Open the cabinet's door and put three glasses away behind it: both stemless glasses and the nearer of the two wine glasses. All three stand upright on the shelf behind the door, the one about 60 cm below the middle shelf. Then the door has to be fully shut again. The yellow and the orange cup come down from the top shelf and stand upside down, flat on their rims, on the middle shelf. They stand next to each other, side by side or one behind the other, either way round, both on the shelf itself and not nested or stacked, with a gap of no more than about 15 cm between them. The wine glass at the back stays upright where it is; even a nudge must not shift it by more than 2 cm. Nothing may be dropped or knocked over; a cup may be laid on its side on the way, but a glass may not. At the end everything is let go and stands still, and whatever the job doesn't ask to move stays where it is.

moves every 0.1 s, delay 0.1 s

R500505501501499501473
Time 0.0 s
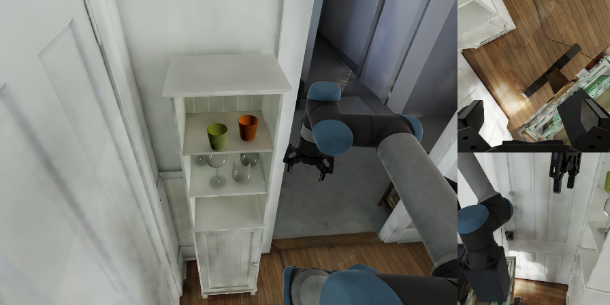C540 R562654402502600501593499463085

R500511501501498501473
R499527503503495500473
R498542505504493500490
R497564507506489499480
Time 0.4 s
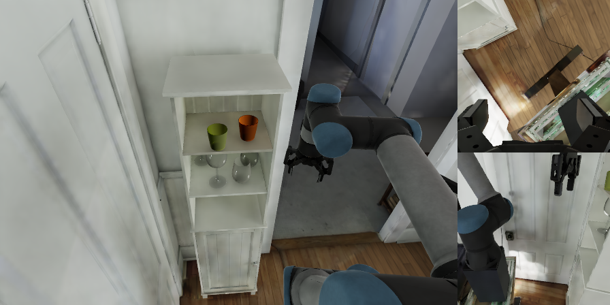C540 R562658403501600502594500465063

R497581509507486498495
R496596511508484498500
R496605511509482498500
R495611511509481498500
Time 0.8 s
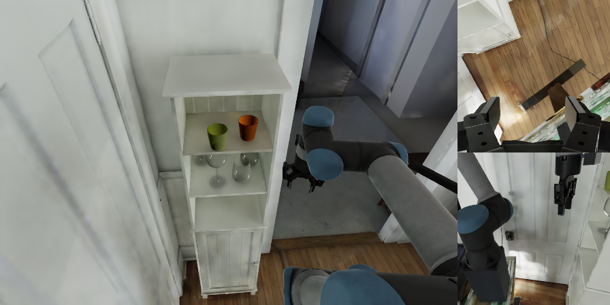C540 R561677406502600509597500476058

R495613511510481498500
R494612510510481498500
R494610509509482499500
R494604508509482499500
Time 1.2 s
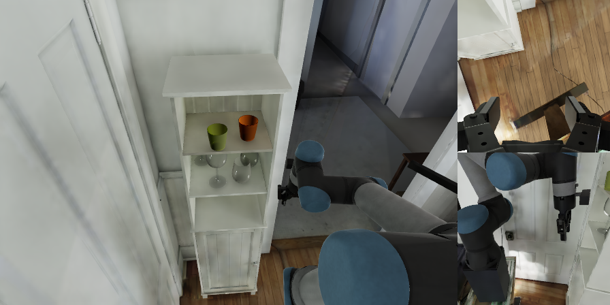C540 R560704410501598518600500491058

R494599507508483500500
R495591506508484500500
R495585505507485501500
R496580505506487501500
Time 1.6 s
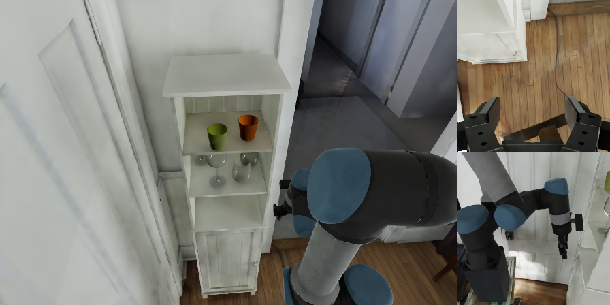C540 R559727413499597525600500505058

R496576505506487501500
R496575505506488501500
R495574505506488501500
R495577506506488501500
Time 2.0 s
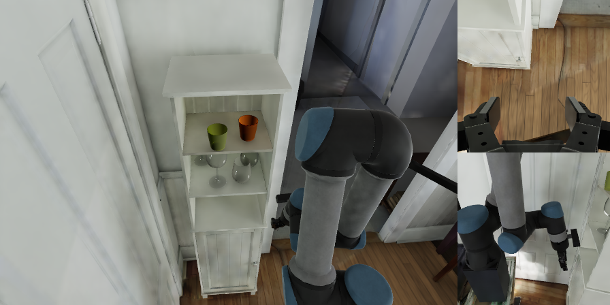C540 R558745416495595530599500516058

R495580507506487501500
R494587509507486502500
R493594511507485502500
R491601513507484503500
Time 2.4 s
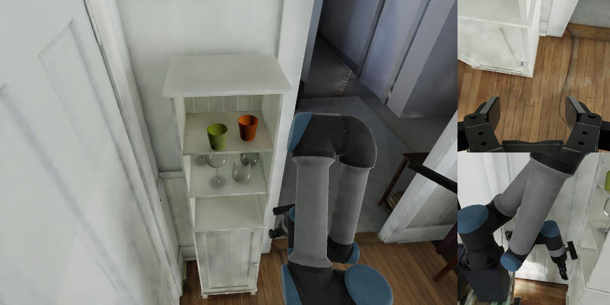C540 R557765418490593535596500526058

R490607514507483503500
R488611516507483503500
R486614518506483503500
R484615520506484503500
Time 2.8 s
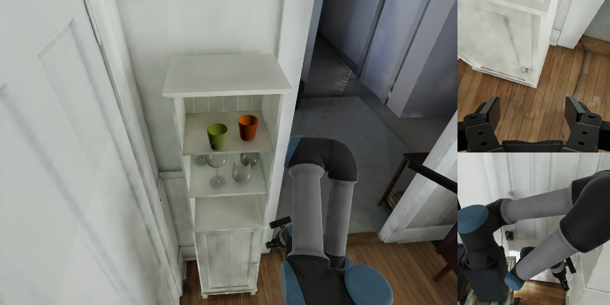C540 R554790423483591538592501540058

R483615521505484503500
R480615523504484503500
R478615523504485503500
R476615523503485503500
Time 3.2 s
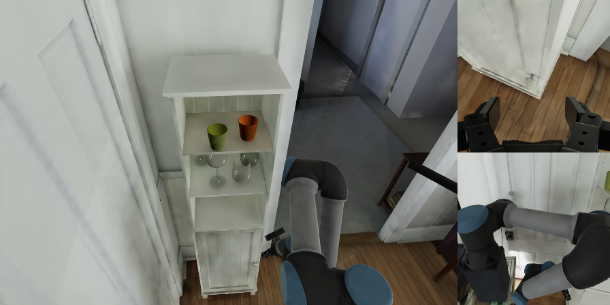C540 R550817429476588540586501551058

R475616522503485503500
R478614519505485504500
R481613516506484505500
R490603510509485508500
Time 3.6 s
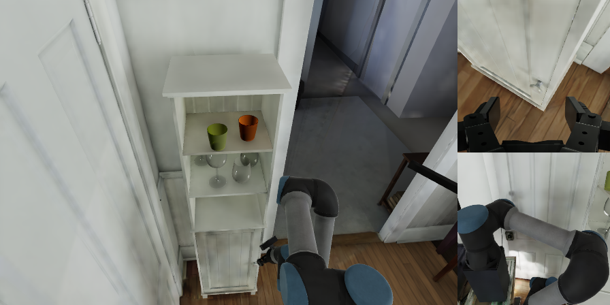C540 R545845436468586540579500561058

R498594504511485510500
R506579498512486511500
R511568494513488511500
R506555497510491509500
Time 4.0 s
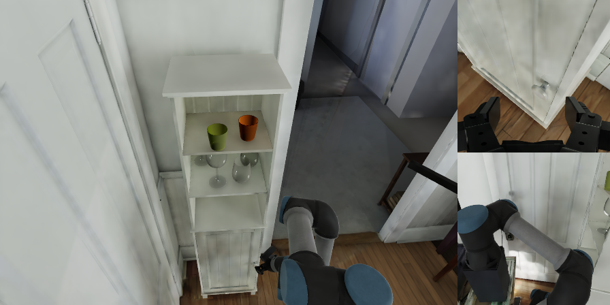C540 R545866437457579543571500571058

R500547500508494507500
R494537504505496505500
R490531506502498503500
R491521504
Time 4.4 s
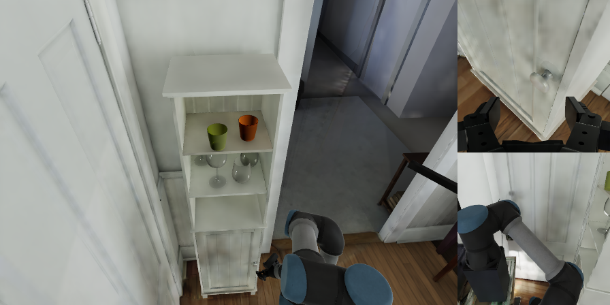C540 R545877438450573546567499574058

R493514502
R495508499
R496505498
R497503497
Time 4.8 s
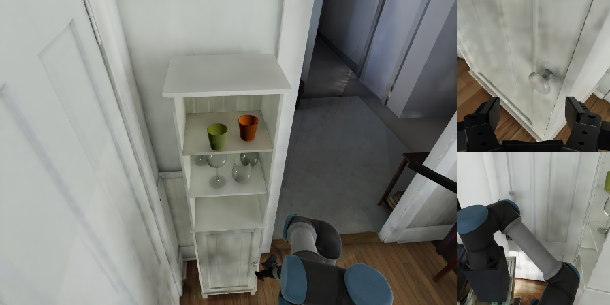C540 R544880440450573546567499574058

R498503496
R498502496
R499502497
R500501498
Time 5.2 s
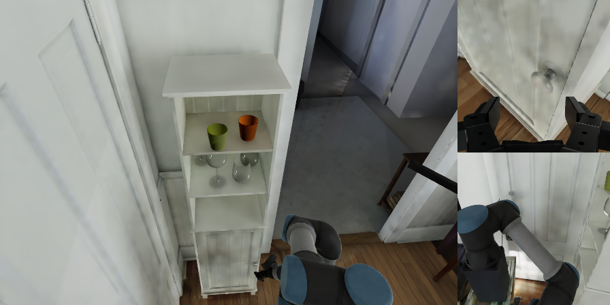C540 R543880439449573546567500574058

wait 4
R499500501
R498502502
R495504504
R491507506
R489510507
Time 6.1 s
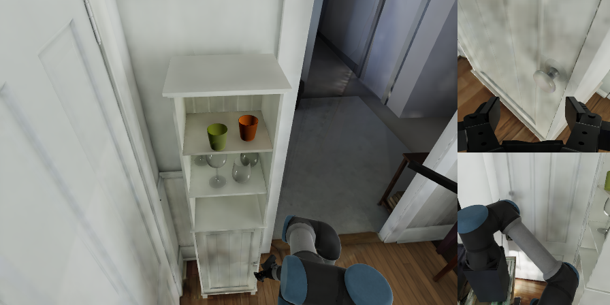C540 R542881439449573546567500574058

R487511508
R488512508
R489511508
R491510507
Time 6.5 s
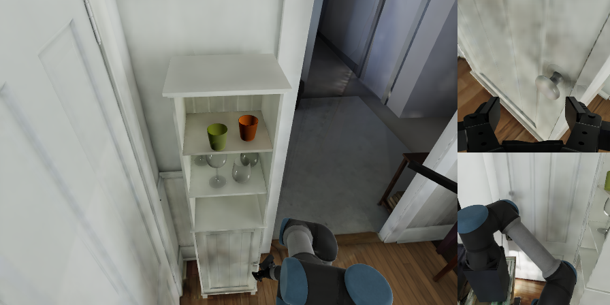C540 R540884441449573546567500574058

R493508506
R495506505
R496505503
R497503502
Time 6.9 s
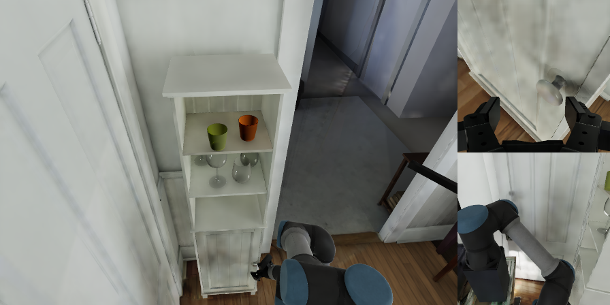C540 R538886442449573546567500574058

R498502502
R498501499
R498500497
R498500492500502499500
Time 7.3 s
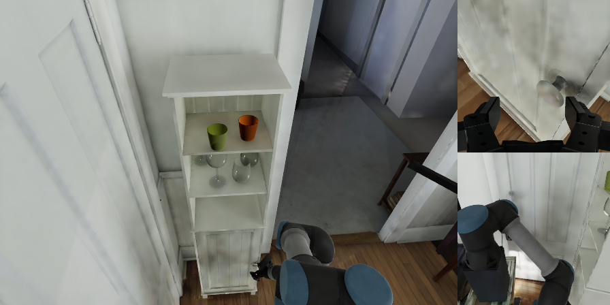C540 R538886442449573545567500574058

R498500489499504499500
R497500484498506498500
R497500480498507498500
R496500473497509497500
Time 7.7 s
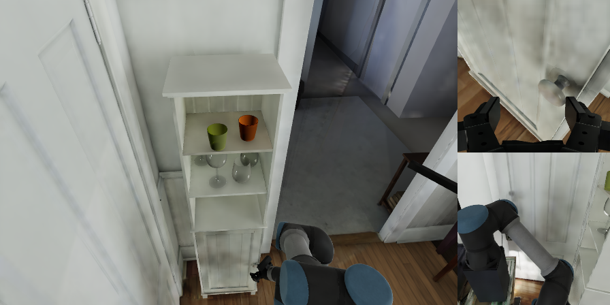C540 R538886439452574546569500572058

R495500468496511497500
R493499463496513496500
R492499460495514496500
R492499462495514496500
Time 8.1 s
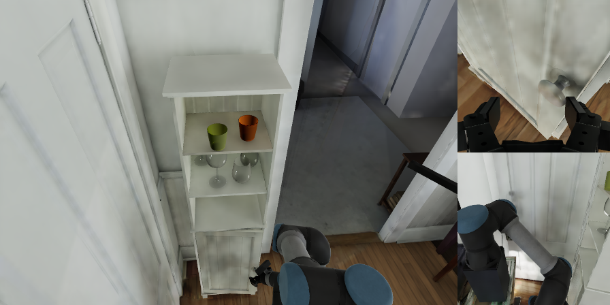C540 R537886432459577548576500565058

R491499464496513496500
R492499471497510497500
R494499477498508498500
R495499485499505499500
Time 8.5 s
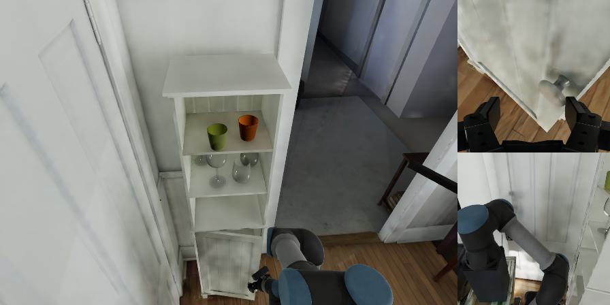C540 R535886424466580549582500557058

R497499491499503500500
R498499495
R499499498
hold
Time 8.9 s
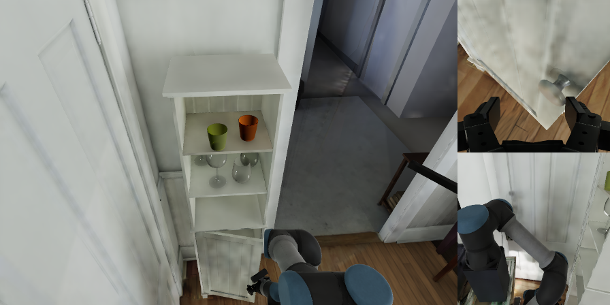C540 R534886421468581549583500555058

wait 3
R502496498
R504493496
R508488495499500499500
R512483495498500498500
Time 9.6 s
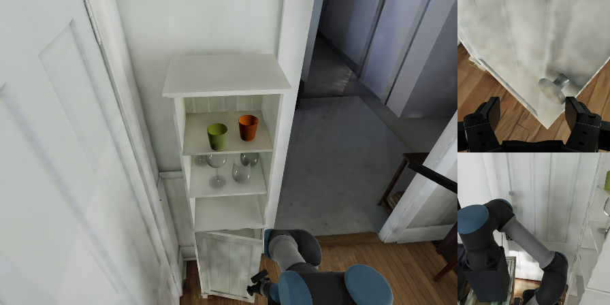C540 R535885420468581549584500555058

R519482501496499496500
R525481508493499495500
R537484519491496493500
R548486529489494492500
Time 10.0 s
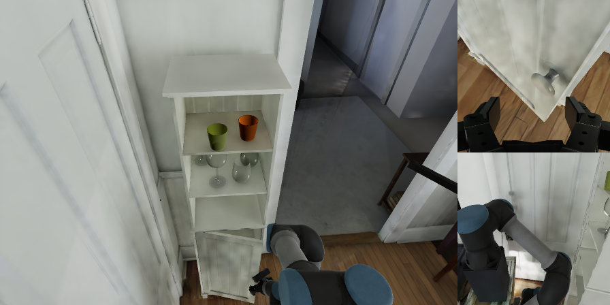C540 R539881420470584545583500556058

R553485536489492492500
R555482541489490492500
R548472539490490493500
R540463535491490493500
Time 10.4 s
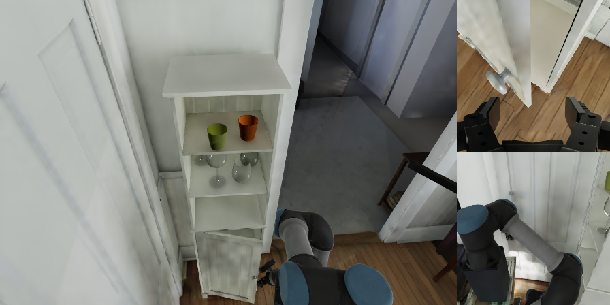C540 R551878428473590535579500561058

R531444527493490494500
R524428520494490494500
R516410510495490495500
R510397503496490496500
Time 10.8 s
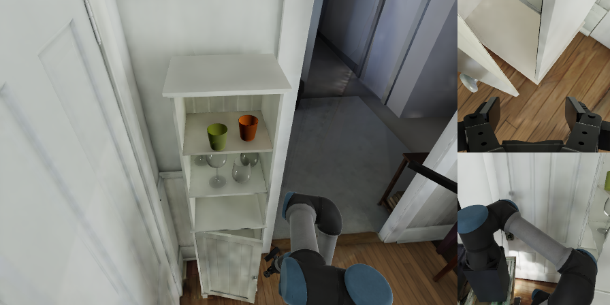C540 R558864434475593527574500568058

R502388496497491497500
R496383491498492498500
R488383489499493499500
R480383489500493500500
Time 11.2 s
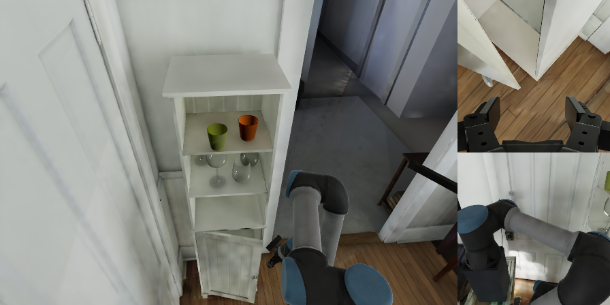C540 R558838433475594523568500573058

R470394492501495500500
R462405496501496500500
R454422500
R448435503
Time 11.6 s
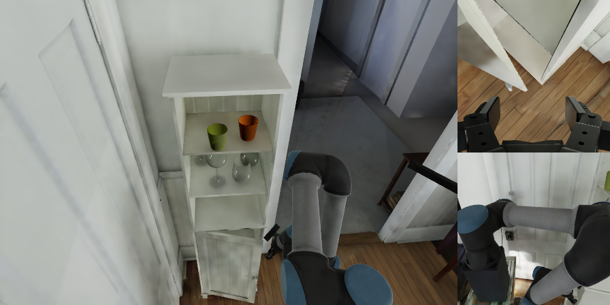C540 R550813431474594522565500576058

R450453500
R454466497
R465478489500502500500
R475487483500504500500
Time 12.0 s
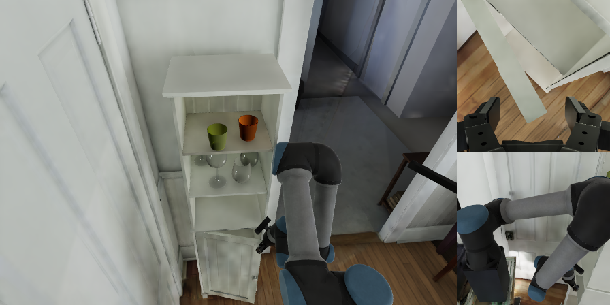C540 R538803430474594522565500576058

R481492473500509500500
R484495464500513500500
R482498452500518500500
R479499441500522500500
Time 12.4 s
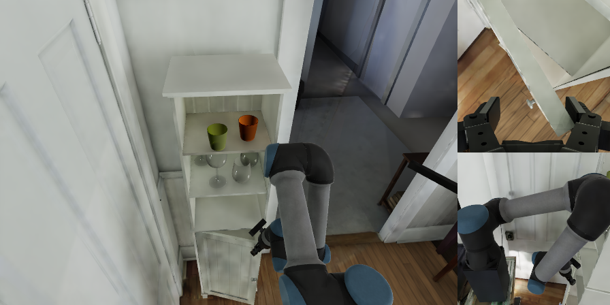C540 R534801423476594524571500571058

R472500431500527500500
R465500424500530500500
R458501422500532501500
R452501421500533501500
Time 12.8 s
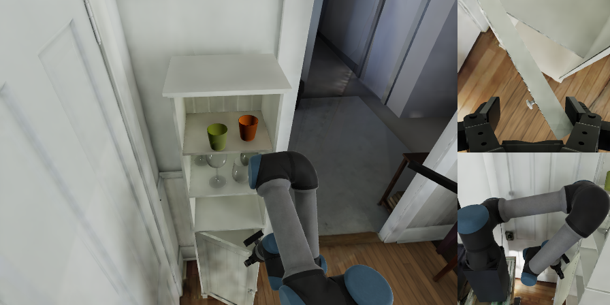C540 R526801407482594529585499553058

R448501426500532501500
R446501431500532500500
R450501442501528500500
R453500452501525500500
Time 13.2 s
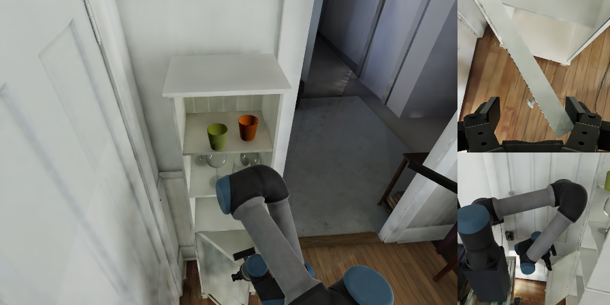C540 R514801389491594532596500528058

R462499465501519500500
R469499475501514500500
R479499485501509500500
R486499492501505500500
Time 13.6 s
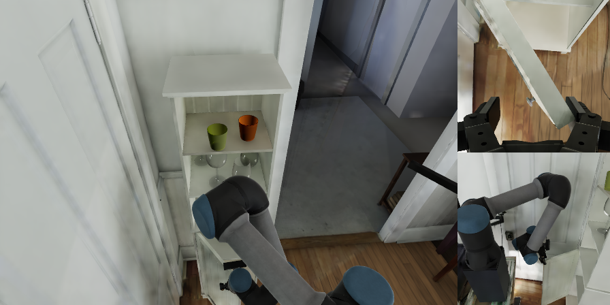C540 R506801380496594534599500513058

R492499497
R495499500
R497499502
R498499502
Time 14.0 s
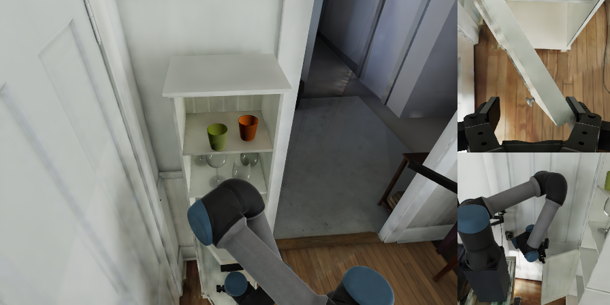C540 R504801379497594534599499511058

R498499502
R498499502
R499499502
hold
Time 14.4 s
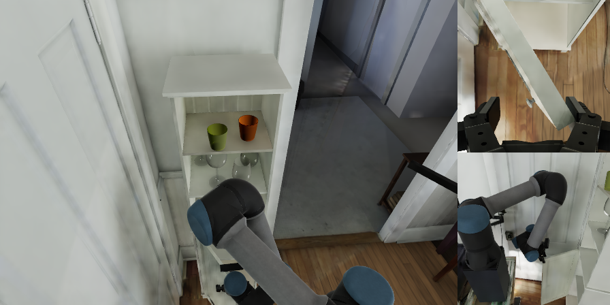C540 R504801380497594535599500511058

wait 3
R501494500
R502488500
R503475500
R504463501
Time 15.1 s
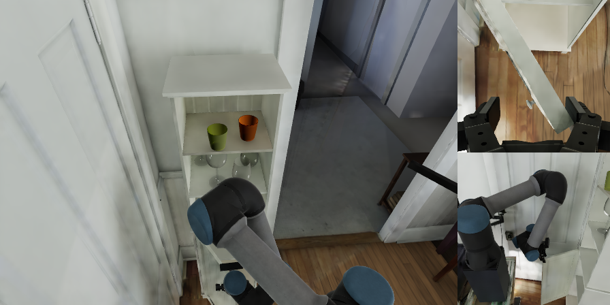C540 R504799380496594535599500511058

R504447507501501500500
R503433512502501500500
R500420527506500501500
R498411539509500501500
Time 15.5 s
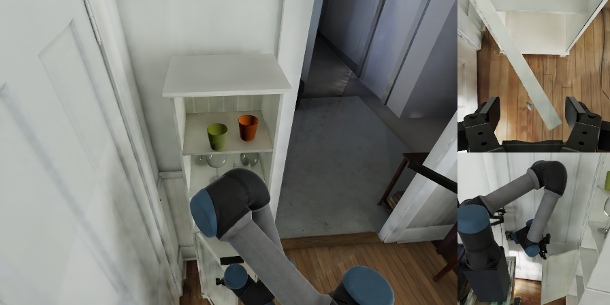C540 R504786382496593536599500511058

R494407553513499501500
R492407563515499501500
R489409570518498502500
R487412575519498502500
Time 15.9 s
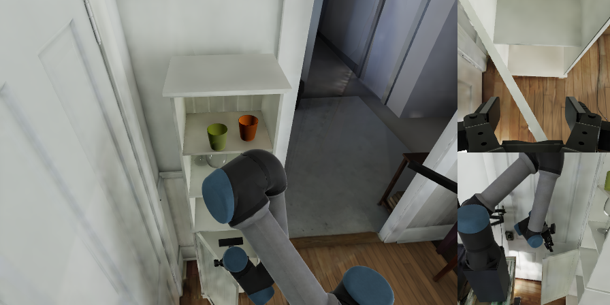C540 R502764396494589546599500512058

R485415579520498502500
R484417582521498502500
R483419584521498502500
R482420585522498503500
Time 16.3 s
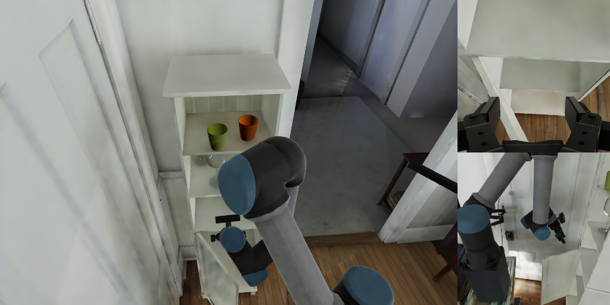C540 R497743415492579560599500514058

R482423583521498503500
R482426581521499503500
R484434573519499503500
R486442565517499502500
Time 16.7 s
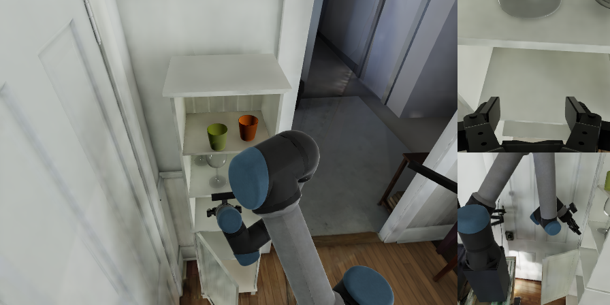C540 R493725435489568573599500515058

R489455550513499502500
R492466538510499501500
R495477525506500501500
R497486515504500501500
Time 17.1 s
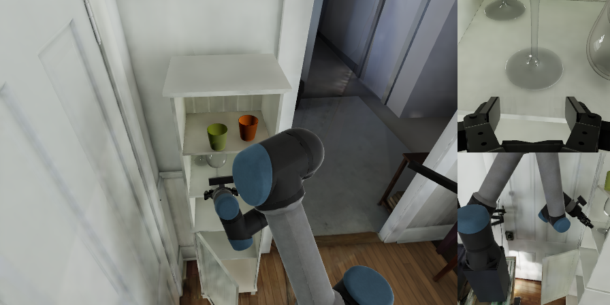C540 R490715446487559579599500516058

R499492508
R500496504
R500498502
hold
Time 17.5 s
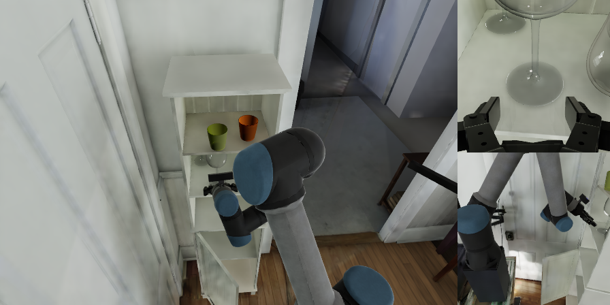C540 R490713448487558580599500516058

hold
hold
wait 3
R500501506500500499482
R499500512500500499482
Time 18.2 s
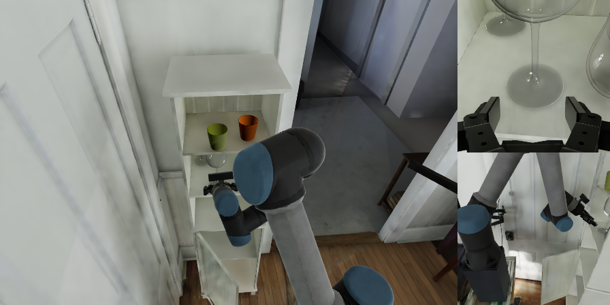C540 R490713448487557581599500516058

R498500526499500499482
R497500537
R496501541499500500489
R496502541
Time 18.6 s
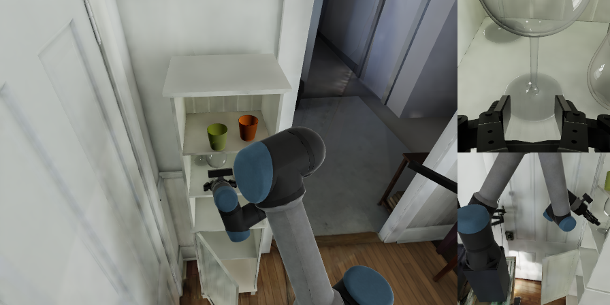C540 R489712455487557581599500516040

R496503537
R496504532
R496504527
R496505524
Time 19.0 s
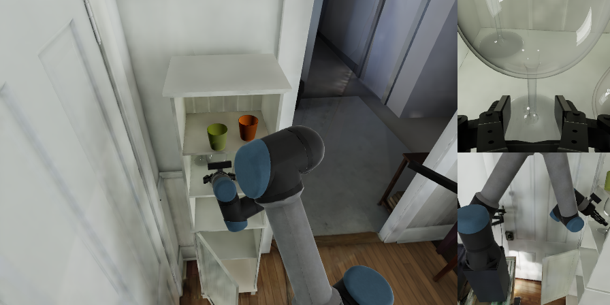C540 R488711464487557581599500516040

R497505517
R498505511
R499505505
R500505502
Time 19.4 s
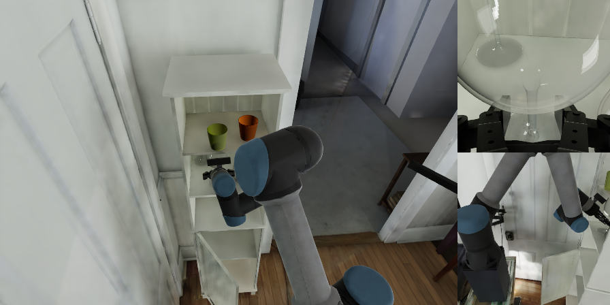C540 R487711468487557581599500516040

R500504500
R500503499
R500502499
hold
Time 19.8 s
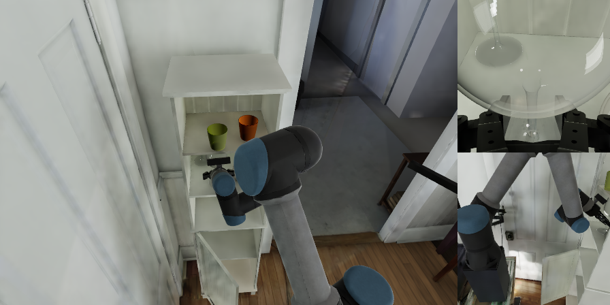C540 R487712468487558580599500516040

hold
hold
hold
R500499499500500500460
R500499499500500500460
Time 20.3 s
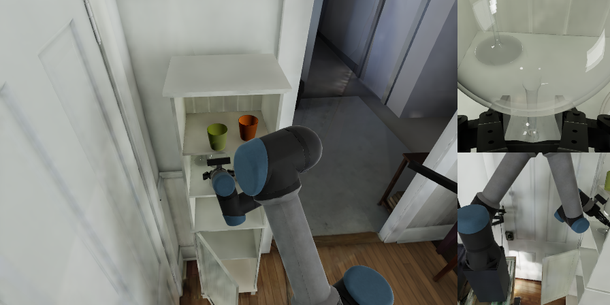C540 R487713468487558580599500516040

R500499499500500500460
hold
R500499500500500500467
R500498500500500500482
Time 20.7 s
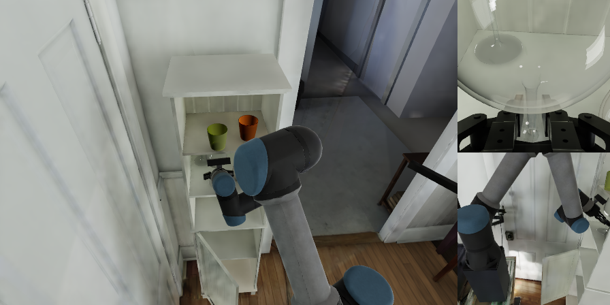C540 R488713468487558580599500516008

R499498500500500500492
R499498500500500500492
R499498500500500500492
hold
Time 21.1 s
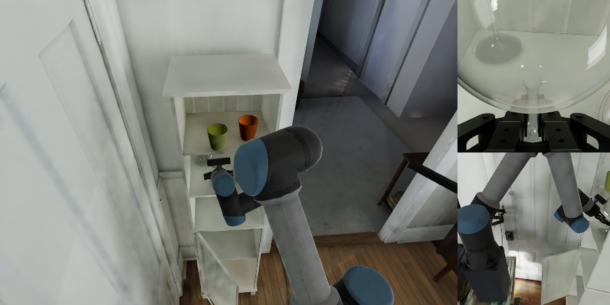C540 R488713468487558580599500516008

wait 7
R500499500
R500499500
R501499500
hold
R501499498
R502500495
R503500490
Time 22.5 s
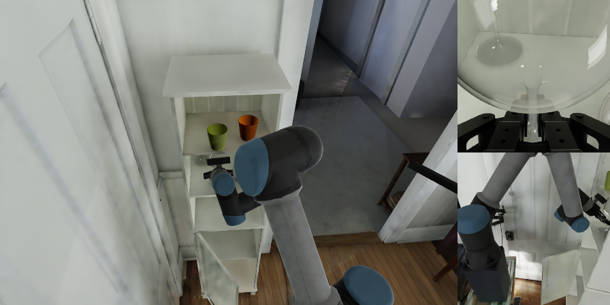C540 R487712468487558580599500516008

R503500486
R504500480
R505500475
R506500466
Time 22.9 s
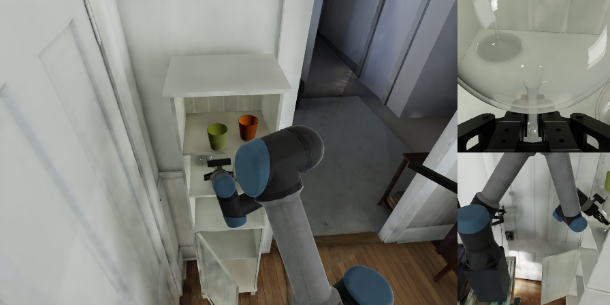C540 R488712464487558580599500516008

R507500460
R507500453
R506500449
R504500447
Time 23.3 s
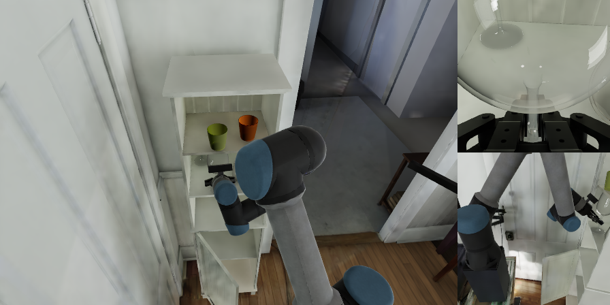C540 R490712455487558580599500516008

R503500446
R501500445
R500500445
R499501453
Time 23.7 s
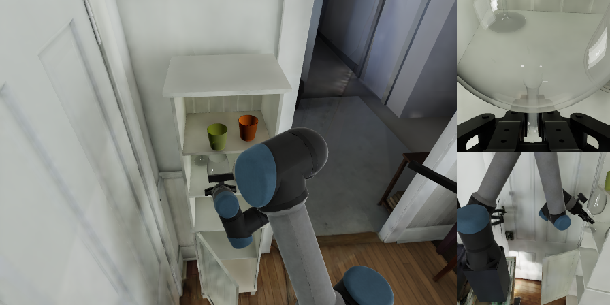C540 R490712442487558580599500516008

R499501460
R500501473
R500500483
R500500491
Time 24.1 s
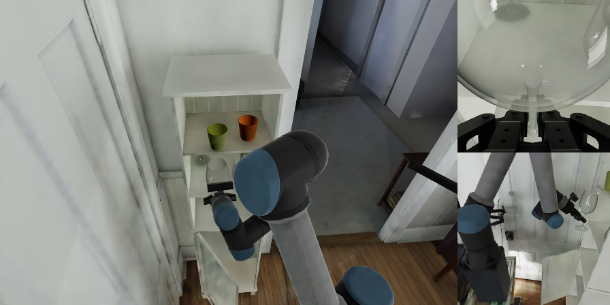C540 R490712433487558580599500516008

R500500495
R501500497
R501501498
hold
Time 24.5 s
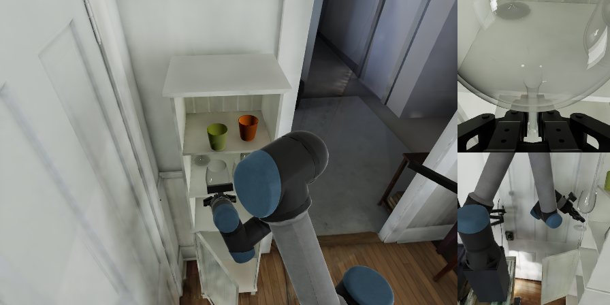C540 R490712432487558580599500516008

hold
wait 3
R501506499
R502511498
R506527495500499500492
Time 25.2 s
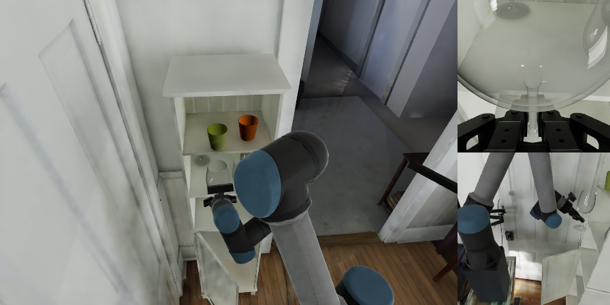C540 R490712432487558580599500516008

R509541493500497500492
R514563491500496500492
R519581490500495500492
R522596491500494499492
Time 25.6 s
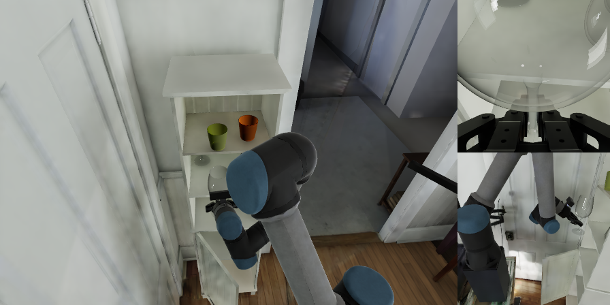C540 R492720430485558580598500518008

R525607492500493499492
R526613493500493499492
R526616495500493500492
R526617496500493500492
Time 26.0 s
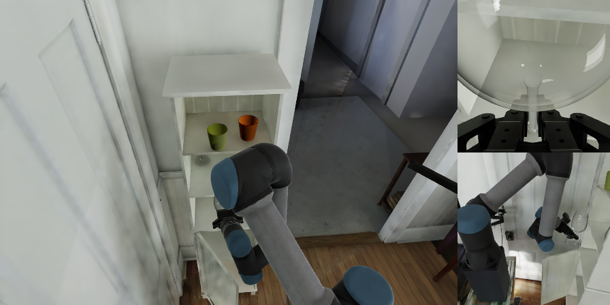C540 R498748429481558579597500524008

R525618498500493500492
R524618499500493500492
R523619499499493500492
R521619500499493500492
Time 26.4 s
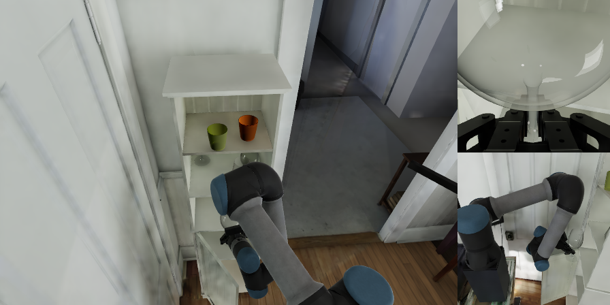C540 R503776429476557578596500529008

R520620500499493500492
R517620500500493500492
R515621501500493500492
R511619504500494500492
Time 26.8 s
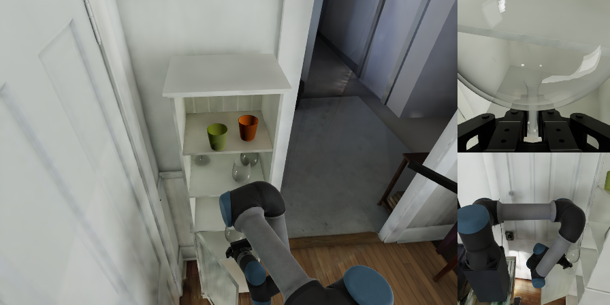C540 R507804429471558576594500535008

R509618507500494500492
R506607514500494499492
R504597521500494499492
R500584537499494499492
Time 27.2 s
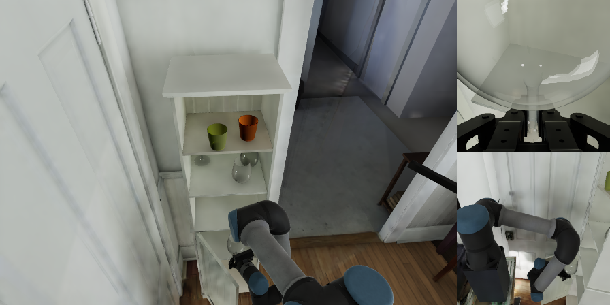C540 R509831432468557575592500539008

R498574552499495500492
R494564571499495500492
R491556586499495500492
R487548596499495500492
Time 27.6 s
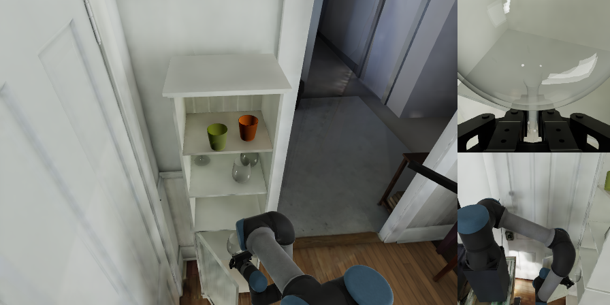C540 R508848445465558574590500543008

R485542602500495500492
R483535596500496500492
R482530588500496500492
R483525573
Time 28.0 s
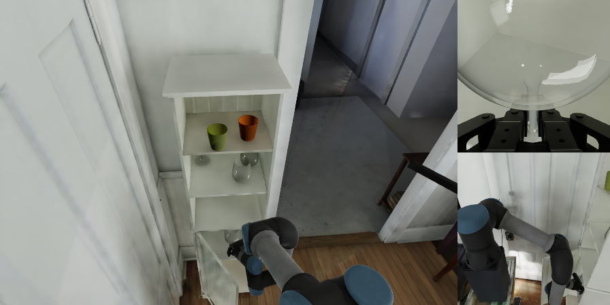C540 R503857469462557572588500547008

R484522561
R486519547
R487518537
R489517528
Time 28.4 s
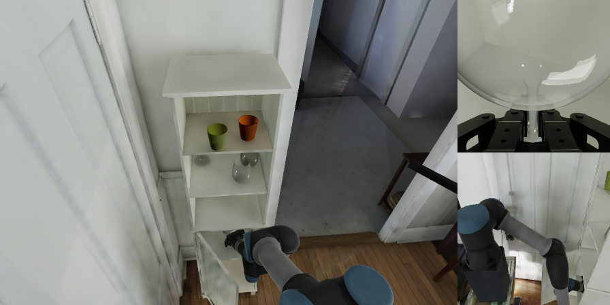C540 R499862484461557572588500548008

R490516521
R493512513
R496509507
R498506502
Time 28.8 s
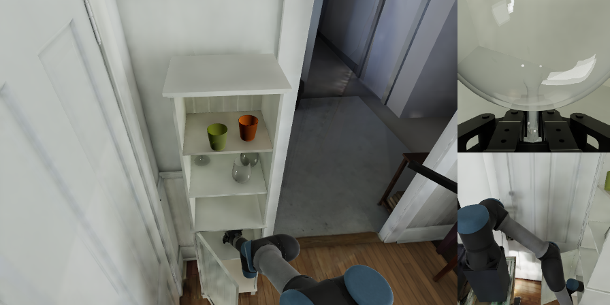C540 R497865489460557572588500548008

R500505500
R500504499
R500504498
R500503498
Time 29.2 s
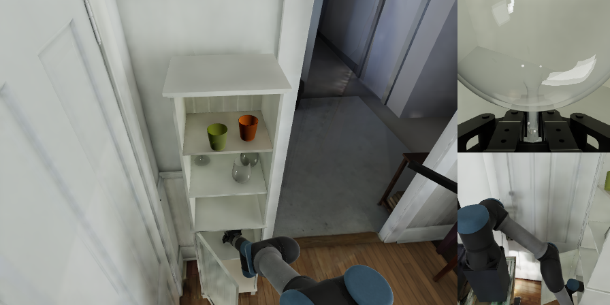C540 R497865489460557572588500548008

R500502498
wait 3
R500501500
R500502500
R500502501
R500503501
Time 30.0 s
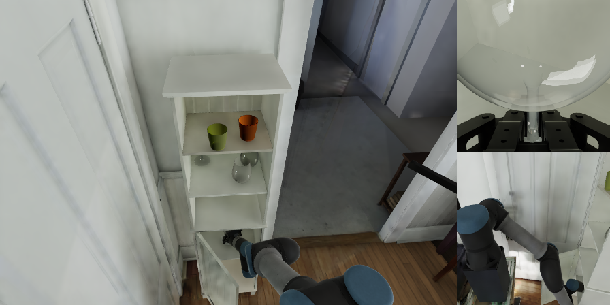C540 R497866489461558571588500548008

R500503501
R500503501
R500503501
R500503501
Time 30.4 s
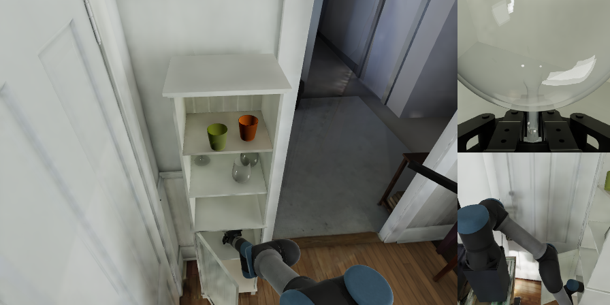C540 R497867489461558571588500548008

R500504501
R500504501
R500504501
R500503501
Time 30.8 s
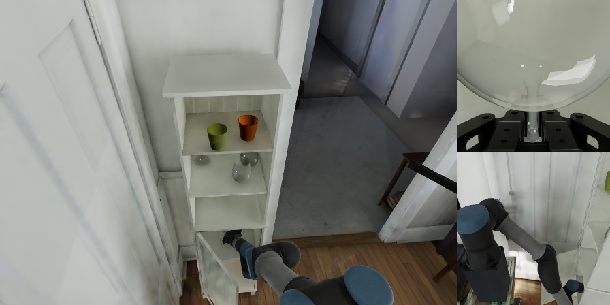C540 R497868489460558572588500548008

R500500500
R500500500
R500499499
R500498500
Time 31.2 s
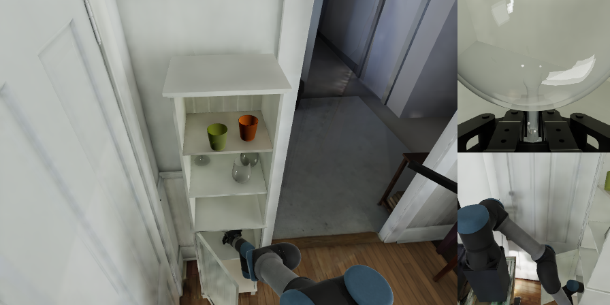C540 R497868489460557572588500548008

R500497500
R500497501
R500497502
R499497502
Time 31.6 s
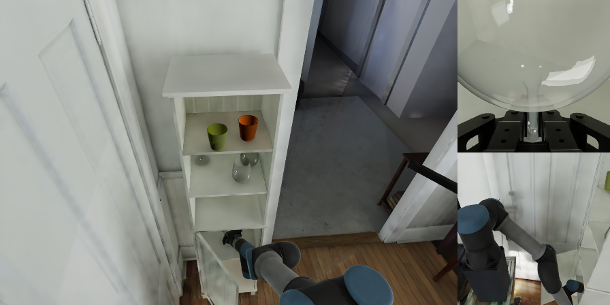C540 R497868489461558571588500548008

R499497503
R499497503
R499497503501500500540
R499497503501500500540
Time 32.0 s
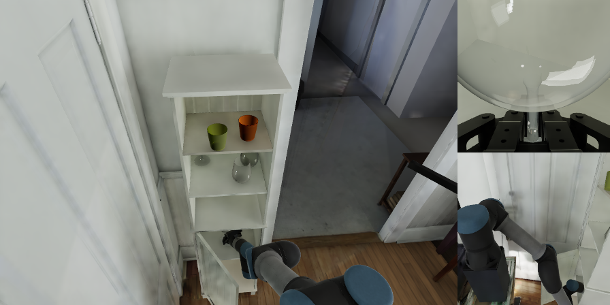C540 R497868489461558571588500548008

R500498503501500500540
R500498502500500500540
R500500501500500500540
R501501499500500500540
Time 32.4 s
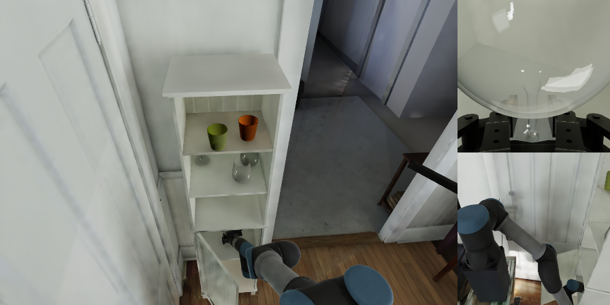C540 R497867489460557572588500548042

R501501499500500500540
R501501499500500500537
R501501499500500500535
R501501499500500500527
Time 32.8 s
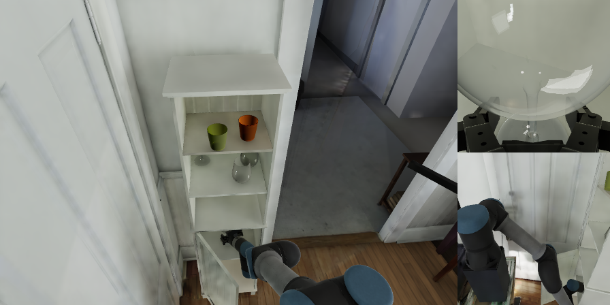C540 R497867490460557572587500548073

R501501499500500500512
R501501499
R501501499
R500502499
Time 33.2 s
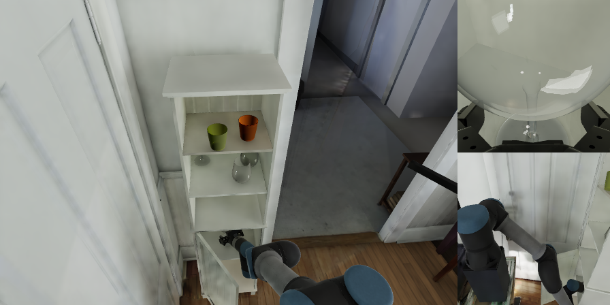C540 R497867490460557572587500548085

R500502499
hold
hold
hold
hold
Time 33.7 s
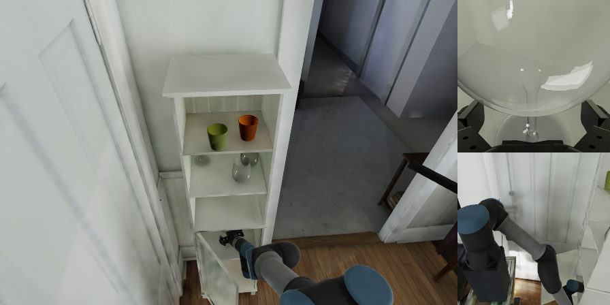C540 R497867489460557572587500548085

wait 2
R503499495
R505499490
R510499482
R513497477
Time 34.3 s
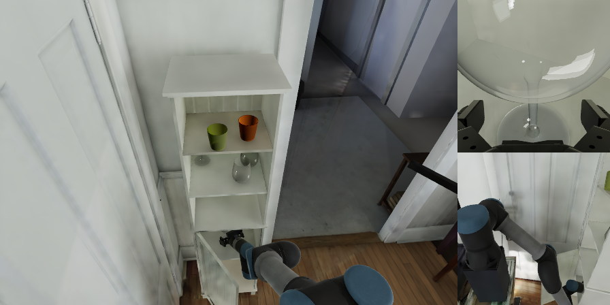C540 R498868487461558571587500548085

R518494469
R522491462
R527481451501501500500
R531472442502502501500
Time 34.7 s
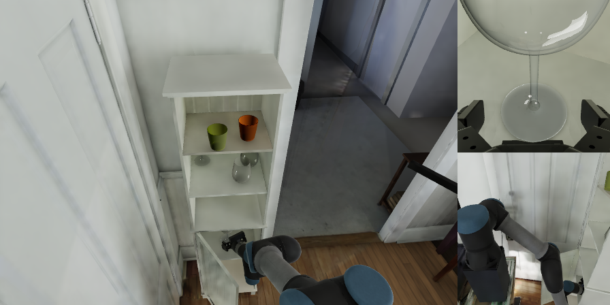C540 R502868478461558571588500548085

R532454436502504501500
R531439433503505501500
R527420435504507502500
R524406438504509502500
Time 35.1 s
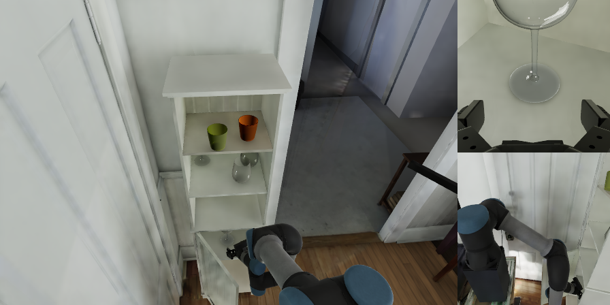C540 R510859462462557573589500546085

R519395444505510502500
R515388449505510502500
R511383455505511502500
R509380460505511502500
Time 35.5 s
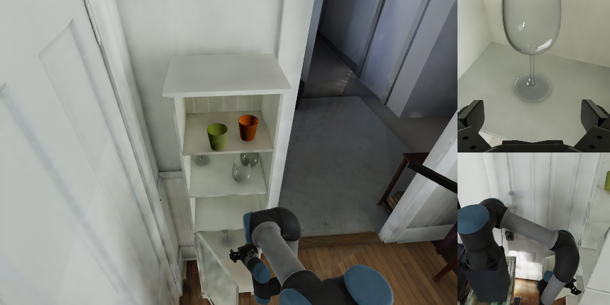C540 R514835448468554578592500538085

R507377465505511502500
R505376469505510502500
R504374475506510501500
R503374480506510501500
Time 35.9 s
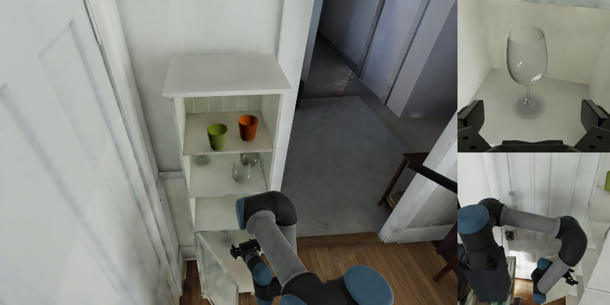C540 R516807440474551582595500530085

R502373487506510501500
R501372492506509501500
R501372497505509501500
R501372501505509501500
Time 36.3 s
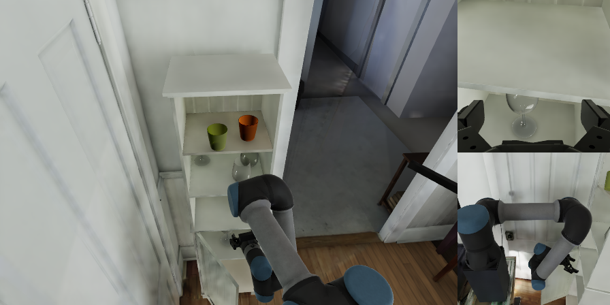C540 R517777437481547586598499522085

R500372506505508501500
R500373510505508501500
R500374516505508501500
R499375521505507501500
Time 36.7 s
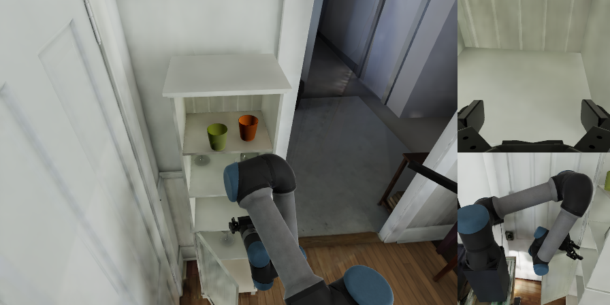C540 R517748439487544589599499515085

R499381529505507501500
R498387534505506501500
R498401536505505501500
R498414535504504501500
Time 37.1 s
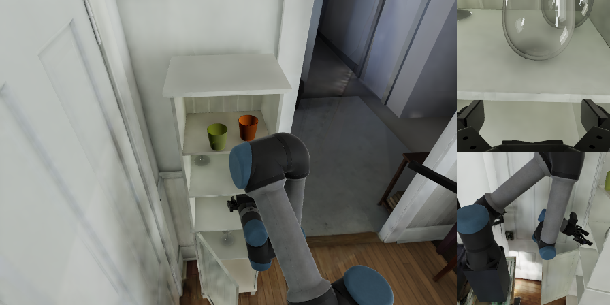C540 R516721447491541591600499510085

R499433529503503501500
R500449524503502501500
R501465516
R501478510
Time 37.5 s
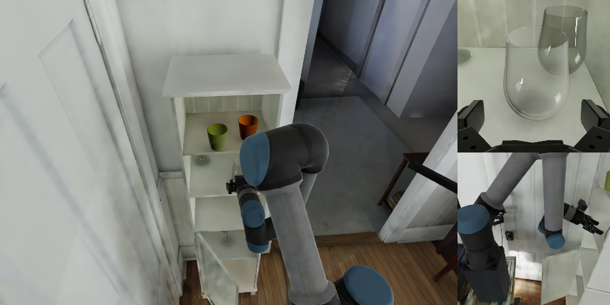C540 R516706453493539592600500508085

R501486506
R501491503
R501494502
R500495501
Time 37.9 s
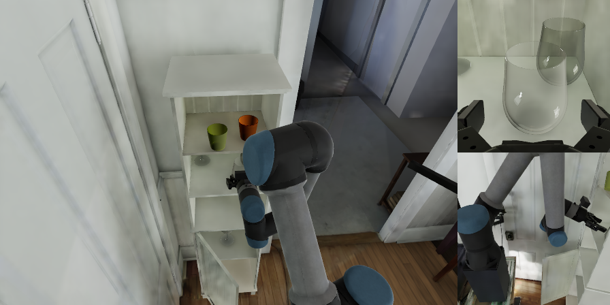C540 R516704455493538592600500507085

R500496501
R500497500
R500498500
hold
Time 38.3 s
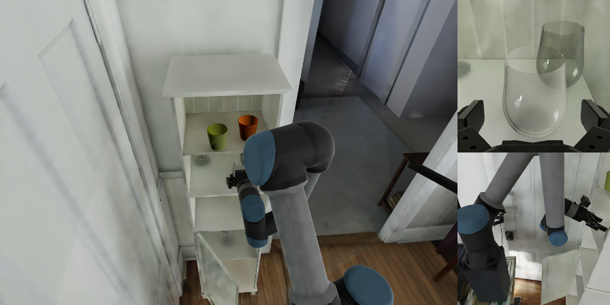C540 R516703455493538592600500507085

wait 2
R500501506
R500501512
R500502525
R500502536
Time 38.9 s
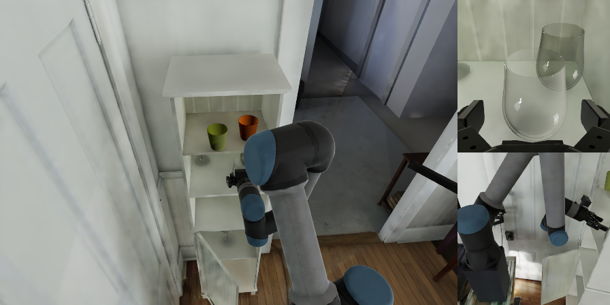C540 R516702457493537593600500507085

R499503540
R499504540
R499504536
R498504532
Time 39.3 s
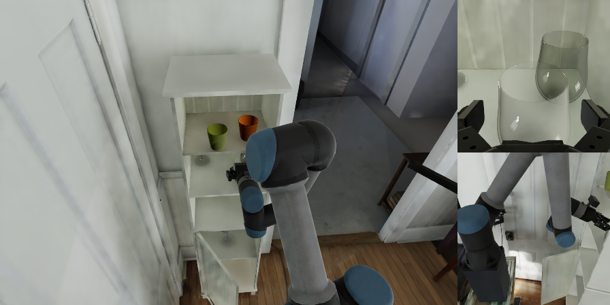C540 R516702466493537593600500507085

R498504528
R498504524
R499505517
R499505511
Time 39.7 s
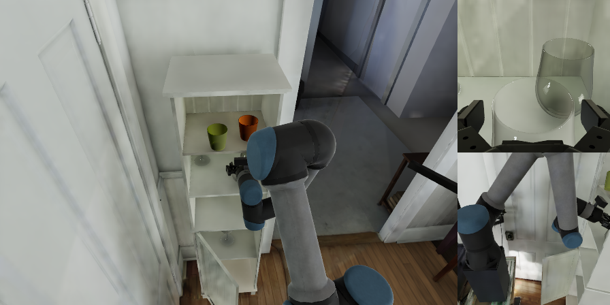C540 R515701473493537593600500507085

R500505506
R500505503
R500505501
R500505501
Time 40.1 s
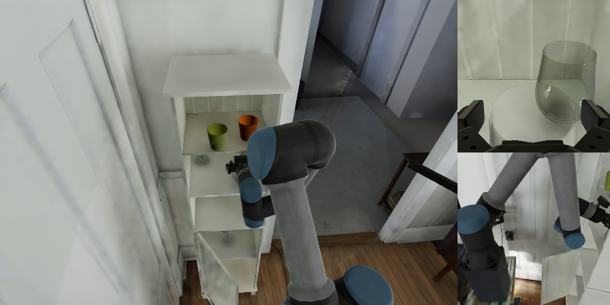C540 R515702474493537593600500507085

R500505500
R500504500
R500502500
hold
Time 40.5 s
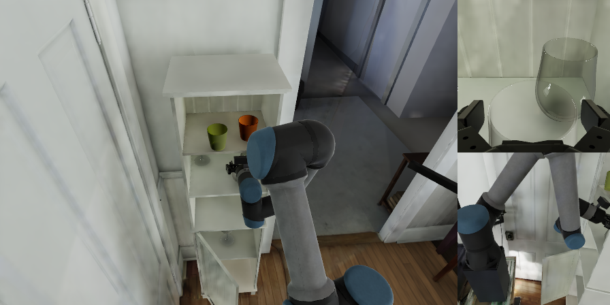C540 R515703474493538592600500507085

hold
hold
hold
R500499500500500500460
R500499500500500500460
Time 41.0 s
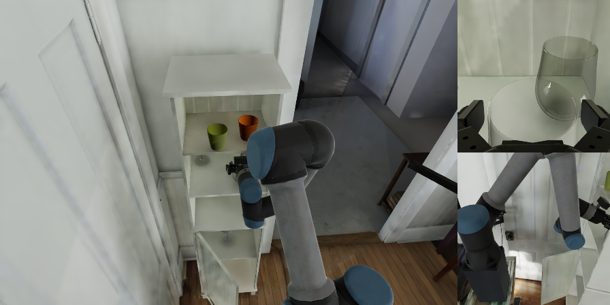C540 R515703474493538592600500507085

R500499500500500500460
hold
R500499500500500500460
R500499500500500500460
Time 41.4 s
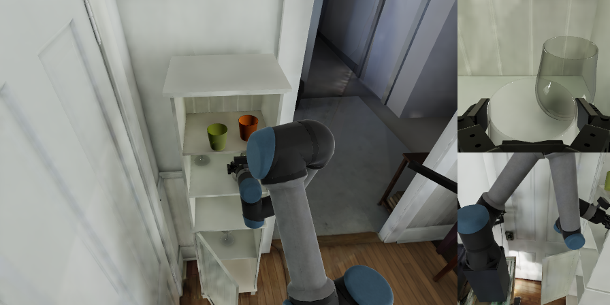C540 R515703474493538592600500507073

R500499500500500500460
R500499500500500500460
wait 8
R500498499
R500496498
R499495495
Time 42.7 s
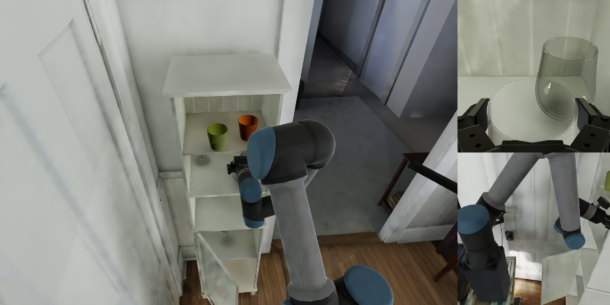C540 R515703474493538592600500507073

R499494492
R498493487
R496493482
R494493475
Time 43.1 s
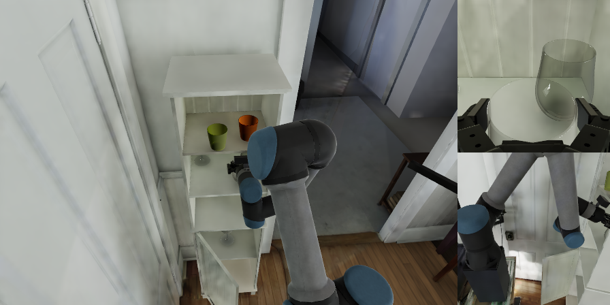C540 R515701472493538592600500507073

R492492469
R489492458
R486491449
R483494437
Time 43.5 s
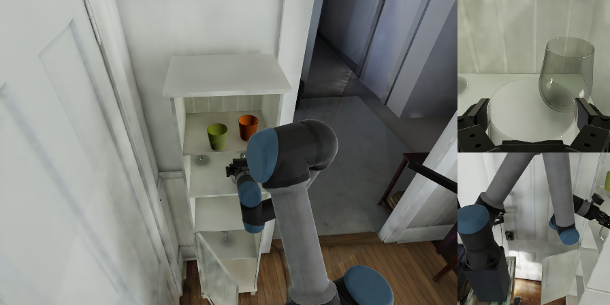C540 R513699464493538592600500507073

R480496427
R479501425
R479506425
R483507438
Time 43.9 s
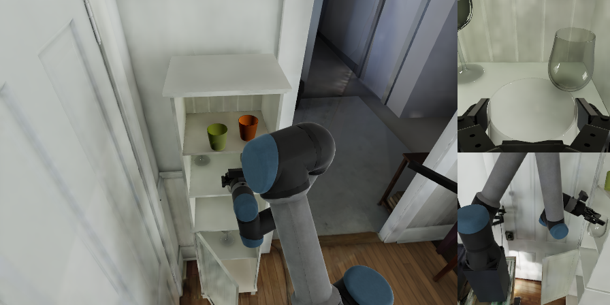C540 R509699447493538592600500507073

R487507451
R491506467
R495505480
R497504489
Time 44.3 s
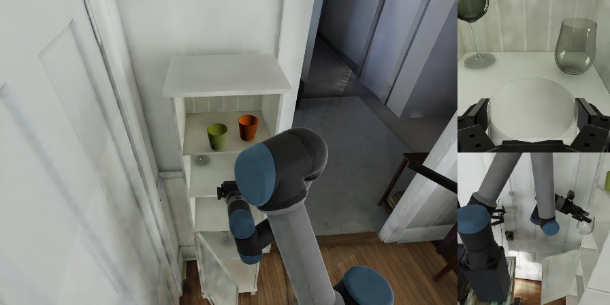C540 R506700437493538592600500507073

R498504494
R499504497
R499503498
R500503498
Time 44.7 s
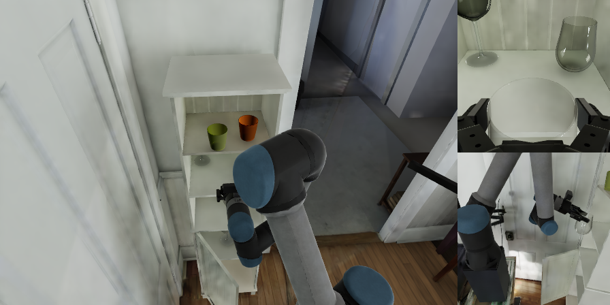C540 R505700435493538592600500507073

R500502499
hold
hold
hold
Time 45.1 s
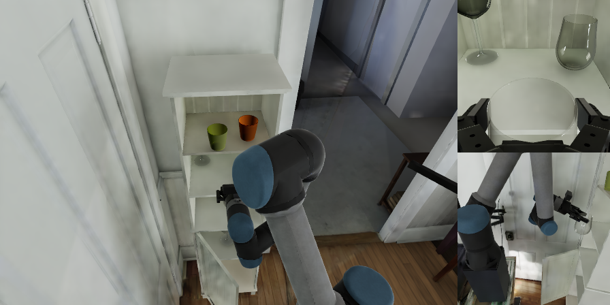C540 R505701435493538592600500507073

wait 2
R501505499
R502510498500499500490
R504526495500496500490
R507541492500493500490
R510563489500490500490
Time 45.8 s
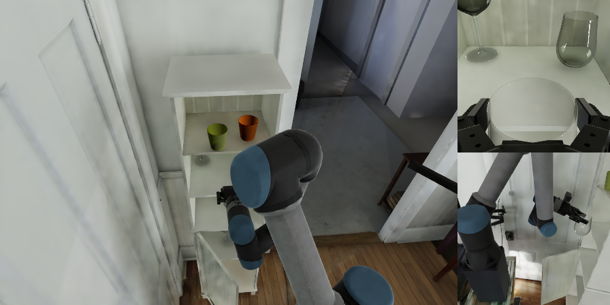C540 R506704434492538592600500509073

R513580487500487500490
R514595486500485500490
R515604486500484500490
R514610488500483500490
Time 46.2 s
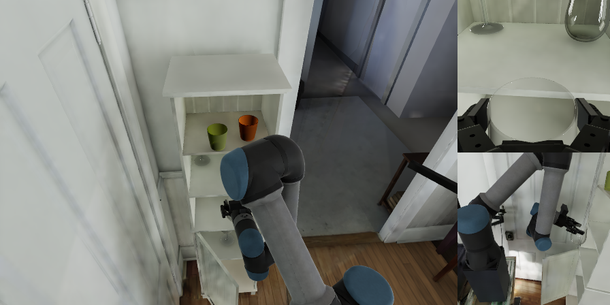C540 R508724431482538591598500520073

R513613490500483500490
R510616493501484500490
R508617495501484500490
R504618498501484500490
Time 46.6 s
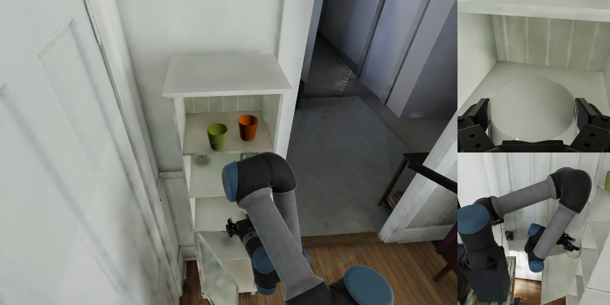C540 R511752430469538587594500533073

R500618501500485500490
R494618506500486500490
R490618510500486500490
R483616518500487500490
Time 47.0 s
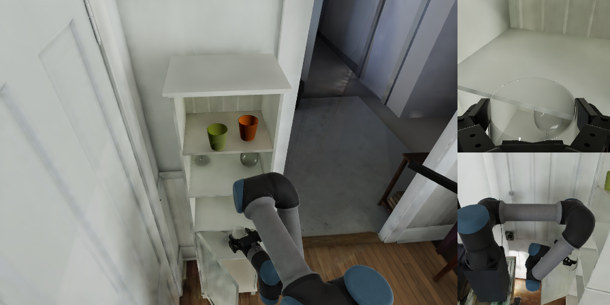C540 R510780430459538583589500545072

R478615524500488499490
R471612533500490499490
R466609540500491499490
R460605547500492500490
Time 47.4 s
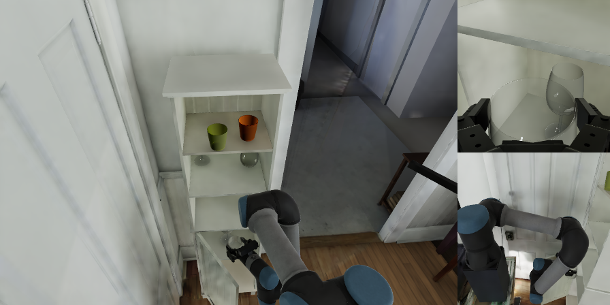C540 R505807437451538578585500553072

R455601551500493500490
R452594554500494500490
R450588555500495500490
R452577554500496500490
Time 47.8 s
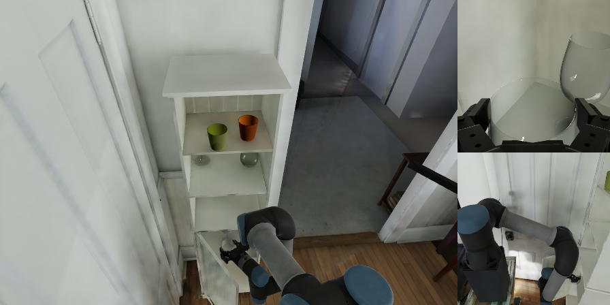C540 R494832449447538576582500557072

R454568552500497500490
R460556546
R465546541
R472535534
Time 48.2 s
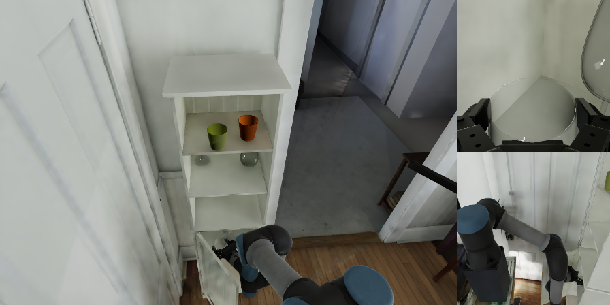C540 R484848461445538575580500559072

R477528528
R482521523
R485517519
R489511513
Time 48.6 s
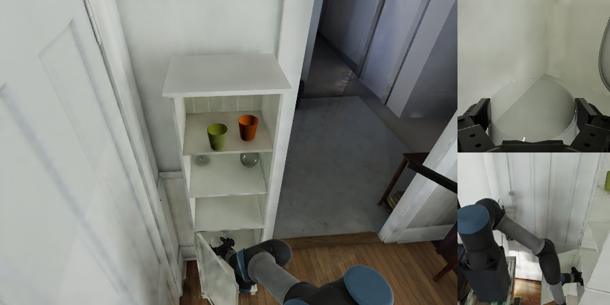C540 R479854467445538574580500560072

R493507508
R496504504
R498502502
R499501501
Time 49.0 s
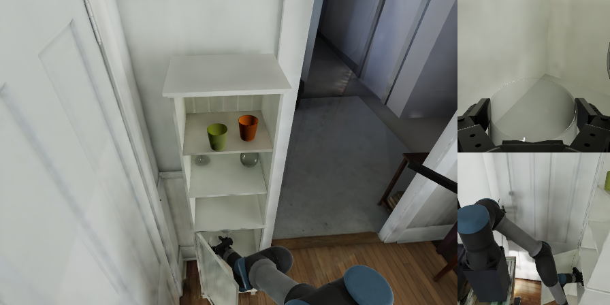C540 R477856470445538574580500560072

hold
hold
hold
hold
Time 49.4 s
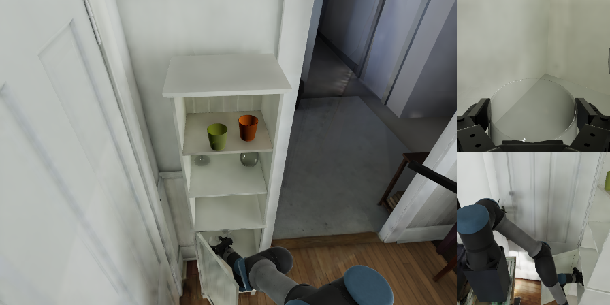C540 R477856470445538574580500560072

R500501500
R500502500
R500503500
R500503500
R500504500
R500504500
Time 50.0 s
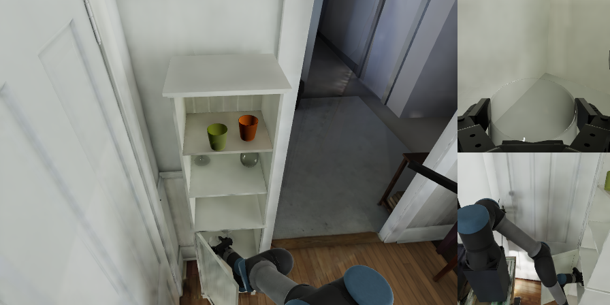C540 R477857470445538574580500560072

R500504500
R500504500
R500504500
R500504500
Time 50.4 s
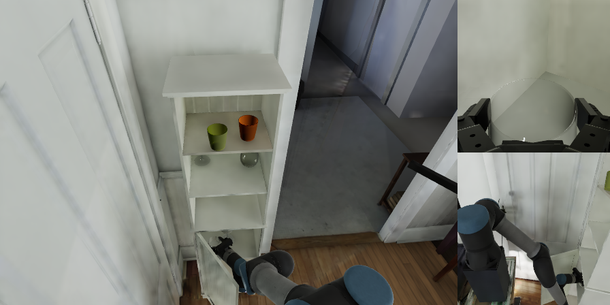C540 R477858470445538574580500560072

R500504500
R500504500
R500505500
R500500500
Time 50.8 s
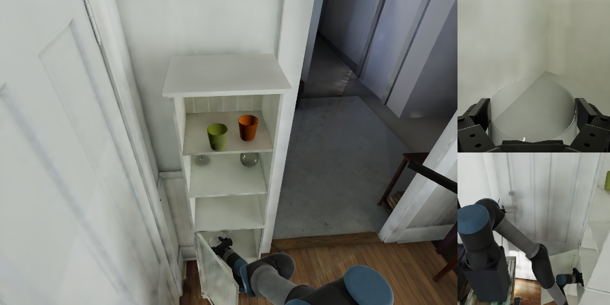C540 R477858470445538574580500560072

hold
R500499499
R500498500
R500498500
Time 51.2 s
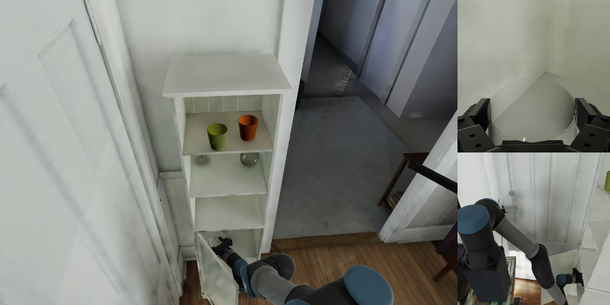C540 R477858470445538574580500560072

R500498501
R500498501
R499498502
R499498502
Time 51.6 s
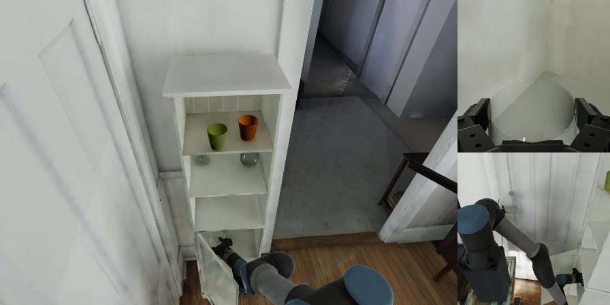C540 R477858470445538574580500560072

R499498502
R499498502501500500514
R499498502501500500513
R500498502501500500513
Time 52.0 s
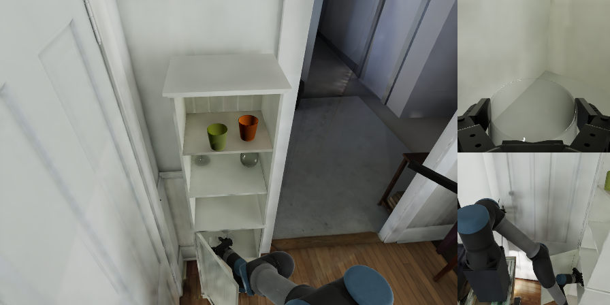C540 R477858470445538574580500560072

R500499500500500500513
R501501498500500500513
R501502498
hold
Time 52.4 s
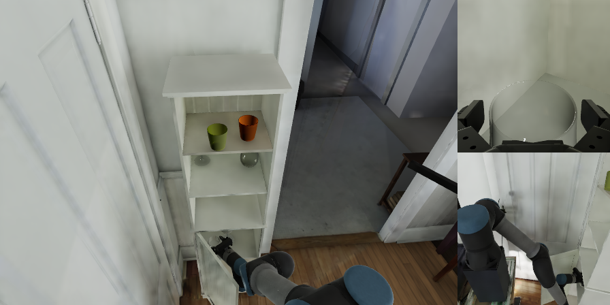C540 R476857470445538574580500560085

hold
hold
R501501499
R501501499
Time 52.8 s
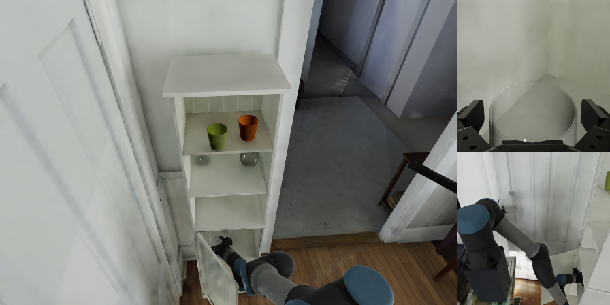C540 R476857471445537575580500560085

hold
hold
hold
hold
R503498496
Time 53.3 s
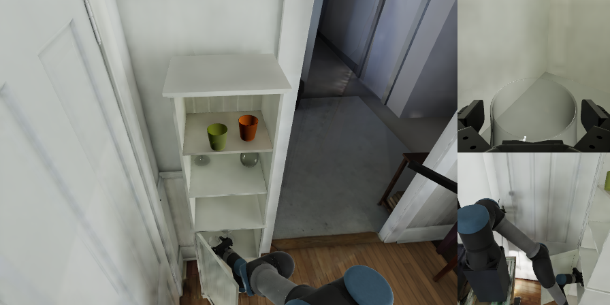C540 R477858470445538574580500560085

R506496493
R511492486
R515489481
R520484474
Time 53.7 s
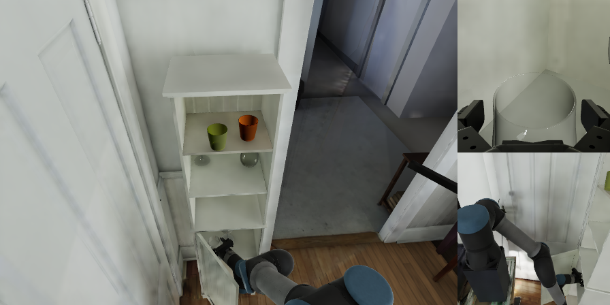C540 R479858467445538574580500560085

R525480468
R532471458
R539464450501501500500
R545452443501502500500
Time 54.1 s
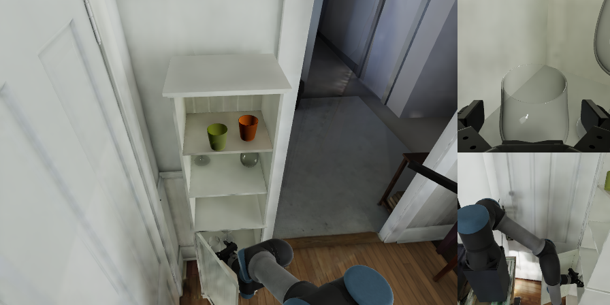C540 R485853458445538574580500560085

R550442438501503500500
R552429437501505501500
R553420437501506501500
R550411440501508501500
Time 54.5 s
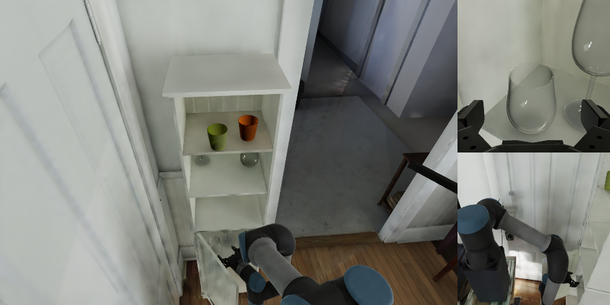C540 R498840443447538576582500557085

R548405444501509501500
R542398451501511501500
R537394457501513501500
R528390469502515501500
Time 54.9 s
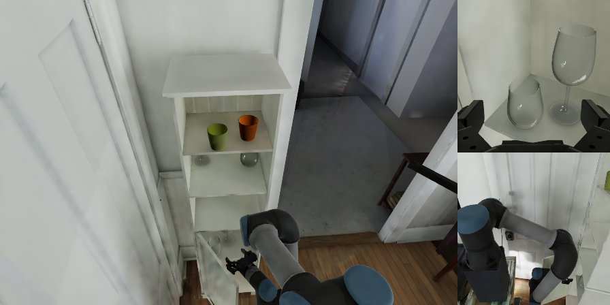C540 R509818429453537580586500551085

R521387478502517501500
R514385489503519501500
R510384497503520501500
R508383504504520501500
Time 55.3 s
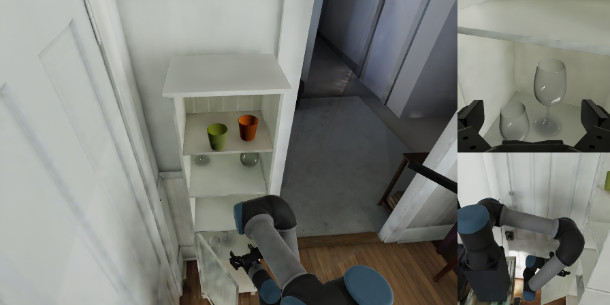C540 R514791424465536587593500538085

R507383509504521501500
R506384514505521501500
R506385517505521501500
R505387521505522501500
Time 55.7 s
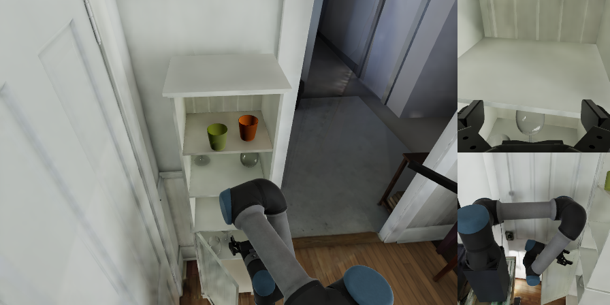C540 R515764427480532593598499521085

R505388525505522501500
R505392531505523501500
R505395536505524501500
R504406545505525501500
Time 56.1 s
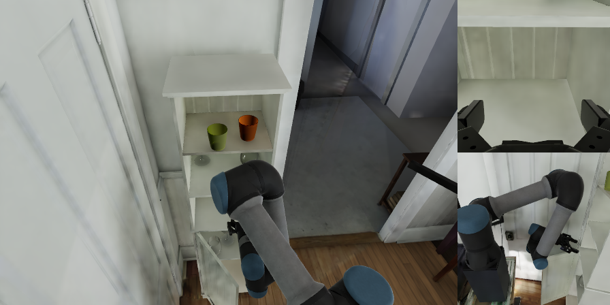C540 R517741433496529596600500505085

R503416552505526500500
R501429565504527500500
R499439575504529500500
R497449583503530500500
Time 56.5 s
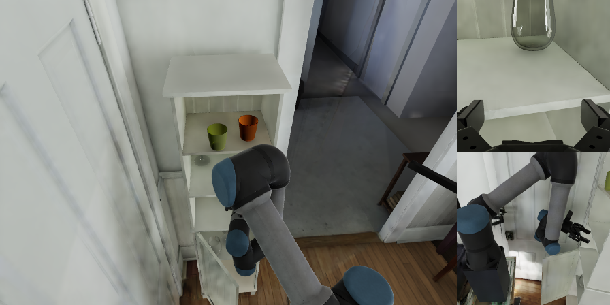C540 R518719448519525595598500480085

R495455588503532500500
R494460586502532500500
R494463582501532500500
R494467571500530500500
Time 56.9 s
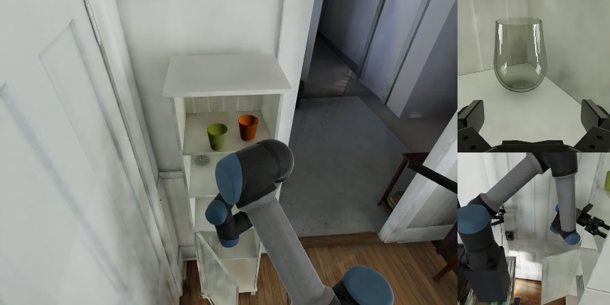C540 R516710468543524587590500456085

R494470560499527501500
R494475545499522501500
R495479534500517501500
R497485522500511501500
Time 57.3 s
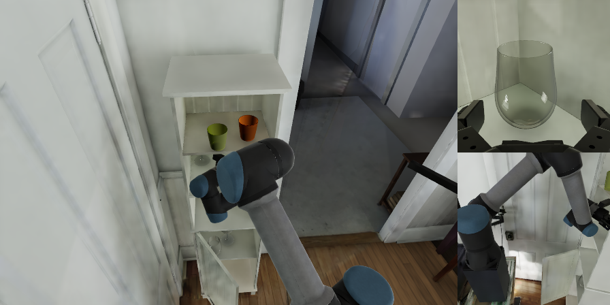C540 R515705482560526576578500438085

R498489513501507500500
R499492507501504500500
R500493504
R500494503
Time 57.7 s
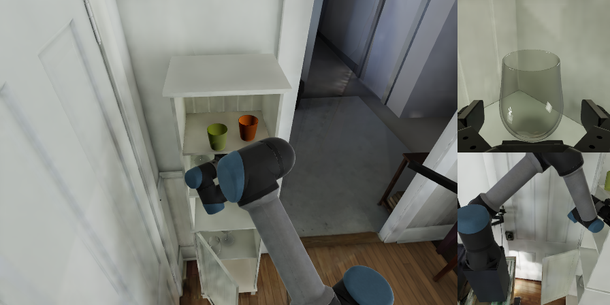C540 R515703484564526572575500434085

R500495502
R500496502
R500497501
R500498500
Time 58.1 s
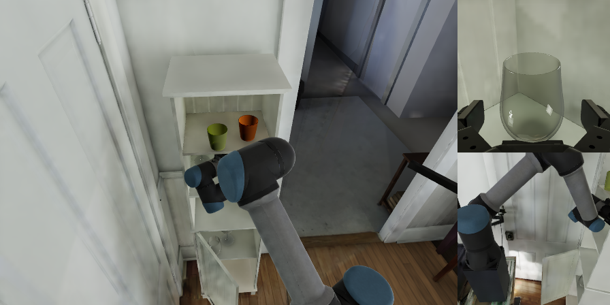C540 R514702485565525572574500433085

hold
hold
hold
hold
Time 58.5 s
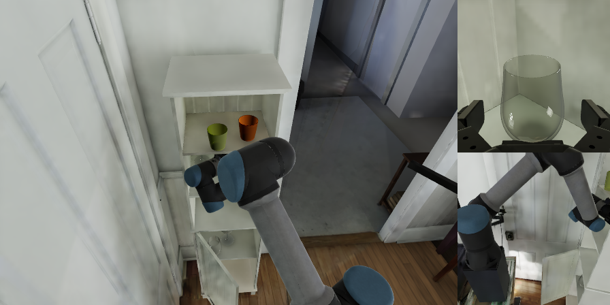C540 R515702485565525572574501433085

hold
R504501505
R508501509
R517502520
R525503529
R528504532
R529504532
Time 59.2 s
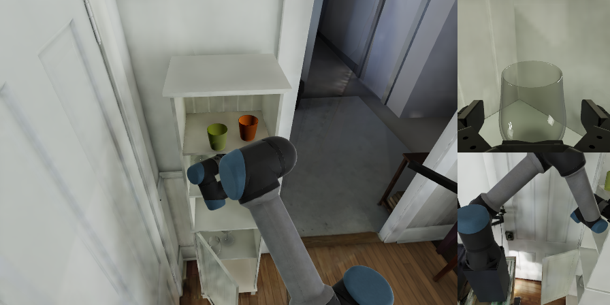C540 R519701490565525572574501433085

R526504529
R523505526
R519505522
R517505519
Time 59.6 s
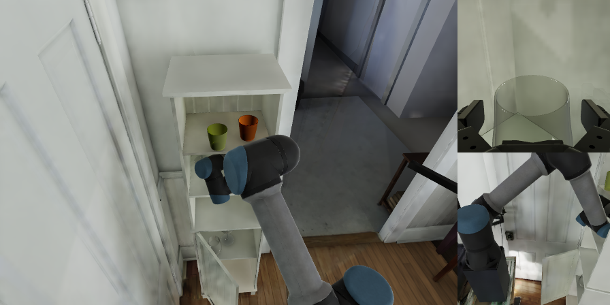C540 R525701497565525572574501433085

R512505514
R507505509
R504506506
R502506503
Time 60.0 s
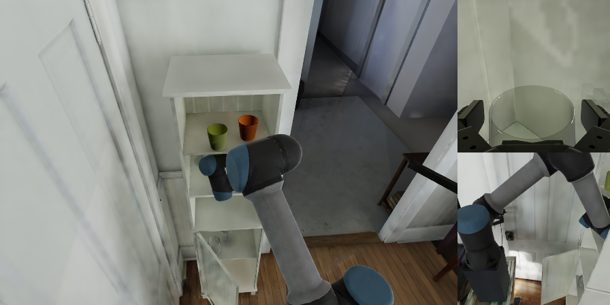C540 R528701500565525572574501433085

R501506502
R500506501
R500505501
R500504500
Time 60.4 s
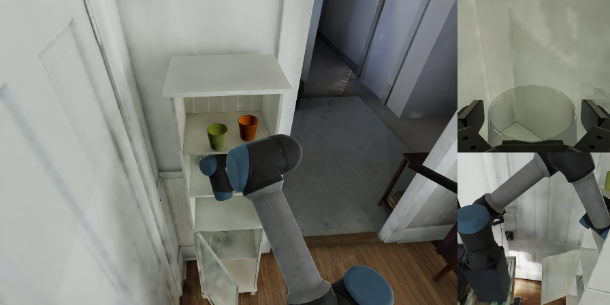C540 R528702500565525572574501433085

R500502500
hold
hold
hold
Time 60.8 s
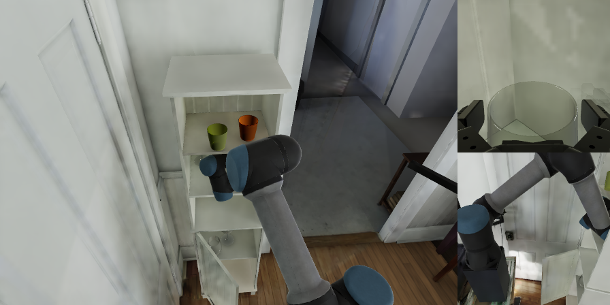C540 R528703500565525572574500433085

hold
R500499500500499500460
R500499500500499500460
R500499500500500500460
hold
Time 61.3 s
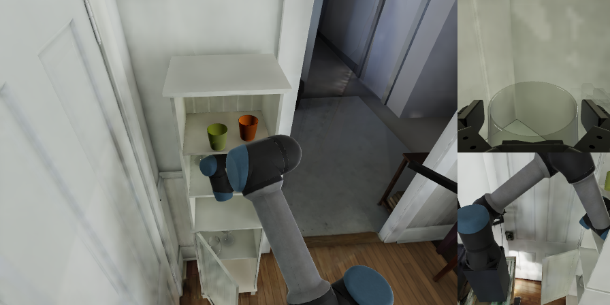C540 R528702500564525572575500433078

R500499500500500500460
R500499500500500500460
R500499500499500500460
R500499500499500500460
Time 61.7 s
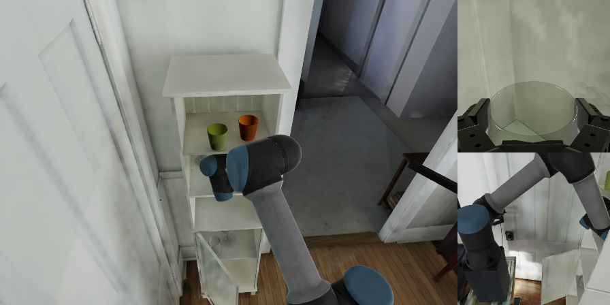C540 R528702500564525572575500433073

hold
hold
hold
hold
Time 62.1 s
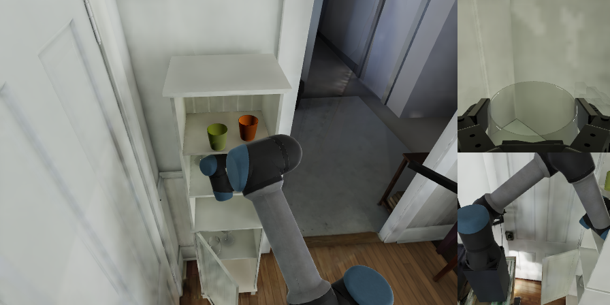C540 R528702500564526572575500433073

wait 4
R499498499
R499496499
R499496495
R498497491501499500490
R498498486501498500490
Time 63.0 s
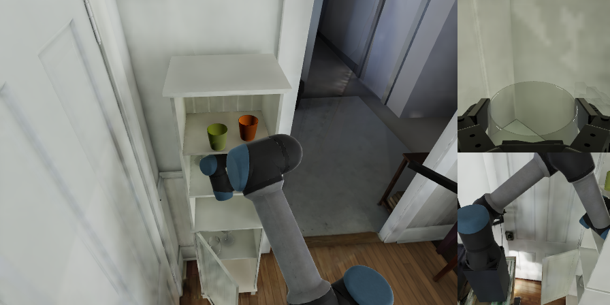C540 R528702500564526572575500433073

R497499482501497500490
R496499475500495500490
R496499469500494500490
R496499459500492500490
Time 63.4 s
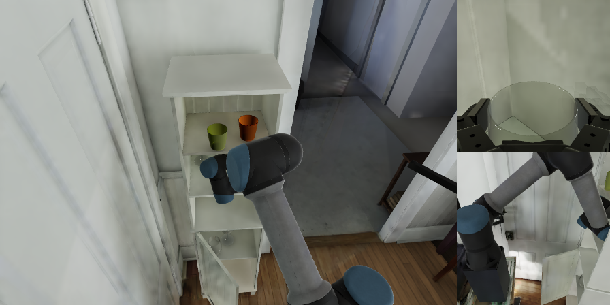C540 R528702495562526574576500435073

R496498450500491500490
R496497439500489500490
R495496430500487500490
R495493424500486500490
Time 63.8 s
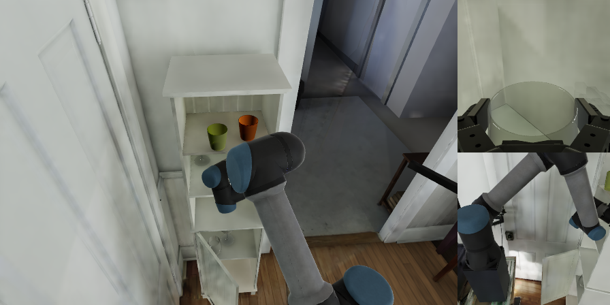C540 R527701483557526578581500441073

R496490420500485500490
R495488418501484500490
R495487417501484500490
R494488418501483500490
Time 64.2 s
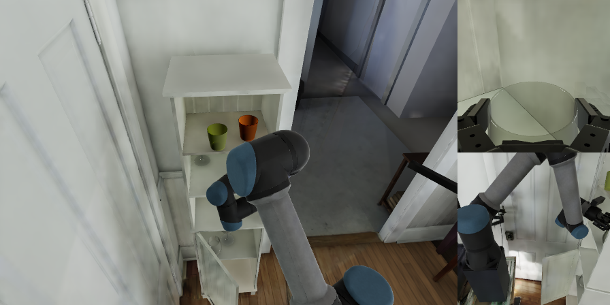C540 R527699464547526585588500452073

R492490418500483500490
R489493424500482500490
R486496430500482500490
R480502446500483500490
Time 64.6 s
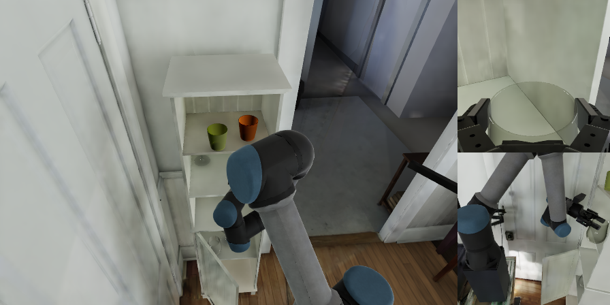C540 R525697445534526590594500465073

R475507461500483500490
R474509476500486500490
R475511488500488500490
R482510494500492499490
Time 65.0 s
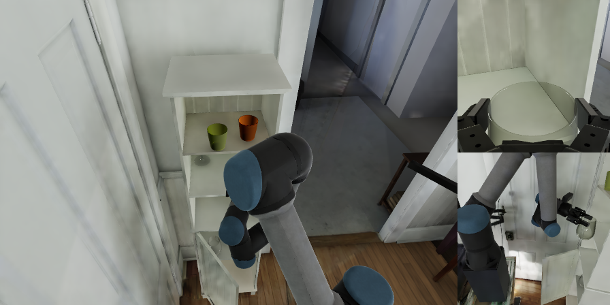C540 R519698436522526594597501477073

R488508497500495499490
R493506499500497499490
R495504499
R497504499
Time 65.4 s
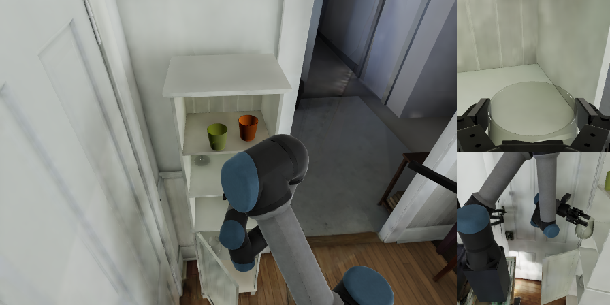C540 R517699436519525595598500481072

R497503499
R498503499
R499502500
hold
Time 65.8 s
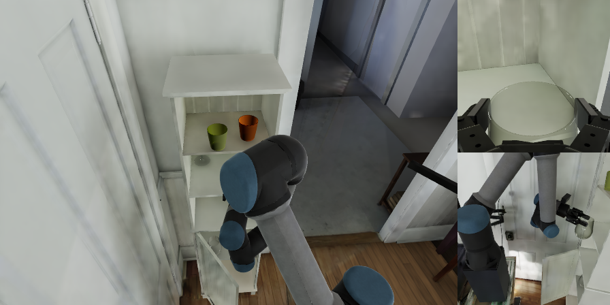C540 R516700436518525595598500481072

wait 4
R501504499500499500490
R501510498
R501525496500495500490
R502538494500493500490
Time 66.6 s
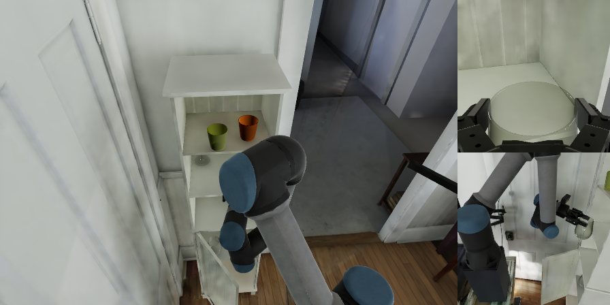C540 R516702435517525595598500482072

R503559493500489500490
R504576492500486500490
R505591493500484500490
R505601494500482500490
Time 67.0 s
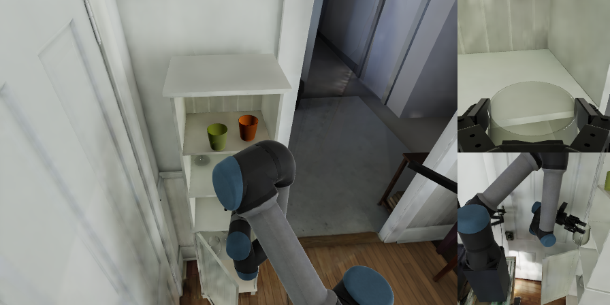C540 R517716434508525596600500492072

R505607495500483500490
R505611495500483500490
R505614495500485500490
R506615494500487500490
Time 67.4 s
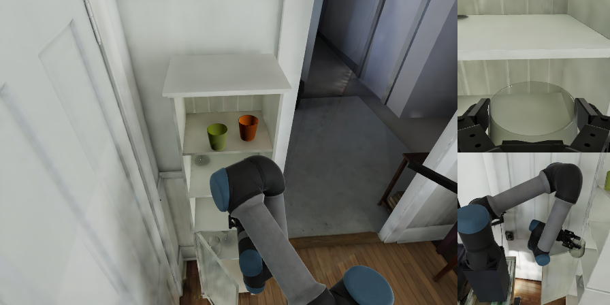C540 R517742433494526596600500507072

R506617494500489500490
R506618495500491500490
R505619499500493500490
R504619503500495500490
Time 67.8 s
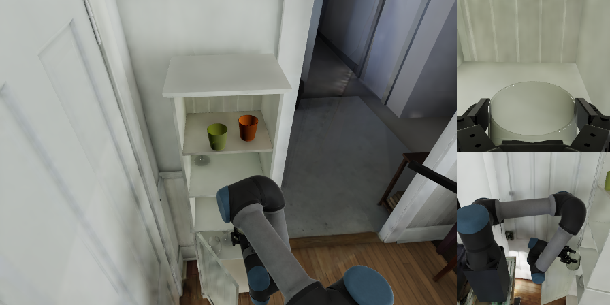C540 R518770433485526595599500516072

R503618512500497500490
R502617519
R500615528
R499614536
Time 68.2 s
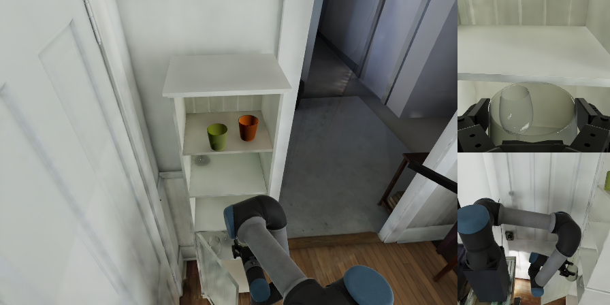C540 R518798436482525595598500518072

R497610544
R496607549500502499490
R497600554
R498594557500503499490
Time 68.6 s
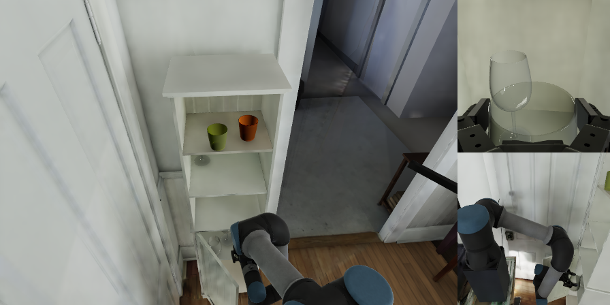C540 R517825446483525595598500518072

R501582557
R504572557
R506558551
R507547546
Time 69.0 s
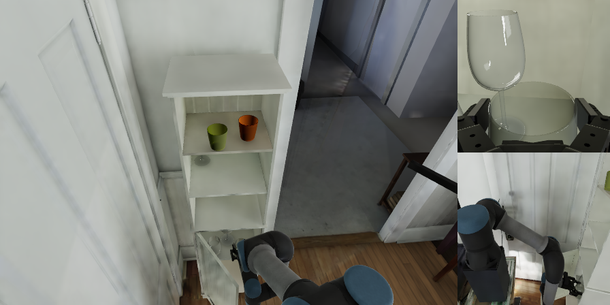C540 R517844460484525596599500516072

R506536539
R505528533
R503521527
R502517523
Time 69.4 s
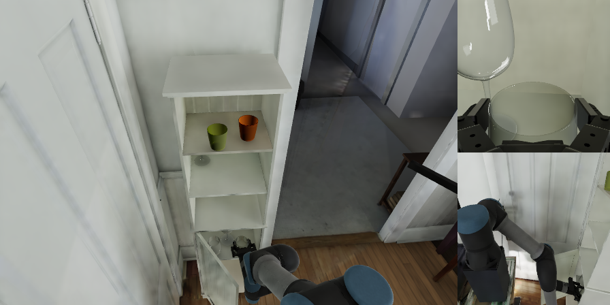C540 R518853469485525596599500516072

R501512516
R501508510
R501505505
R501503503
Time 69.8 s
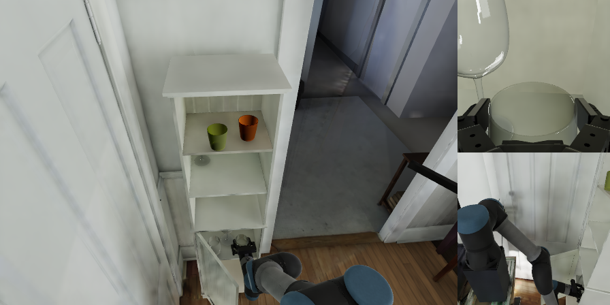C540 R518855473485525596599500516072

R501502501
hold
hold
hold
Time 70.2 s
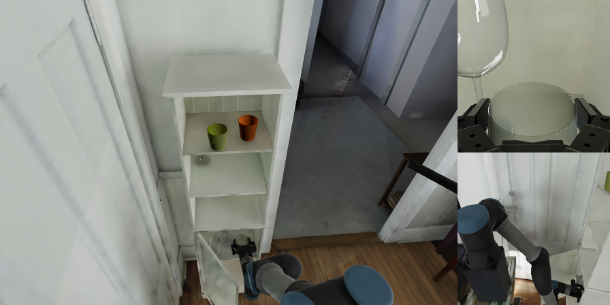C540 R518856473485525596599500516072

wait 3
R500501500
hold
R500503500
R500502500
R500503500
R500503500
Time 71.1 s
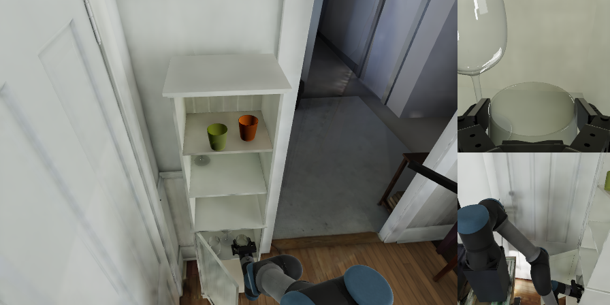C540 R518856473485525596599500516072

R500503500
R500503500
R500503501
R500503501
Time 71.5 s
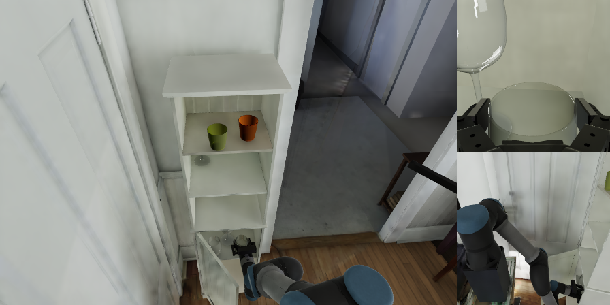C540 R519857473485525596599500516072

R499503501
R499503500
R500503500
R500500500
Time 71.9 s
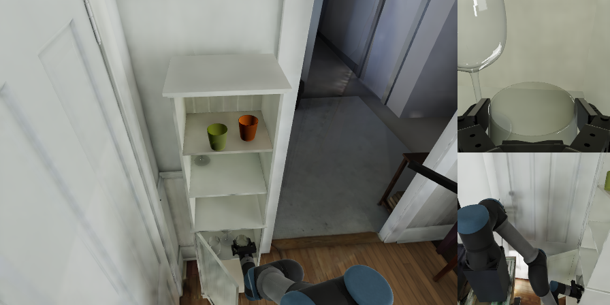C540 R518858474485525596599500516072

hold
R500499500
R500498500
R500497501
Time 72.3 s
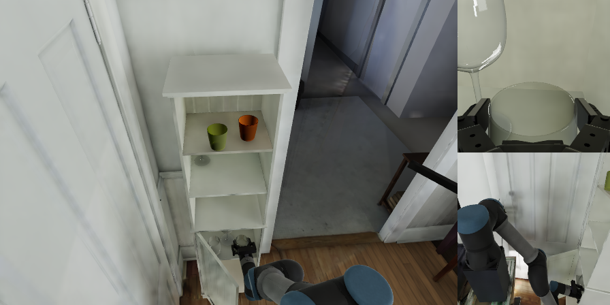C540 R519858473485525596599500516072

R499496501
R499496502
R499496502
R499496503
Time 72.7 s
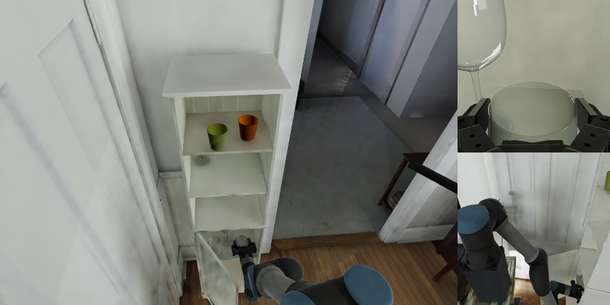C540 R519858473485526595599499516072

R499496503
R499496503
R499496503
R499497502
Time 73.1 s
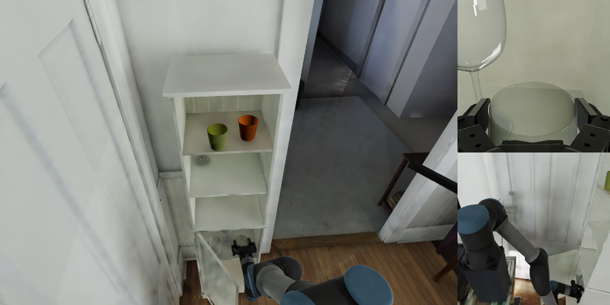C540 R519857473485526595599500516072

R499498502
hold
hold
hold
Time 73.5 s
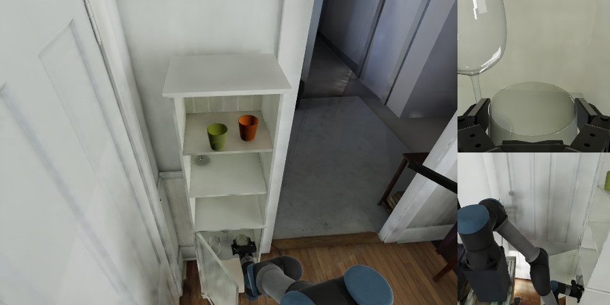C540 R518856474485525596599500516072

hold
R500502499
R500502498
R501503498
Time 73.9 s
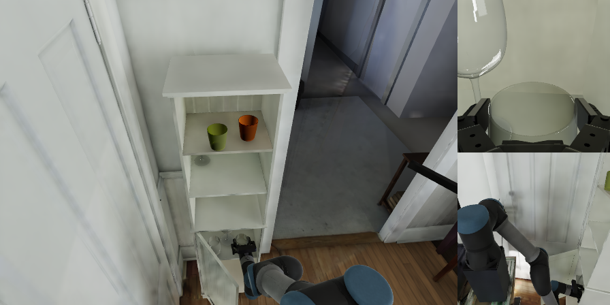C540 R518856474485525596599500516072

R501503497
R501503497
R500502498
hold
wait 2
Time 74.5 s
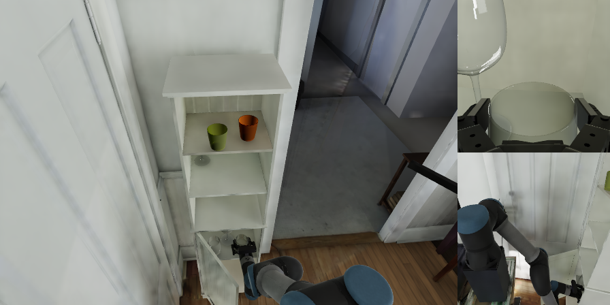C540 R518857474485525596599500516072

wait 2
R500499500501500500514
R500499500501500500513
R500499500501500500513
R500500500500500500513
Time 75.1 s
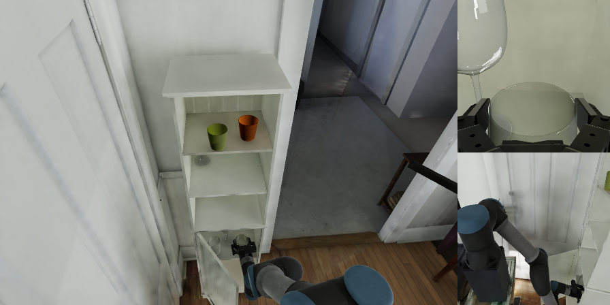C540 R518857474485525596599500516072

R500500500500500500513
hold
hold
hold
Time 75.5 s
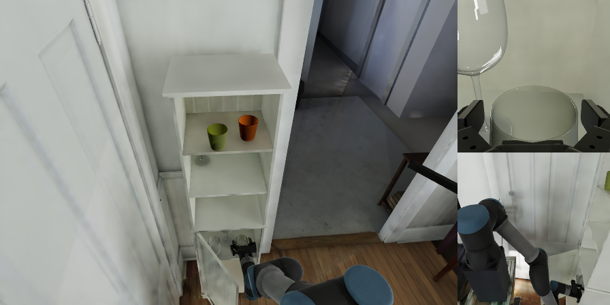C540 R518857473485525596599499516085

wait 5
R500499502
R500498502
R501497496
R502495491
R503492482
R504490474
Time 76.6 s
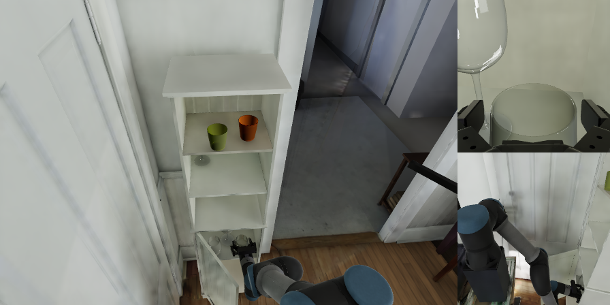C540 R519856472485525596599499516085

R503485463
R502481455499501500500
R502472445498502500500
R502464438496502500500
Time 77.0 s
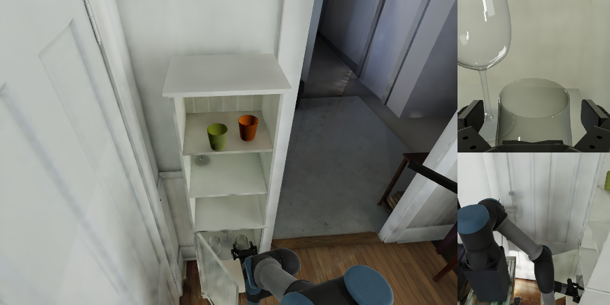C540 R519853463485526596599499515085

R505454435494503500500
R508446435492503499500
R511437438489504499500
R514430441487505499500
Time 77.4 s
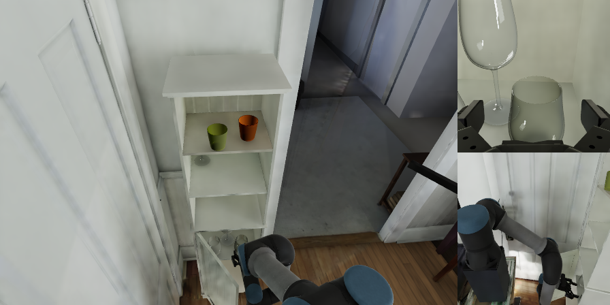C540 R521843448488531594599500513085

R515422443485507499500
R515416444483509499500
R509412445481512499500
R502410445481516500500
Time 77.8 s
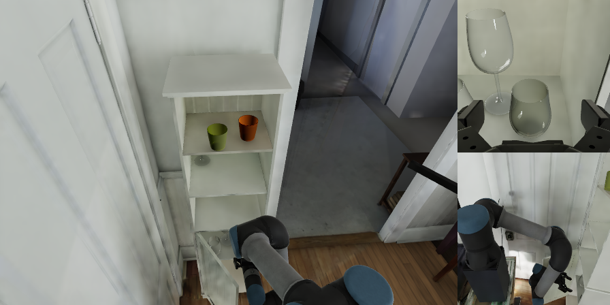C540 R524825434494544590600500507085

R491412444481520501500
R481416443481523501500
R471423443482525502500
R464430444483527502500
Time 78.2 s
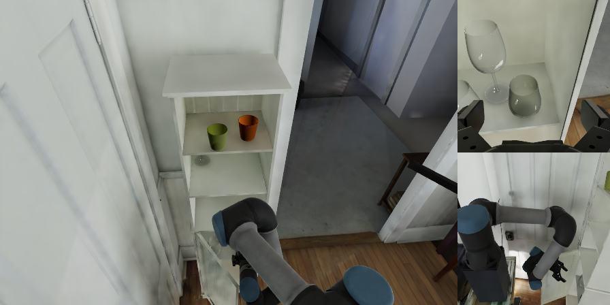C540 R521805422507558581600501490085

R459440445485526502500
R456448447486526503500
R453458447488525503500
R450466447488524504500
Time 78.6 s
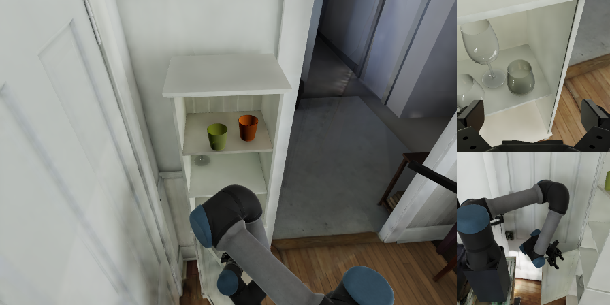C540 R511791409522569569595501469085

R446479446489524505500
R443490445489523505500
R444507446490522505500
R445522448491520505500
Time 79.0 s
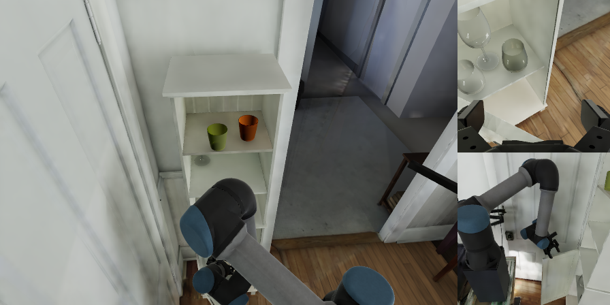C540 R498787397531576557587501451085

R454533455492516505500
R462541461494513504500
R476541472496507503500
R488541481498503501500
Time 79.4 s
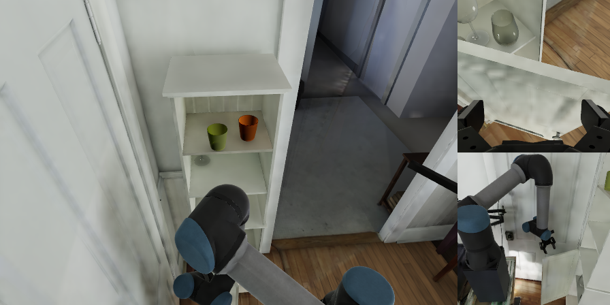C540 R487795386535581548580501440085

R505535493500497500500
R517528502502492498500
R528520511503489497500
R535512517504487497500
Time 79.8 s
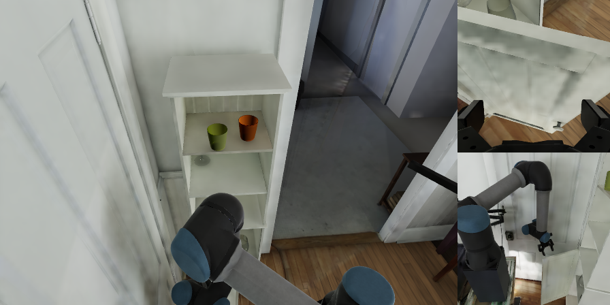C540 R487802385534580549582501442085

R542508525505484496500
R548504531506482496500
R553503540508479495500
R557502547510477495500
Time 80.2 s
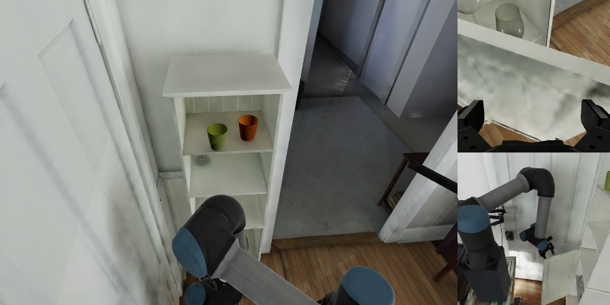C540 R497804392528577557589501454085

R558501555511475494500
R558500562513474494500
R556499571514473495500
R554499579516473495500
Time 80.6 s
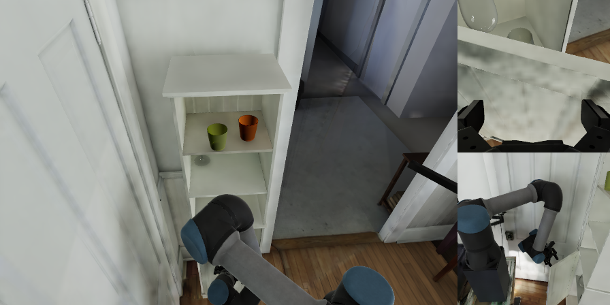C540 R509804406517571568597501474085

R547499585517473496500
R541499588517473497500
R532499582516476498500
R524499575515479499500
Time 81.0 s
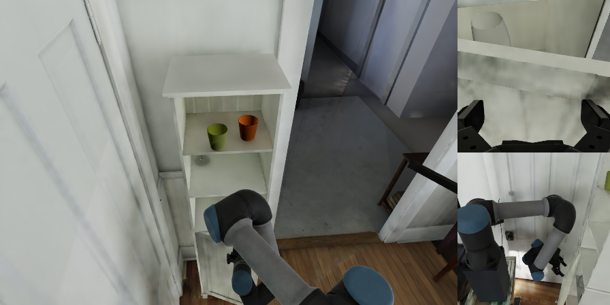C540 R519804426502561579600501497085

R516499563512483499500
R511500553510486499500
R507500541508488500500
R504501533506490500500
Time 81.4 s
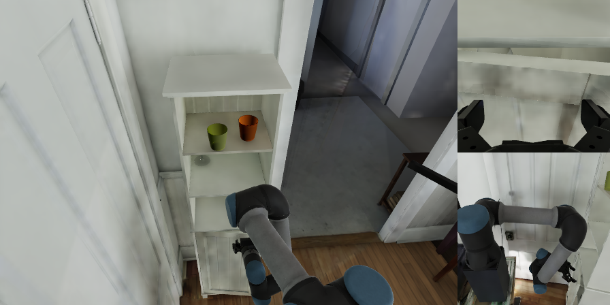C540 R523803442491553584599500511085

R503501525504492500500
R502502520503494500500
R502502513502496500500
R501502508
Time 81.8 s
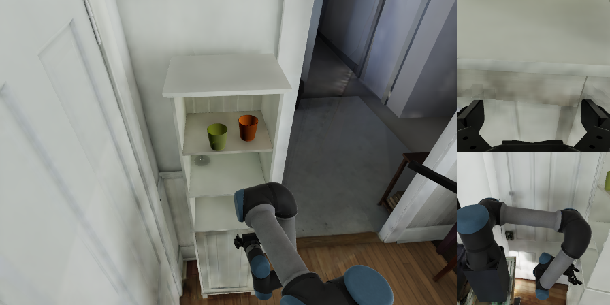C540 R523803448485550585599500517085

R501502504
R501502501
hold
hold
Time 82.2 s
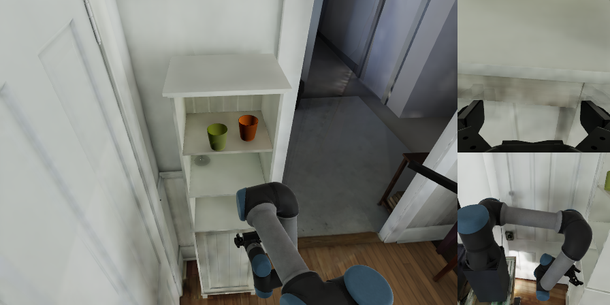C540 R523803449484550585598500518085

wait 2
R501501494
R502500488
R504493475
R505486463501500500500
R502470457502500501500
R500456454504501501500
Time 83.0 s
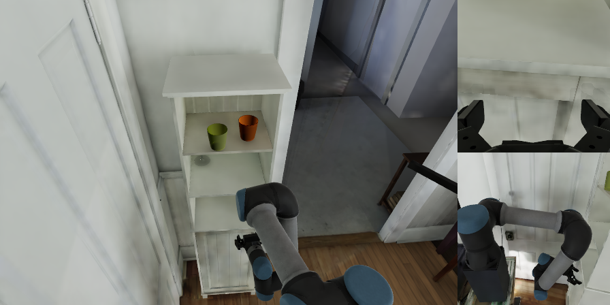C540 R524800443484549586598500518085

R494434459506501501500
R488415465508501502500
R483400475510501502500
R480390482511501502500
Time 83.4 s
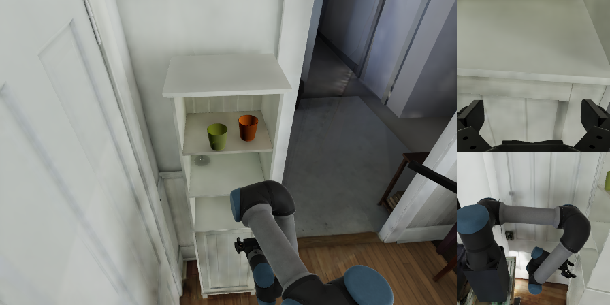C540 R522784434484544588598500518085

R477385489512501502500
R476382493512501502500
R475381497512501502500
R474380499512501502500
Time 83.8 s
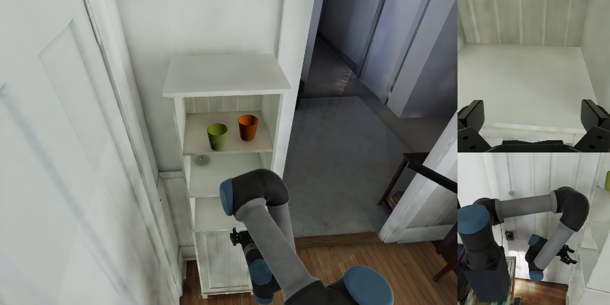C540 R516757432484535592599500517085

R474380501512501502500
R473380503512501502500
R473381504512501502500
R473381505512501502500
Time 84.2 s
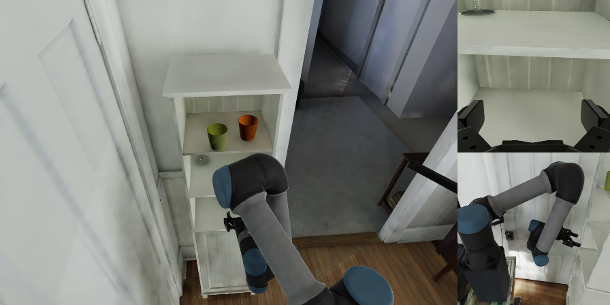C540 R510728433485525595599500516085

R473381505512501502500
R473381505512501502500
R473381505512501502500
R473381506512501502500
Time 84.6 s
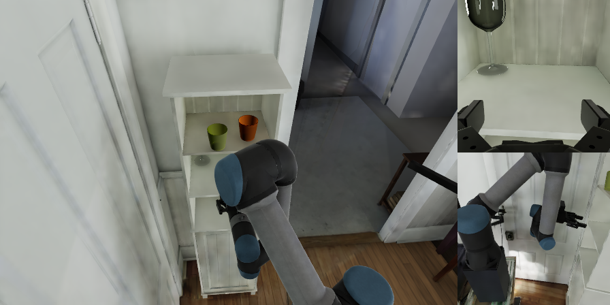C540 R503700434485515598599500515085

R474384506512500502500
R475388506512500502500
R478400505510500502500
R481412505509501501500
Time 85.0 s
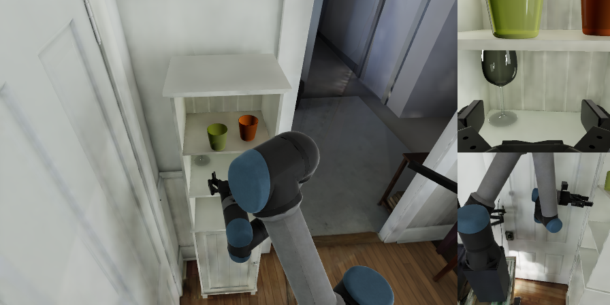C540 R497673436485506599599500515085

R485432504507501501500
R488448503505501501500
R492466502503500500500
R495479501
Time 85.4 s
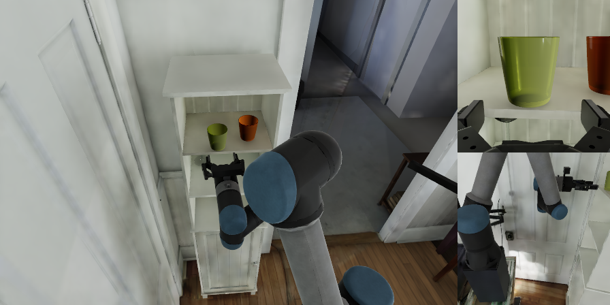C540 R494657437486500599599500514085

R497489500
R499494500
R499497500
hold
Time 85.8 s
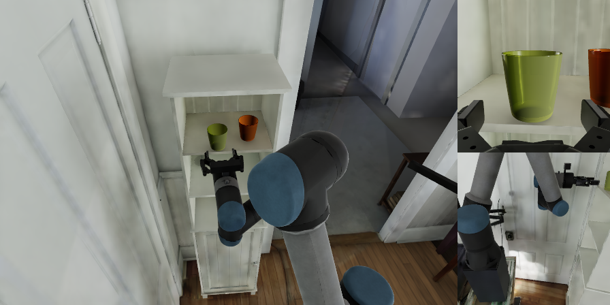C540 R493654437486500599599500514085

hold
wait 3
R499501505
R499501510
R497500522
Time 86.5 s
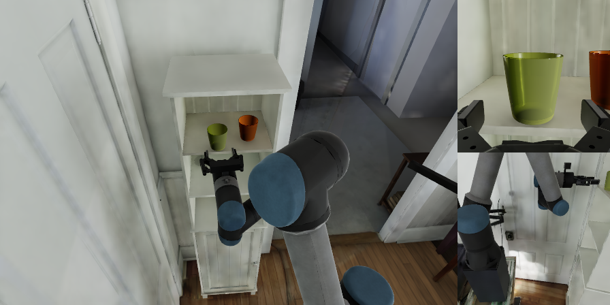C540 R493654437485499599599500515085

R496501534
R495502541
R495503544
R496503541
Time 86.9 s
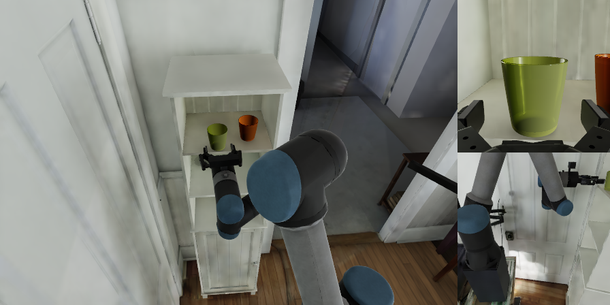C540 R491653444485499599599500515085

R497503537
R498504533
R498504529
R498504526
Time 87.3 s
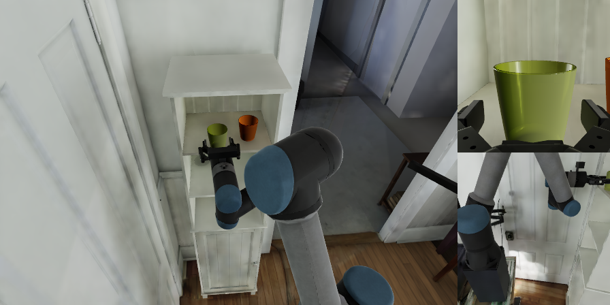C540 R490653453485499599599500515085

R499504523
R499504517
R500504511
R501504507
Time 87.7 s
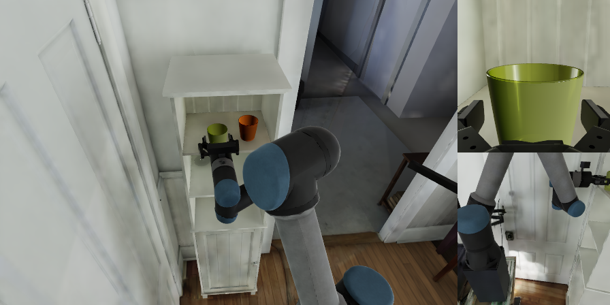C540 R490653457485499599599500515085

R501505504
R501505503
R502505503
R502504502
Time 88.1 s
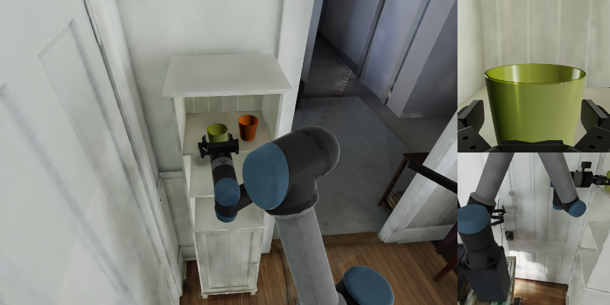C540 R489653458485499599599500515085

R501503502
R501502501
hold
hold
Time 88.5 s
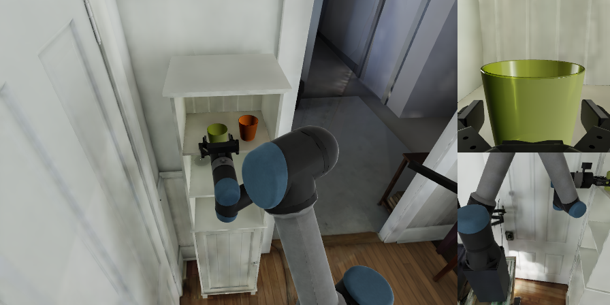C540 R490654459486500599599500514085

hold
hold
R500499499500500500460
R500499499500500500460
R500499499500500500460
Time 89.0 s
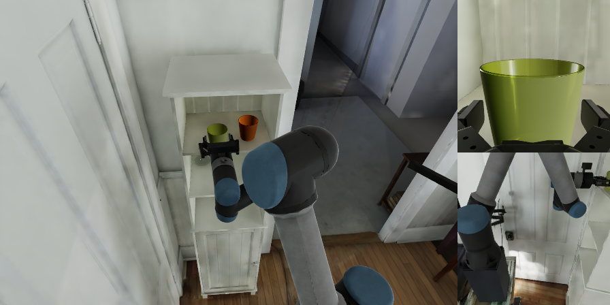C540 R490654459486500599599500514085

hold
R500499499500500500460
R500499499500500500460
R500499499500500500460
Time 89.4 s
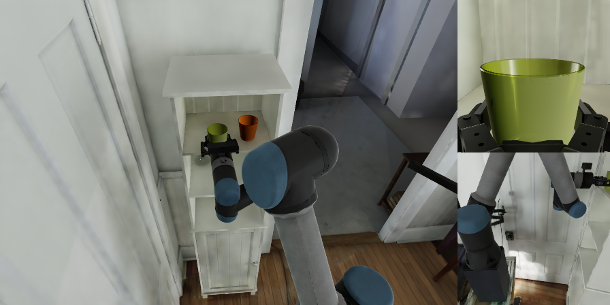C540 R490654459486500599599500514065

R500499500500500500460
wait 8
R500498499
R500496499
R500494497
R500492495
R501491491
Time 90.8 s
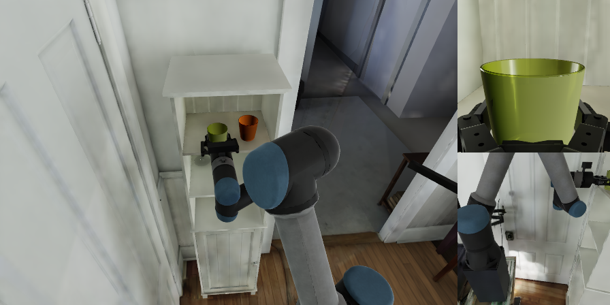C540 R490653458486500599599500514065

R503491487
R504492481
R506493476
R508496467
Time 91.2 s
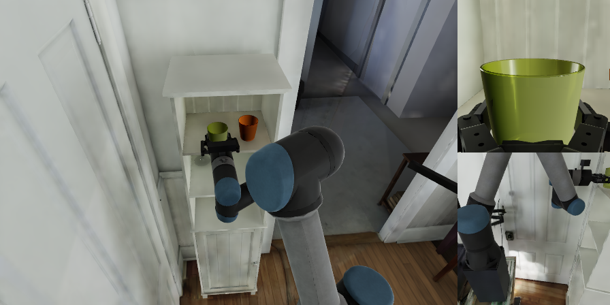C540 R491651455486500599599500514065

R510497459
R512501452
R513504447
R512505453
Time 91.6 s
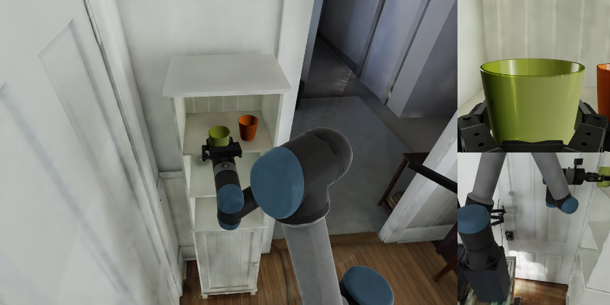C540 R493650445486500599599500514065

R510506461
R507505473
R504503484
R502502491
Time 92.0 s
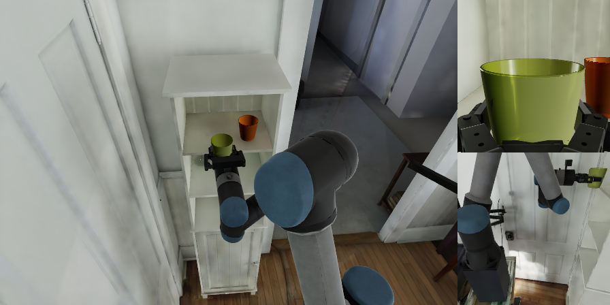C540 R495651437486500599599500514065

R501501495
R501501497
R501501498
hold
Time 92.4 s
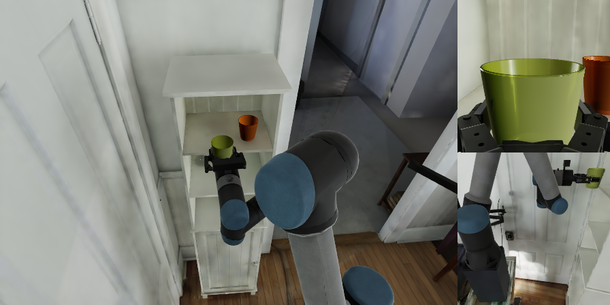C540 R495652435486500599599500514065

hold
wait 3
R500502501501500496490
R499505501501500492490
R499513501503499479490
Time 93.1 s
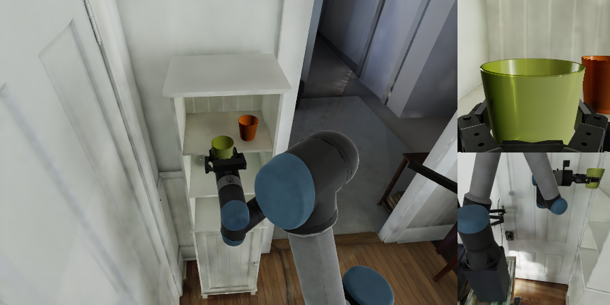C540 R495652435486499599599498514065

R498521501505499467490
R497531501507498449490
R497540501510498435490
R496546501512498424490
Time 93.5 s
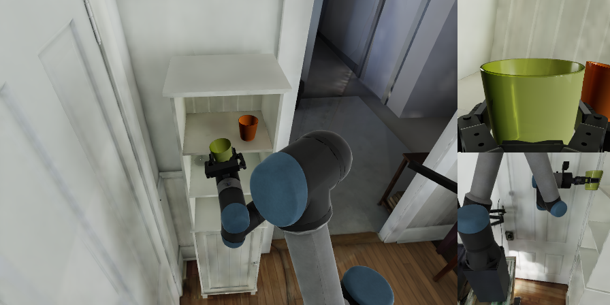C540 R495656435484499599594468515065

R496551501514497417490
R496553502515497412490
R496554504516497410490
R496554507517498408490
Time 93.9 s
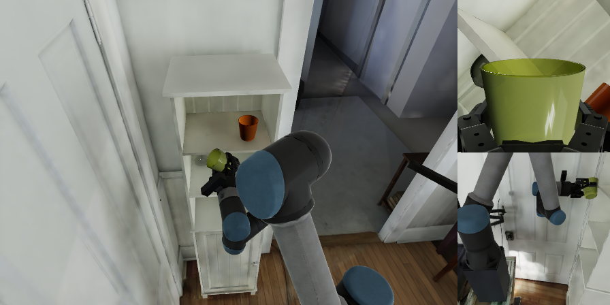C540 R494667435481499598553415509065

R495555510518498406490
R495556515519498405490
R494557519520498403490
R493559524520498403490
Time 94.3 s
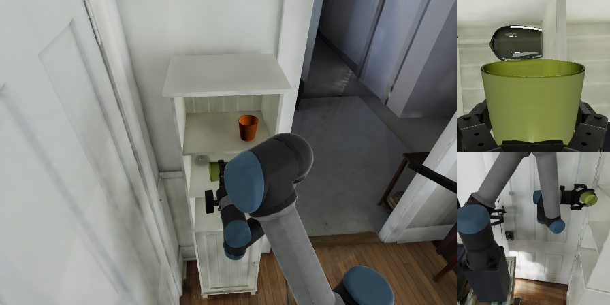C540 R493678437479499598486401496065

R492561529521498402490
R491564536521499404490
R489567542521499405490
R488567548519499416490
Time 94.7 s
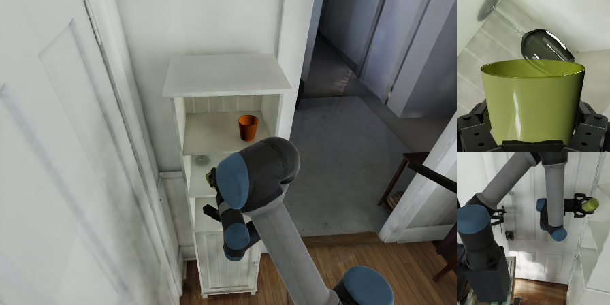C540 R491690442477499597427434482065

R488566552517499427490
R488559552513499443490
R489551549509499460490
R491541542506499475490
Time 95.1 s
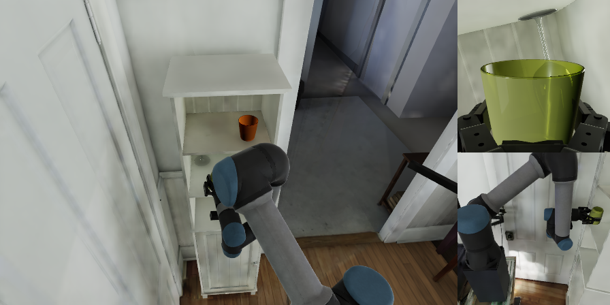C540 R488704454476499597404487476065

R493534536503500485490
R494527530502500492490
R495522525500500495490
R497516518
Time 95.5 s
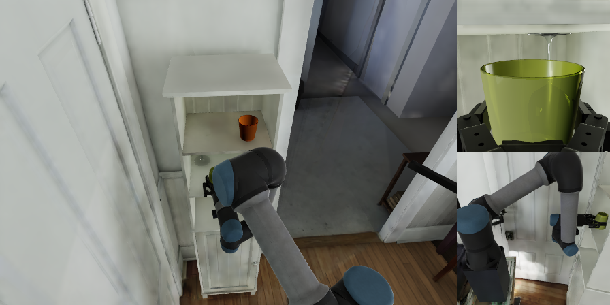C540 R486710461476499597403498476065

R498512512
R500509508
R500507505
R501506503
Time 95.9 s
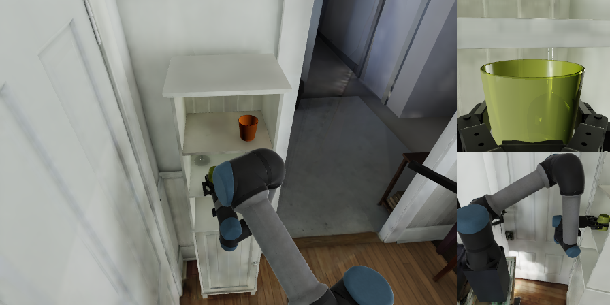C540 R485713465476499597403500476065

R501505502
R501504502
R501503501
hold
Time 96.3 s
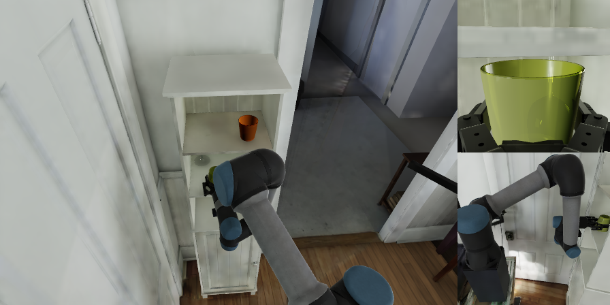C540 R485714465476500597403500476065

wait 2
R499500500
R499501500
R499502500
R499502499
R500503499
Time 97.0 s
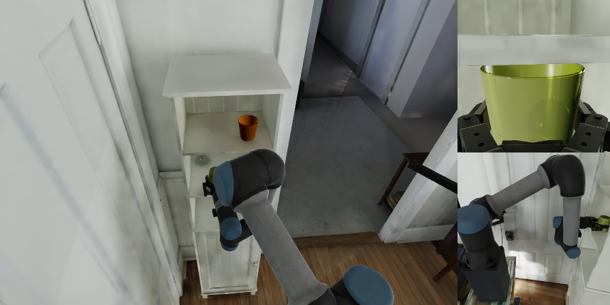C540 R485715465476500597403500476065

R500503499
R500503499
R500502499
R500502499
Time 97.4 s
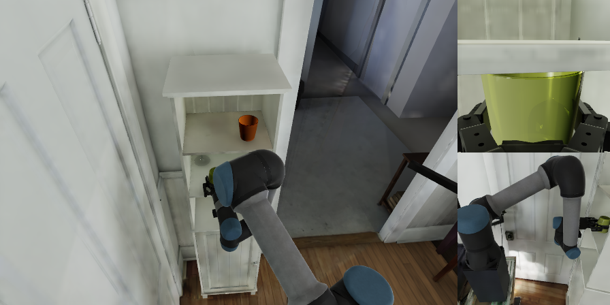C540 R485715465476500597403500476065

R500502499
R499503500
R499502500
R499503500
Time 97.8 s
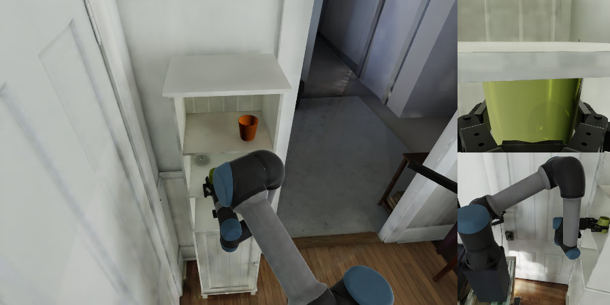C540 R485716465476500597403500476065

R500503499
R500500500
hold
R500499500
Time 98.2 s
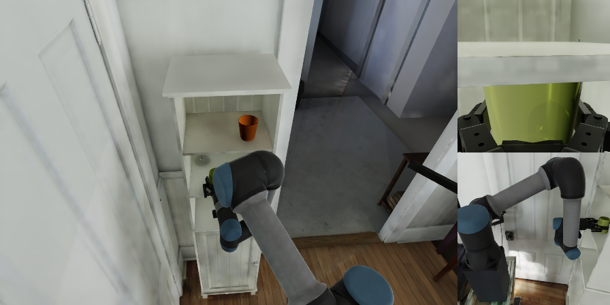C540 R485716465476500597403500476065

hold
R500499500500500500520
R500499500500500500520
R500499500500500500520
R500499500500500500520
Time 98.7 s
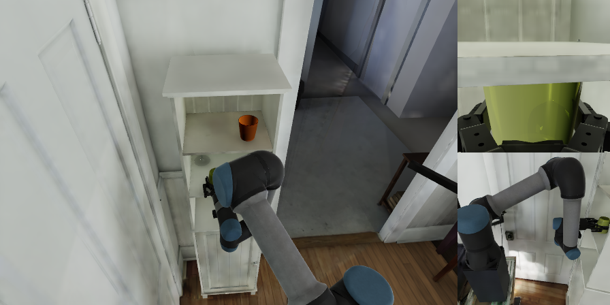C540 R485716465476500597403500476065

R500499500500500500520
R500499500500500500508
hold
hold
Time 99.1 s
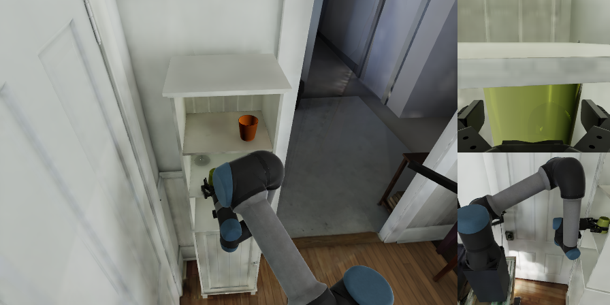C540 R485716465476500597403500476085

R500498500
R500498500
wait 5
R501498495
R502496490
R505493481
R506491473
R509487463500500501500
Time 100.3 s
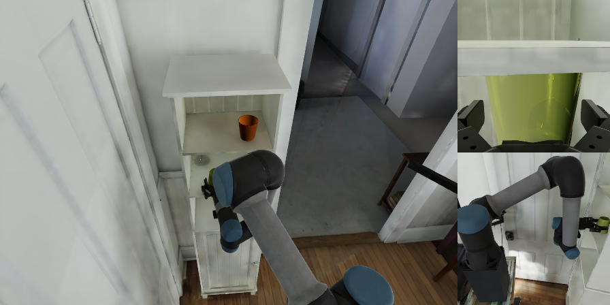C540 R486715463476500597403500476085

R511483455500500502500
R515475444499502509500
R518469437498503516500
R522460435497505529500
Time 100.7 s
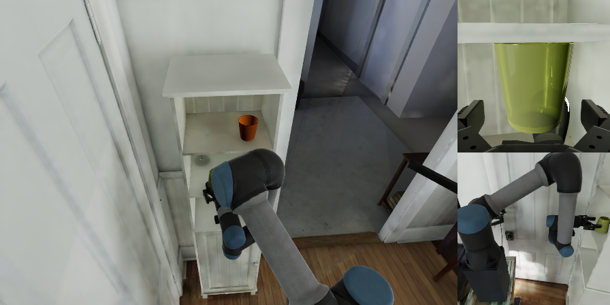C540 R489711452476500597403497476085

R525454436496506540500
R527448445495506554500
R529444454494506565500
R529441467492504573500
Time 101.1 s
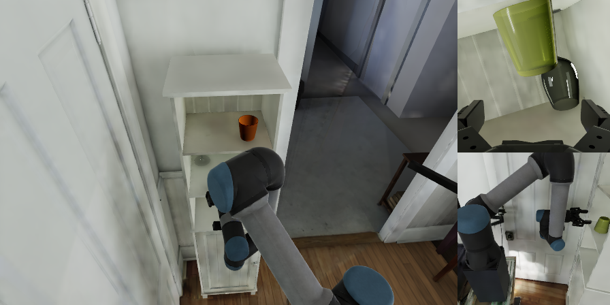C540 R495699438482496598409462482085

R529439477491502579500
R529438487490500582500
R528438495490498584500
R528439502489497585500
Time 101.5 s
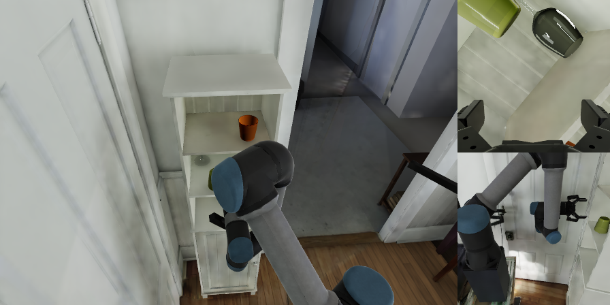C540 R502684433487494599452413488085

R528440508488496586500
R527441513487496587500
R528442516487496588500
R528445521486496590500
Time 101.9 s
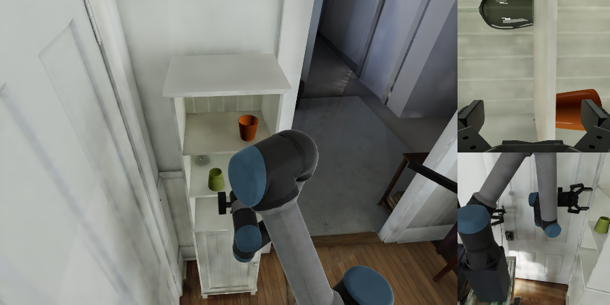C540 R509670435488495599518402497085

R529447525486497591500
R529453532486497591500
R528459537487498590500
R526470540488499581500
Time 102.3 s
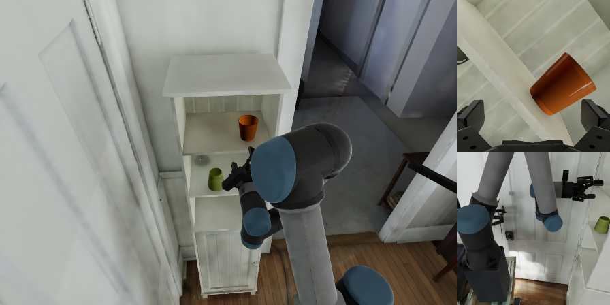C540 R515659440488497599576435507085

R523480542489500572500
R518488537492500556500
R514494530494501541500
R509497521496500526500
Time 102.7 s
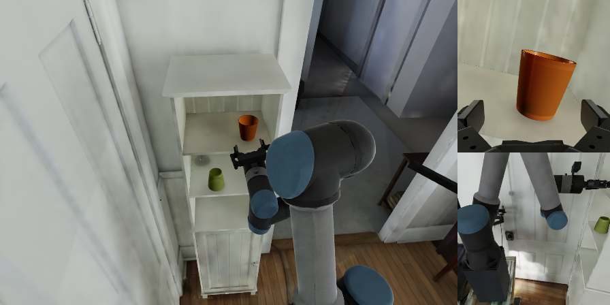C540 R520654449489500599598486511085

R505499513498500515500
R502500507499500508500
R501500504499500504500
R500501502
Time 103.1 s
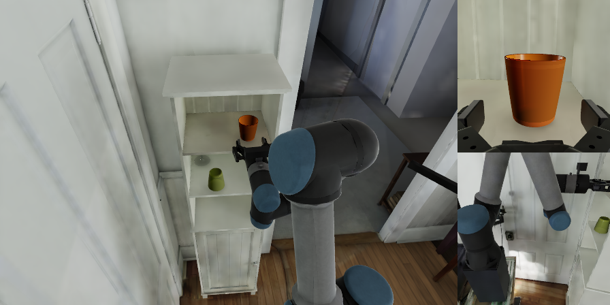C540 R521653452489500599599499511085

R500501502
hold
hold
hold
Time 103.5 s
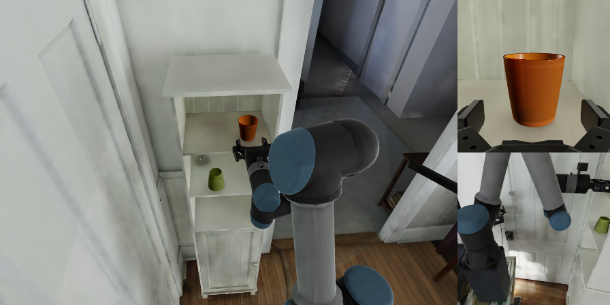C540 R521654453489500599599500511085

hold
R499500506
R499500513
R498501527
R498502539
R497503544
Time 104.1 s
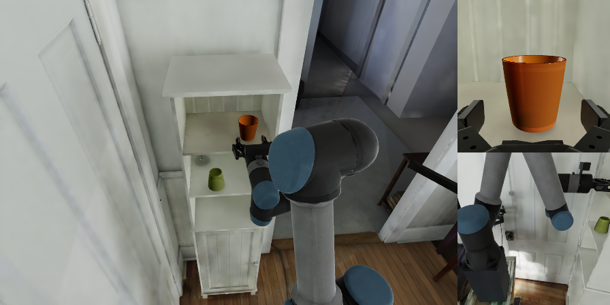C540 R521653457489500599599500511085

R497503544
R497503540
R497503535
R497503530
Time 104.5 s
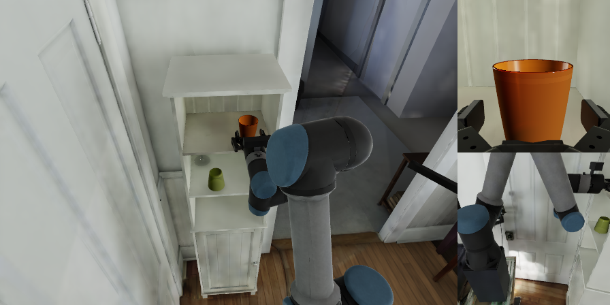C540 R520653467489500599599500511085

R497504526
R498504518
R499504512
R499504507
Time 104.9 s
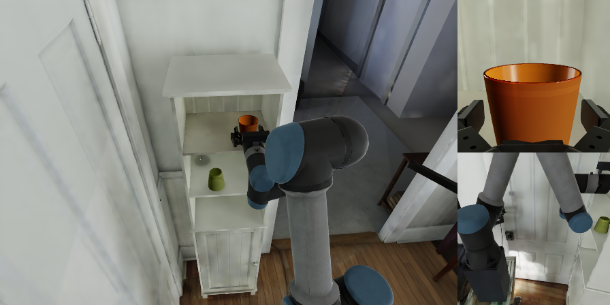C540 R520653472489500599599500511085

R499504504
R499504502
R500504501
R500503500
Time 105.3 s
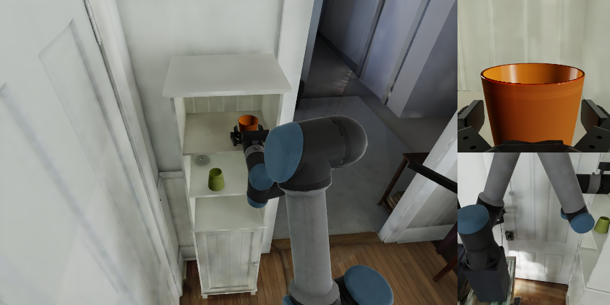C540 R519653473489500599599500511085

hold
hold
hold
hold
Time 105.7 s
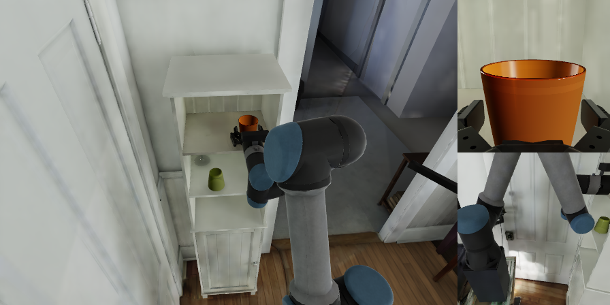C540 R519654474489501599599500511085

hold
R500499499501500500460
R500499499501500500460
R500499500501500500460
hold
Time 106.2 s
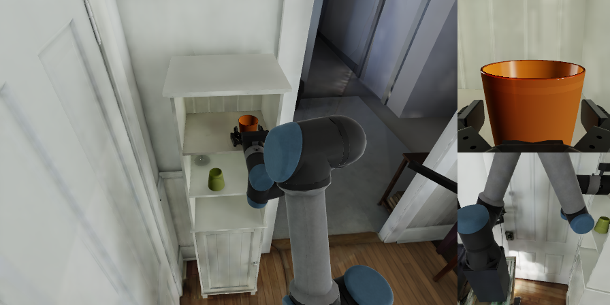C540 R519654473489500599599500511077

R500500500500500500460
R500500500500500500460
R500500500500500500460
R500500500500500500460
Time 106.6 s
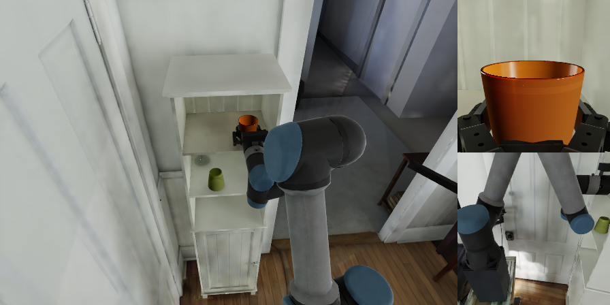C540 R519654473489500599599500511065

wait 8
R500498500
R500497500
R500494497
R499491494
R498490489
R497489484
R495489476
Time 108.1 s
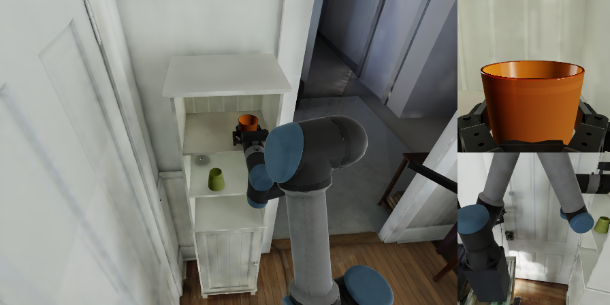C540 R519653472489500599599500511065

R494490470
R490490460
R488490451
R484492439
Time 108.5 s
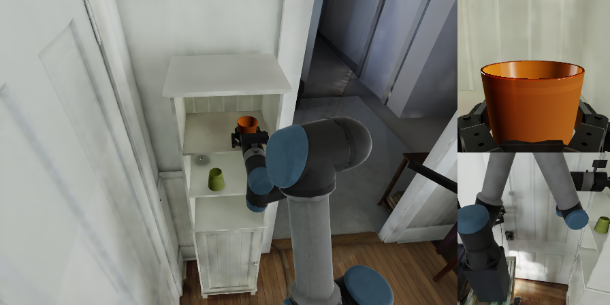C540 R518651465489500599599500511065

R481494429
R479498427
R479502427
R483503440
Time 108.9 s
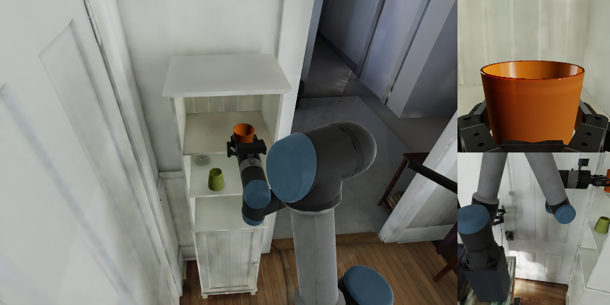C540 R513651449489500599599499511065

R487504452
R492502468
R495500480
R497499488
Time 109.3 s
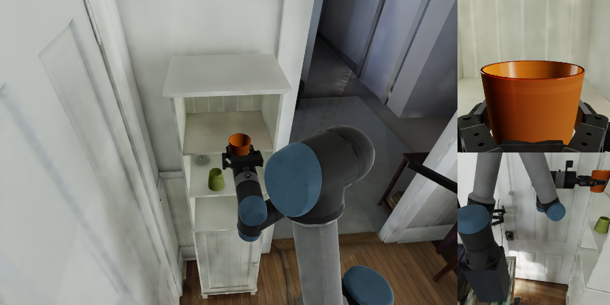C540 R510652438489500599599499511065

R499498493
R499497496
R500497497
R500497498
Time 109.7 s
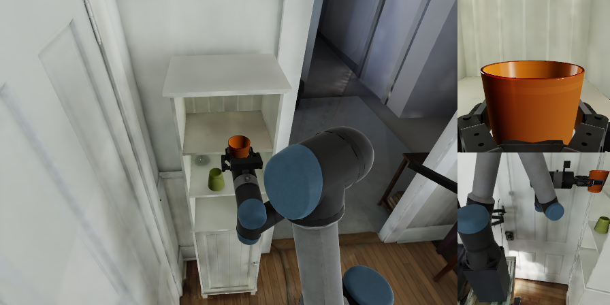C540 R510652437489500599599499511065

R500498499
hold
hold
hold
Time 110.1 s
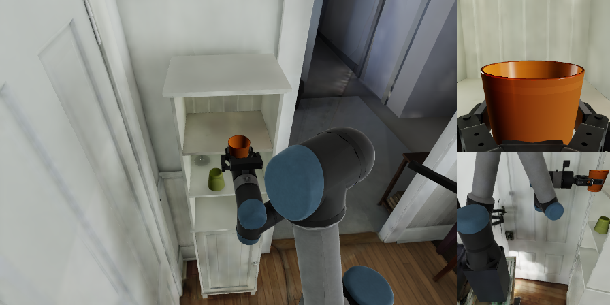C540 R510651436489500599599499511065

hold
R501503501500500496490
R501505501501500491490
R503513501502499479490
R504521501503499467490
R506532501505498450490
R508541501507497436490
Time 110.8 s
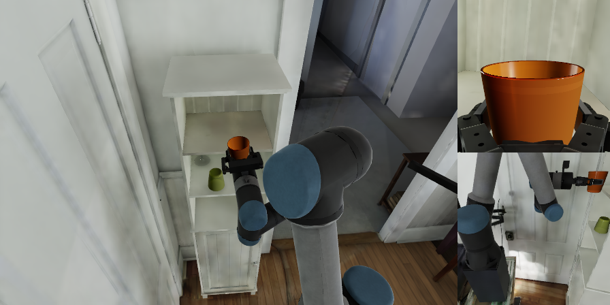C540 R510654436488499599597480511065

R509548501509497424490
R510552502511496416490
R511554503513496412490
R511554505514496410490
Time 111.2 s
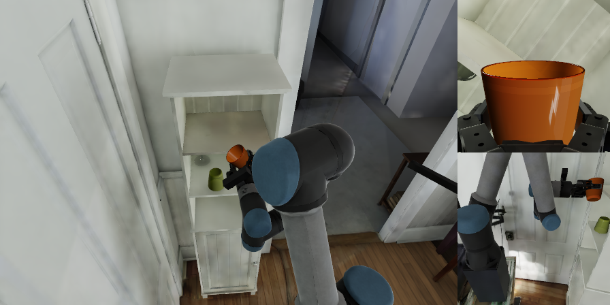C540 R512665436485499599567426510065

R511555508515497408490
R511555511516497406490
R511556515517497405490
R511557518518497403490
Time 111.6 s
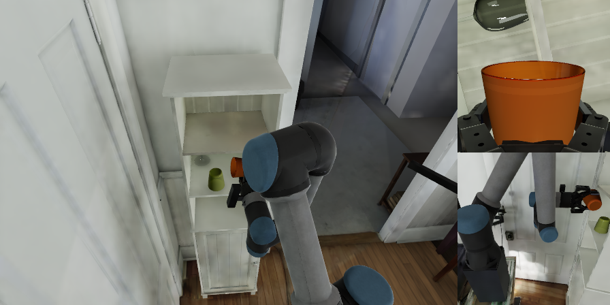C540 R514676438482499598504400500065

R510559524519497402490
R510561528519497402490
R508564535520498403490
R507567542520498405490
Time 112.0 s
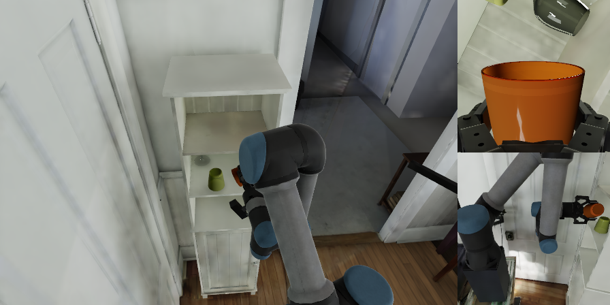C540 R516687443479499598439422486065

R505566548518498416490
R502565552516498426490
R500559552513498443490
R498551549509499460490
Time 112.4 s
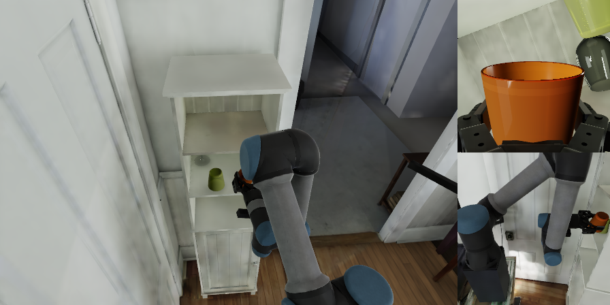C540 R517701453477499597405478477065

R497541542506499475490
R497534536503499485490
R497527530501500492490
R497523525500500496490
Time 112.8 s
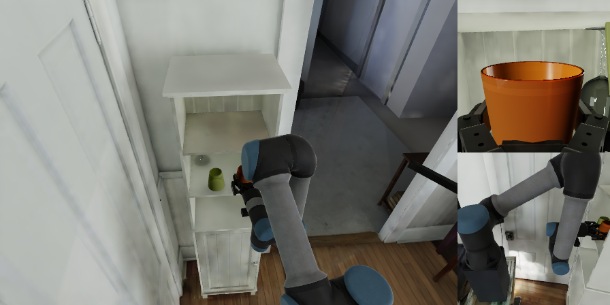C540 R516710463476499597403498476065

R498517518
R499512511
R499509507
R500507504
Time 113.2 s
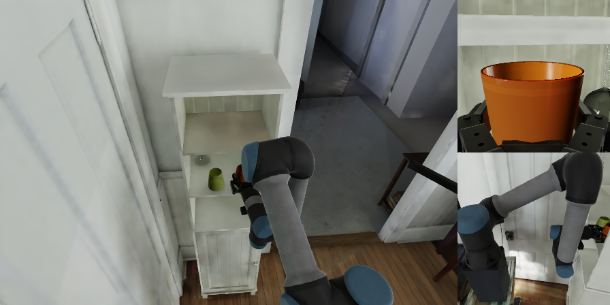C540 R515712467476499597403500476065

R500506502
R501505501
R501505501
R501503500
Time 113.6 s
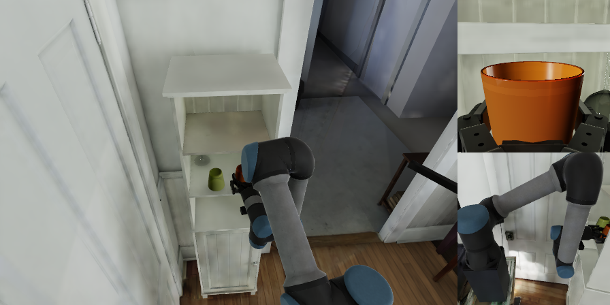C540 R515713467476499597403500476065

R501502500
hold
hold
R500500500
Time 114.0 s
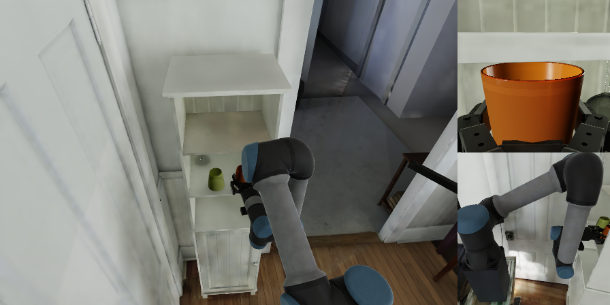C540 R515714467476500597403500476065

R500501500
R500502500
R500502500
R500502500
R499503500
R499503500
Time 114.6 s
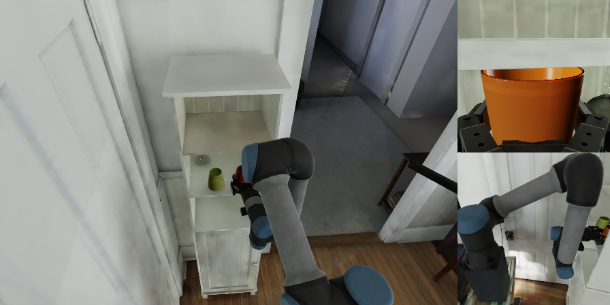C540 R515715467476500597403500476065

R499502500
R500502500
R500502500
R500502499
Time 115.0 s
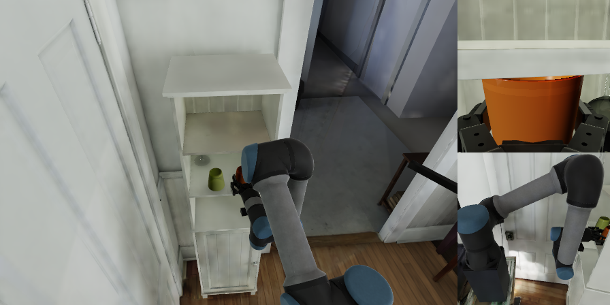C540 R515716468476500597403500476065

R500502499
R499502500
R499502500
R499503500
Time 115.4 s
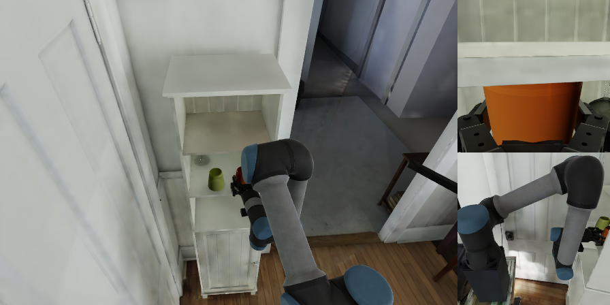C540 R515717468476500597403500476065

R499502500
R500502500
R500500500
hold
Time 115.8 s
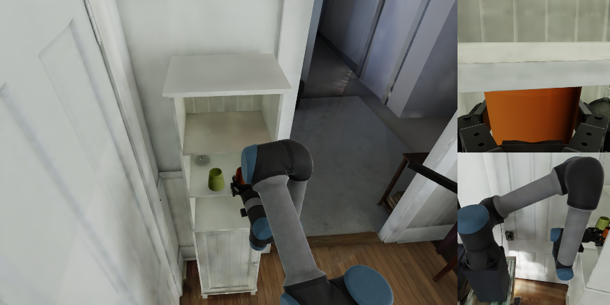C540 R515717468476499597403500476065

R500499500
R500498500
R500497499
R500496499
R500495500
R500495500
R500495500500500500520
R500495500500500500520
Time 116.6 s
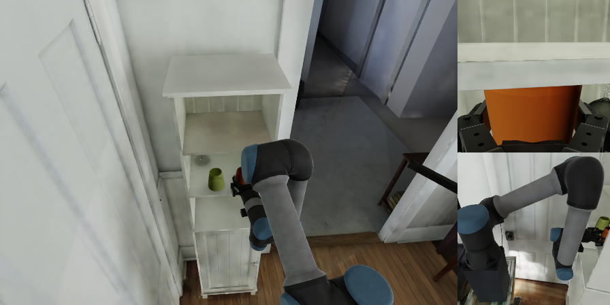C540 R516717467476500597403500476065

R499496500501500500520
R499496501501500500520
R499497501501500500520
R499498500501500500508
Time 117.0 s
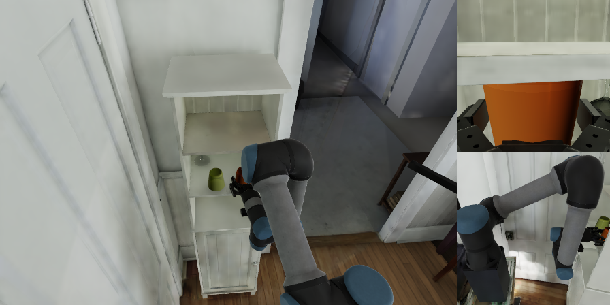C540 R515716467476500597403500476085

R500498500
hold
hold
hold
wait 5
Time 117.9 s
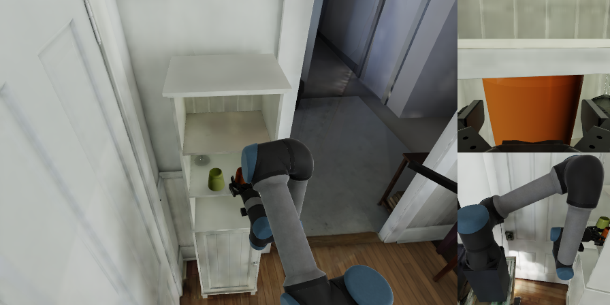C540 R516715467476499597403500476085

R501499495
R502497489
R505493480
R506490472
R510489460
R512488450
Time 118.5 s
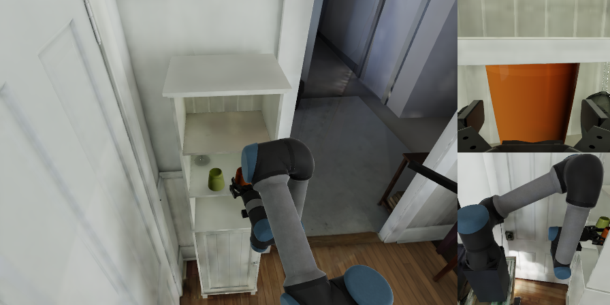C540 R517714462476499597403500476085

R515489440
R516490432
R515493440
R512496449
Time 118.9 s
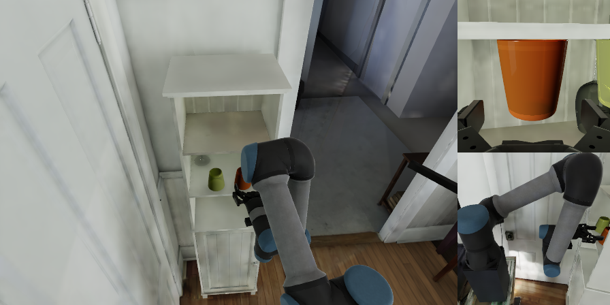C540 R520711448476499597403500476085

R509499465
R505501478
R503502488
R502502494
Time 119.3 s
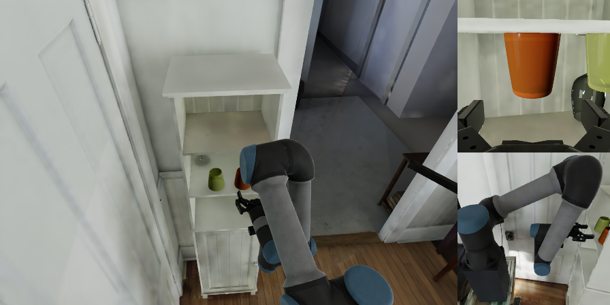C540 R522710440476498597403500476085

R501503496
R501503498
R500503498
R500502499
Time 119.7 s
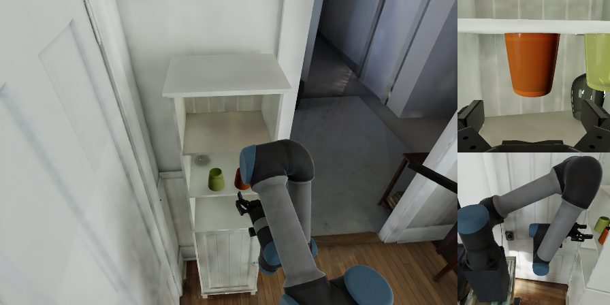C540 R522710440476499597403500476085

hold
hold
hold
hold
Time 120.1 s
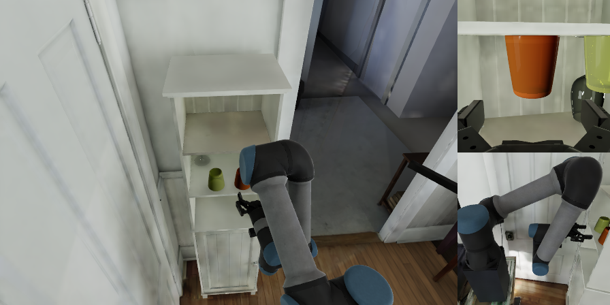C540 R522711439476499597403500476085

hold
hold
hold
hold
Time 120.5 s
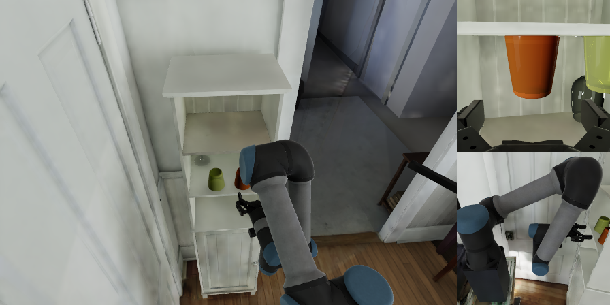C540 R522711439476499597403500476085

hold
hold
hold
hold
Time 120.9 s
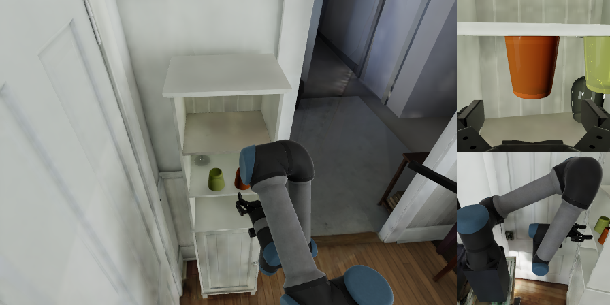C540 R522711439476499597403500476085

hold
hold
hold
hold
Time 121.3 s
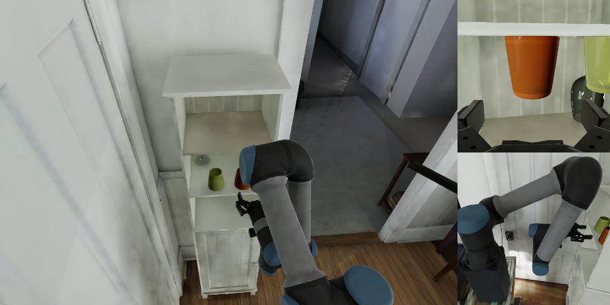C540 R522711439476499597403500476085

done
